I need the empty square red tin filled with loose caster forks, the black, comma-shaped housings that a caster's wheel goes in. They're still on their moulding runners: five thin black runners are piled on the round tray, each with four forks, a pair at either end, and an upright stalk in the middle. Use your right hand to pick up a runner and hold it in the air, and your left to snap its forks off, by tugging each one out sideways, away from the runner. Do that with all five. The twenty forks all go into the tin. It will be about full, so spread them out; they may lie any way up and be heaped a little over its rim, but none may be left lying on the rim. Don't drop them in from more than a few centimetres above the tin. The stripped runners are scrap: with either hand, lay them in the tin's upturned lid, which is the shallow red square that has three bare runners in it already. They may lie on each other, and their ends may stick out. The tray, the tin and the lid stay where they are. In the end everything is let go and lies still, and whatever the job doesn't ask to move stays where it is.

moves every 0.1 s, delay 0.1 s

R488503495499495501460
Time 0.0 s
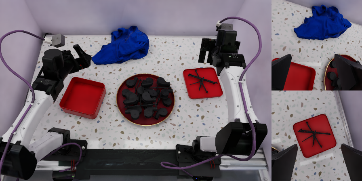C561 R589677389526562574596487477089 L442682390516535592591459500090

R477506489498490501460
R466509483497486501460
R459506479498483502480
R458502478499482502485
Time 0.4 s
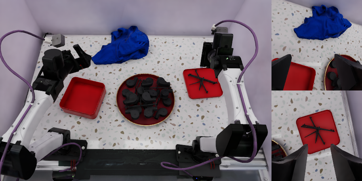C561 R582681385518565574598488487039 L442682390516535592591459500090

R459502478499482502493
R459505478498482501500
R459507477497481501500
R459508477497481501500
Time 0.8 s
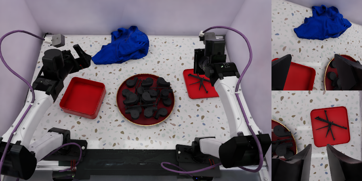C561 R570683379504567574599490504032 L442682390516535592591459500090

R460507477497482502500
R460507477498482502500
R460506477498482502500
R460507476498482502500
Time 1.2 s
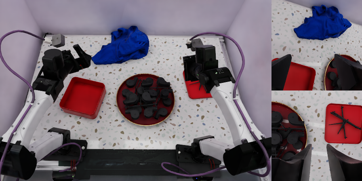C561 R558686373490569571597492522032 L442682390516535592591459500090

R460507477497482502500
R460507477497482502500
R461508478497482502500
R461509478497482502500
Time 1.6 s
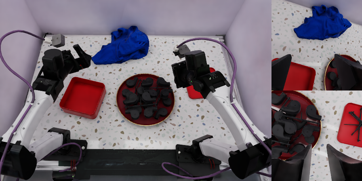C561 R546689367476571566592495539032 L442682390516535592591459500090

R461509479497482503500
R472504486499488502500
R473504489500489502500
R475504492500490502500
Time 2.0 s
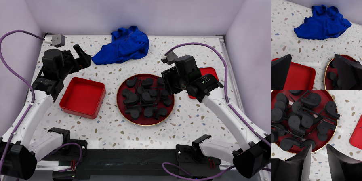C561 R537692361466573559585497552032 L442682390516535592591459500090

R473505493500489503500
R478503496500492503500
R480503500501494503500
R482502502501495502500
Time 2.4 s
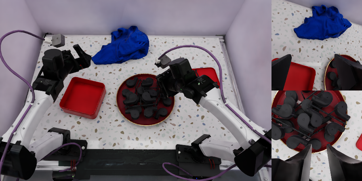C561 R532694358461574554581499559032 L442682390516535592591459500090

R482503503502496502500
R483503504501496502500
R484502504502497503500
R485501504502498503500
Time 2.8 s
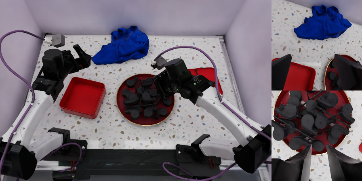C561 R528696358460575553579499562032 L442682390516535592591459500090

R484501503502498503500
R486500503502498503500
R489500504501499502500
R492499504
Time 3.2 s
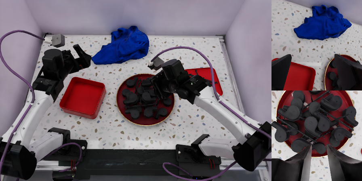C561 R526697359458575552577500563032 L442682390516535592591459500090

R493498503
R494496503502500503500
R494495503502500503500
R494495503502500502500
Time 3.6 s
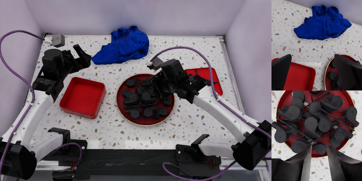C561 R525697359458574552578500563032 L442682390516535592591459500090

R496497501
R497498501
R499498501
hold
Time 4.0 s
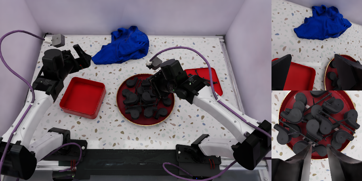C561 R524696359457573552577500564032 L442682390516535592591459500090

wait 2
R496501497500492498500
R491502494500485497500
R487502491500478495500
R485501489500474494500
R484498487500471493500
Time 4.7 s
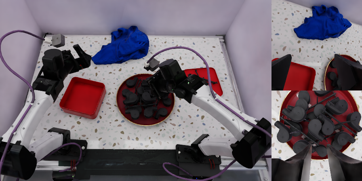C561 R521698358453575546569499573032 L442682390516535592591459500090

R486498485500470493500
R487500483499470492500
R488502482499469492500
R487503482499469492500
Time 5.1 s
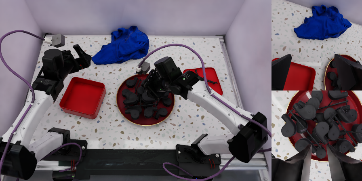C561 R516698356447578533548495588032 L442682390516535592591459500090

R487503483499469492500
R488504485498470492500
R490504487498472493500
R493504488498477494500
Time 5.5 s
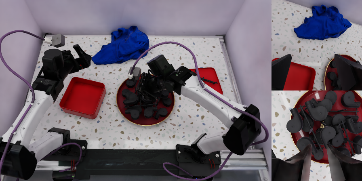C561 R511699354446582519524493597032 L442682390516535592591459500090

R495504488498480495500
R495503488498483496500
R494502490498484497500
R494503491498485497500
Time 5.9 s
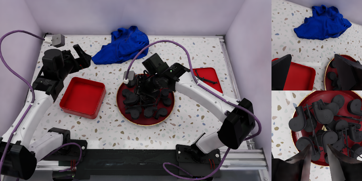C561 R509701353447584511509492599032 L442682390516535592591459500090

R496502492498487497500
R498501492498491498500
R500499492498493499500
R502498491498495499500
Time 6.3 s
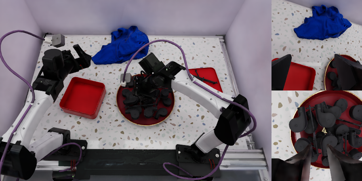C561 R508702353448585508502492600032 L442682390516535592591459500090

R502498492497496499500
R502498492497496499500
R501498493497497500500
R501499495
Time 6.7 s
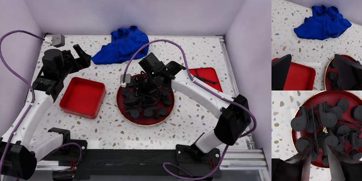C561 R508701352448585505499493600032 L442682390516535592591459500090

R501501496
hold
hold
hold
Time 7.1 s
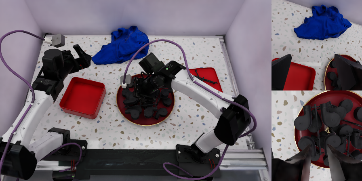C561 R508702350448585503498495600032 L442682390516535592591459500090

hold
R497514502
R493528502499500501500
R491541503498500502500
R489550502497500502500
R489541503
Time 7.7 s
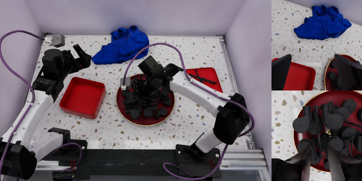C561 R507711350449586500497498600032 L442682390516535592591459500090

R489528505501500503500
R491515505502500503500
R493510504502501503500
R496509501501501502468
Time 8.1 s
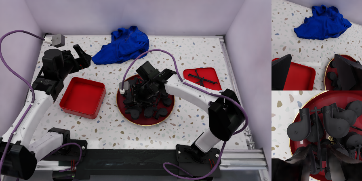C561 R505716352447585501497497600032 L442682390516535592591459500090

R499509499500501501468
R499508498499501500478
R500507499
R500507499
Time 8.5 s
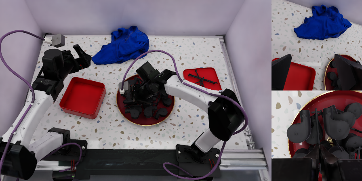C561 R505717352447585501496497600004 L442682390516535592591459500090

R500507499
R500493498
R500478498
R500465497498505506497
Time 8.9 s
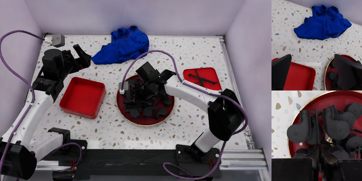C561 R505717351446584501497497600004 L442682390516535592591459500090

R499453497497510513497
R498446498497514519497
R498439498497517523497
R498439500497519525497
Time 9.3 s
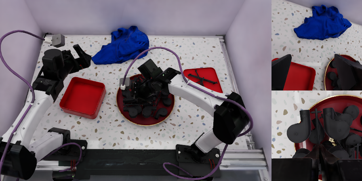C561 R504706350438578504506500600004 L442682390516535592591459500090

R496444500497519526497
R488452503496518525497
R481456507496518526497
R469468513497518527497 L503504486495505499460
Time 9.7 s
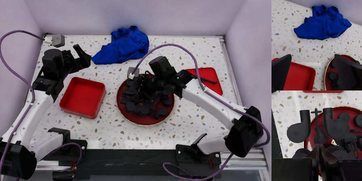C561 R502694350424564513523507597004 L442682390516535592591459500090

R463480516497519527497 L506508472491510497460
R459489517498519528497 L509511459486515496469
R456489520500520529497 L511511452484518495500
R456489525502522530497 L513513449483520495500
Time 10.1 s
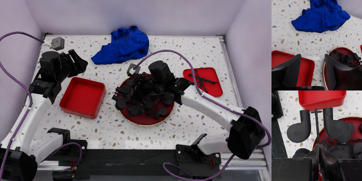C561 R493698350416551521535520592004 L442685381524543587590456497049

R456489529503523530497 L516512448482522496500
R458489530503524531497 L517508447483523495500
R459487530504525532497 L518504447484523495500
R471477527506520527497 L514500460489518496500
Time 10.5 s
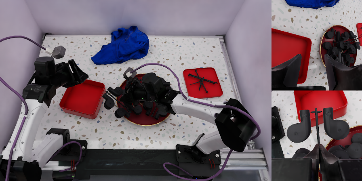C561 R482707353413537533545531584004 L445689368540556573586450491049

R475474526506519527497 L515498462490517496500
R479471526507518526497 L514497466491516497500
R480477525506518525497 L513496467492516497500
R486482519504515519497 L510494474495513497500
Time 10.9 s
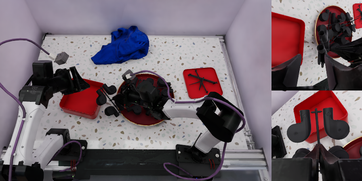C561 R475710356413524544550539578004 L448691358550562561583446487049

R492475516505512516497 L510492478496511497500
R496466516506509514497 L510490481497510497500
R499468514506507511497 L511487483498510497500
R500475512505506508497 L511487485498510497500
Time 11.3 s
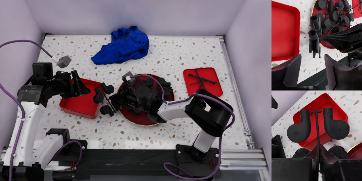C561 R473709357414517549551542575004 L449691353554564554582444485049

R500477511505505507497 L511488486498509497500
R500478511505505507497 L511489487498509497500
R500479509504505506497 L511490487498509497500
R500483507503503505497 L510489488498509497500
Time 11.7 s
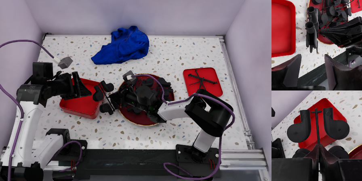C561 R473707359415514552552542574004 L451691350557566550580442484049

R500487505502502503497 L509490491499508498500
R499489503502501503497 L507490493500507498500
R499491502 L506491495501506498500
R499492501 L505490496502505498500
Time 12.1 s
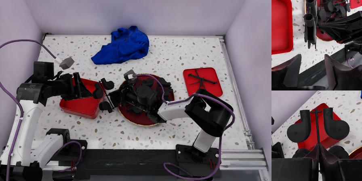C561 R473705360416511554553542574004 L452691349558567547580442484049

R499494500 L505490497502505498500
R499495500 L505490497502505498500
R499497500 L504491497502504498500
L503495498501503499500
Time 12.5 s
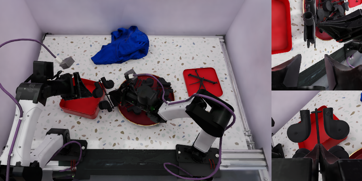C561 R473704360416510554553542574004 L452689348560565546578441481049

L502499498
hold
hold
hold
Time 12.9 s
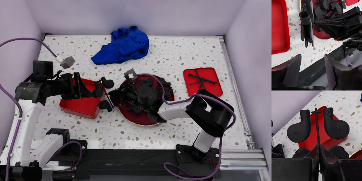C561 R473704360416510554552542574004 L453688348562565545578441479049

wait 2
L503509508
L507519515
L511528522500498499500
L513536528499496499500
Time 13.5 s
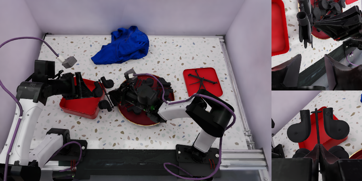C561 R473704360416509554552542574004 L455691349564564543577440476049

L514534531499494499500
L515529533501494500500
L511519528503493500460
L506513522503493500460
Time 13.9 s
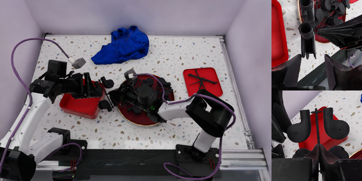C561 R473704360416509554552542574004 L461700355564566539576439478039

L499506514503493500462
R499500498 L498501508503494499475
R498500497 L485490496502495499475
R498500497 L474478484501496499475
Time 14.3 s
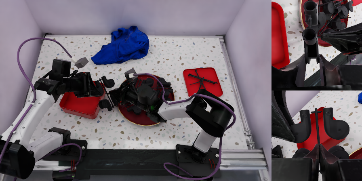C561 R474704361417509555554542573004 L461701356563567541577440479026

R499501498 L463467471500498499490
R502505500 L456460463499499501490
R509517504497503494497 L461484476494498508490
R516531509495506490497 L467511490488497514490
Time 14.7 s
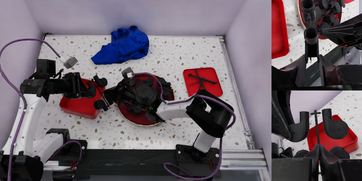C561 R469696358413500549544543579004 L450689349564564543575437481026

R515531508495506490497 L480538500483499519490
R509519503497503494497 L486552505477499520490
R502506500 L488554509479497521490
L488553511481495522490
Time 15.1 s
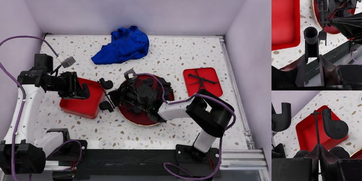C561 R473705360416511553552543574004 L447699350554580528584447488026

R498496499 L488553510483493522490
R498496499 L488553507483492522490
R498496499 L488554503483491522490
R498496500 L488554501483491522490
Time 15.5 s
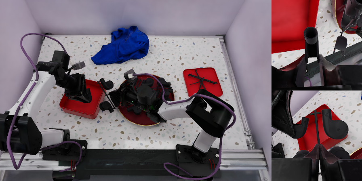C561 R473705360416511553553542574004 L446713353538592511593462496026

R499496500 L489554499487492519490
R499496500 L489553499492492515490
R498496499 L491544498497493510490
R498496499 L493535499499494507490
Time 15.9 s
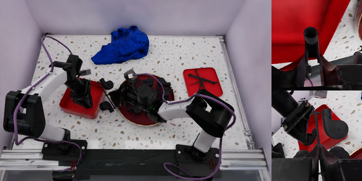C561 R473705360416511553553542574004 L445727352525597500597475503026

R499496499 L496524500501495505515
R499496500 L496517499501495504515
R499497500 L495503497500496504522
R499498500 L494491495499496504510
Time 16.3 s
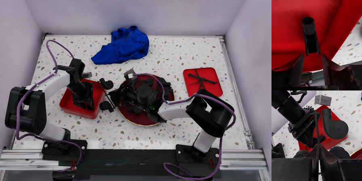C561 R473704360416511553552542574004 L446731353524597502597476503041

L495478493504497499507
L497465493509497494500
L500458490515498489500
L503456487516499485500
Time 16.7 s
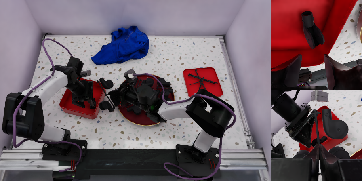C561 R473704360416510553552542574004 L446723353529595512596471502047

L507462482516500483500
L510468477514502482500
L516476471513503482500
L520482468512503482500
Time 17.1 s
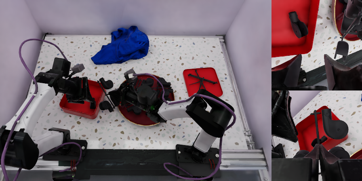C561 R473704360416510553552542574004 L449709350545583532589455492047

L525485470512503482500
L528485474513501481500
L523491485508500485500
L514498495503498490500
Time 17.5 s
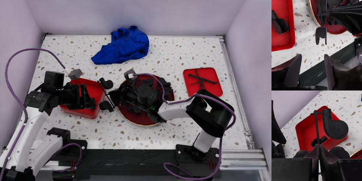C561 R473704360416510553552542574004 L456702341560568542579444476047

L506503504498496494500
L502506505498496497500
L501507504498496498500
L500508504498496498500
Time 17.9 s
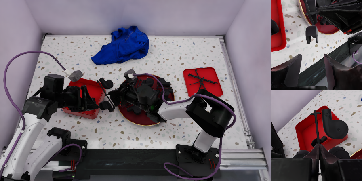C561 R473704360416510553552542574004 L458701341562565543577441477047

L500507503498497499500
L499503503
L499500503
L499500502
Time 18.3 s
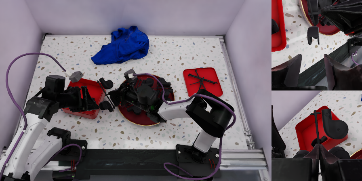C561 R473704360416510553552542574004 L458703341562565543577440480047

hold
hold
hold
L506508504499499499500
L513515508498499498500
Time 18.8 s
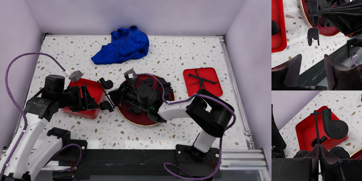C561 R473704360416510553552542574004 L458703342562565544577439480047

L519521512497498498500
L522521516498497498500
L522517521501495497500
L521514523502494496500
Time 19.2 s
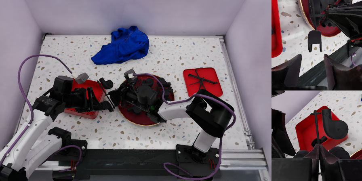C561 R473704360416510553552542574004 L464711343564567538576437484047

L515507520504495497460
L510501517505496498460
L504495512505497499463
R499499499 L498497508505497501475
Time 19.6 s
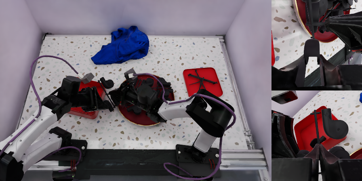C561 R474704361417510554553542574004 L468714346566565539574434486026

R499499498 L493495493501499502475
R499499498 L489493478499502502475
R499499498 L484492464495504503490
L481494453491507504490
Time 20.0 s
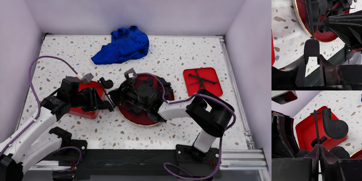C561 R472703359415509551549544575004 L467712343566564540573434485026

R504503504501503498497 L481496446488509505490
R507506509501505497497 L475497464486508509490
R510506513502507496497 L468501480483506513490
R510506513506504496497 L463501495480504516490
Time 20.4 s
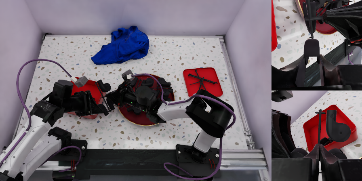C561 R471702358414508550548544576004 L461709338563568536576436489026

R506506506509497496497 L462500507482504518490
R499505492512488496497 L466491514487505517490
R494504484513483497497 L467485520491505516490
R493505481514481497497 L466487523492504517490
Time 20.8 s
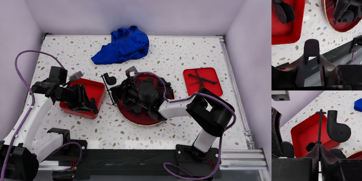C561 R475702364416506555553533578004 L450710345551583523585447503026

R492506478514479497497 L463490524491503519490
R492506477515479497497 L463501522490502519490
R492505477515478497497 L464509520489501520490
R492505476515478497497 L470521512490500520490
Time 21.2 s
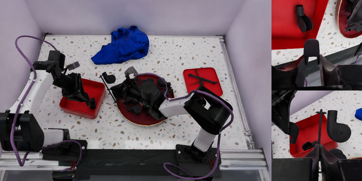C561 R475702364411502546546520587004 L442711355538592513592461509026

R492505476515478497497 L477530506490500520490
R493505476515478497497 L483536502493501516490
R493505476515478496497 L489541501497501512490
R493504476515478496497 L496538496498501507490
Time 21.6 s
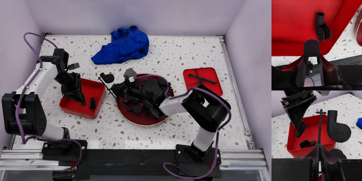C561 R475702364406500535535505593004 L436722357525597505596475512026

R493503476515478497497 L502530496500500505490
R492503477515477497497 L504517500502501504515
R491503478515477497497 L504509501502500503515
R491500479516478497497 L501492501501500503522
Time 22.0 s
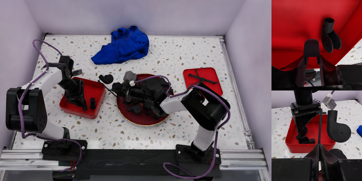C561 R476703362403500524524490597004 L438730357523597505597477512037

R491498479516478498497 L500478499499500503511
R492500478514479498497 L502463499501503499507
R492503479512480497497 L505450503503506495500
R493505479510481497497 L506447502504507492500
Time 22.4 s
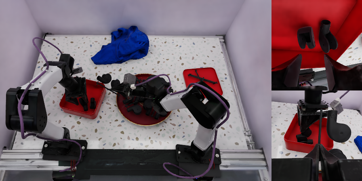C561 R475701362401499513513474596004 L438724359524597508596476512047

R493505480509482496497 L511446501504510489500
R494507480508482496497 L513448500504512487500
R494509480507482495497 L516448501504513486500
R494510480507482495497 L521449504505514485500
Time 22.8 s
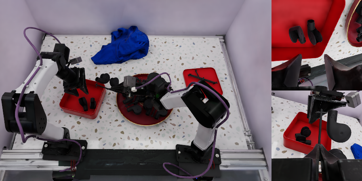C561 R475700361400499504504463593004 L441710364535593513593465503047

R495510480507483495497 L523452505505514484500
R495511481506484495497 L524458505504513485500
R496512481503485495497 L520467501502511488500
R495511481500487496497 L520471498502510489500
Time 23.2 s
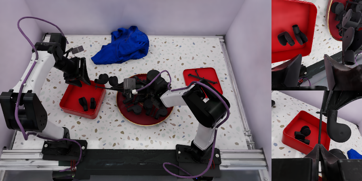C561 R475700361400502497496453588004 L447699369548586516588453493047

R495510482498489497497 L519474496502509491500
R495510482496490497497 L518475495502509492500
R495510482495490497497 L518477495502508493500
R496510483495491497497 L516479494502508493500
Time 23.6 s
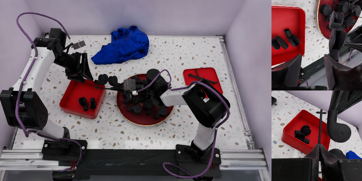C561 R475700360400503494494452587004 L451695371554582516584447488047

R496509485496492497497 L514482494501507494500
R498506488497494498497 L513482494501507495500
R498502491498496499497 L512482495501507495500
R498500494 L512482494502507495500
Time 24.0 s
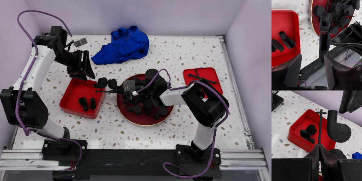C561 R475702358401505489488455588004 L453692372558580515581444485047

R498499496 L511484493501506496500
R498499498 L509486492501506497500
L507488492501505498500
L506489492501505498500
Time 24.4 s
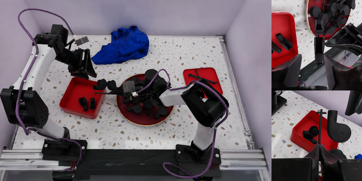C561 R474702356401505487486455588004 L455691372560578515580442483047

R500499502 L505490492500504498500
L505490492500504498500
L504491493501504499500
L503493495501503499500
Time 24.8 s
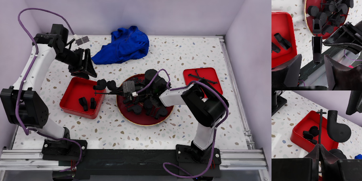C561 R474702356401505487486455588004 L455689371561578514579441482047

L501496496
L500498498
hold
hold
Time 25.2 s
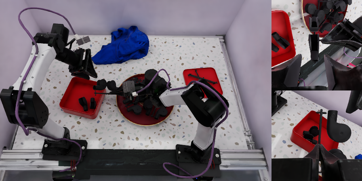C561 R474702356401505487486455588004 L456689370562577512578441480047

hold
hold
hold
hold
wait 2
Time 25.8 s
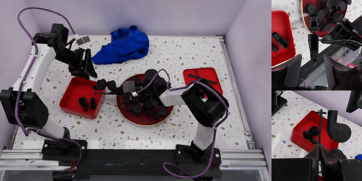C561 R474702356401505487486456588004 L456688370562577513578441480047

hold
L506509500498500501500
L513518499497501502500
L519527498495502502500
L521536496493501503500
L518539498492499504500
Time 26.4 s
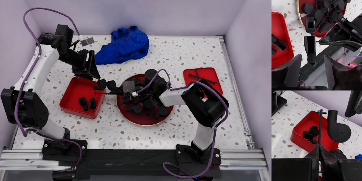C561 R474702356401505487486455588004 L461691368563577509577440476047

L517540501493498505500
L511533503494497505460
L506527504495497504460
L501517504496496503463
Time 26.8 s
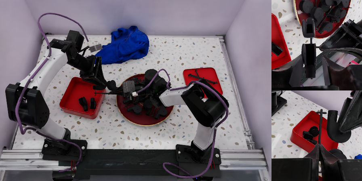C561 R474702357401505487486455588004 L464699368560580506579443478026

L503510502496498500475
L500502512499496500475
L496494522502493499475
L492482537506490498490
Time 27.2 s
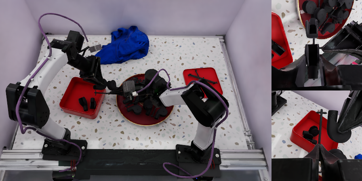C561 R474702357401505488487455588004 L464698369560580507579443478026

L488472548510488497490
R501504494498497499497 L482488543516492501490
R503511488496495497497 L477510534520497507490
R504517485494494495497 L474530527525500512490
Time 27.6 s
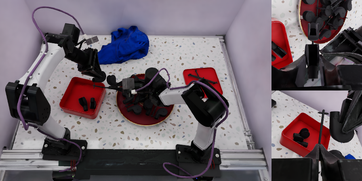C561 R473698360400501493493451587004 L463693375562577515578441479026

R504515486495494496497 L469542522528502517490
R501506496498499498497 L473546515527504519490
R500500503 L476546514528505519490
R499498506501503501497 L478546516528506520490
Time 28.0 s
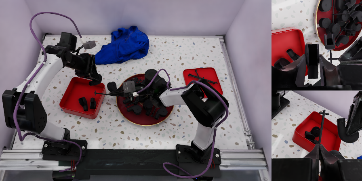C561 R474703355401505484484456588004 L456705377552580530584458465026

R499498506501504501497 L480545516528506520490
R499497506501503501497 L485544517529506520490
R499498506501503501497 L487543518529506519490
R500498505 L490543519525504516490
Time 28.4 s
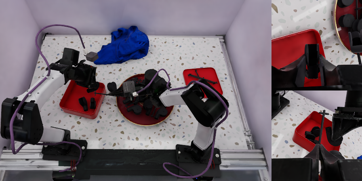C561 R474703356401505485484456589004 L452720375543579543585480451026

R500497504 L491540521521502512490
R500498503 L494532521516500508490
R500498502 L497527518512499506490
L498518514509498504515
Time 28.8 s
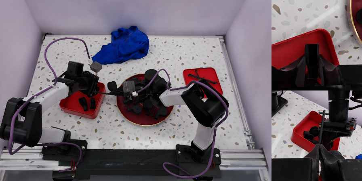C561 R474702356401504487486456589004 L451731377539576551584493446026

L498512511507498503515
L496499508505497503522
L496488506503497503510
L496479503495497501506
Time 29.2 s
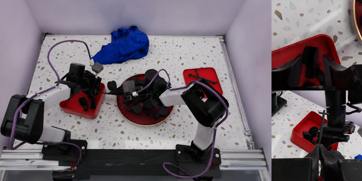C561 R474702357401504487486455588004 L452732379539574554584496445047

L498468502488496498500
L501463502481495495500
L503469494474495492500
L504481484467494492500
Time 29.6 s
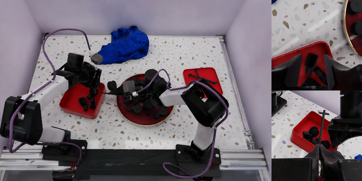C561 R474702357401504487486455588004 L454716384542575551583490446047

L506487477463494491500
L511486475462494491500
L514483476463494490500
L518483476463493490500
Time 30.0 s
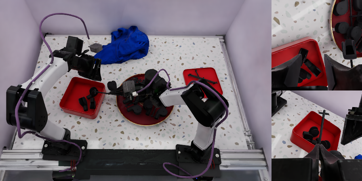C561 R474702357401504487486455588003 L457708383548582530583469453047

L521485476463493490500
L523485475463493490500
L526485475463494490500
L519491478471495493500
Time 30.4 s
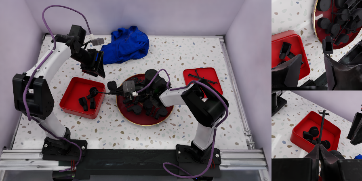C561 R474702357401504487486455588003 L463702381555583510581450468047

L513497480478496496500
L506502483485497499500
L502503488490497500500
L502503493492498500500
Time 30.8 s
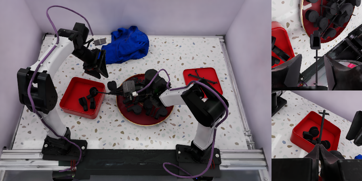C561 R474702357401504487486455588003 L466700377558581500579443477047

L502504495494498500500
L502504496495499500500
L501504498496499500500
L500502499
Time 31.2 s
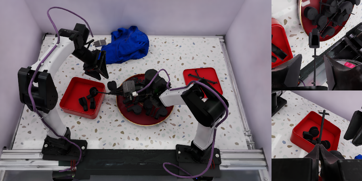C561 R474702357401504487486455588003 L467700376558581497579442481047

hold
hold
hold
hold
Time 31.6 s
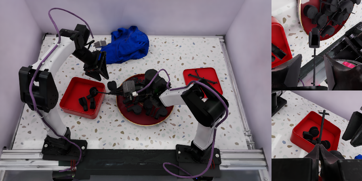C561 R474702357401504487486455588003 L467701376558581495579442482047

L506508500
L512516498
L518524496501501499500
L521531494
L520531497
L519529500504499499500
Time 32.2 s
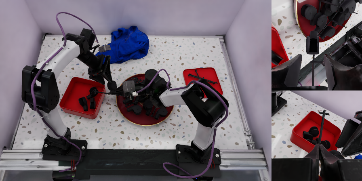C561 R474702357401504487486455588003 L472708373558581492579441482047

L514522503504499499460
L509517503504499499460
L504508506504499499463
L502505506503499499475
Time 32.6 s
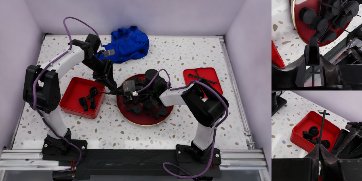C561 R474702357401504487487456589004 L475712372559581493579441481026

L504502521507496499475
L506500536511493498475
L509498548515490497490
R499499498 L511496561519488496490
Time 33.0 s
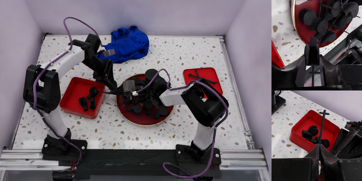C561 R475703358401505490489456589004 L476712374559580494579441482026

R497499495 L513494572523486495490
R496498490501496501497 L513492582526485495490
R495497486500494501497 L512491576526487495490
R494496481500492501497 L498482564530490498490
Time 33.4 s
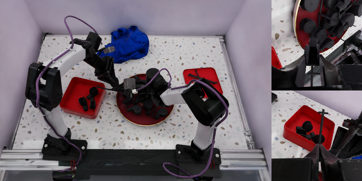C561 R476704363400506498495455589004 L478713379561580499579440487026

R492495476500489501497 L484474553534494501490
R492494474500488502497 L480472549534495501490
R505495476499491499497 L471472537537497503490
R521498481499495495497 L463477526537499505490
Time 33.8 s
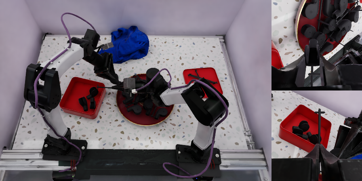C561 R474702359400504491490454588004 L475708386561578513579441480026

R541500502501505493497 L457487502531502508490
R554499522503514492497 L456494486526504510490
R558504532505517491497 L456501482524505511490
R557513532504518489497 L456505481523505512490
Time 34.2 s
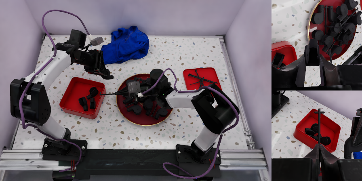C561 R484699356401508491488454588004 L464704382559575530580450467026

R557518529503517487497 L459514483523505512490
R557519527503517487497 L461521485523505512490
R558519526503517487497 L469533491523506512490
R559519525503517487497 L475540497523506512490
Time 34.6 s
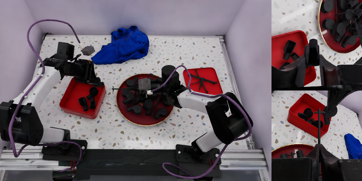C561 R497700362401516503495452587004 L454708372556574538581461456026

R559521524502517487497 L483544506520505511490
R559522523502516487497 L486545512518503509490
R560522522502516487497 L491539517515501507490
R560523520502516486497 L495535517514500505490
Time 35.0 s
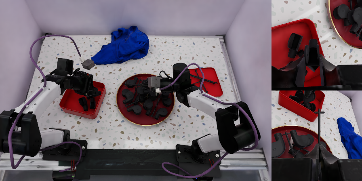C561 R511702368404524516502450586004 L451723369554573541580470449026

R560522519502515486497 L496524517512499504515
R559520518503515486497 L496514516511499504515
R560519519503515486497 L496496515510499504522
R560517521504515487497 L495485512509499504510
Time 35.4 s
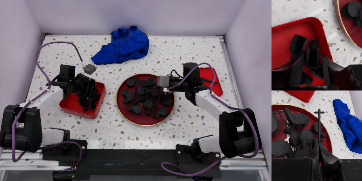C561 R524706372409532526506449586004 L451728371553572545581472448041

R558514521504515487497 L494472508507499504507
R556511521505515487497 L493457508507499504500
R546507518505512488497 L493458508506499504500
R547508518505512488497 L487461502500495503500
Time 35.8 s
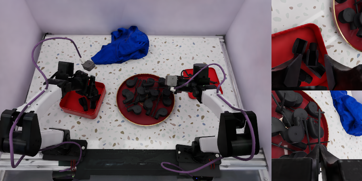C561 R537709375415538536511447584004 L452717373554569549581475447047

R549509519504513488497 L481467495492491502500
R546508518504512489497 L481476493491491502500
R549510518503513488497 L477471493488488500500
R551513518503513488497 L475472489485486499500
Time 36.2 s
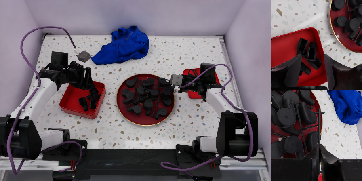C561 R545709379419541543513443581004 L448707373551572548584472453047

R546513516502512489497 L479479489486488499500
R551515517502513488497 L479476489485487498500
R556517518501515486497 L480478485483487497500
R565521520501518485497 L483483488486490497500
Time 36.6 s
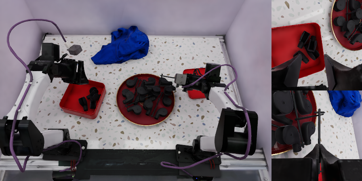C561 R553711382424543549515439578004 L442698371546577544588465468047

R569522520501519484497 L489490492491493498500
R568522519501518484497 L496501491495497499500
R566520519502517485497 L498504494496498500500
R565517521504516485497 L498502498
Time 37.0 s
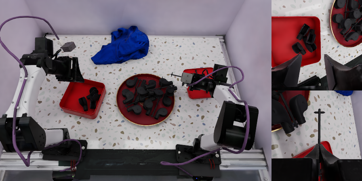C561 R567717386435550558521439576004 L440695369546579541589462475047

R566517521505516484497 L498502500
R564518521505514485497 L497502501
R563520520505513485497 L497501502
R553518516504510488497 L497501502
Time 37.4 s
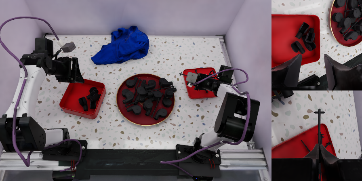C561 R579723391445554564523436573004 L440695369546579540589461476047

R544516512504508490497 L498502501
R534510508503506491529 L498501501
R530506507503505492529 L499501501
R533498492502505493525 L499501501
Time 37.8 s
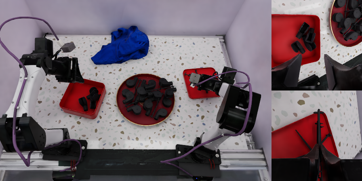C561 R584727393448554566523434572029 L439695369546579540589461476047

R538490479502505493500 L499501501
R539486469501505494500 L499501501
R524474473499503496500
R507471479496501498500
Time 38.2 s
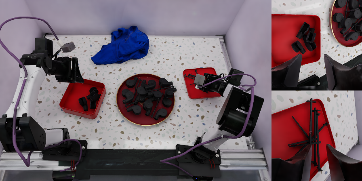C561 R593723389454554570523431568031 L439695369545580541589462476047

R498473486493500499500
R494478490491499500500
R494486490488500500500
R496493488487501500500
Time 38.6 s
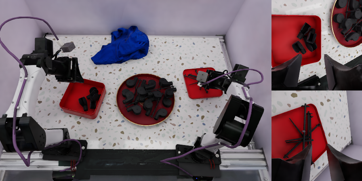C561 R588713389450555567521433571031 L439695369545580541589462476047

R499497488487503500500
R503499488488504499500
R506499488489505499500
R507498490490504498500
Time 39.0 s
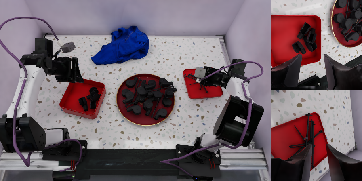C561 R584711388447559561520439577031 L439695369545580541589462476048

R508498491491504498500
R508498491491504497500
R510501491492505497500
R512504491493505497500
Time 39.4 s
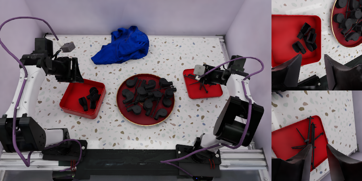C561 R582709388446561558520443579031 L439695369545580541589462476048

R514505492494505497500
R515504493495505496500
R515504494496505496500
R515504495496505496500
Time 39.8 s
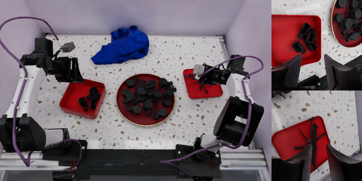C561 R582709387446563556520445581031 L439695369545580541589462476048

R514503495497504497500
R511501497498503498500
R508500498
R504500499
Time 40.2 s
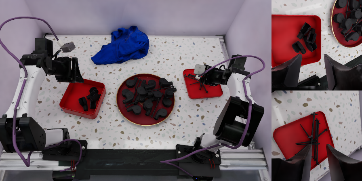C561 R585710386450566556522447582031 L439695369545580541589462476048

hold
hold
hold
R486494500494498501500
R472488500487497503500
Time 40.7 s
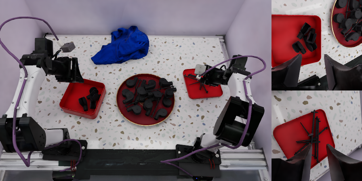C561 R585710385450566556522447582031 L439695369545580541589462476048

R468486500485497503500
R458492497480496505500
R456502490474498507500
R461506488474499506500
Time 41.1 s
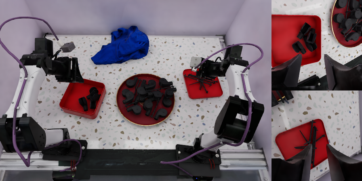C561 R575702388446571546517456588031 L439695369545580541589462476048

R458506488474499506500
R457505487473499506500
R460505488475500505500
R457506489475499505500
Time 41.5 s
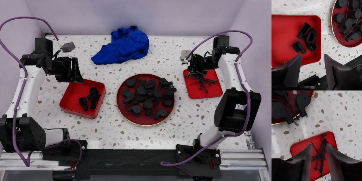C561 R563701388441575529515475596031 L439695369545580541589462476048

R456508487473499505500
R461508488476499504500
R458509488475499504500
R460510486475499504500
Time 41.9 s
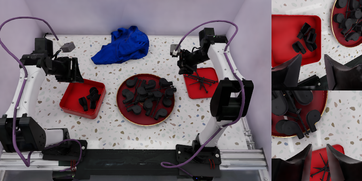C561 R551702388438577512512494599031 L439695369545580541589462476048

R460508487476499505500
R469506488481500504500
R473507486484500504500
R475505487487500504500
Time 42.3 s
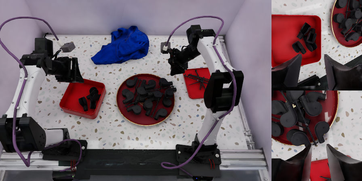C561 R543704387437578499511509599031 L439695369545580541589462476048

R475504490489500505500
R475505491490500505500
R478506492491500505500
R479505492491500504500
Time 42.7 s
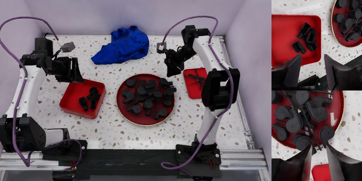C561 R539705386436577495510515598031 L439695369545580541589462476048

R479504493492500504500
R479504494492499504500
R480504493493499504500
R484503494494500504500
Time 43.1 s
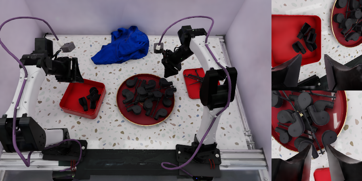C561 R536706386436577492510518598031 L439695369545580541589462476048

R487503493494500504500
R489502494495500504500
R489502494495500504500
R489502494495500504500
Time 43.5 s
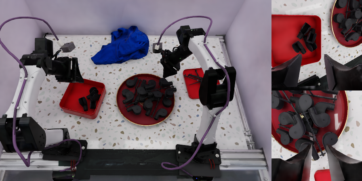C561 R535706386436576492510519598031 L439695369545580541589462476048

R490502494495500504500
R491503495496499503500
R493503496497499502500
R496502497
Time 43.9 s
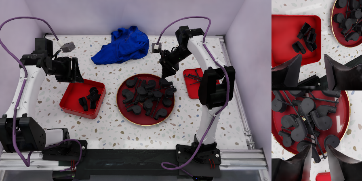C561 R533706385434574489509522597031 L439695369545580541589462476048

R499500498
hold
hold
hold
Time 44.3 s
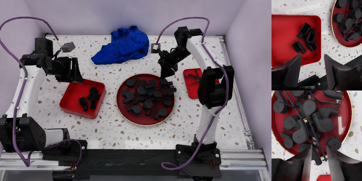C561 R532706384433573488509523597031 L439695369545580541589462476048

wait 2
R502514496499502500500
R503527491497504502500
R501540488497505502500
R499538491500505503500
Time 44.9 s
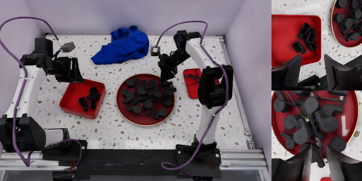C561 R533715379433573483510532594031 L439695369545580541589462476048

R495523502506504503500
R494512509509503503500
R495501512510502503500
R496497510509501503500
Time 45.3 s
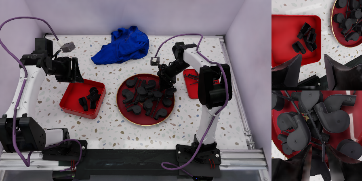C561 R532725378433572484513533593031 L439695369545580541589462476048

R496494507507501503468
R497492505506500502468
R498491504506500502479
R499492502504500501500
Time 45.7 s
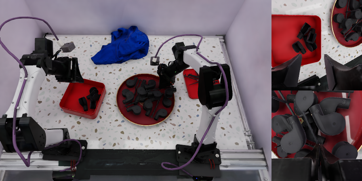C561 R532726379432572486513531594004 L439695369545580541589462476048

R499492502504500501500
R499492502504500501500
R499478505504500501497
R500465508504500501497
R499454510
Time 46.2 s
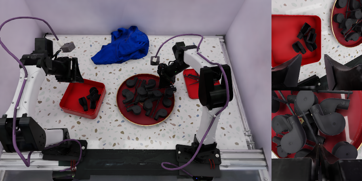C561 R532723379431572488513529595004 L439695369545580541589462476048

R499446512
R500445508
R502460501
R499464497496503501497
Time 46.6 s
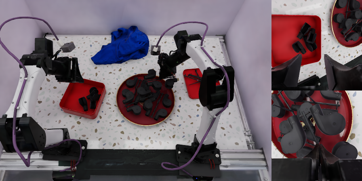C561 R531707385430571493513522597004 L439695369545580541589462476048

R495466495494505503497
R492462498495507505497
R481459497496511509497
R471462493496515513497
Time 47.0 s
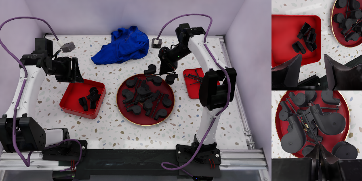C561 R530699385428570494518526595004 L439695369545580541589462476048

R461469487496518516497
R454474487498519518497
R450481492499520519497
R449485499500521520497
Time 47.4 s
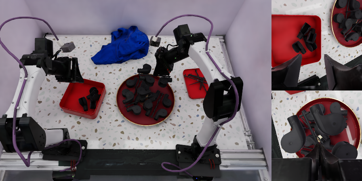C561 R519693376421561503529534589004 L439695369545580541589462476048

R448489504501523520497
R449489506502523520497
R449488509504525520497
R450487512505526520497
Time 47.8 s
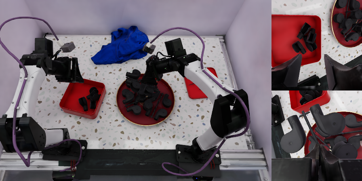C561 R505695369414549513538544582004 L439695369545580541589462476048

R451487514506528520497
R452486516506529520497
R453486517507530521497 L506497490501498496500
R455485517508531522497 L513494481501496492500
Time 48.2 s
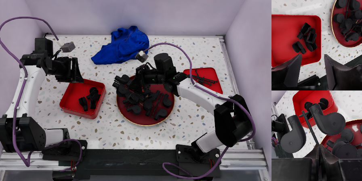C561 R491699364413540528547551573004 L439696369545580541589462477048

R457487517507531523497 L519491472501494488500
R459490517507531523497 L522486471503493487500
R471490522506526519497 L518488480502495489500
R476499521504525516497 L516492483501496489500
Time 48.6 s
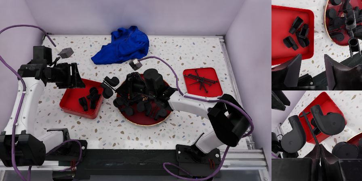C561 R479698362415524546551555566004 L443693360549574546587455481048

R482507517501522514496 L514494486500496490500
R483512513500521512497 L513497485500496490500
R487515511500517510497 L512497488500497492500
R494507513501515508497 L512492491501497493500
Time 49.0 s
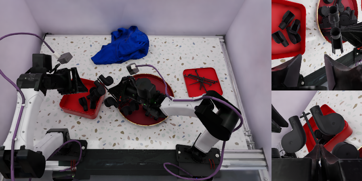C561 R472701361419517556553560559004 L446693354552571547584448486048

R499502516501512506497 L512490495502498493500
R502503514501510503497 L511491497502498494500
R502503513501508502497 L510493499501498494500
R502503512502507502497 L510493499501498495500
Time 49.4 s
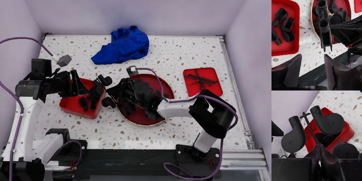C561 R472701362421514560554562556004 L449690352554568550582444487048

R501503512502507502497 L510492500502498495500
R501503510501506501497 L508492500502498495500
R502503507501504500497 L505494502502498497500
R501503503 L503495504502499498500
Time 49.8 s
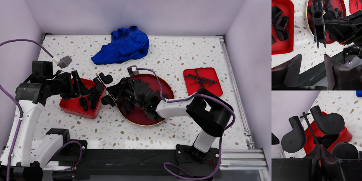C561 R472701365424512564556563555004 L451689350556566550580441488048

R501503501 L502497504
R500502500 L502497505
R500502499 L501497505
R500502499 L501497505
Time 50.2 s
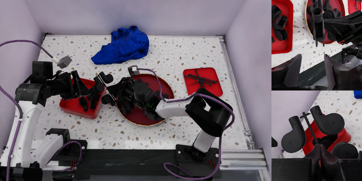C561 R472701365425511565556563554004 L451689350556565550579440489048

R500502499 L501498504
R500502499 L501498503
R500502499 L501499502
R500502499
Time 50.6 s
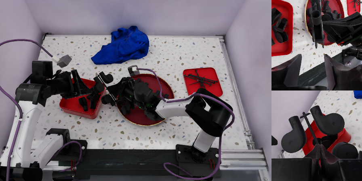C561 R472701365425511565556563554004 L451688351557564552579440487048

R500502499
R500502499
R500502499
R500502499 L508505506498498499500
R500502499 L516510513497497497500
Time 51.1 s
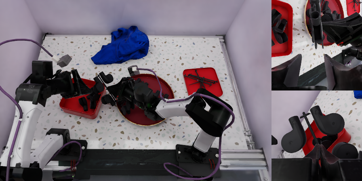C561 R472701365425511565556563554004 L452688351557564552579440487048

L521515520496496497500
R500502499 L519517527497493497500
L516515531498490497500
L515514532500490497500
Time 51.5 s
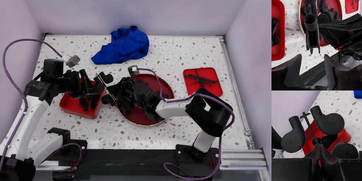C561 R472701365425511565556563554004 L460694355560565546576436491048

L509508526502491498460
L504503521503493499460
L498496513504494500463
R499501499 L494496508503495502475
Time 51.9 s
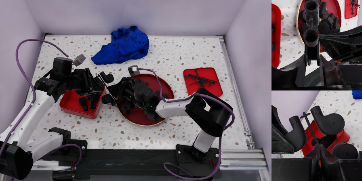C561 R473701366426512566557562554004 L464697359560565546575434496026

R499501498 L483485495503496502475
R499501498 L473473482502496502475
R499501498 L463461468501498502490
R502501503 L456450461503499503490
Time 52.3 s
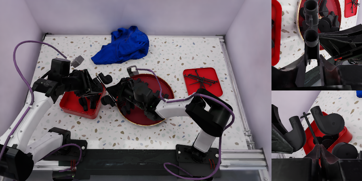C561 R470700362421510560552562558004 L460695354561566543574433499026

R509505510499506499497 L456468476502500510490
R516514516497509496497 L457493490501501518490
R512506513499508499497 L467525494493507523490
R507498510501505501497 L469545496486508525490
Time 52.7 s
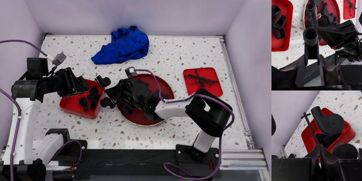C561 R471702362422513561555562556004 L449687351555569548579439498026

R505498508501504501497 L466546501487507527490
R504499505 L464544502490507528490
R501499501 L464544501490507528490
L464545501490506528490
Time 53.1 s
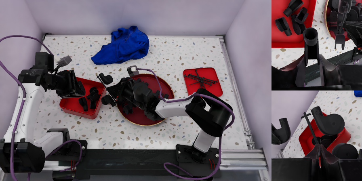C561 R472702365425513565557562554004 L441700353540585535590457501026

R498499498 L465545503490507528490
R498499498 L465544506491507528490
R498499498 L466543508492507529490
R498499498 L466542508493506529490
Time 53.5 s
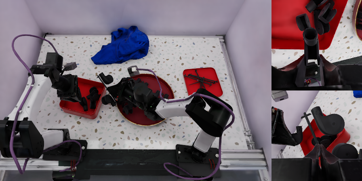C561 R472702365425512565557562554004 L434715354522596520598478500026

R498499498 L468543508495505524490
R498499498 L470543508497504518490
R498499498 L476538507500503512490
L482532507502502508490
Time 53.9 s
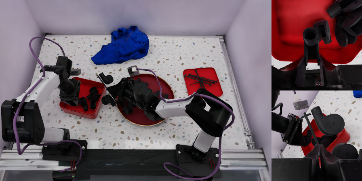C561 R472702365425512565557562554004 L428729355506599513600494496026

L488522505502502506515
L489512505503501505515
L490492505502501505522
L491477501501501504510
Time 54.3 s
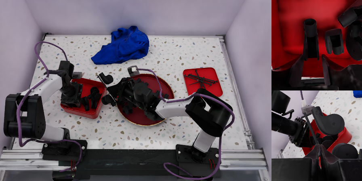C561 R472702365425512565557562554004 L428735357505599515600496495041

L498461496502500499506
L506446494505499493500
L519443487508497486500
L529448479508496480500
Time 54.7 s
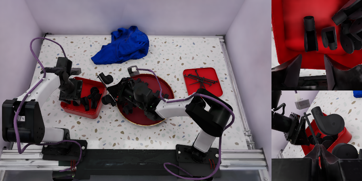C561 R472702365425512565557562554004 L430724358510597523599491494047

L537457473506495477500
L543462472506495475500
L545467473505495475500
L545471474504495475500
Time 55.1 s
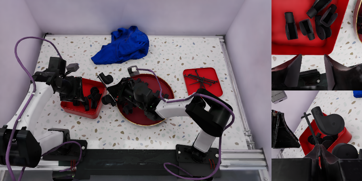C561 R472702365425512565557562554004 L441711354530588536595470495047

L543475474503494475500
L542476477503494475500
L544472482506493474500
L545467487508492473500
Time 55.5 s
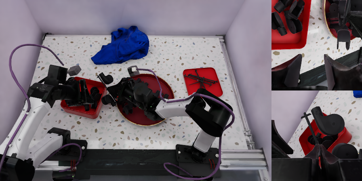C561 R472702365425512565557562554004 L454703346549576542586449494047

L532473494506493480500
L518483502502492488500
L504492508500492495500
L499497509500493498500
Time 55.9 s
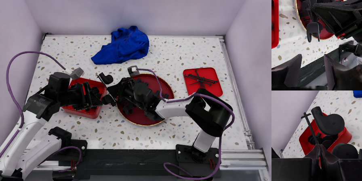C561 R472702365425512565557562554004 L462697343560565547576435493047

L497499507501495500500
L497500506501496501500
L497500504501497501500
L497501503
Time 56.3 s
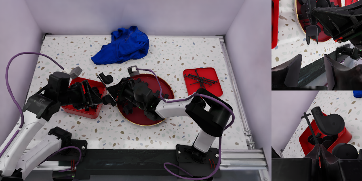C561 R472702365425512565557562554004 L462697344559565549575434496047

L498501502
hold
hold
hold
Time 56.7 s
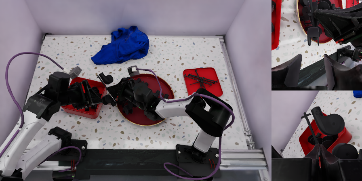C561 R472702365425512565557562554004 L462697344558565550576435496047

hold
L506506505
L512513510
L517519515499499499500
L520521518
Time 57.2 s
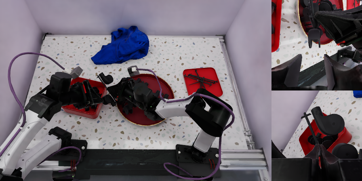C561 R472702365425512565557562554004 L464701346558566548576436497047

L521517521500497498500
L521514522501497497500
L516507518502498497460
L511501514503498497460
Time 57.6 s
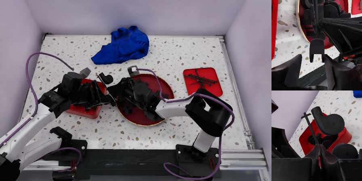C561 R472702365425512565557562554004 L470707350558567547576434500037

L504497507503498499463
L498500502501498501475
L494497489499500501475
L492494474496503501475
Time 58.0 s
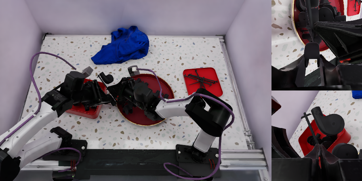C561 R473702366425512566557562554004 L471707351560565547574433499026

L489492460493505502490
L487492449490507502490
R504502505 L489492444488510502490
R508502511501505498497 L482497459486511505490
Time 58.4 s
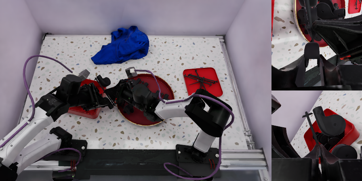C561 R469701360420511559551564557004 L467704344558566548575434500026

R510502515501507498496 L475501473484512508490
R509500514506504498496 L471506492482513511490
R500497502510495499496 L470506510486511512490
R494496494513489499496 L475502516489514511490
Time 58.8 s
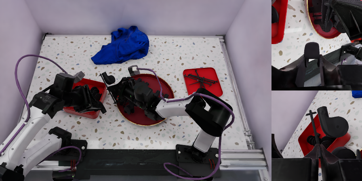C561 R473702366425512565558560555004 L459707344552578535581442508026

R492496492516486500496 L478498520492516509490
R492496489516484500496 L479495524494515508490
R491496487517482499496 L479494526494514508490
R490495485517481499496 L479496527494513509490
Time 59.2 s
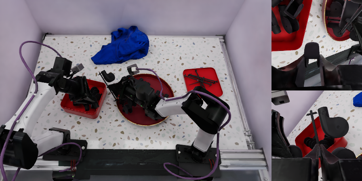C561 R473701368421505561554551567004 L452709354545586522587452508026

R490496485518481499496 L478496527493512509490
R490497484518481499496 L476497529493510510490
R491498483518481499496 L475499529492509511490
R491500483517481498496 L474501528492509512490
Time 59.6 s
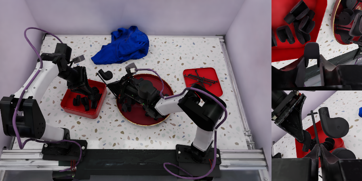C561 R471700368414497551546539580004 L446711366539591513592460505026

R492500483517481497496 L474502527491508513490
R491501483517481497496 L474505526491508513490
R491501483517481497496 L474508525490507513490
R490500484517481497496 L476515520490507511490
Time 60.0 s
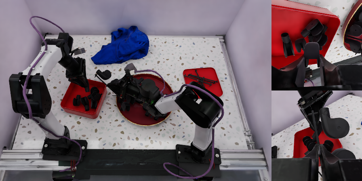C561 R471700367409492541538525589004 L440715378528596506596471502026

R489499484517481497496 L478521516491506509490
R489498485517481498496 L483528507493505506490
R489497484517481498496 L488532503496504503490
R490496483517480498496 L495527500498503501490
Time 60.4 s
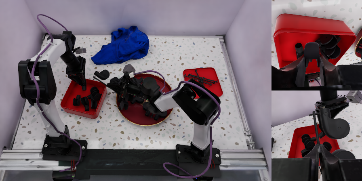C561 R470700367405490529529510595004 L435724384521598499598479500026

R490496483518480498496 L500525497
R491495483518480498496 L502517495498502500515
R490494484518480499496 L502510496499502500515
R490493483518480499496 L502495495498502500522
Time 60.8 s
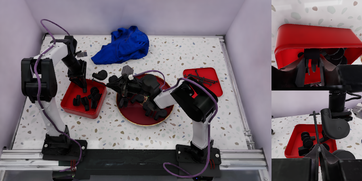C561 R470701367402490518518495598004 L435731384521598499598479500038

R490492482518480499496 L501483494498501500510
R491491481518480500496 L503467491499502497506
R492490483517481500496 L504453491501502494500
R492491484514483500496 L505450491502502493500
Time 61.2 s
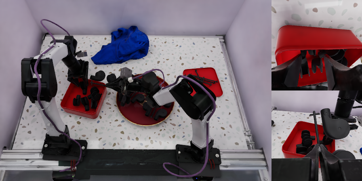C561 R469700366401491504506480598004 L435729385521598500598479500047

R493492485510487500496 L509443488505503489500
R494493485506489501496 L510441485506504485500
R495494485503491501496 L511443482505504483500
R495494486502491501496 L514441481506504481500
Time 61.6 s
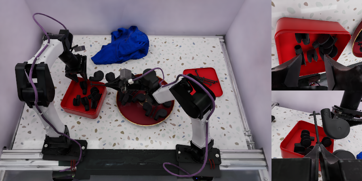C561 R468700366400491498501473596004 L436716384530595507595470497047

R495494487501492501496 L518440480507505480500
R495494488501493501496 L520443479507505481500
R496496491501495501496 L522442478508506480500
R498498494 L523444478508505480500
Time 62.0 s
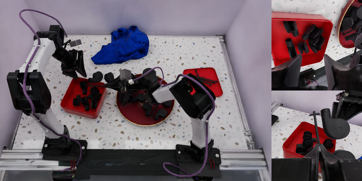C561 R468699364401491493496471596004 L439703381543589514590458493047

R498498496 L523448479507505481500
R498498498 L519457481505504484500
R498498499 L518462483505504486500
R498498499 L517467485504504488500
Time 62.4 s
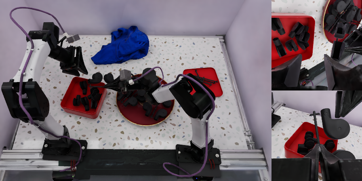C561 R468699364401491492494471596004 L444693378554582519584447488047

R499498499 L516469485504504488500
L515471486503503489500
L515473486503503490500
L514474487502503491500
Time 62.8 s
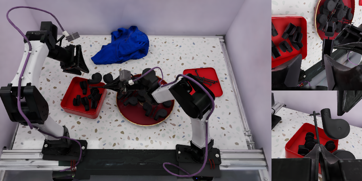C561 R467698363401490491494471596004 L446689377559578521581443485047

L513475487502502491500
L513476487501502491500
L513476487501502491500
L512478488501502492500
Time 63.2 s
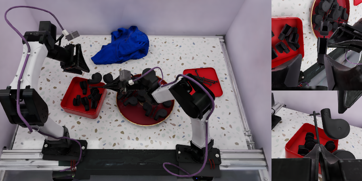C561 R467698363401490491494471596004 L447687376562575523579441483047

L510481489500502493500
L509483489500502494500
L508484490500501495500
L508484490500501495500
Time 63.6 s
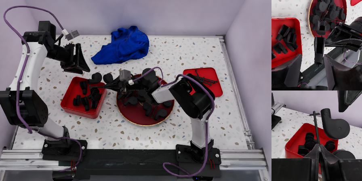C561 R467698363401490491494471596004 L448686376563574523578440483047

L508484490500501495500
L507486491500502495500
L505489493499502497500
L503494496
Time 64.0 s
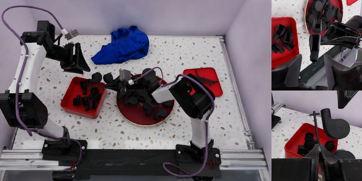C561 R467698363401490492495471596004 L450682374566572523575437482047

L502499498
L501503499
L500504501
L499504502
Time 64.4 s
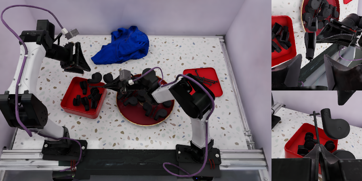C561 R467698363401490492495471596004 L450681373567571522574436482047

L499504502
L499503502
L499503502
L499503502
L499502501
hold
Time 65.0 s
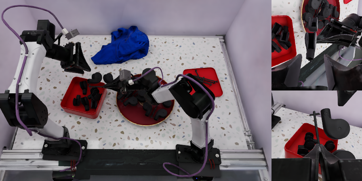C561 R467698363401490492495471596004 L450681373567571521574436482047

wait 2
L505511501499502500500
L511521502496505499500
L517530502494507498500
L521536503492508497500
L522534503494508497500
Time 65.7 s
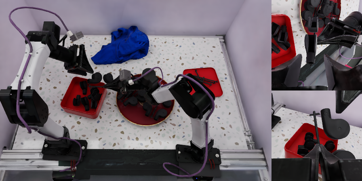C561 R467698363401490492495471596004 L454688373568572513573435482047

L524529503495508496500
L519519503498505496460
L513512503499502496460
L506504502500500497464
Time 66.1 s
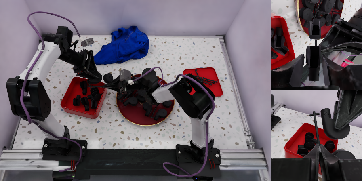C561 R467699363401491492495472596004 L460695373570571505571432480026

R500498500 L501502503501499499475
R500497500 L496493513503497498475
R500497500 L492486523506494497475
R500497500 L486475537510491496490
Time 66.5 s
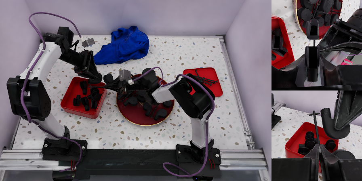C561 R467699364401491493496472596004 L460695374570571505570432480026

R500498498 L480465549513488495490
R500502495499497499496 L473482543518491500490
R500508490498495497496 L466503534524495505490
R501512490496495495496 L463525520526499511490
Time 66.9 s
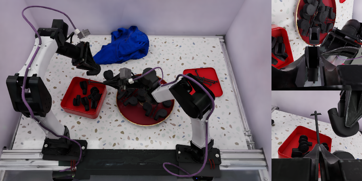C561 R467696365401488493498468595004 L455689385572567518570431479026

R501510495496498496496 L469537505525503514490
R500506499497500498496 L471538502527505515490
R500502501 L469537506529505515490
R500499502 L469537509530505516490
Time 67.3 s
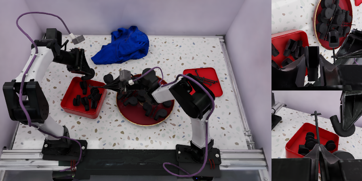C561 R467699363401491491494471596004 L448702382566570527575443466026

R500498502 L470537510530505516490
R500498502 L475539511530505516490
R500498502 L478539513530505516490
R499498502 L483540516526504514490
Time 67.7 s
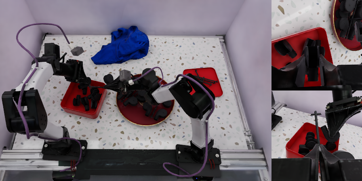C561 R467699363401491491494472596004 L442716379560571538578459452026

R500498502 L486539518522503512490
R500498502 L492531519518501508490
L497525517514500506490
L499515515511500504515
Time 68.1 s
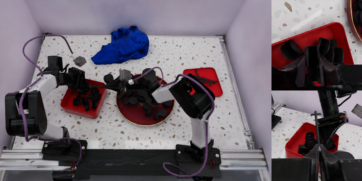C561 R467699363401491492495472596004 L441728380556569545579471446026

L499508513508500504515
L500488511505499502522
L501472508502499502511
L506460506492499499507
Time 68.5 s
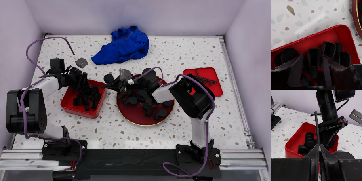C561 R467699363401491492495472596004 L441729382556569547579474444047

L510449507485498496500
L515451502478498494500
L520463492470497492500
L525473481464498491500
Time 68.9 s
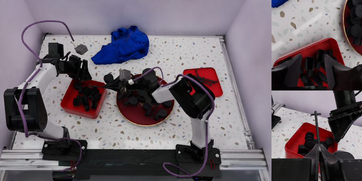C561 R467699363401491492495472596004 L445712389558571541578468446047

L529472478462498490500
L531468478463498489500
L532466478464498489500
L533465476464498489500
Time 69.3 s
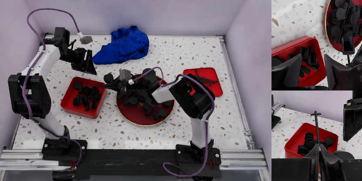C561 R467698363401490492495472596004 L453704388563575519575448459047

L533464475464497489500
L523473477472497492500
L514482479480497494500
L505491482487498496500
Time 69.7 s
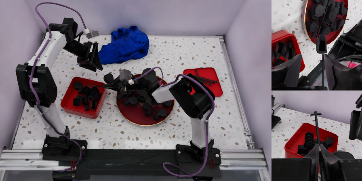C561 R467698363401490492495472596004 L461696385568573501571435474047

L503493488491498497500
L503494493495499498500
L502495495496499498500
L502495498497499498500
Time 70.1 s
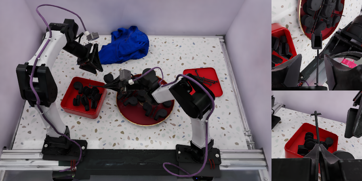C561 R467698363401490492495472596004 L461695382569573498571433478047

L502497499
L501498500
hold
hold
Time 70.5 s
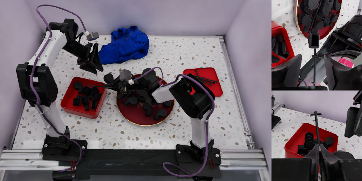C561 R467698363401490492495472596004 L462694382570572496570431480047

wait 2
L507508499
L514516497
L520523495
L524527493
L523524496503499499500
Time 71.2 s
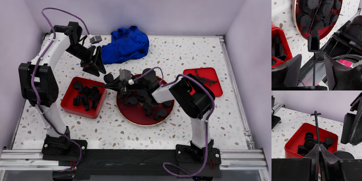C561 R467698363401490492495472596004 L466700379569572492570430483047

L522521499505498499500
L515513502506498499460
L510506504506498499460
L504499505506498500463
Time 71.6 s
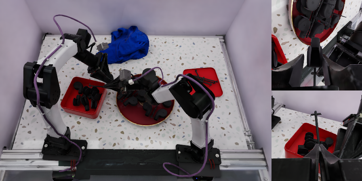C561 R467699364401491492495473596004 L472706377571570492569429484026

L499499506507498501475
L501497522510495500475
L502494536514491499475
L504492549517488498490
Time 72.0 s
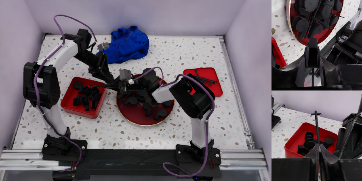C561 R468699364401490493496472596004 L472705378571570493569429485026

R498499497 L506489561520486498490
R497500494 L506487571523485497490
R496500490500496500496 L507485581526483497490
R495501485499494499496 L506487574525486497490
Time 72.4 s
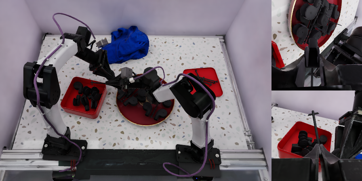C561 R469698369401490501504471596004 L474704384572570500569429490026

R493501479499491499496 L491487563531490502490
R490502474499488499496 L476485553536495507490
R503501474500490496496 L462489543540497511490
R517500477501493494496 L452493534543499515490
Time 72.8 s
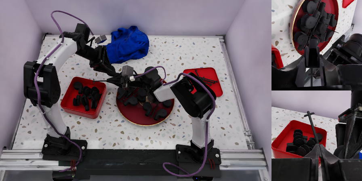C561 R468698366401490497500471596004 L471703393571569514570431483026

R538502499502504493496 L448501509536502517490
R552508522502512491496 L450508494531504519490
R555517532501516489496 L451513491529506520490
R554526532499516488496 L450515491528505521490
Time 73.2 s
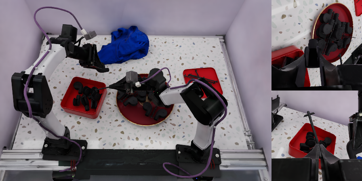C561 R478693361400493495498465594004 L458704390563571530577446466026

R554529529499516487496 L450515492528505521490
R554529528499516487496 L450515491528505521490
R555528528499516487496 L450516491528506521490
R555528527499516487496 L451517492528506522490
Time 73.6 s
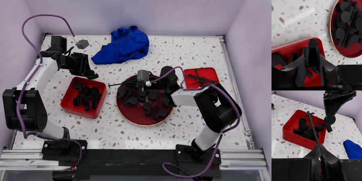C561 R491695366400500506506462592004 L446708384555572542581464454026

R556529526499515487496 L455522494528506522490
R556531524498515487496 L458527496527506522490
R556532523497515487496 L468535501522505518490
R556533521497515488496 L476540507517503514490
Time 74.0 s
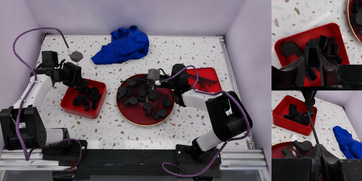C561 R505697372402507518514457589004 L436717377548571552582484445026

R557533520497514488496 L487538512513502511490
R557533519497514488496 L494535514512500509490
R557532518497514488496 L495530508507499508515
R557532516497514488496 L495527501503498507515
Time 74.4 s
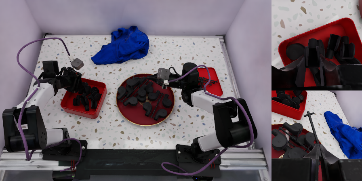C561 R519699377406514530520453586004 L434724382546565560581495442026

R556532514496513489496 L495514495498498506522
R557533513496513489496 L494495498500498505510
R553533512496512490496 L494473501503498505506
R550530510496511490497 L494457502504498505500
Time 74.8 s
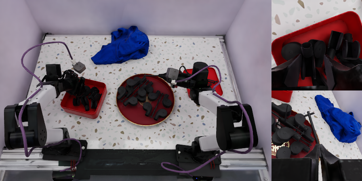C561 R533703382411521541526449582004 L435727378546569556581493442047

R542526508496509492496 L494455503505498505500
R544525509496510492496 L496460497497494501500
R548523511498511492496 L498470490488490497500
R554523514498512491496 L499473484481487494500
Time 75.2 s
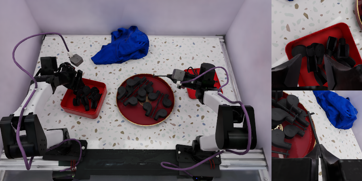C561 R543707384416526548529446579004 L435712380545567558582494444047

R557523515499512491496 L500473482479484492500
R557525516498512491496 L501476479477483491500
R556527515498512491497 L502478477475482491500
R555529514497512491497 L502478476475482491500
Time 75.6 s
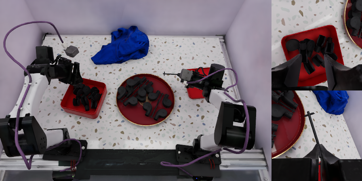C561 R557710388424530558532441574004 L436702376546573551587476457047

R556528514498512491497 L502476477475482491500
R558528515498513491497 L500486481482486494500
R559529515498514491497 L499495486488491497500
R559532514498514491497 L498503490493495500500
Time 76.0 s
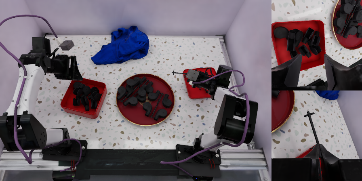C561 R570714392431533565534437569004 L438695372547577543588462473047

R559532514499515491496 L497503495496497501500
R559533515499513491496 L496502499499497502500
R559533515500512492497 L496501501500498502500
R549530512499509493497 L496501503501498502500
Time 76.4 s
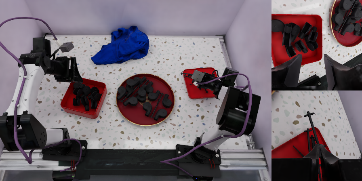C561 R582721395439537571537434566004 L438695370547579540588460476047

R539529508499507495497 L496501503501499502500
R528523504498506496529 L496501502
R523519502498505497529 L497500502
R528512490498505498525 L498500502
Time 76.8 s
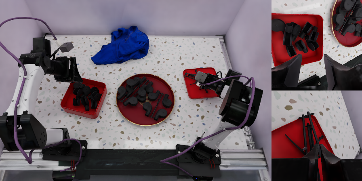C561 R586726397442538572536432564030 L438696370545579540589461477047

R532509480497505498500 L498500502
R534507472496505500500 L499499502
R526506469495504501500 L499499502
R515505474496502502500 L500499502
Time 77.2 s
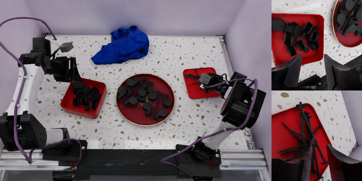C561 R594725393447538575536429561032 L437696370545580541589461477047

R506505479495501503500
R501506482494501504500
R499506483493501505500
R500505485493502505500
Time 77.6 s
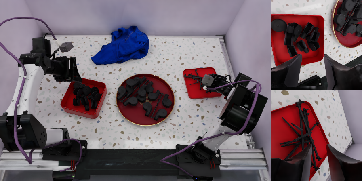C561 R595721391446538575534428560032 L437696370545579541589461477047

R500506486493502505500
R501507486493502505500
R501507487493502505500
R501507488493502505500
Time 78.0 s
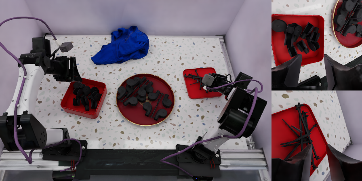C561 R594719390446538575534428560032 L437696370545579541589461477047

R502509489493502504500
R503511490494502504500
R503513491494502504500
R504513491494503504500
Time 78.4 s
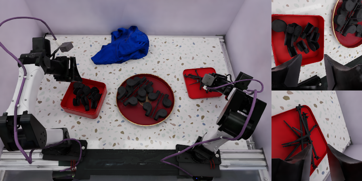C561 R593718390446538575534428561032 L437696370545579541589461477047

R504512491494502504500
R503512492494502504500
R503511493495502504500
R503508495497502502500
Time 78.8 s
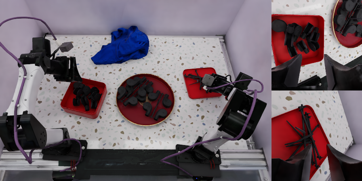C561 R593719388446539574536431563032 L437696370545579541589461477047

R503507497
R501506498
R500504499
R500502500
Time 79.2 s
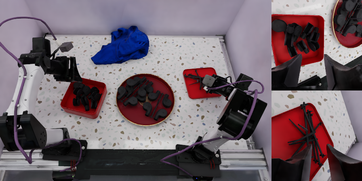C561 R594721388446540574538433564032 L437696370545579541589461477047

hold
hold
hold
R501499501
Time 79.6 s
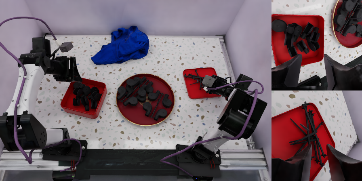C561 R594721387446540574538433564032 L437696370545579541589461477047

R501499501
R489489498497498499500
R478480494494495498500
R470473491491494497500
R464468491490492494500
R462471489489492493500
R462480486486492493500
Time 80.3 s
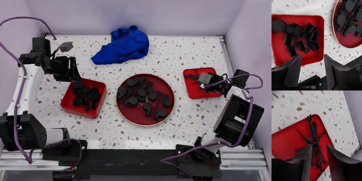C561 R583713385441546566532438571032 L437696371545579541589461477047

R460487482484493493500
R460488482484493493500
R461488482485494492500
R461488482485494492500
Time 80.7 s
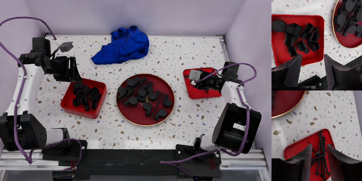C561 R569710381436556552521447582032 L437696371545579541589461477047

R462488482485495492500
R463489483486495492500
R463489483486495492500
R463490483487495492500
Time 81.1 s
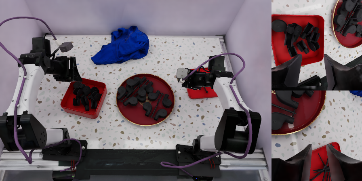C561 R555708377435566538510458590032 L437696371545579541589461477047

R464490484487496492500
R463494484486496492500
R463497484485496492500
R464498485486496492500
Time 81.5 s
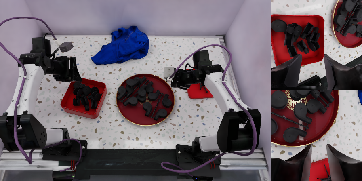C561 R541706372435572523499469595032 L437696371545579541589461477047

R464498485486495492500
R463498486487495492500
R463498486487495492500
R462499485487495492500
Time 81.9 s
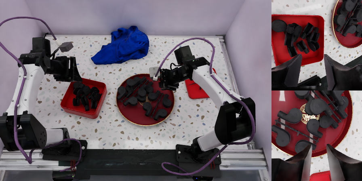C561 R528707368437578507490482598032 L437696371545579541589461477047

R465499486488495493500
R469499488490495493500
R476498490492496494500
R481499492495498495500
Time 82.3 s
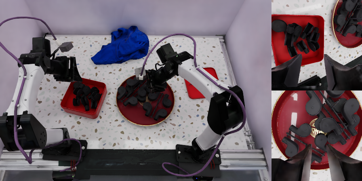C561 R516708365441580494482495598032 L437696371545579541589461477047

R485498493497499496500
R487498495499499496500
R488497497500499497500
R489497499501500497500
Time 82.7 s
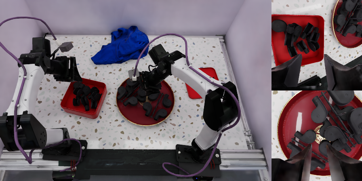C561 R512709362442581489481500598032 L437696371545579541589461477047

R490497500501500497500
R490496501502500497500
R489496502502499498500
R491496503503499498500
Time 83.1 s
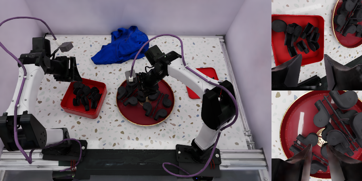C561 R510710361444582487481502598032 L437696371545579541589461477047

R493495504503499499500
R495494505504499499500
R496493506504499499500
R496493506504499499500
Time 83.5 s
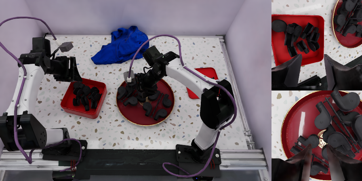C561 R509711360444582486481503598032 L437696371545579541589461477047

R496493506504499499500
R497495504503499499500
R499498501
hold
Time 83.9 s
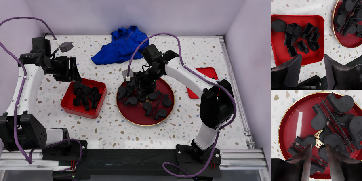C561 R507709362444582489480500598032 L437696371545579541589461477047

R502501499
hold
hold
hold
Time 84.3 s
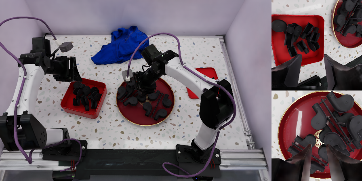C561 R508709362445583489480500598032 L437696371545579541589461477047

hold
hold
hold
R497499501501508501500
R494499503501517501500
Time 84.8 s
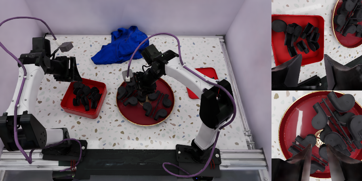C561 R508709362445583489481501598032 L437696371545579541589461477047

R492499504501524501500
R492497504502529502500
R492493506504531503500
R491490509505533504500
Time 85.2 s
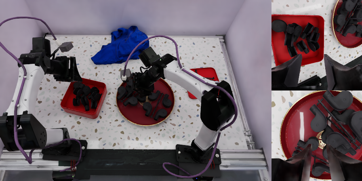C561 R506711361446584499501502600032 L437696371545579541589461477047

R490490510505533504500
R491491511504534504500
R492492510504534503500
R493492510504535503500
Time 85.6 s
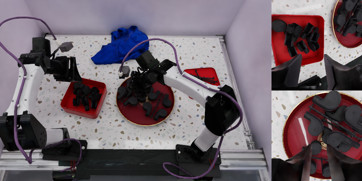C561 R503710362448584515528500596032 L437696371545579541589461477047

R493491510505535504500
R494491510505535504500
R495491511506535505500
R495491511506535505500
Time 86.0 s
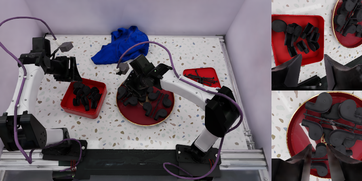C561 R500710363455584530553498585032 L437696371545579541589461477047

R495490512506535505500
R494491512506535504500
R494491514506536504500
R493491516506536504500
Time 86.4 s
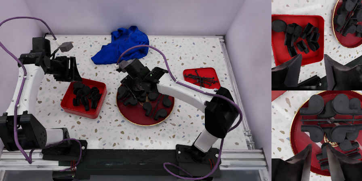C561 R498709363465583543574497567032 L437696371545579541589461477047

R495495516505536503500
R499497515505536502500
R500498515505536502500
R502499515505536502500
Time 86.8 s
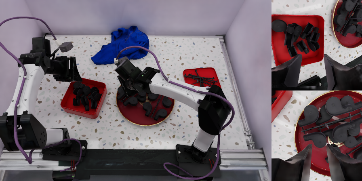C561 R495708366478582553590497543032 L437696371545579541589461477047

R504499515505536501500
R506500515505536501500
R508501514505532500500
R509502513505529500500
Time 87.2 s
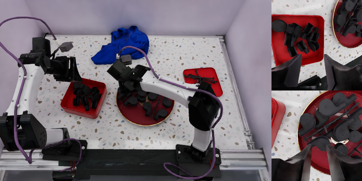C561 R494709369493581558599497515032 L437696371545579541589461477047

R510501512505525499500
R509499509505518499500
R508498507505512499500
R508497505505508499500
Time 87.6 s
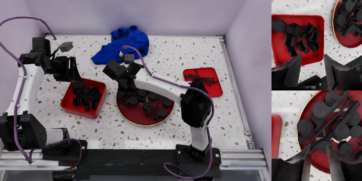C561 R495710370503581558600497498032 L437696371545579541589461477047

R506496505505505499500
R506496506505504499500
R505496506505504499500
R505496505504503499500
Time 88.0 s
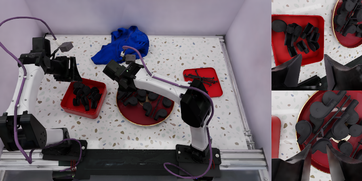C561 R495710371505580559600497496032 L437696371545579541589461477047

R504497503503502499500
R502498502
hold
hold
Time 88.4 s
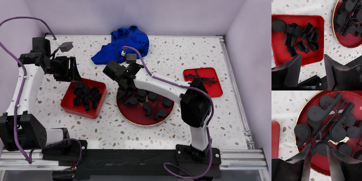C561 R496710372507579561600496493032 L437696371545579541589461477047

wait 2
R502513505500500500500
R505526511
R506538515501500499500
R506543519
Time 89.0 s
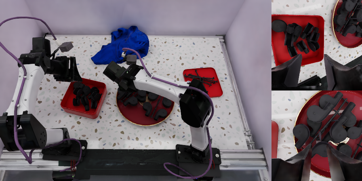C561 R497715372508579561600495493032 L437696371545579541589461477047

R502535519
R499530517
R497522512
R497516509
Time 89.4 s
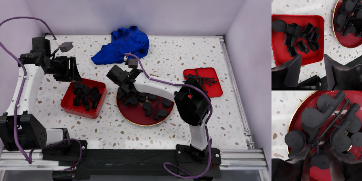C561 R498722375508578562600496493032 L437696371545579541589461477047

R499512507500500500468
R501511505500500499468
R503511504499500499478
R502511504
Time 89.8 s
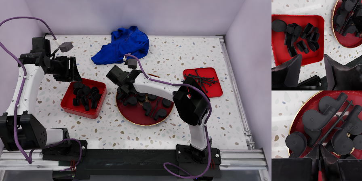C561 R497723376507577563600496493004 L437696371545579541589461477047

R502511504
R502511504
R499497501
R496483499
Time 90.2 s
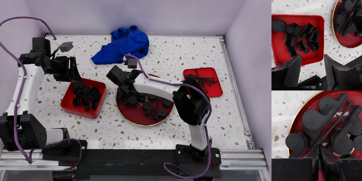C561 R497723376507577563600496493004 L437696371545579541589461477047

R493468498500499500497
R491455496501497500497
R491451496502497502497
R493456494505491503497
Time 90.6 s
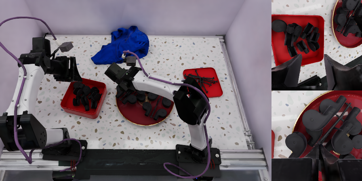C561 R496717377507577563600496494004 L437696371545579541589461477047

R494461492509484504497
R493461491513479506497
R489457492516475509497
R480454495517474512497
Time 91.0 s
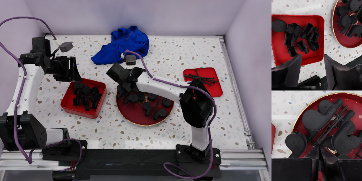C561 R498713375499573568600495507004 L437696371545579541589461477047

R475455495518473513497
R471460493517472513497
R469463491517471513497
R468465489518471514497
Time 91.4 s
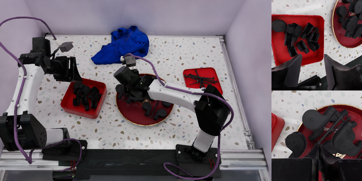C561 R496709373480565574596498528004 L437696371545579541589461477047

R466464488519470515497
R465464487519470516497
R463463486519470516497
R463463486520470517497
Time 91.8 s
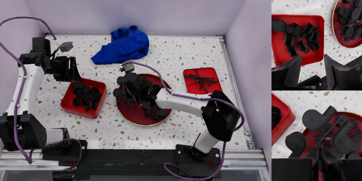C561 R492710369460555573587499549004 L437696371545579541589461477047

R463463485520470517497
R463463484520469518497
R463461484521469518497
R464459484521469519497
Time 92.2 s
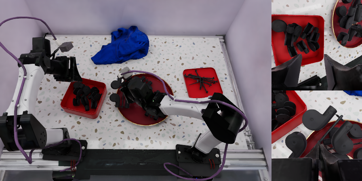C561 R487712365440545566573497568004 L437696371545579541589461477047

R466458485521469519497
R467459484521469519497 L507498488501501497500
R469461485522470519497 L514496477501502493500
R470467484521470517497 L520496465501503490500
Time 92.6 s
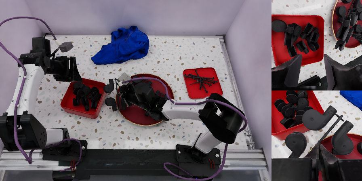C561 R482710362422530554555494583004 L438695370546578542589461476047

R470472482521469516497 L524498457500504487500
R475471485517475514497 L519503466497503489500
R477469485517477514497 L518506468496503489500
R480468485516478514497 L516508471495502490500
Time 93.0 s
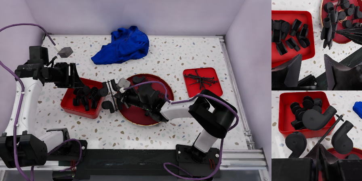C561 R477711359411521540538488592004 L443691361554571545584455470047

R481470486516479514497 L516509469495502490500
R485474488513483511497 L513506475495501492500
R488474489511487510497 L513503480496501493500
R491472490509490509497 L512503483495501493500
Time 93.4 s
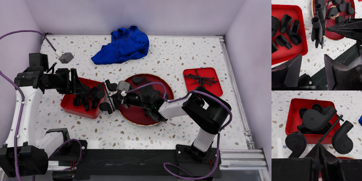C561 R474711357405513530527483595004 L446691355560567545580450467047

R492473493508492508497 L512504484494501494500
R494477494506494507497 L511505485494501494500
R494479495506494506497 L511505486494500494500
R495481496505495506497 L510505486494500495500
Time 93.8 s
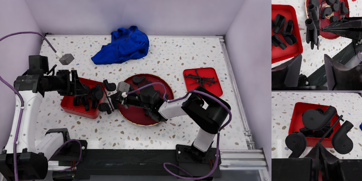C561 R473708356404509526524481595004 L448690352563564544578447466047

R496484497504497504497 L510504486494500495500
R497488499503499503497 L508504488495500495500
R498491501 L506506490495500496500
R499493501 L504508491495500497500
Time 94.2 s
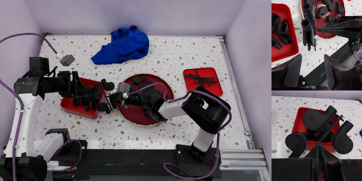C561 R472706355403506524522479595004 L450688350565562543576445465047

R499494501 L503509492494499498500
R499494501 L503509493494499498500
R499494501 L503509493494499498500
R499494502 L502508494495500499500
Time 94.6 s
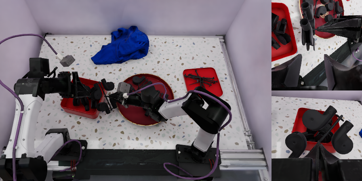C561 R472705355403505524522479595004 L451689349566562542575443467047

R499496502 L501504496
R499498502 L501501498
hold
hold
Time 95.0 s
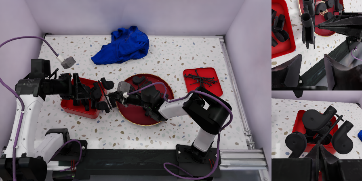C561 R472704355403504524522478595004 L451690348566563540575442468047

R501502500
R501502500
R501502500
R500502500
R500502500
hold
R501502500
L503508507
L507517513500500499500
L512524519
L514525526
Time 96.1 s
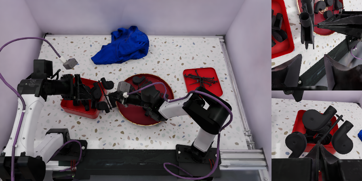C561 R472704355403504524522479595004 L453695348568564536573439469047

L516520530504498500500
L515517533506496500500
L510511529507495501460
L505505525507495501460
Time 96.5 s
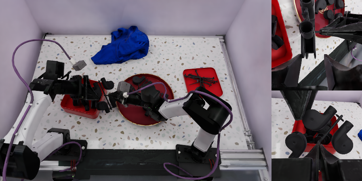C561 R472704355403504524522479595004 L459702352570564533571437469037

L499498519508495502464
L496494514507496501475
R499500497 L483484501505497501475
R499500497 L469473490504498502475
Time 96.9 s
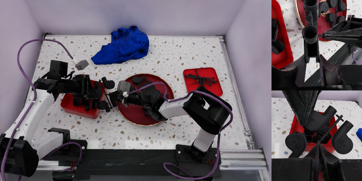C561 R473704356403505525524479595004 L460703354569564533572438470026

R499500498 L457462478503499502490
R501503501 L448454472504499504490
R506514504497502496497 L451477485502497513490
R509524504494503493497 L456505496499498522490
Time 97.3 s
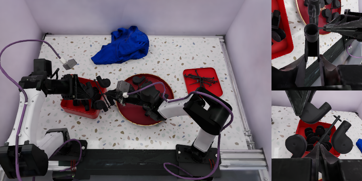C561 R470699354402499522521476595004 L445692350566563541574438475026

R505518502496502495497 L472529498494503525490
R501509500498501498497 L470540507491499529490
R499502500 L466542515493496531490
L464543519494494533490
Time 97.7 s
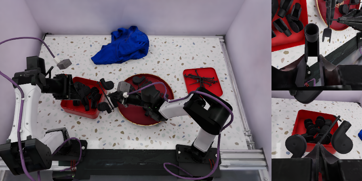C561 R472704355403505524522479595004 L440700349554578532584452476026

L462544523495491533490
L462543525496490533490
L466545523497490533490
L470545521498489533490
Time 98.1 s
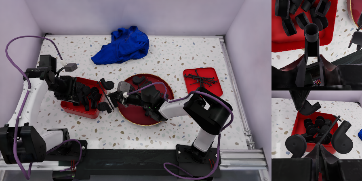C561 R472704355403505524522479595004 L433714353530593523595474483026

L476545517501491528490
L479544516503491522490
R500498500 L483537515505492515490
R500497500 L487529515506494511490
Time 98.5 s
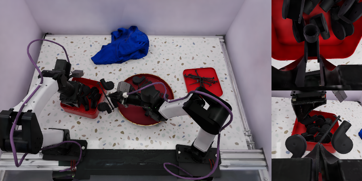C561 R472705355403505524522479595004 L431727353511597519599491486026

R500497500 L487521514506495509515
L491513510505496506515
L494490507505497504522
L496472503504498502510
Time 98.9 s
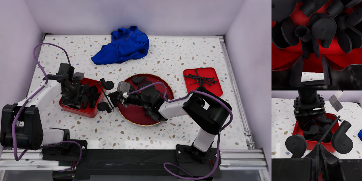C561 R472704355403504524522479595004 L430733355507597522599495489041

L504461496507500494506
L511453491509502486500
L520458484510504480500
L525464479509505476500
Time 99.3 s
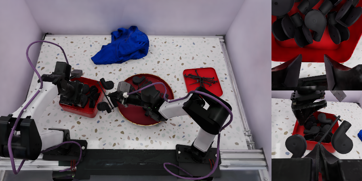C561 R472704355403504524522478595004 L433723353518594530598485488047

L531468478508507475500
L535471477508508474500
L526482482505507481500
L527485482504507481500
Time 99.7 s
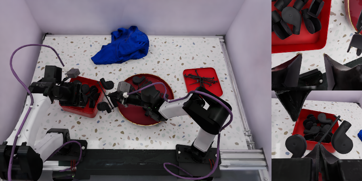C561 R472704355403504524522478595004 L442713348541583538591464479047

L528483483505506479500
L533479483506506476500
L536473482508506473500
L527478489506504480500
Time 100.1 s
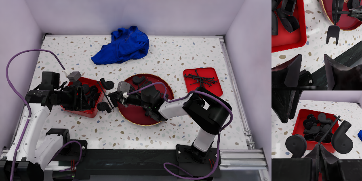C561 R472704355403504524522479595004 L450708342559571539581449471047

L517485496504502487500
L508493502501501493500
L504496504502500496500
L502497505
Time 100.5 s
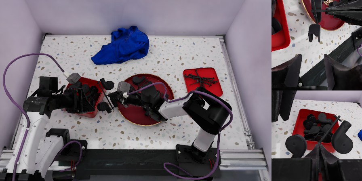C561 R472704355403504524522479595004 L454705340567563539574440469047

L501498505
L500498505
L500499504
L500500502
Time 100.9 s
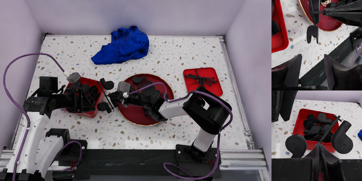C561 R472704355403504524522479595004 L454704341568562540573440468047

hold
hold
hold
hold
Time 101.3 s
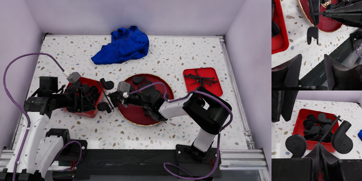C561 R472704355403504524522479595004 L454704341568561540573440468047

L506508504499500499500
L513515509498500497500
L520522514498500495500
L523523518498499495500
L523520523500497495500
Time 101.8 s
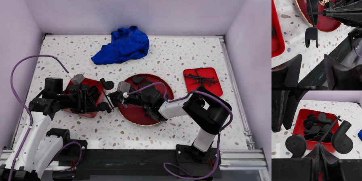C561 R472704355403504524522479595004 L460711341572560535569435468047

L523517526501496495500
L516509524503496496460
L510503521504495498460
L502497516505496499463
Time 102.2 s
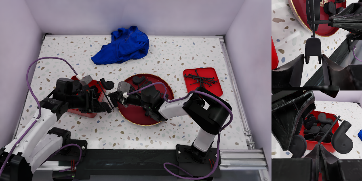C561 R473704356403505525523479595004 L466716344575557532566431470026

L498495512505496500475
R498499498 L491494497502499502475
R498499498 L485494482499502503475
R498499498 L479495469496505504490
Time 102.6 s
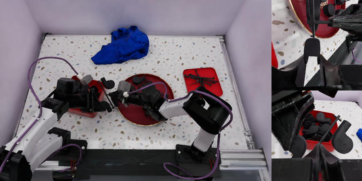C561 R472704355403504524523480595004 L465716344576557533565430470026

L475497459493507506490
R502502504 L474498454491508507490
R504503509500503498497 L470500472488507513490
R504503510501503498497 L466502489485506517490
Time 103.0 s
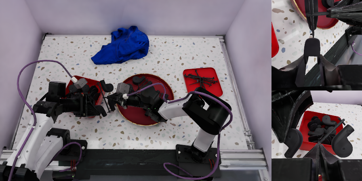C561 R472704354402504522520480596004 L458714336574561529567432471026

R502501504505498498497 L466494508485506519490
R499499498509492497497 L464490521487505522490
R499497497513488497497 L462488524490505523490
R498496495515485496497 L461487524491504524490
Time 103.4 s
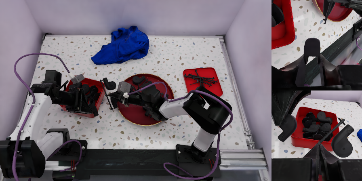C561 R474705356403507522520474595004 L450712342564575516577439480026

R496494493516483497497 L460488524489503524490
R495493491516481497497 L459489523488502525490
R495493490516481496497 L459494523487502525490
R496495490516481496497 L458499523486501525490
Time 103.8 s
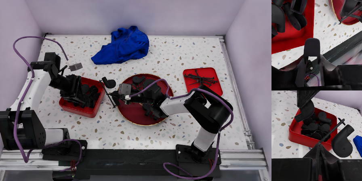C561 R474705357401509511507461592004 L441709354548587509587453484026

R496495490516481496497 L463514516486501525490
R497495489516480496497 L467526510485501525490
R497495490516480496497 L475537501488501521490
R498495489516480496497 L482541500492501517490
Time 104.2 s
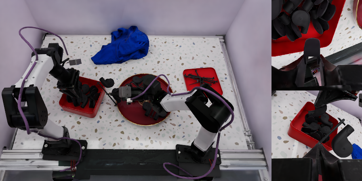C561 R474705356401513499493448585004 L433716360530595496595469489026

R498495488516480496497 L491540498496500512490
R499496488516480496497 L496538496497500508490
R499495488515481496497 L498527499499500506515
R500495488515481496497 L497517502500500505515
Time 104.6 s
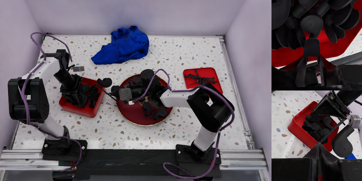C561 R474705356403519488478437574004 L432727358524597492596475490026

R501495487515480496497 L498497504501500504522
R502495487514480495497 L499481502499500504510
R502495486513481496497 L505467503500502500506
R502496486511482496497 L510455507503503496500
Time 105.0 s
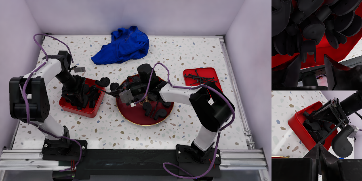C561 R474704357406527479466427560004 L433726361524597496596476489047

R503498484509484497497 L514450505503504492500
R503499485507484497497 L520449501503504488500
R503500486506485497497 L524449499503506486500
R502499487505485497497 L527450500503507485500
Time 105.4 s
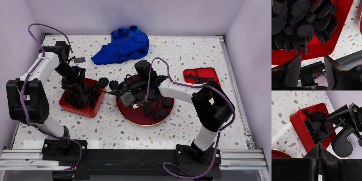C561 R475703356410534474457422546004 L437714366532595502594468486047

R501501487502488498497 L522461497502507488500
R501505486499490498497 L523461497503507487500
R501508486495492499497 L525462497503507487500
R500506487494494500497 L528458500505507486500
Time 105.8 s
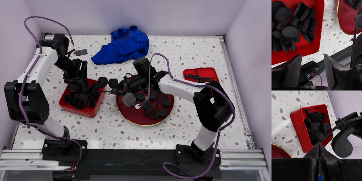C561 R476703355412538471453420538004 L444705368544590504589458482047

R498503489494494501497 L525462500505507487500
R498501490494495501497 L523467498504506488500
R498501490494495501497 L519472494502505490500
R498499493496497501497 L518474494502505492500
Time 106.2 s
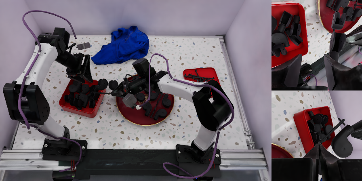C561 R476704354413538467451422539004 L450697370554584507583449475047

R499498495498498501497 L516475494502504493500
R499497497 L514477494502503494500
R499498499 L511479494501502494500
L510479494501502495500
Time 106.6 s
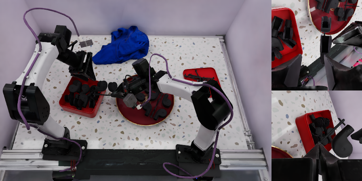C561 R475704353414536465451422540004 L454694370559581507579445472047

L510479495502502495500
L510479494502502495500
L509481494501502496500
L507483494501501497500
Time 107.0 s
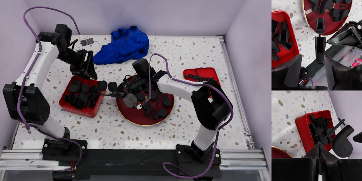C561 R475704353414536465451422540004 L456692370562578508577443470047

L505484495
L503487494
L503487494
L502487494
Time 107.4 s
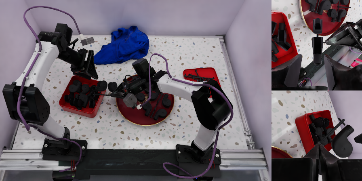C561 R475704353414536465451422540004 L457691371562578508576442470047

L502487494
L502489495
L502493495
L501498497
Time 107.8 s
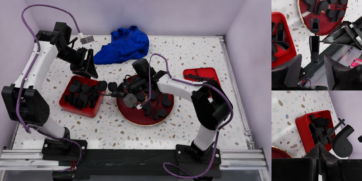C561 R475704353414536465451422540004 L457687370563577509575442469047

hold
hold
hold
L499501502
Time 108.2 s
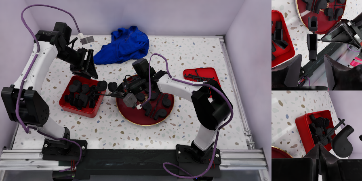C561 R475704353414536465451422540004 L457687369563577508575442469047

L500501502
L500501502
L500502501
L499502501
L500502501
L500502501
L505511500499501500500
L511521499497502500500
L517530497496503501500
L520537496495503501500
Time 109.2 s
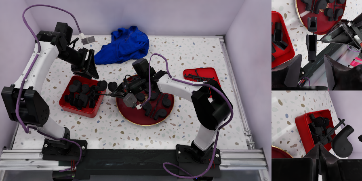C561 R475704353414536465451422540004 L460690368563577506575441469047

L520537497496502501500
L518535499497501501500
L513527501499500501460
L508519503500499502460
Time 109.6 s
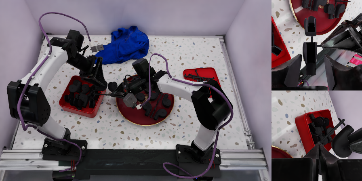C561 R475704353414536465451422540004 L466699366563577499573439470037

L502511504501499502464
L501505502500499500475
L499497512503497499475
L496489522506495498475
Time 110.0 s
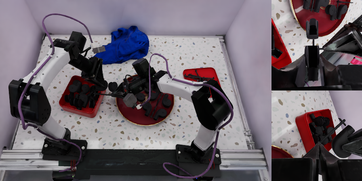C561 R476704353414537465451423540004 L466700367563578500574440470026

L493477537510492497490
L491466550513489495490
R501502494497498499497 L483480546517491500490
R504509489494497497497 L475499539520493506490
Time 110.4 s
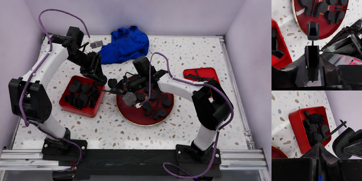C561 R474700357411535470456418535004 L465694374565576507574439472026

R505514486492497495497 L467519530521495513490
R504511492495498497497 L463530519520497518490
R502508497 L462535513519498520490
R501506500 L460535515520499521490
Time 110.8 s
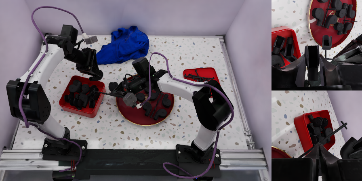C561 R475702353414536465451423540004 L458701379557580520581451468026

R500504502 L459535517521499521490
R499502503 L459535518522499522490
R499501504 L460536518522499522490
R499501504 L461535518523498522490
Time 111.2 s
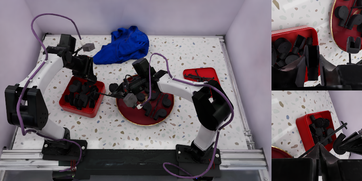C561 R476703352414536464451423540004 L449712380543585530588468463026

R499501503 L464535520523498522490
R499501503 L466535520523498522490
R499500503 L472535521519498518490
R499499503 L478535520516499513490
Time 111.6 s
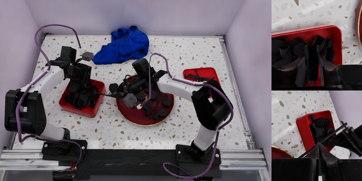C561 R476704353414536464451423540004 L441725380529586541591487462026

R500499502 L486528519513499509490
R500499502 L493526514510499507490
L495520509507499506515
L494522501503499506515
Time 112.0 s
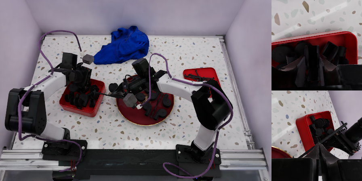C561 R475704353414536464451422540003 L441729386528581552592494460026

L493512495499499506522
L493495497500499506510
L497473500498500502506
L500459499493500499500
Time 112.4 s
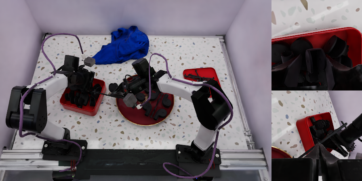C561 R475704353414536464451422540003 L440732383526584548592494460047

L510452498489502494500
L519455490483503491500
L527469479477504489500
L532481471472505488500
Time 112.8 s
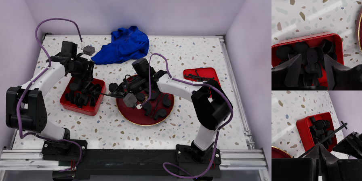C561 R475704353414536464451422540003 L445715387534584542590485458047

L535484468471505487500
L538481468472505486500
L538478471473504486500
L538476472474504486500
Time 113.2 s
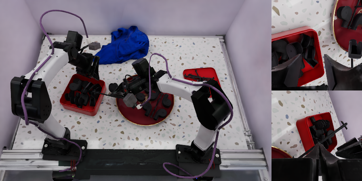C561 R475704353414536464451422540003 L456709382547587518584463460047

L538475472473504486500
L537473471473504486500
L526480476479503490500
L515488480486502494500
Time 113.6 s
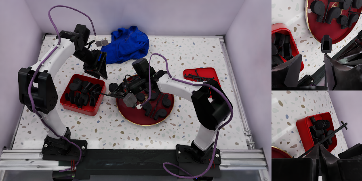C561 R475704353414536464451422540003 L467702378558581498576445466047

L505495484491500497500
L501497489495500499500
L501498493497500499500
L500499494
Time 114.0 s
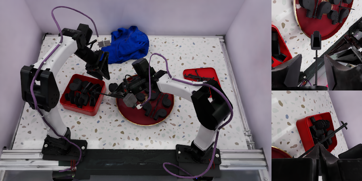C561 R475704353414536464451422540003 L468701376560580493575441469047

L500499495
L500500497
L500500497
hold
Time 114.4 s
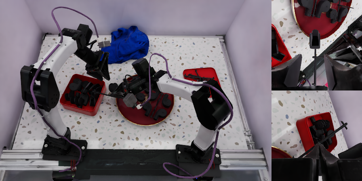C561 R475704353414536464451422540003 L469701375560579492575441470047

hold
hold
hold
hold
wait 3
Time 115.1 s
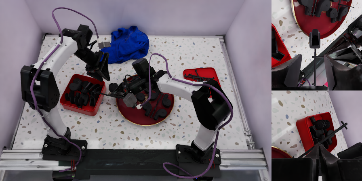C561 R475704353414536464451422540003 L469701374560580492575440470047

hold
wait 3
L506509499499501501500
L513518496
L518526494498502501500
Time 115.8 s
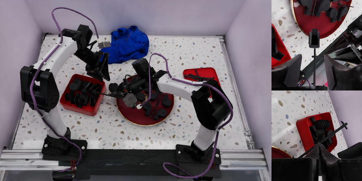C561 R475704353414536464451422540003 L470702373560580490575440470047

L521530496499502501500
L520528500500501501500
L519529504501501501500
L514524506501500501460
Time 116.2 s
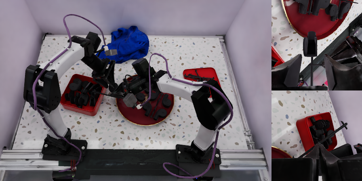C561 R475704353414536464451422540003 L476709368559579486574440469047

L509520508501499501460
L503513510501498501463
R499498501 L503506509501499500475
R499498501 L508504523505496498475
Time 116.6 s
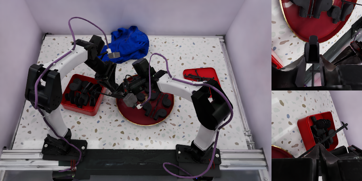C561 R476704353414537464451423541003 L477712369558580486574441469026

R498498501 L513502538509493497475
R498498501 L517500550512490495490
R498497499 L520498562515488494490
R496497495 L523496572519486493490
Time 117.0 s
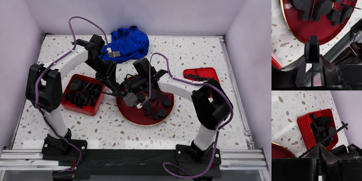C561 R477705356413538468451423541004 L478712371559580489575440471026

R495495491499497503497 L526493581522485492490
R493494487498495503497 L523492575522487492490
R492493484497494504497 L521491570522489493490
R490492479496492505497 L504490562525490496490
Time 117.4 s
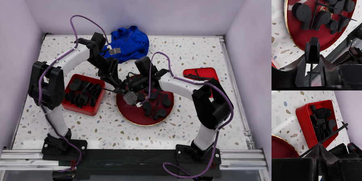C561 R478706359413542474451423541004 L481713376561579493576440475026

R489491477496491505497 L489490558529491499490
R503490479495495503497 L476488554532491502490
R517490481494500500497 L464487549534491505490
R532493484492505496497 L454487545534491508490
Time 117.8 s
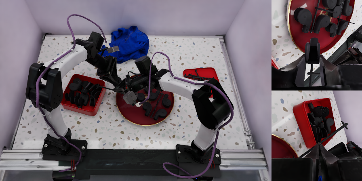C561 R477704361412540476453420537004 L479710378564577502574439471026

R546498487490510492497 L444491540532492513490
R557507493487514489497 L432499537530491517490
R552515495486513488497 L433510538525490520490
R547520496484512488497 L436521538519490522490
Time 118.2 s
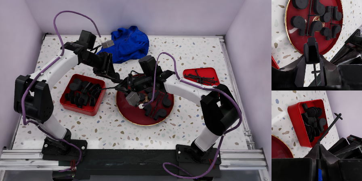C561 R484699358411540480455419538004 L474701380568571519571442461026

R548518503487515487497 L435522529516490524490
R545518504490515487497 L451509513515497518490
R552521507491518486497 L451501504516499516490
R559520512491521485497 L447492504519498515490
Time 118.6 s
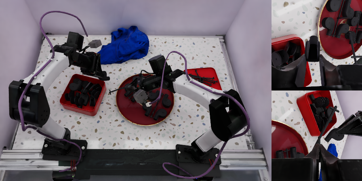C561 R494700361412545487455425548003 L458707383552579532584460462026

R560520512492521485497 L445490504519497515490
R558522511492521485497 L446495502517498515490
R558524509491521485497 L446498502516498515490
R558525509491521484497 L446501502516498515490
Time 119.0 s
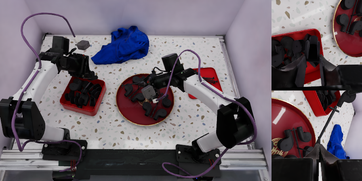C561 R508701367415552503459429557003 L444704381544578545588473461026

R559524509492520485497 L446502501516499515490
R559524508492520485497 L449508503517499515490
R559524507492520485497 L451513505517499515490
R558523507493520485497 L461524507515500513490
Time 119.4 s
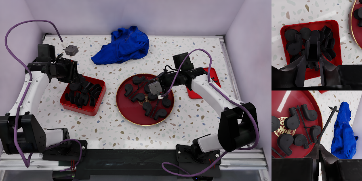C561 R523703373422560516464434566003 L431706377535576555591486461026

R557523506493519486497 L468531510512501511490
R557522507493519486497 L478534514510502508490
R557522506493519486497 L484535517509502507490
R557521506494519486497 L491528518509502505490
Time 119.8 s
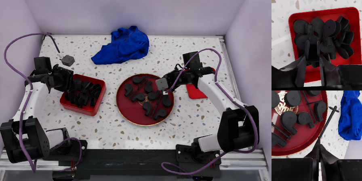C561 R536706378431567528470439573003 L425718375532575558592492461026

R557520507494519486497 L495525517507501505490
R557519508494520486497 L494523511503499505515
R557520508494520487497 L493516510502498506515
R556520509494520487497 L492492514505498506522
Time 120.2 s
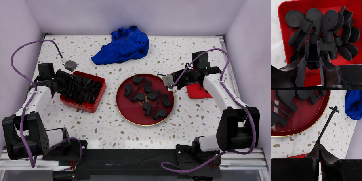C561 R550708382444573538477442578003 L426725375533574559591492459038

R556521510493520487497 L491479514505498505510
R553520511494520488497 L493465511504498504506
R551517512495519488497 L494452511503498503500
R543513509496516490497 L495452510502498503500
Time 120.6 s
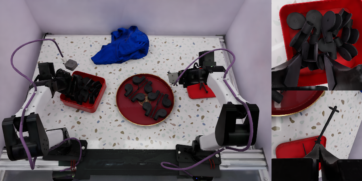C561 R563713386457580542484447583003 L426719377532572561591495458047

R545513511497517490497 L500458503494498498500
R549514512497519490497 L506466495485499493500
R554517514497521489497 L512468490478500488500
R557519515497522488497 L518469488476501485500
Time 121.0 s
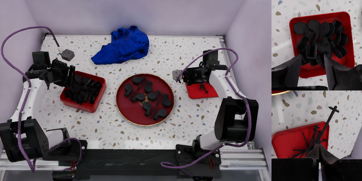C561 R573716389469583546491449586003 L427705378535574557590489458047

R555520515497520489497 L523471483474501483500
R553522514498518490497 L525472480473502482500
R543520510498514492497 L520480483479501487500
R533519505499510494497 L512489488486501491500
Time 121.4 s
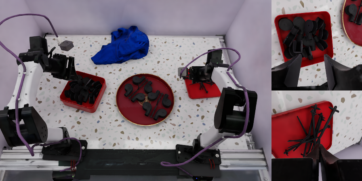C561 R586723394482586548500451587003 L433696376547578540586468461047

R523514502499507496529 L506497491492500495500
R518511499499505497529 L502498497495500497500
R517499486498505497526 L500498502
R516488473497504497500 L499497504
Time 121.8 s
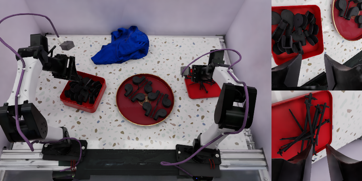C561 R589724397484585551501449586031 L435696372551579534585462463047

R515481466496504498500 L499497506
R507474467496503498500 L499497505
R500477471495502498500 L499498503
R495487477493502499500
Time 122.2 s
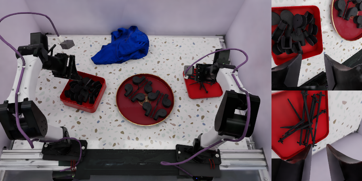C561 R591715392486583553502446584031 L435695373551579534585461464047

R493490482493505500500
R491492485494507501500
R492492485495509502500
R496493486496510502500
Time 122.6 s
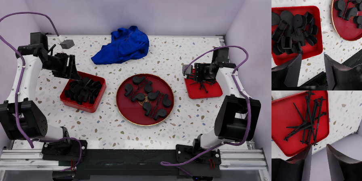C561 R586712390484585551503449586031 L435695373551579534585461464047

R498493487496511501500
R499493488496511501500
R499494488497510501500
R500493488497510501500
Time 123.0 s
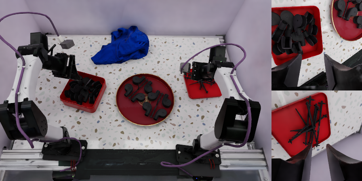C561 R583710390484585551510450586031 L435695373551579534585461464047

R502495489497509500500
R504497489497507499500
R506498490497506498500
R507499490497505498500
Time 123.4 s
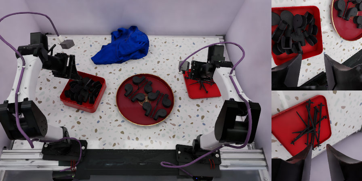C561 R582709389485584551513450586031 L435695373551579534585461464047

R507498491497505498500
R507498491498505498500
R506498493498504498500
R504498495499503499500
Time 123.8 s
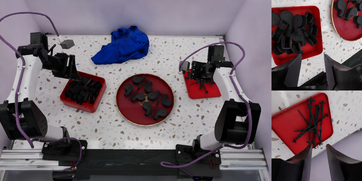C561 R583709388487585551515451586031 L435695373551579534585461464047

R503500497
R501502499
R501501500
hold
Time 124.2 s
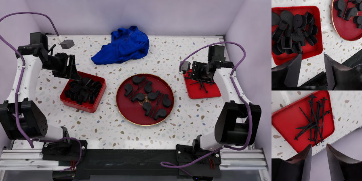C561 R584709386489586550517452586031 L435695373551579534585461464047

hold
R486496499500507504500
R472492497500514508500
R459490495501520511500
R454489493501524513500
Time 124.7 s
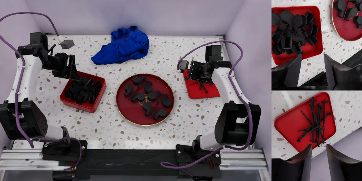C561 R577708386488586550524453585031 L435695373551579534585461464047

R457491491501528514500
R459494492501531514500
R459497493500532514500
R459498494501532515500
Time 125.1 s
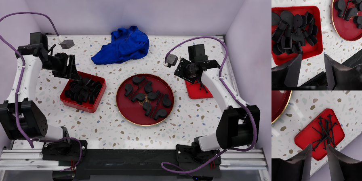C561 R562706383489584553548458577031 L435695373551579534585461464047

R459500495501532515500
R460504496500533515500
R459508497499533514500
R458509498500533514500
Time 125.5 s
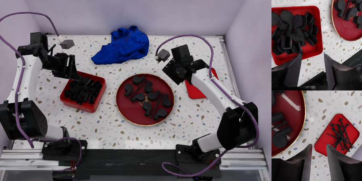C561 R548704381491582556571466562031 L435695373551579534585461464047

R459510497500532513500
R459511496500532513500
R459511498500532513500
R459512498500533513500
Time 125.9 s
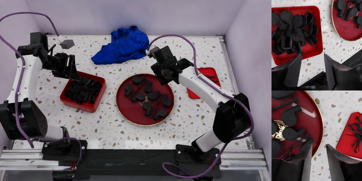C561 R533706380494582557588477541031 L435695373551579534585461464047

R460514499500532513500
R461515499500532512500
R475512500501525508500
R478512501501523507500
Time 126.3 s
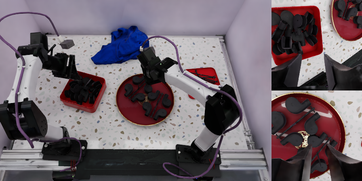C561 R520709379498582557598490518031 L435695373551579534585461464047

R481512501501521506500
R480511502501519505500
R484512502501515503500
R489513502500511501500
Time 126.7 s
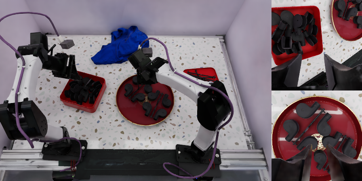C561 R512710379501582557600498502031 L435695373551579534585461464047

R493513504501509499500
R493512506501506498500
R493512506501505497500
R494512505501504497500
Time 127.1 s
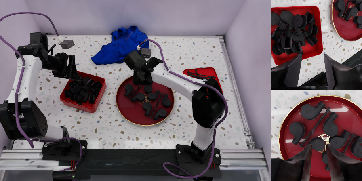C561 R510712380502582557600501495031 L435695373551579534585461464047

R495510505501503497500
R496511504501503497500
R496510504501503497500
R498509503501502496500
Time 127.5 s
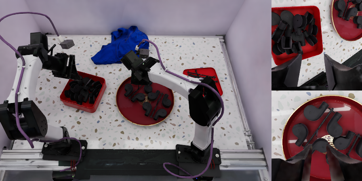C561 R508713381503582557600502493031 L435695373551579534585461464047

R500508503501501496500
R502507502501501496500
R503507502501501496500
R502507502501501496500
R503507502501501496500
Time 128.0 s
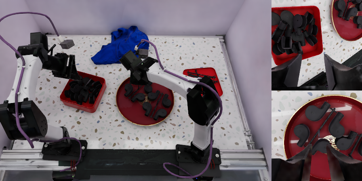C561 R507714381503582557600502492031 L435695373551579534585461464047

R502507502501501496500
R501505501501500497500
R501502501
hold
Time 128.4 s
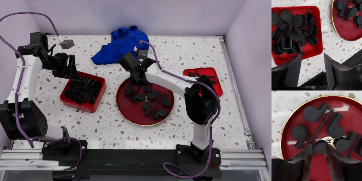C561 R507716381506582557600499491031 L435695373551579534585461464047

hold
hold
hold
L501506513499499505500
L502512527497499509500
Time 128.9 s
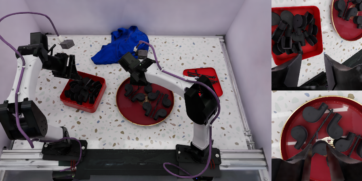C561 R507716381506582558600498491031 L435695373551579534585461464047

L502518539495499513500
L502521544495498516500
L499522544496497518500
L497521543496496518500
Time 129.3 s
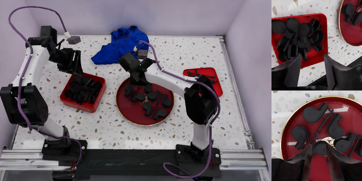C561 R507715381506581558600499491031 L437702385542586528588468466047

L497522542496496519500
L496524541496497519500
L496528537495497519500
L496530535495497519500
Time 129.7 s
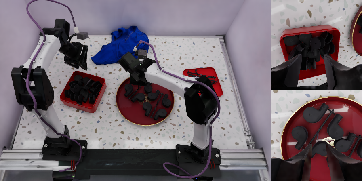C561 R507715381506581558600499491031 L438710398529593524593480468047

L495532532495497519500
L495535528495497519500
L494538520496498516500
L494540515497498513500
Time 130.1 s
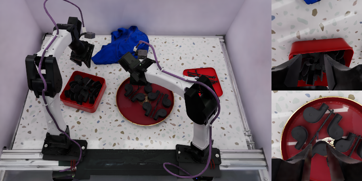C561 R507716381506581558600498492031 L437721408515597518595491470047

L493539506499498510500
L494539501500499507500
L494529490500499505500
L494519482500500504500
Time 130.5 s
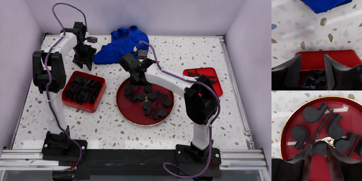C561 R507716381506581558600498492031 L436732409509598517596496471047

L495509480500499504500
L496499481502499504500
L497490483504499503500
L497489481503498503500
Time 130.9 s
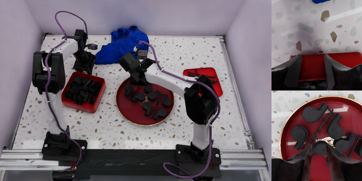C561 R507716381506581558600498492031 L435736405509598517596496472047

L498491478501497503500
L498495476499497504500
L498497476499498504500
L499497477498498504500
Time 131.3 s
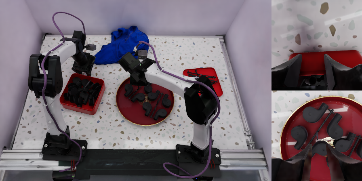C561 R507716381506581558600498492031 L435735401508598519597497474047

L499497480498499503500
L499497483499499503500
L499497485499500503500
L499497486498500503500
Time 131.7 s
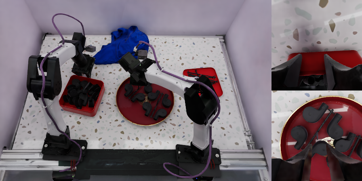C561 R507716381506581558600498492031 L435735399508598520597497475047

L499488490498500504500
L500479493498500504500
L501459493499500501500
L502441492500501499500
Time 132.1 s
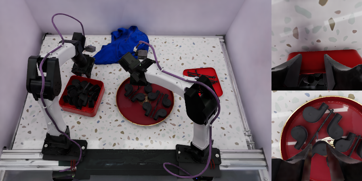C561 R507716381506581558600498492031 L435732399508598519597497475047

L503431481504502491500
L504426467506504484500
L504434451507505479500
L502445443507506478500
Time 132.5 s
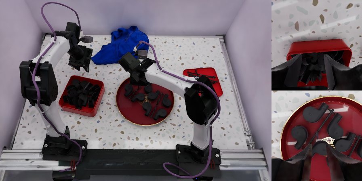C561 R507716381506581558600499492031 L436711398520594529596488474047

L505464439504508479500
L508476442502509480500
L509485454501509484500
L509492463500508488500
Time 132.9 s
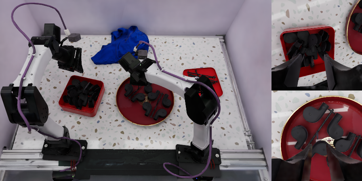C561 R507716381506581558600499492031 L435699384538585536591472471047

L509496471499508491500
L508500476499507493500
L505501478499505494500
L504501478499505495500
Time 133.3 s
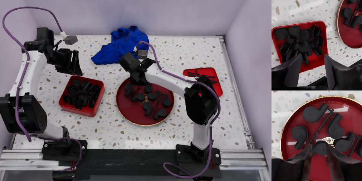C561 R507716381506581558600499492031 L436697379545581536588466467047

L504499478499504496500
L504499479499505496500
L504501482498504497500
L504504484498504498500
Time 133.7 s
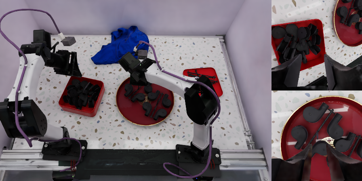C561 R507716381506581558600499492031 L436695377548579538586463466047

L504505486497504499500
L504506487497503499500
L503505488498503499500
L503505488498503499500
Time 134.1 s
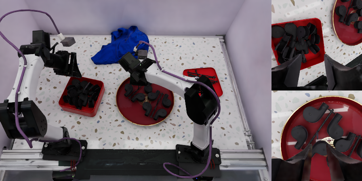C561 R507716381506581558600499492031 L436695376549579537586463465047

L503504489498503499500
L502502493
L501501497
hold
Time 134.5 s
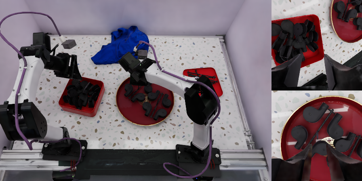C561 R507716381506581558600499492031 L437696373551579534585461464047

hold
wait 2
R499513505
R498526511500500501500
R498538514
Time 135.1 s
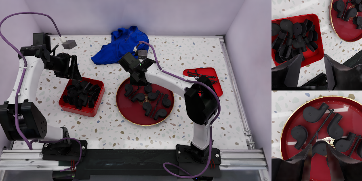C561 R507717381506581558600499492031 L437696373551579534585461463047

R497546517
R496544515
R495539512
R495527508
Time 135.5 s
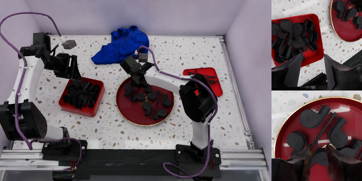C561 R508727384506582557600499491031 L437696373551579534585461463047

R495519507
R497515505500500501469
R499515504499500500469
R500515502498500499478
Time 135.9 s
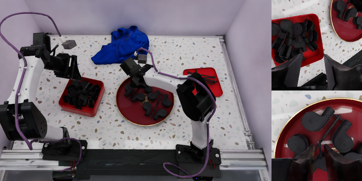C561 R507728385504581559600502492003 L437696373551579534585461463047

R500515502
R500514502
R500514502
R500500504
R500486506
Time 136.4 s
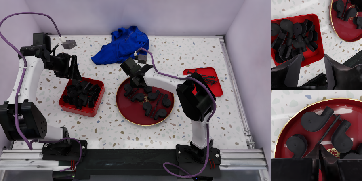C561 R507728385504581559600501492003 L437696373551579534585461463047

R498477506502494501497
R496470503507487503497
R491464500513481505497
R485456497517478508497
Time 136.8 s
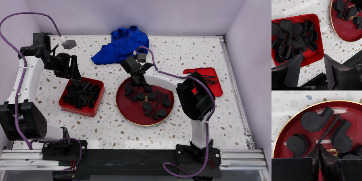C561 R507728385500581558600500499003 L437696373551579534585461463047

R478450497520476511497
R471448498522475513497
R466452495522474513497
R463455491522474513497
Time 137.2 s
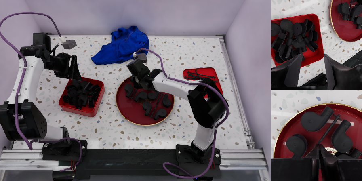C561 R506721383482573566598505520003 L437696373551579534585461463047

R462456490522474513497
R462455489523474513497
R461453489523474514497
R460452489524474515497
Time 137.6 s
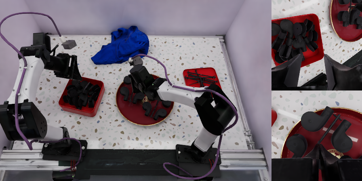C561 R499718378463562569590507543003 L437696373551579534585461463047

R460452487524473516497
R460453486524473516497
R460453485524473516497
R459451484524473517497
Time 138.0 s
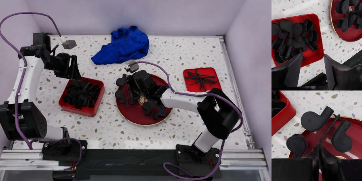C561 R493716374443550565577506563003 L437696373551579534585461463047

R459451482524473517497
R459451481524473518497
R459452479524472518497 L506498489501498497500
R459455478524472518497 L512496477501497493500
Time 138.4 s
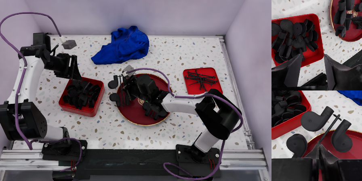C561 R485712369426535557561502579003 L437696373551579534585461464047

R460461477524472517497 L517495466502496489500
R461469475523472515497 L520489462504496486500
R470472479518478512497 L516489475504497489500
R472471480517480513497 L514492478503497489500
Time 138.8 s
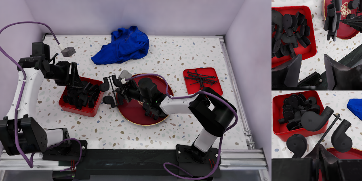C561 R477711365412522542542494591003 L441696362556574538583454467047

R475470481517481513497 L513495481502498490500
R475473482516482513497 L512498479501498490500
R480478483513485510497 L511495483502499492500
R485476487511489509497 L511492488502499492500
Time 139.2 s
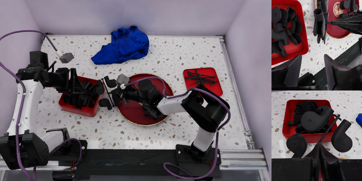C561 R473710362406513531530489595003 L444695356560569540580449469047

R488474489509493508497 L511492491501499493500
R490476491507495507497 L511493491501499493500
R491479492506496506497 L510492492501499494500
R492480493505496506497 L511492492502500494500
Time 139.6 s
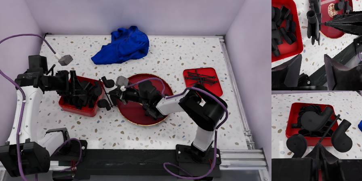C561 R472709361405511529527486595003 L446694354563566542578445470047

R492481493505496506497 L510492493501500494500
R493482494505497505497 L511493493501500494500
R495485496504498504497 L509494495501501495500
R497489499502499503497 L507495496501501497500
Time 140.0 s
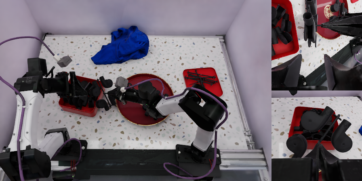C561 R470706359404507526525484596003 L447693352564563544576442471047

R499492501 L506496498501502498500
R500494502 L505497499501502498500
R500495502 L505497499501502498500
R500496502 L505497499501502499500
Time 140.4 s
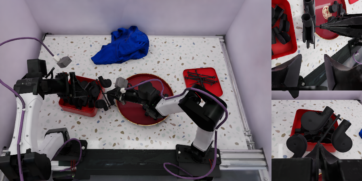C561 R470705359403505525524483596003 L447692351565562544576442471047

R500496502 L504498499
R500496502 L503498500
R500496502
R500496502
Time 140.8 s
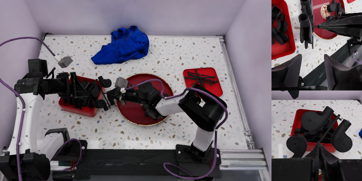C561 R470705359403505525524483596003 L449692351566562544575441470047

R500496502
R500496502
R500498501
hold
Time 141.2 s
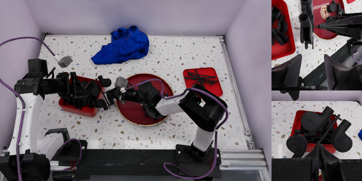C561 R469703359403504525524483595003 L449691351566561544575441469047

R501502500
R501503501
R501502501
R500502500
R500502500
R500502500
R500502500
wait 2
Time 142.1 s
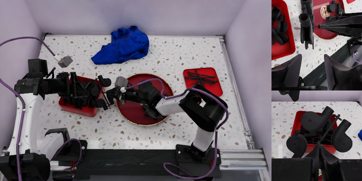C561 R469704359403504525524483596003 L449691351566561544575441469047

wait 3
L503509507
L506517513500500499500
L511526519
L512531523498498499500
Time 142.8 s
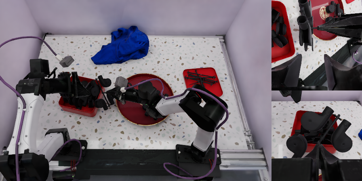C561 R469704359403504525524483596003 L451694353568560543573440468047

L514529526498497499500
L514525528500495500500
L509518524501495501460
L504512518502495501460
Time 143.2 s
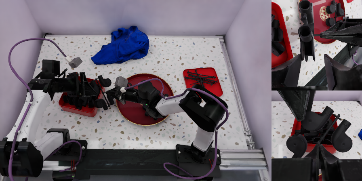C561 R470704359403504525524483596003 L457702358569561539572437469037

L497506512502495502463
R499500498 L497500505502497500475
R499499497 L483489493501498501475
R499500497 L471479481500498501475
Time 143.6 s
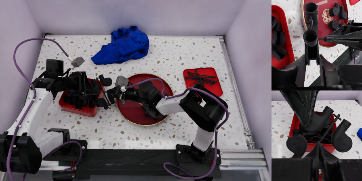C561 R470704360404505526525483595003 L456703359568561540573438471026

R499500498 L459468469499500501490
R503504501 L450461463499500503490
R509515505498503496497 L456484477496498511490
R515530508495506491497 L465510491493496519490
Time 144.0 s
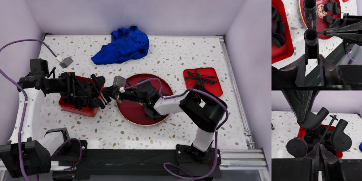C561 R466697357402497521521481596003 L443692353567559545573437474026

R512528506495505492497 L484536497488500523490
R507517503497503495497 L489548501484498524490
R503506502 L487552508484493525490
L485553513486489527490
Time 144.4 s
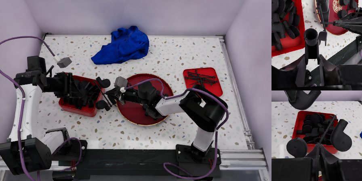C561 R469704358403505525524484596003 L442701352556575535583450476026

L484552515488488527490
L484551515489487528490
L483550514492487524490
L484547512495489521490
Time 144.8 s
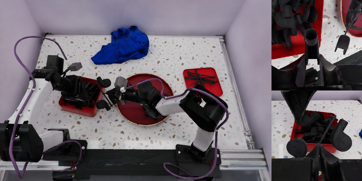C561 R469704359403505525524484596003 L442716355536590525593467486026

L486539509498491515490
L490531507500493510490
L492521506501495507515
L493515504502496505515
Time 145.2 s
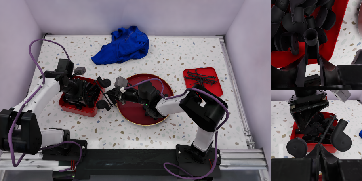C561 R469704359403505525524484596003 L440725357526593524596475491026

L494500501501497504522
L494489498500498503511
L497477492504500496507
L501467489507502489500
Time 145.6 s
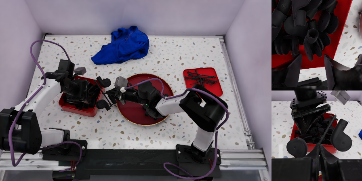C561 R469704359403504525524483596003 L440725357526593526597475492047

L508463482511504482500
L512466476511506479500
L517475472509509479500
L519485469506509481500
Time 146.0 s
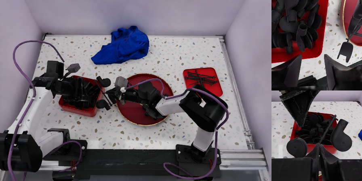C561 R469703359403504525524483596003 L443711355543580541590459485047

L518494470502509483500
L513499477500507488500
L516496479502507486500
L521491478505507483500
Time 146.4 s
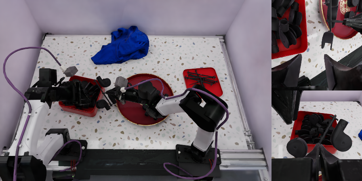C561 R469703359403504525524483596003 L448708349557570543582448477047

L517493481504506486500
L511495488502504490500
L505499495499502495500
L502504497496500497500
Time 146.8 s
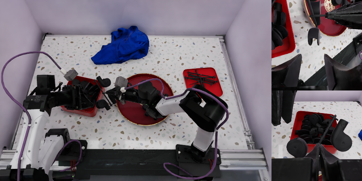C561 R469703359403504525524483596003 L452704345567561544574441469047

L500505497497500498500
L500505498497500499500
L500505498497499499500
L500505498
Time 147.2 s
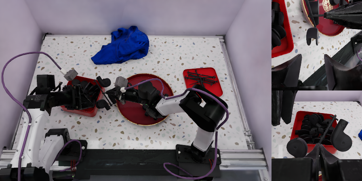C561 R469703359403504525524483596003 L452705345567560543573439470047

L500503498
hold
hold
hold
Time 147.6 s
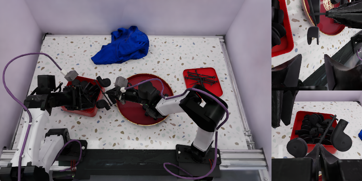C561 R469703359403504525524483596003 L452706344567561542573439470047

L507507505500500499500
L514515510500501497500
L520521515501501496500
L523521521503501496500
L522517526505499496500
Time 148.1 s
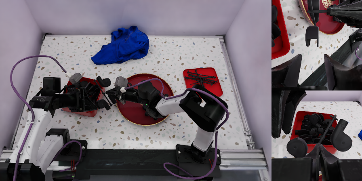C561 R469703359403504525524483596003 L457713344572560536569434471047

L522514530507498496500
L516507527508496497460
L510501524509496499460
L503494519509496500463
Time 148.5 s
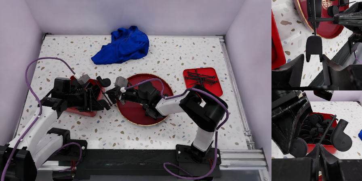C561 R470704359404505526525483595003 L463718347575557535566430472026

R499500498 L498492516509496501475
R499500498 L491493501505500503475
R499500498 L486494486503503504475
R499500498 L481496472499505505490
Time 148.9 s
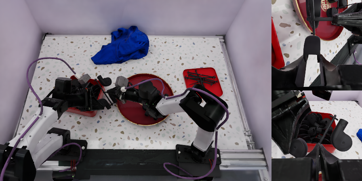C561 R470703359403504525524484596003 L463718346575556535565430471026

L477499462496507507490
R502502504 L477501456494509508490
R505504509501504498497 L469501471493510513490
R505503511501504498497 L461502483492510517490
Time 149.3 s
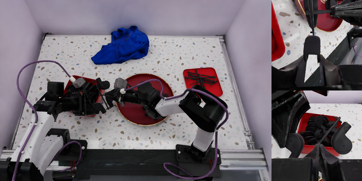C561 R469703357403503523522484596003 L456717338574560531567432471026

R503502504505499497497 L458494501495511518490
R499502496508492496497 L457490512499512519490
R498500493512488496497 L457489515501514521490
R498497492514485496497 L457489517501513522490
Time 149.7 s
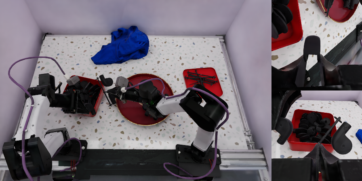C561 R471704360403506524523478595003 L445715342566571523575439473026

R497495491515483496497 L456488519500512523490
R495494489515481495497 L455488520499511523490
R494491489516481496497 L454488520498510523490
R493489489516480496497 L454487521498510523490
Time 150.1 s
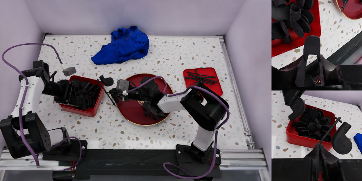C561 R472706360401510514510466593003 L434712350554582517582452468026

R494489488516480497497 L454487521497510522490
R495489488516480497497 L454488521497509522490
R496488488516480497497 L456496520496509522490
R496488488516480497497 L458504518496508522490
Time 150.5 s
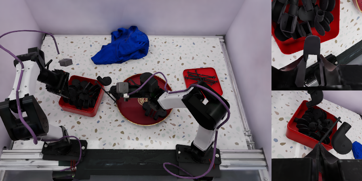C561 R472706360401514502496453588003 L422709360540591513587466464026

R496487488516480497497 L468520510497507517490
R497487488517480497497 L477532505498506512490
R498487487516480497497 L489533503501505508490
R499487486516480497497 L497533502501504506490
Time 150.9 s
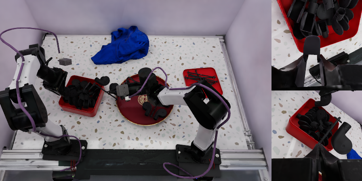C561 R472706360402520492481442579003 L417717361532594507588473462026

R499486486515480497497 L498522504502503506515
R500486485515480497497 L497513507503503505515
R500485485515480497497 L500494510503502505522
R501486485515480497497 L503478508502502504510
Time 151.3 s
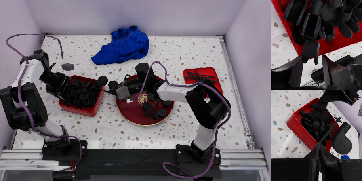C561 R472706360405527482468432566003 L417722361531595508588475460041

R501486484513481497497 L513466508500501500506
R502487484511482498497 L520457510500499496500
R502490483508484498497 L526455508499497492500
R502492483504487499497 L523468501497498492500
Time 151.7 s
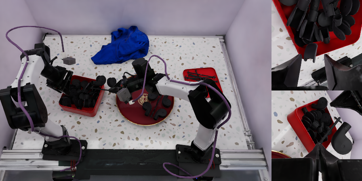C561 R473704359409535476458425551003 L421713366532594512588475459047

R501492484501489500497 L528471500496497490500
R499492486498491501497 L533472501496497489500
R498489487498493502497 L539466505496497487500
R497488489497494503497 L533469506498497488500
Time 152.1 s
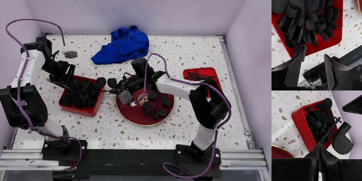C561 R474705358412538474453425547003 L429706368540591511586466462047

R497489489496494503497 L535470506498497487500
R497489490497494503497 L537471504497496487500
R497490492498496503497 L541470505497497486500
R498495494498497502497 L536471506498497488500
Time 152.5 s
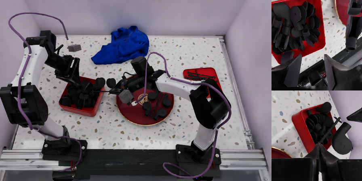C561 R473703357412536469453425546003 L439699370550586511583456465047

R499499495 L531474504499497489500
R500500498 L526477502498497490500
L524479501499497491500
L521480501500498492500
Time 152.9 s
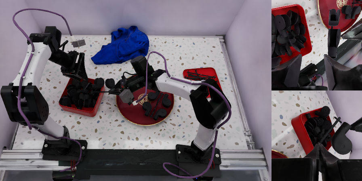C561 R473702356412534468453425546003 L446694371558581511579448468047

L518482502501499494500
L516482503502499495500
L515482504503500496500
L514482505503500496500
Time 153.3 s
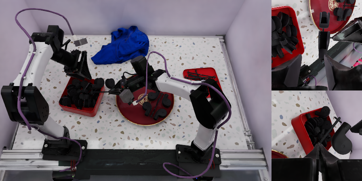C561 R473702356412534468453425546003 L450692371561578510577443472047

L513483505504500496500
L512484505504500496500
L509487504504500497500
L507488504504501498500
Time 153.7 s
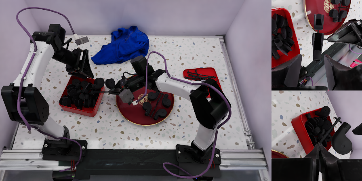C561 R473702356412534468453425547003 L452690371563577510576441473047

L505489504505501498500
L505489504505501499500
L505489504505501499500
L504489504505501499500
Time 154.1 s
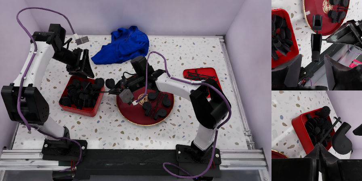C561 R473702356412534468453425547003 L453690371564576510576441473047

L504490503504501499500
L502492502504501499500
L501495501
L500497499
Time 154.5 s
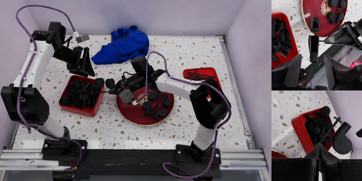C561 R473702356412534468453425547003 L454688372564576512575441471047

hold
hold
hold
hold
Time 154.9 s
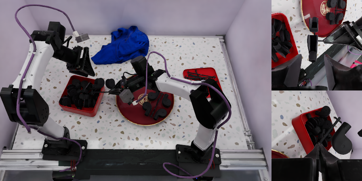C561 R473702356412535468453425547003 L454687372565575513575441470047

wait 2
L506510499499501500500
L511520498498502500500
L517529496496502499500
L519537494494502499500
L519537495494501499500
L519534497495501499500
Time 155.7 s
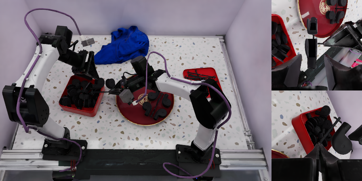C561 R473702356412535468453425547003 L459695370566575508573440468047

L514526499497500499460
L509520500497499499460
L503513501497498500463
L502508499496499499475
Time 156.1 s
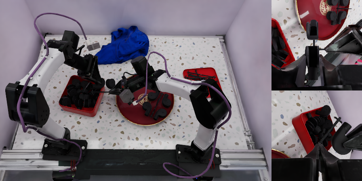C561 R473703356412535468453425547003 L462699370566575508573440467026

R499498499 L498499508499497498475
R499498499 L495491518502495497475
R499498499 L491478532506491495490
R499499498 L488467544509489494490
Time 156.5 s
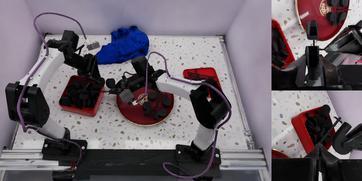C561 R473702358411534470455423545003 L462697372566574510573439468026

R501502495497499499497 L479481541510491499490
R503509490494498496497 L470499535511494505490
R505514486492497495497 L462520528511496511490
R503509492495498497497 L458535519509498516490
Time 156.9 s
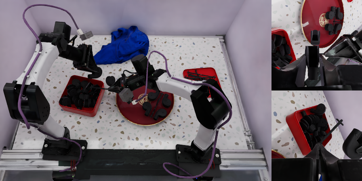C561 R473701357412535469454424546003 L456691382566571522574441468026

R500503498 L459544512507500519490
R499500502 L458550508506500520490
R498499503 L457550507506500521490
R498499504 L457548508507500522490
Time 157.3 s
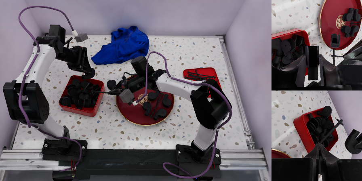C561 R474702355412535467452426548003 L447701384557578527581453465026

R498499504 L458547508508500522490
R498499504 L459546508509500522490
R498499503 L463548507508500518490
R499500503 L465548507507500515490
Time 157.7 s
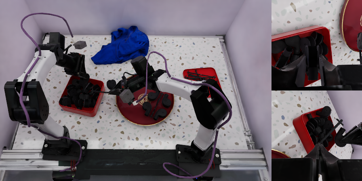C561 R473702356412535468453425547003 L439714385545584531587468462026

R499501502 L476542506505500511490
L485536505504500509490
L492528504502500507515
L494524502501499506515
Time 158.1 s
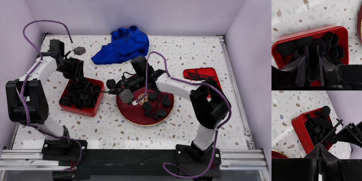C561 R473702356412535468453425547003 L435721386540585535588474461026

L495510500499499505522
L498498497498499505511
L508484493493500501507
L517471490489501497500
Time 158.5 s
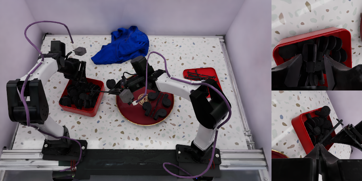C561 R473702356412535468453425547003 L436721387540585535588475460047

L525467488485502493500
L532474481481502490500
L537486474476502488500
L540491470473503488500
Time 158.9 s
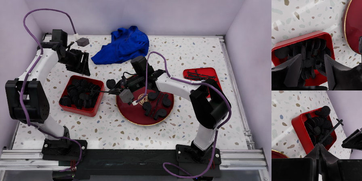C561 R473702356412535468453425547003 L445708388547583529584467457047

L528496475478501491500
L526495478480501492500
L523496480482500493500
L524495482483500493500
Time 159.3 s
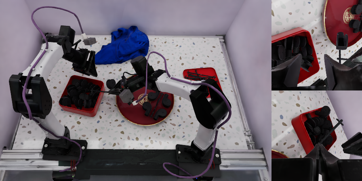C561 R473702356412535468453425547003 L454704383556582515579453461047

L519498486486500495500
L522494484484501493500
L528489483482501492500
L524491485484501493500
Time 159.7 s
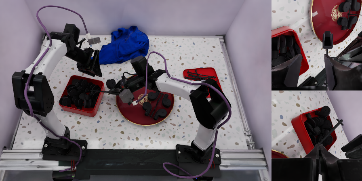C561 R473702356412535468453425547003 L461700381561579507575445464047

L516497486487501496500
L504503488489499498500
L500506492491499500500
L499506495492499500500
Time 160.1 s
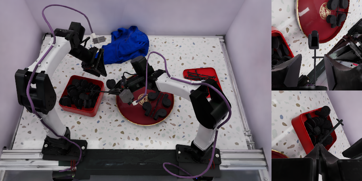C561 R473702356412535468453425547003 L465698378565576501572439465047

L499507496493499501500
L498506496494499501500
L498504497497499501500
L498501498
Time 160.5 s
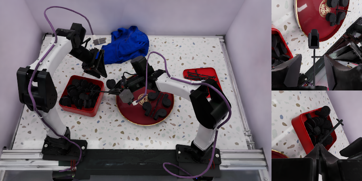C561 R473702356412535468453425547003 L465699377564576497572438469047

hold
hold
L505509498
L512517497
L518525495501501500500
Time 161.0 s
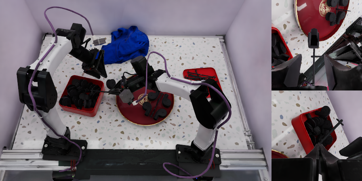C561 R473702356412535468453425547003 L466701377564576497573438471047

L522528496
L523526499504502499500
L522525502506501499500
L517518504506500499460
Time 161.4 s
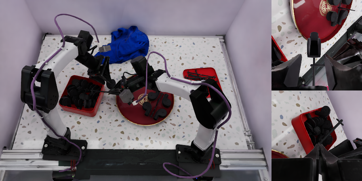C561 R473702356412535468453425547003 L472709374564576493572437471047

L512513504505500500460
L506505506505500500463
L501503508506499501475
L505499522509496499475
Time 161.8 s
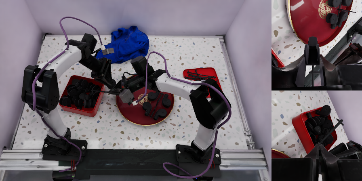C561 R473703356412535468453425547003 L474711373565575493571436471026

L509496537513493497475
R499498499 L512493549516490496490
R499498498 L516490560519488495490
R497498494 L518486570522486494490
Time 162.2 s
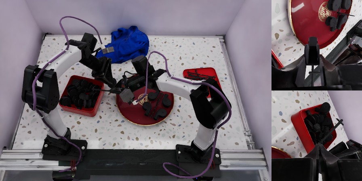C561 R474703359411537471454425547003 L475711376566575497571436473026

R496497491498497502497 L520482580525485493490
R495496487497495502497 L517482574525487494490
R493495482496494503497 L501483562530492498490
R491495476495492503497 L485484549534497503490
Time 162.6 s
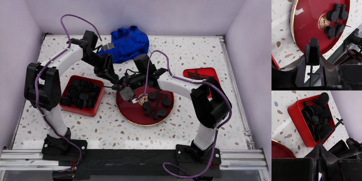C561 R476704363411539478455424547003 L477711382568574502572435476026

R504494477495495501497 L472483539539500507490
R518494479494500498497 L461484530542503511490
R535496485493505495497 L453487522542505515490
R549496497493511493497 L447491516540506518490
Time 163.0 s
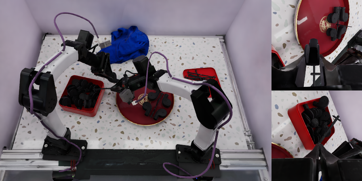C561 R477704357412538474453425547003 L470707385566573519573444461026

R553495515498517493497 L450498499532508519490
R555500525499520491497 L454503489528510520490
R556507527499521489497 L455507487526511520490
R556510527500522488497 L454509487526511520490
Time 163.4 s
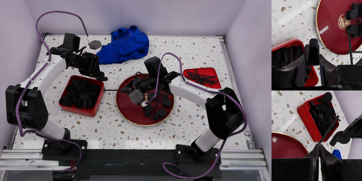C561 R489700358410541483457428554003 L457706380557576532576466445026

R558511527500522487497 L455514488525510520490
R559512526501522487497 L457519488525510520490
R559510527502522487497 L463527493520508516490
R559512526502522487497 L469533497516506512490
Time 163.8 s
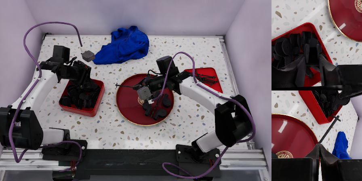C561 R503702363412548497461432562003 L446711372550576540574486435026

R560512525502522487497 L481532504512504509490
R560512525502521486497 L492528507510504507490
R561512525502521486497 L498515511510503505515
R561513524502521486497 L499507513510502505515
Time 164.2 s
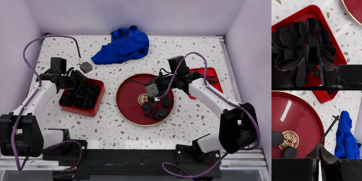C561 R516703368417555512467435568003 L442721369548577541574490433026

R561513523502521486497 L498490513509502504522
R561513521501521486497 L498477510508502504510
R562512521501520486497 L496464509504498502506
R562513521501520486497 L495452509500495500500
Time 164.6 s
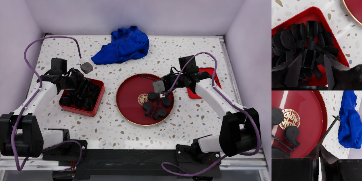C561 R530705374425561525473438574003 L442718371548576543573492433047

R563513520501520486497 L493455506494490496500
R563512520502520486497 L492465500486486493500
R563512519501520485497 L489477494480483490500
R563513519501520485497 L489480491477482488500
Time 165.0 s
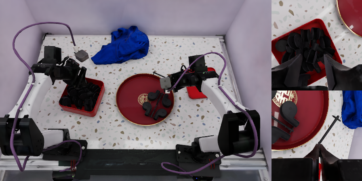C561 R543708379435567536481439577003 L440704374547577544579485441047

R563513518501520485497 L489478491478482487500
R564514518500520485497 L490475491479482487500
R565516519500521486497 L494483492485487490500
R565517520500521486497 L499491492490493493500
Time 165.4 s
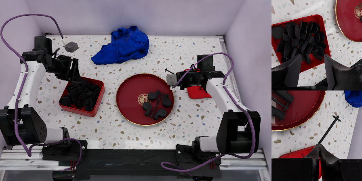C561 R557710383447572545488441580003 L436697373548579537586466461047

R564516521501521485497 L502498493494497496500
R565515521502521485497 L502499497497499498500
R565516521502521485497
R566517521501522485497 L500498503
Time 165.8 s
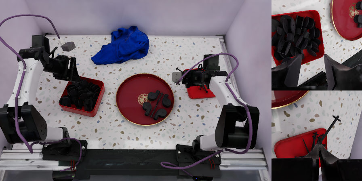C561 R569715388461576552495442581003 L436697371550580534585461465047

R565520519501520487497 L500497503
R563522518501518488497 L500497503
R553519514502514490497 L499498503
R543517511502511491497
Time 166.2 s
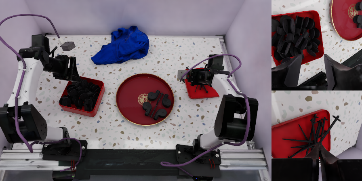C561 R582721392473579555502443582003 L436696371550579534585461465047

R532512507502507492529
R527508505502506493529
R529495492502506493526
R530484479501506494500
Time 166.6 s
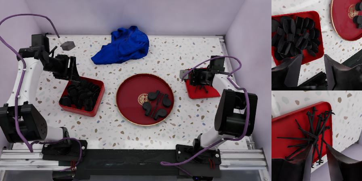C561 R584724393475579556503442582031 L436696371550579534585461465047

R530477471501505494500
R522468475501504494500
R512470481500503495500
R506479485497503497500
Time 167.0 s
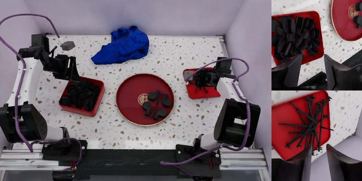C561 R588716387478577560504440580031 L436696371550579534585461465047

R508486491497503497500
R506484494498506498500
R506483495499508499500
R505482495500510500500
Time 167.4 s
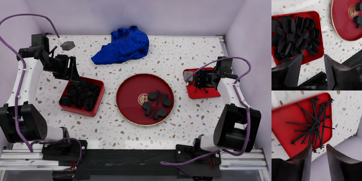C561 R585715385476579556505443582031 L436696371550579534585461465047

R508481496500512499500
R510482497500513499500
R511483497500513499500
R512484497500512499500
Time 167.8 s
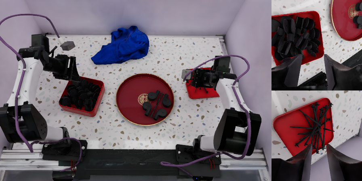C561 R582712383476579557511444582031 L436696371550579534585461465047

R513485497500511498500
R515486499501510497500
R516487501501508496500
R517488501502508495500
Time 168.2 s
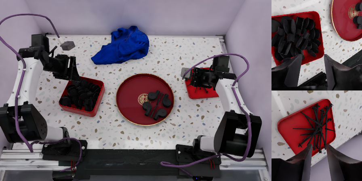C561 R581711382476579556516446583031 L436696372550579535585461465047

R517488502502507495500
R517488502502506494500
R515489502502505495500
R512493501501504496500
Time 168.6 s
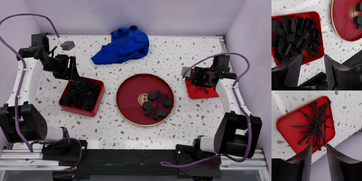C561 R583709383480579558517444581031 L436696372550579535585461465047

R508498500500503498500
R505501499
R503501500
hold
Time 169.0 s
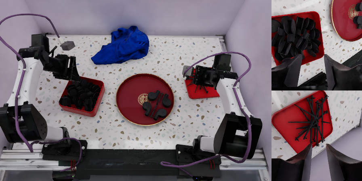C561 R585708383484579559518444581031 L436696372550579535585461465047

hold
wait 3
R489497494499506505500
R478493488498513509500
R468491482497519513500
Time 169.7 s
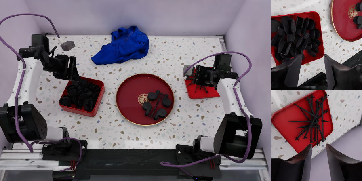C561 R584708382484580559523445580031 L436696372550579535585461465047

R462490479497522514500
R464494477496525515500
R467500475494528515500
R468505475493529516500
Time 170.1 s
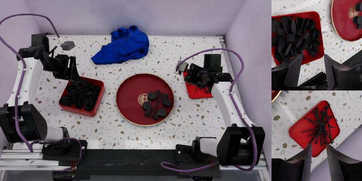C561 R572704377484578560544451575031 L436696372550579535585461465047

R468507474493529516500
R469508475494530516500
R469509475494530515500
R469511475495530515500
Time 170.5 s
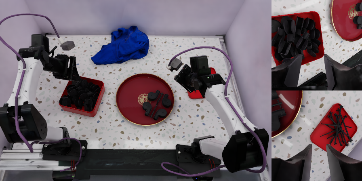C561 R560704371485579560566464565031 L436696372550579535585461465047

R470513476494530514500
R471514477495530514500
R472516477495531514500
R472518479494531514500
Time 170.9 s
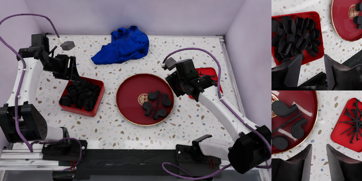C561 R548705365487579559584478549031 L436696372550579535585461465047

R472520480494531513500
R483519486495524508500
R485518488496522507500
R487515491497520506500
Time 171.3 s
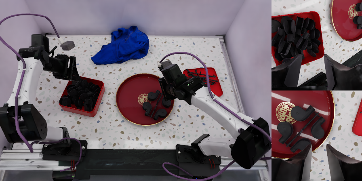C561 R539708360489581557595491530031 L436696372550579535585461465047

R485515491498519506500
R489514493498514504500
R493512497499511502500
R495512500500509500500
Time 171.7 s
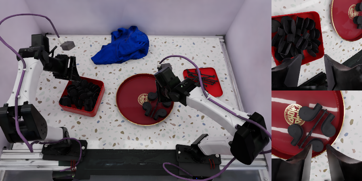C561 R534711358491582556599500517031 L436696372550579535585461465047

R495513501500506499500
R493512501501505498500
R494510502502504499500
R493509504503504499500
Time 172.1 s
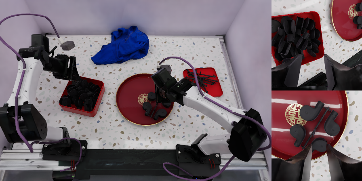C561 R533713358493583555599501512031 L436696372550579535585461465047

R493509504503503499500
R495508504503503499500
R497506503502502498500
R500505503503501498500
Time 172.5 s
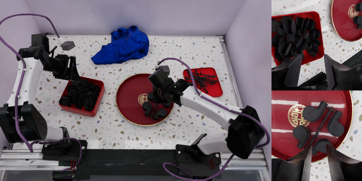C561 R531715358493583555600502509031 L436696372550579535585461465047

R501505503503501497500
R501504503503500497500
R501504502502500497500
R501505501502500497500
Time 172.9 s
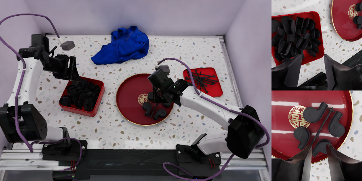C561 R530714359493582556600502509031 L436696372550579535585461465047

R502505500
R503504500
R503503499
R502502499
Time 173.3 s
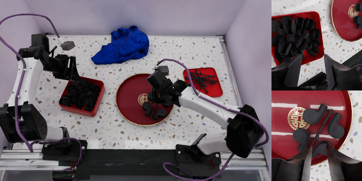C561 R530715359495582557600500509031 L436696372550579535585461465047

R501502499
hold
hold
hold
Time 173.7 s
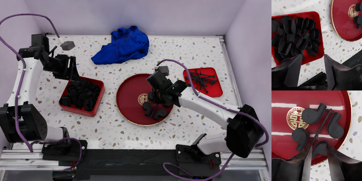C561 R531716359495582557600500509031 L436696372550579535585461465047

hold
R498514504
R497527508
R496538510
R496540513
R494528514503500502500
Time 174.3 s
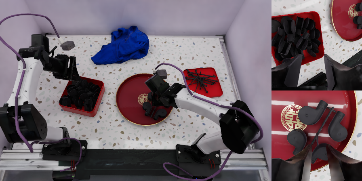C561 R531727359498584555600496509031 L436696372550579535585461465047

R493517514504500503500
R493506512504499504500
R495502509503499503500
R497500506502500502469
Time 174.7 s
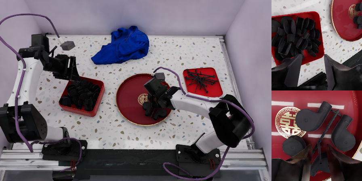C561 R530732361497582557600498509031 L436696372550579535585461465047

R499500504501500501469
R500500503500500501478
R501500502
R501500502
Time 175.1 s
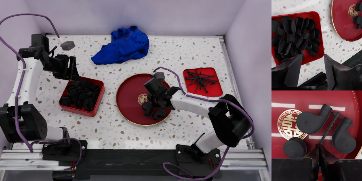C561 R529732362496582557600499509004 L436696372550579535585461465047

R501500502
R501486501
R500472500
R490460499501498501497
R480450500502497502497
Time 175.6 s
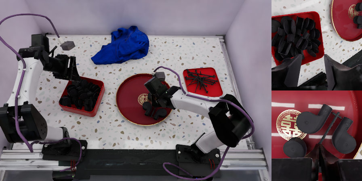C561 R530730362498583556600497508004 L436696372550579535585461465047

R478455501503497503497
R474463498507492505497
R474473495510487507497
R469475495514483509497
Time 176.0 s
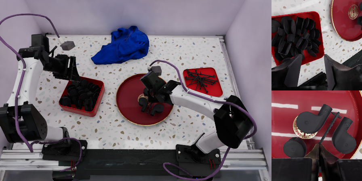C561 R523721363491581558599500514004 L436696372550579535585461465047

R463475498518479512497
R457475500519477514497
R453474502520476515497
R449472502520475516497
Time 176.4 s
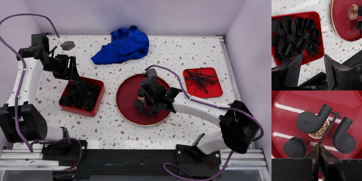C561 R516720361475572565594503533004 L436696372550579535585461465047

R447469503521475517497
R446468502521474519497
R445466502521474519497
R445466501521473519497
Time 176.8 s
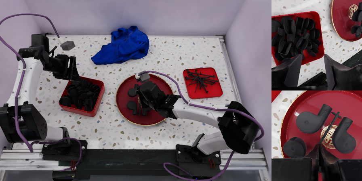C561 R506718361455559567585506553004 L436696372550579535585461465047

R443466499522472519497
R443468498521472519497
R444469496521472519497
R444465495522472519497 L507499489501499496500
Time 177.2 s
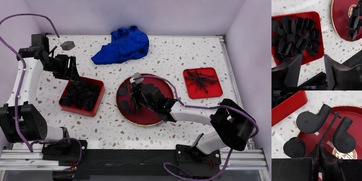C561 R494717361435544562571505571004 L436696372550579535585461465047

R444461494523471520497 L513497478501498492500
R446459492523471520497 L519496467502497488500
R447458491523471520497 L522495461501496486500
R459459492518477518497 L518496473500496488500
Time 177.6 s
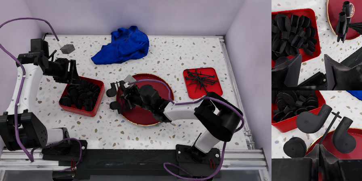C561 R483716361419529550553501585004 L439695364554575538583458464047

R462456494518479518497 L517498476499496488500
R464452496517481518497 L515501479498496488500
R464451497518482518497 L514504477497496488500
R471455499515485515497 L512501482498497491500
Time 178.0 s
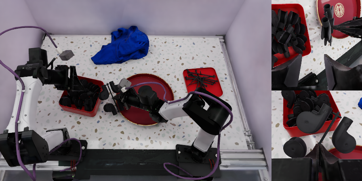C561 R475714359409518538538496592004 L443694357559570540580451466047

R479458499512489513497 L512498486499497491500
R484461498509492511497 L512498489498498492500
R487465499508494510497 L512499489497498492500
R488468500507495509497 L512498490497498493500
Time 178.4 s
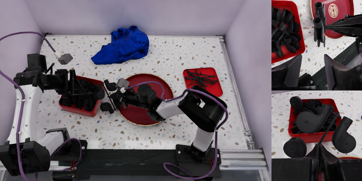C561 R473712359407513534533493594004 L445693354562566542578448466047

R489469501507496509497 L512499491497498493500
R490472501506497508497 L512500490497498493500
R494481500504498505497 L512499491497499493500
R498491499502499502497 L510500493498499494500
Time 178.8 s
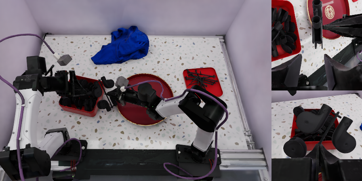C561 R470705359405504531531490595004 L446691353563564544577445468047

R500498499 L508501495497500495500
L507502496498500496500
L506504497497500497500
L505504497497500497500
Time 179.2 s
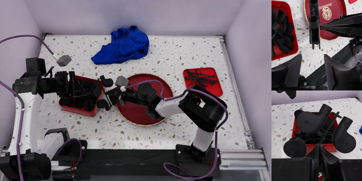C561 R469704359405504530530490595004 L447690352564562545576444468047

L505504497497500497500
L504503497498500497500
L503502498
L502500499
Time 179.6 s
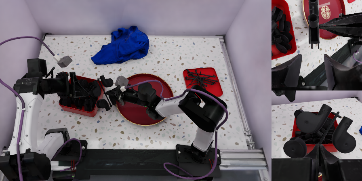C561 R469704359405504530530490595004 L448691351566562544575442469047

hold
hold
hold
hold
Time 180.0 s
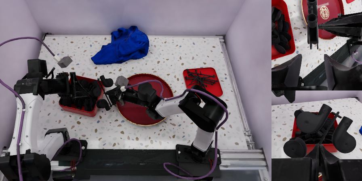C561 R470704359405504530530490595004 L448691351566561544575441469047

hold
hold
R500502499
hold
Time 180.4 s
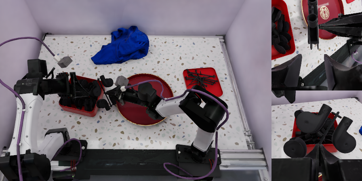C561 R470704359405504530530490595004 L448691351566561544575441469047

hold
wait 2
L507507506
L514513511
L519519516499499500500
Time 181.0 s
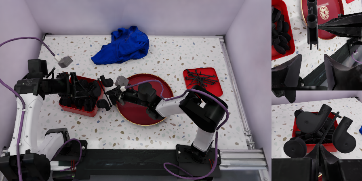C561 R470704359405504530530490595004 L451693351568560542573440467047

L518521522499496501500
L516519527500494502500
L515519530501493502500
L509513526502493502460
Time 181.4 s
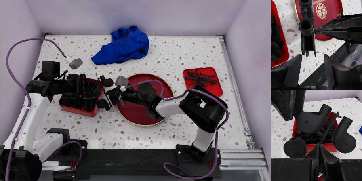C561 R470704359405504530530490595004 L458699354570561538572438468047

L503508522503493502460
L497501516504494502464
L496497511503496501475
R499499498 L482486497502497502475
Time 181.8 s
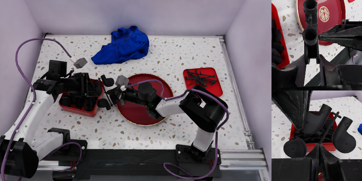C561 R470704360405505532531490594004 L460702356568562538573438470026

R499499498 L470476485501498502475
R499499498 L458465472500499503490
R501502502 L450457467501499505490
R507513506497503497497 L454478481502498513490
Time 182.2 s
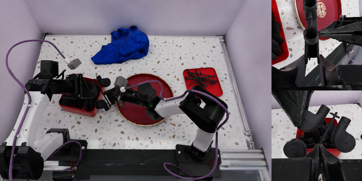C561 R467698357404497527527487595004 L452694351570560538571435473026

R509524507494504494497 L461504494502498521490
R506518504496502495497 L479530496497503524490
R501509501498501498497 L480541504495500527490
R499504500 L478547511496496529490
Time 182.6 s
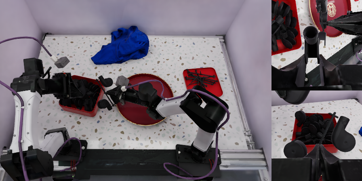C561 R470703359405504530529490595004 L443695350558570541581449472026

R498502500 L476547518499493530490
R498501500 L476545521501491531490
L476543523502489531490
L477542523503489527490
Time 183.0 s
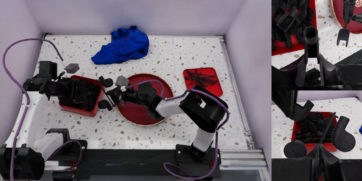C561 R470704359405505530530490595004 L441710351539584538591470472026

R499497499 L478541522503489522490
R499497500 L481533519504490515490
R499496500 L487524517505492510490
R499497500 L491513515506495507515
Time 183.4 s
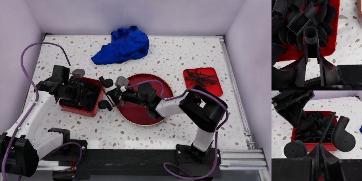C561 R470705359405505530530490595004 L438722354524590537596484478026

R499497500 L493507512505496505515
R499497500 L495492509505497504522
L496482506503497504511
L502471499503498496507
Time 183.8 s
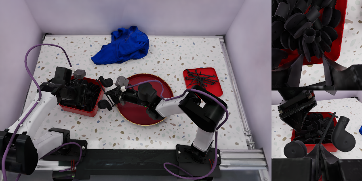C561 R470704359405504530530490595004 L438724355522589540596485478047

L507461494504499487500
L515459486504501480500
L521464478502502475500
L527472474500504475500
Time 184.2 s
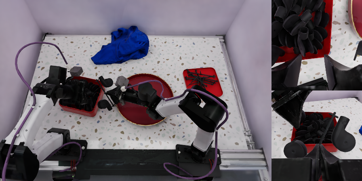C561 R470704359405504530530490595004 L441714353535582545593473477047

L528477475499505477500
L526483478499504480500
L518491483497502486500
L514495486496501488500
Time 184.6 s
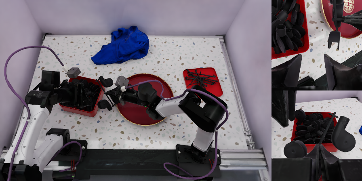C561 R470704359405504530530490595004 L449707348554571546584455470047

L511496488496500490500
L510496489497500491500
L509496491498500492500
L508496492498500492500
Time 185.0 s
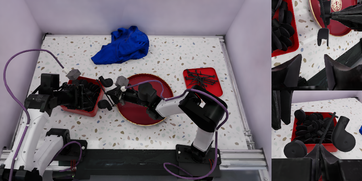C561 R470704359405504530530490595004 L452705345560566545580448469047

L508497493498500493500
L507496494498500493500
L506496496499500494500
L504497498499500496500
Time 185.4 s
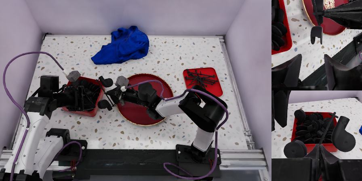C561 R470704359405504530530490595004 L454704343565562543576442469047

L502499499
hold
hold
hold
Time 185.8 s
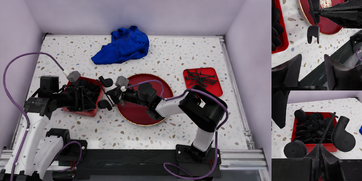C561 R470704359405504530530490595004 L455704342566561543574441470047

L507507507500499498500
L514514512500500496500
L520520517500500495500
L522520522501500495500
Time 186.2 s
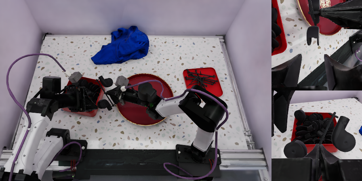C561 R470704359405503530530490595004 L458708342569560540572437470047

L522517526503499496500
L522515529504498496500
L516508525505497498460
L510502522506496499460
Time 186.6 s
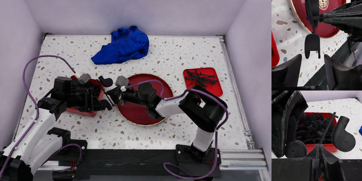C561 R470704359405503530530490595004 L465715346574558535568433470038

L502496517506495500463
L497495513506496501475
R499500498 L491495498503499502475
R499500498 L485496484501502503475
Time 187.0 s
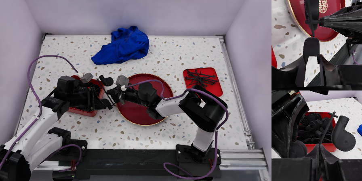C561 R470704360405503532531490594004 L466715347574557536567432470026

R499501497 L480498470497505505490
R501502499 L476501458494507507490
R504506503 L476504452490509508490
R508507509500504497497 L471503470490510512490
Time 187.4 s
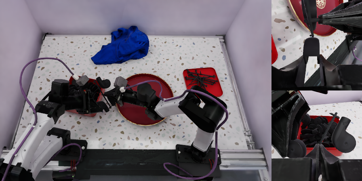C561 R467702355403501525525491596004 L462712341575556536566433467026

R509507512500505497497 L467503486489510516490
R507506508504501497497 L468499506490511519490
R501505496508493496497 L473491521495513519490
R497504490512487495497 L477488530499513519490
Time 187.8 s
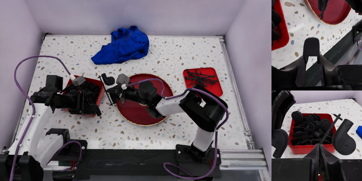C561 R471703362405503532531487594004 L454712341568570522573438471026

R496504488513484494497 L476488534501512520490
R495504487514482494497 L477488536501510521490
R494503486514481494497 L478488537500510522490
R492501486515480495497 L479489537499510522490
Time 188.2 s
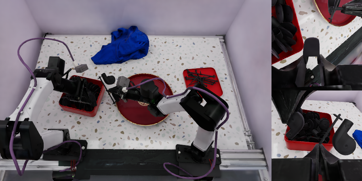C561 R472704361403505523521474594004 L449709354558580516579449466026

R491499486516480495497 L480488537499510522490
R491499487516480495497 L480490537498509522490
R491500486515480494497 L479491535498509522490
R492501486515479494497 L480493535497509522490
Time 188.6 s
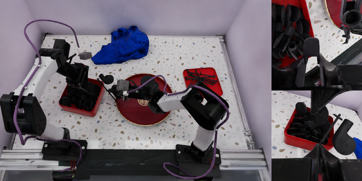C561 R472704361401508512508459591004 L446706368546588511583462460026

R492502486515479494497 L480495535497510522490
R493502486514479494497 L481506532496509521490
R494503485514479494497 L482516527496508519490
R494504485514480494497 L484529515497506515490
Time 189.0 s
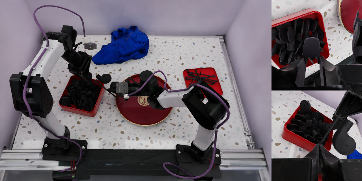C561 R471703361401512500493446584004 L443708381532594507585474455026

R495505485513480494497 L486535508498505511490
R495505484513480494497 L491531504500504508490
R496504485513479494497 L495529501501504506490
R496504485513479494497 L497521502501503505515
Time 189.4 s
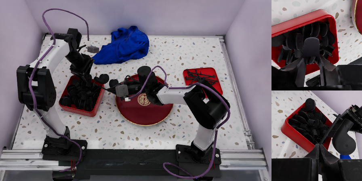C561 R471704361402519490480435573004 L442717382527596504586478454026

R497505484512479493497 L497514502501503505515
R498506483511479493497 L496497502501503504522
R498508482511479493497 L495485500500502505510
R499509482506483495497 L497470495499500499507
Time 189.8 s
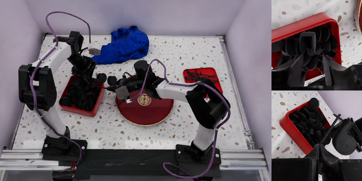C561 R470703361405527482467425558004 L442719382527596505586478453047

R499509481501487496497 L498456492499497493500
R499508481497490498497 L499458491499496491500
R498504483496491499497 L503454484498494486500
R497501484495492500497 L507451479498493483500
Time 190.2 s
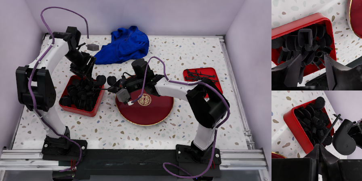C561 R471705360408532479462424552004 L443711382534594507585473455047

R496500485495492501497 L509456480497494484500
R496499487495493501497 L514456479498493483500
R496498490497495501497 L516459480498493484500
R498498493498497501497 L517463480497493484500
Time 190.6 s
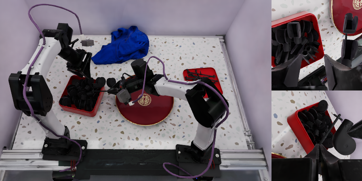C561 R471705358409531473459426553004 L446701378548588508582459460047

R499498496 L513469483497494487500
R499499497 L511474486497495489500
R499499498 L510478488497496491500
L509480489498496492500
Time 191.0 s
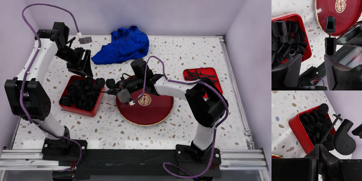C561 R471705357409530471459426553004 L450695376557582510579450464047

L508480489498496493500
L507481489498496494500
L507483489498497494500
L507485490498497494500
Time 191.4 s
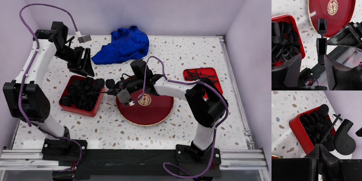C561 R470705357409530471459426553004 L453691374561579512577445467047

L507486490498498494500
L505489491498498496500
L503492492498499497500
L502494493
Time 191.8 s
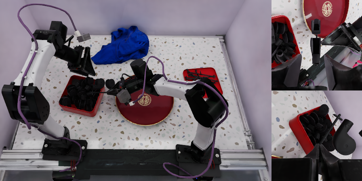C561 R470705357409530471459426553004 L454689374564576512575442469047

L501495493
L500496493
L500496493
L500496494
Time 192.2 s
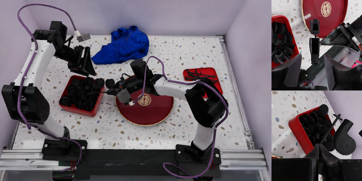C561 R470705357409530471459426553004 L454688373564576512575441469047

L500497494
L500498496
L500499498
hold
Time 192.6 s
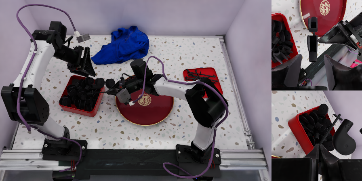C561 R470705357409530472459426553004 L455687372565576511575441470047

hold
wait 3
L505509500
L511519499500501501500
L517529498499502501500
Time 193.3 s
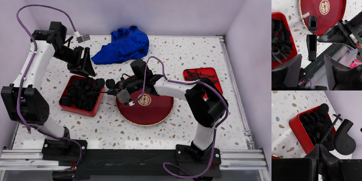C561 R470705357409530472459426553004 L455689371565576511575440471047

L520533499499503501500
L520532502500503501500
L518531504
L513524506502501502460
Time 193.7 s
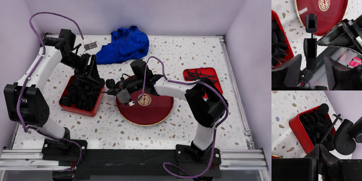C561 R470705357409530472459426553004 L461697368565576504573438471047

L508517507503500502460
L502508510504499502463
L502504509503499501475
L499495519506497500475
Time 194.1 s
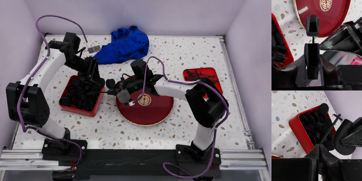C561 R471705357409530472459426553004 L462700367565576504574439471026

L496486528509495498475
L492473542513492497490
L489462555517489495490
R501504496497498498497 L478475553516489502490
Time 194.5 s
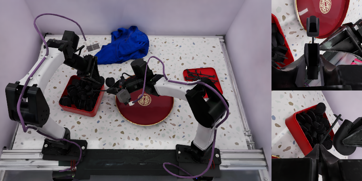C561 R469702360407529476463421549004 L462696371565575508574439472026

R503512491494497496497 L467492548515490509490
R504516489492497495497 L456510540512491517490
R502510497497499498497 L452524527507493523490
R500506501 L450529523505495525490
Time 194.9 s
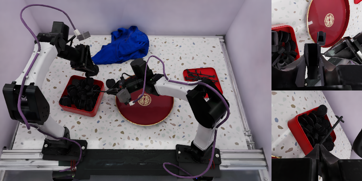C561 R470704356409530471458426553004 L453694381559578522580446475026

R499504504 L447528521505495527490
R499503505 L445529519505495527490
R498501505 L444530518504495528490
R499499504 L444532518503495528490
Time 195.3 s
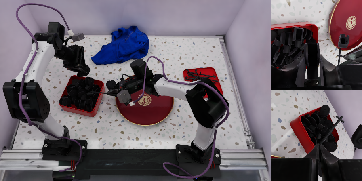C561 R471706356410531470458427554004 L440699385541587527591464479026

R499497504 L444536517502495528490
R499497504 L446540516502495528490
R499497503 L447542515502495528490
R500498503 L455546515503496523490
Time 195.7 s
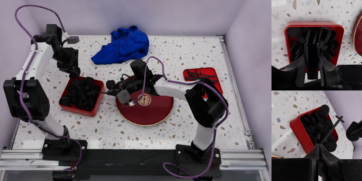C561 R470705357409530471459426553004 L428708386521594529597483484026

R500499502 L462548515503497518490
L475544514503499513490
R501500502 L486538514504500510490
L492525515505501508515
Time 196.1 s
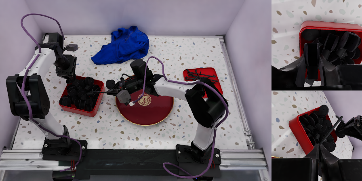C561 R470705357409530471459426553004 L422721387511595528599493487026

L494517513505501507515
L501496510504501506522
L508480505502501505510
L520472499499503499507
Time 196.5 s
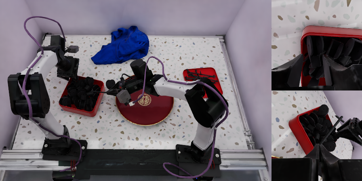C561 R470705357409530471459426553004 L423722388510595530599494485046

L528464497497505493500
L534466493495506488500
L540472487492508485500
L544478483490509483500
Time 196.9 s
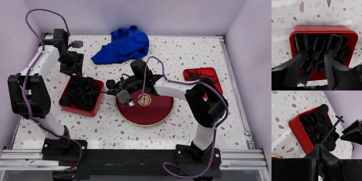C561 R470705357409530471459426553004 L432712388520594527597485480047

L547482482489509482500
L548486483489509482500
L548488484488509481500
L546489485489508482500
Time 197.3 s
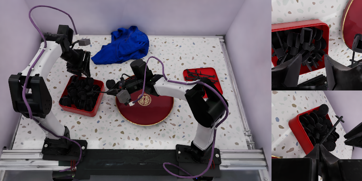C561 R470705357409530471459426553004 L446706383539591516590466473047

L541489488490507484500
L535490490492506486500
L524493494495504491500
L520494496496504492500
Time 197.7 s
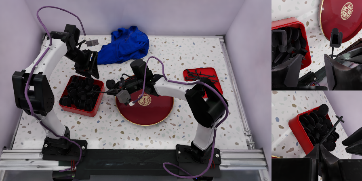C561 R470705357409530471459426553004 L456703379552585506582452470047

L517494497496503494500
L517494498496503494500
L516495499497503495500
L514496499497503495500
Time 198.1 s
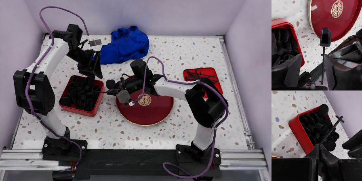C561 R470705357409530471459426553004 L460701378557582503579446470047

L512497499497503496500
L512497499497503496500
L512497499497503496500
L510498500498502497500
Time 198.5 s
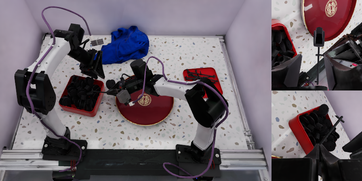C561 R470705357409530471459426553004 L463700377561580500576442470047

L507499501
L505500502
L504501502
L503501502
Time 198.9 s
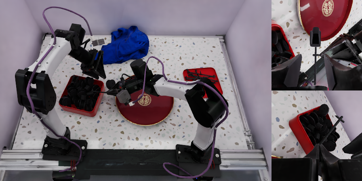C561 R470705357409530471459426553004 L464699377562579499575441470047

L503501502
L503501503
L502501502
hold
hold
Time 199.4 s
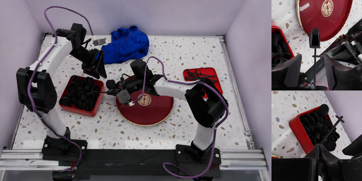C561 R470705357409530471459426553004 L465700377562579498574441470047

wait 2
L506508498
L513516497
L519524495
L521530495500500500500
L519530498
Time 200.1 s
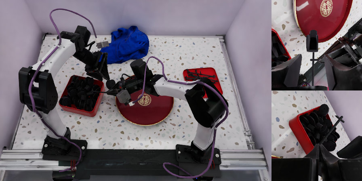C561 R470705357409530471459426553004 L470705374562578495574440470047

L518528501504499499500
L512522504504499499460
L507517504504498500460
L502508507504498500463
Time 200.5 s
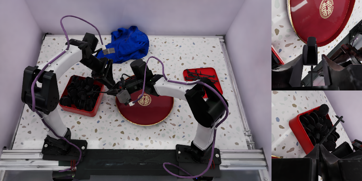C561 R470705357409530472459426553004 L474711373562578495574440469026

L501504506503498499475
R498499499 L504500520507495498475
R498499499 L508497534511492497475
R498499499 L511494547514490495490
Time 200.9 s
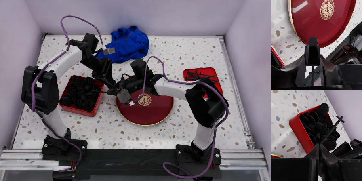C561 R471705358409531472459426553004 L474711374562578496574439470026

R498499498 L513491559517488494490
R497498495 L516487570521486493490
R495497491499496501497 L518483578524484492490
R494496486498495502497 L516483572524486492490
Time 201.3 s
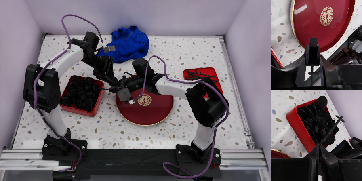C561 R473706362408533479461425554004 L476711379564577500574438474026

R492495482497493502497 L500482561527488497490
R490494477496491503497 L484483550530490501490
R504493477496494501497 L471481540532490505490
R517492480496498499497 L460481530533491508490
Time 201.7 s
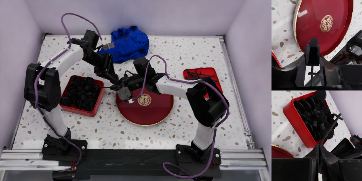C561 R473706364408534482462424553004 L476710382565576507575439473026

R533494484495502496497 L452483522531492512490
R546499493493507494497 L443489516529492516490
R553505503493511491497 L436499510525491520490
R555510514495515490497 L441502495519494520490
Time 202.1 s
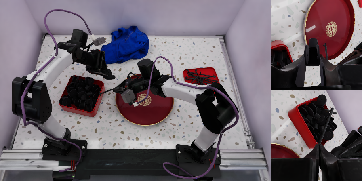C561 R481702360408534484463425555004 L464704384558576529581451467026

R554515516495516489497 L447500487517497519490
R554517516496517488497 L448499484515498519490
R555517518497517488497 L446500481513498519490
R555516519498517488497 L446503478512497519490
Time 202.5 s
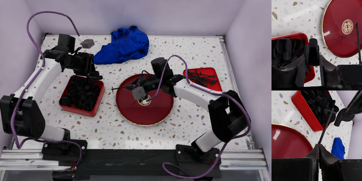C561 R495702364409540496466429562004 L452701379548577542587466463026

R556517518498517488497 L447505476511497519490
R555518517497517488497 L447507475510497519490
R556519516497517487497 L448508476510498519490
R556518516497517487497 L448511476510498519490
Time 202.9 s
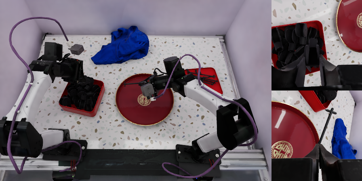C561 R509703369412547510471431566004 L439699372537577552591481463026

R556519515497517487497 L451521477508499517490
R556519514496517488497 L455529478506499515490
R556520513496517488497 L465540485503500512490
R556520513496517488497 L476547492502502509490
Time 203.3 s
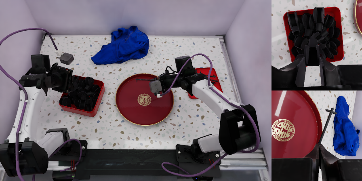C561 R523704375419554523476433571004 L426705364526578557594493466026

R556519513496516488497 L490542500503503506490
R556519513496516488497 L498532507505503505490
R556518513496516488497 L500517511507502504515
R556517513497516489497 L499510512507501504515
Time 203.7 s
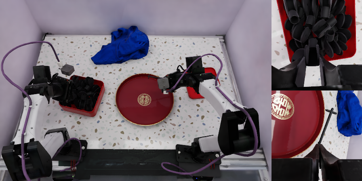C561 R538708379428560534482436575003 L426717361527580554593494463026

R555515514497516489497 L496490511506499504522
R554514514498516489497 L494475508505498504510
R541513510497512491497 L494474507504498504506
R541513511497512491497 L496465508499499499500
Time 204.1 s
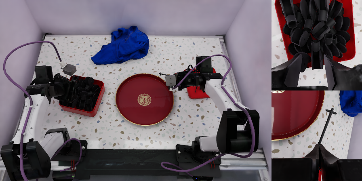C561 R551710383438565544488437577003 L427712363527578557592496462047

R544514512497513491497 L499466506493499494500
R552516516497516490497 L506468508486500487500
R557516518497517489497 L513473510482501483500
R557515519498517489497 L519481509480502480500
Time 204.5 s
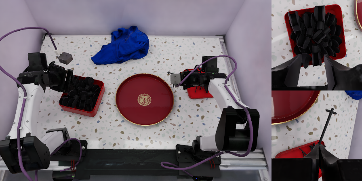C561 R562713385448570549493440579003 L428700368534579551591486461047

R557513522499516489497 L524483508479503478500
R557512523500517489497 L518487503486501484500
R557512523501517488497 L511491498492500490500
R557515523501516489497 L506497493496499495500
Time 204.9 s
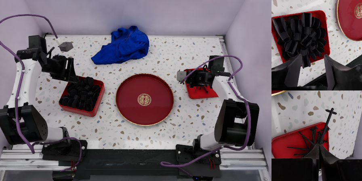C561 R575718390461575554500441581003 L433697372549580536586464463047

R557517522501515489497 L502498494498499498500
R549519520501512492497 L500498497
R540519517502508493497 L499498499
R529513513502504495529 L499498500
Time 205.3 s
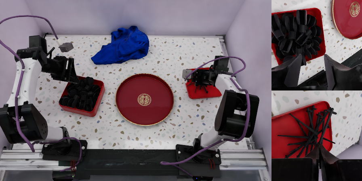C561 R587724394472577557506442581003 L434697370550580533585461465047

R522508510502503496529 L499498500
R520496495501502496526 L499498501
R520486481500502497500
R521480473500502498500
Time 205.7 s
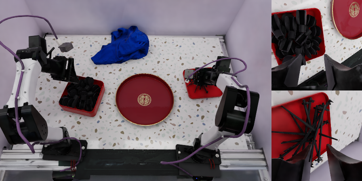C561 R590724395474576559505440580031 L434696370550579534585461465047

R516469475499502499518
R507467481497500500518
R501470487495499501514
R502473493495500501500
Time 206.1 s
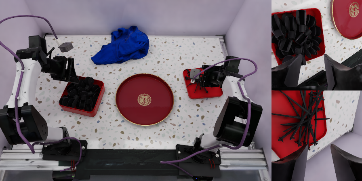C561 R594712390477575562505438578049 L434696370550579534585461465047

R502476493496500501500
R502480492496500501500
R502483492496500501500
R503483494497500501500
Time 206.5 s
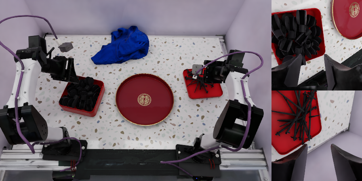C561 R594705390476576561505439579049 L434696370550579534585461465047

R503485495
R503487495
R503488495
R504488496
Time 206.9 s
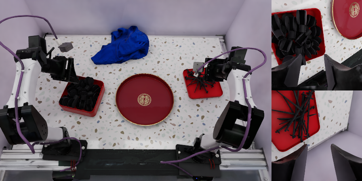C561 R594702389476576560505440579049 L434696370550579534585461465047

R504487497
R504488497
R504492497
R504495497
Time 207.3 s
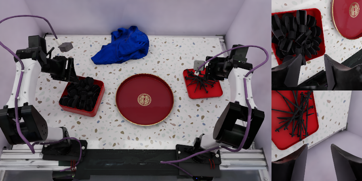C561 R594699389476577560505440580049 L434696370550579534585462465047

R504495497
R504495498
R505495498
R504495499
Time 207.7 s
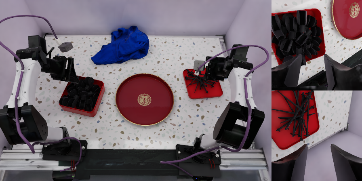C561 R594699389475577559505440580049 L434696370550579535585462465047

R503498499
R502500498
hold
hold
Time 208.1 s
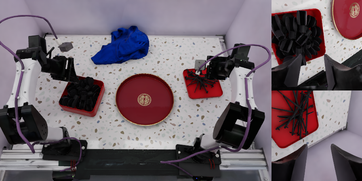C561 R594698389475577559505440580049 L434696370550579535585462465047

hold
hold
hold
hold
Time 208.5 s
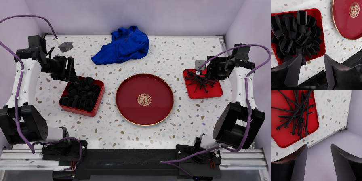C561 R594698388475577559505440580049 L434696370550579535585462465047

hold
hold
hold
hold
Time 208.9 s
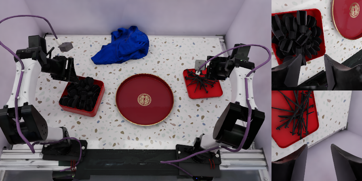C561 R594698388475577559505440580049 L434696370550579535585462465047

hold
hold
hold
hold
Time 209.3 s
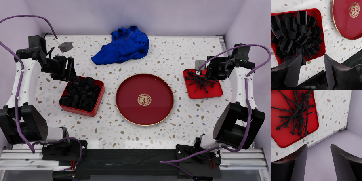C561 R594698388475577559505440580049 L434696370550579535585462465047

done
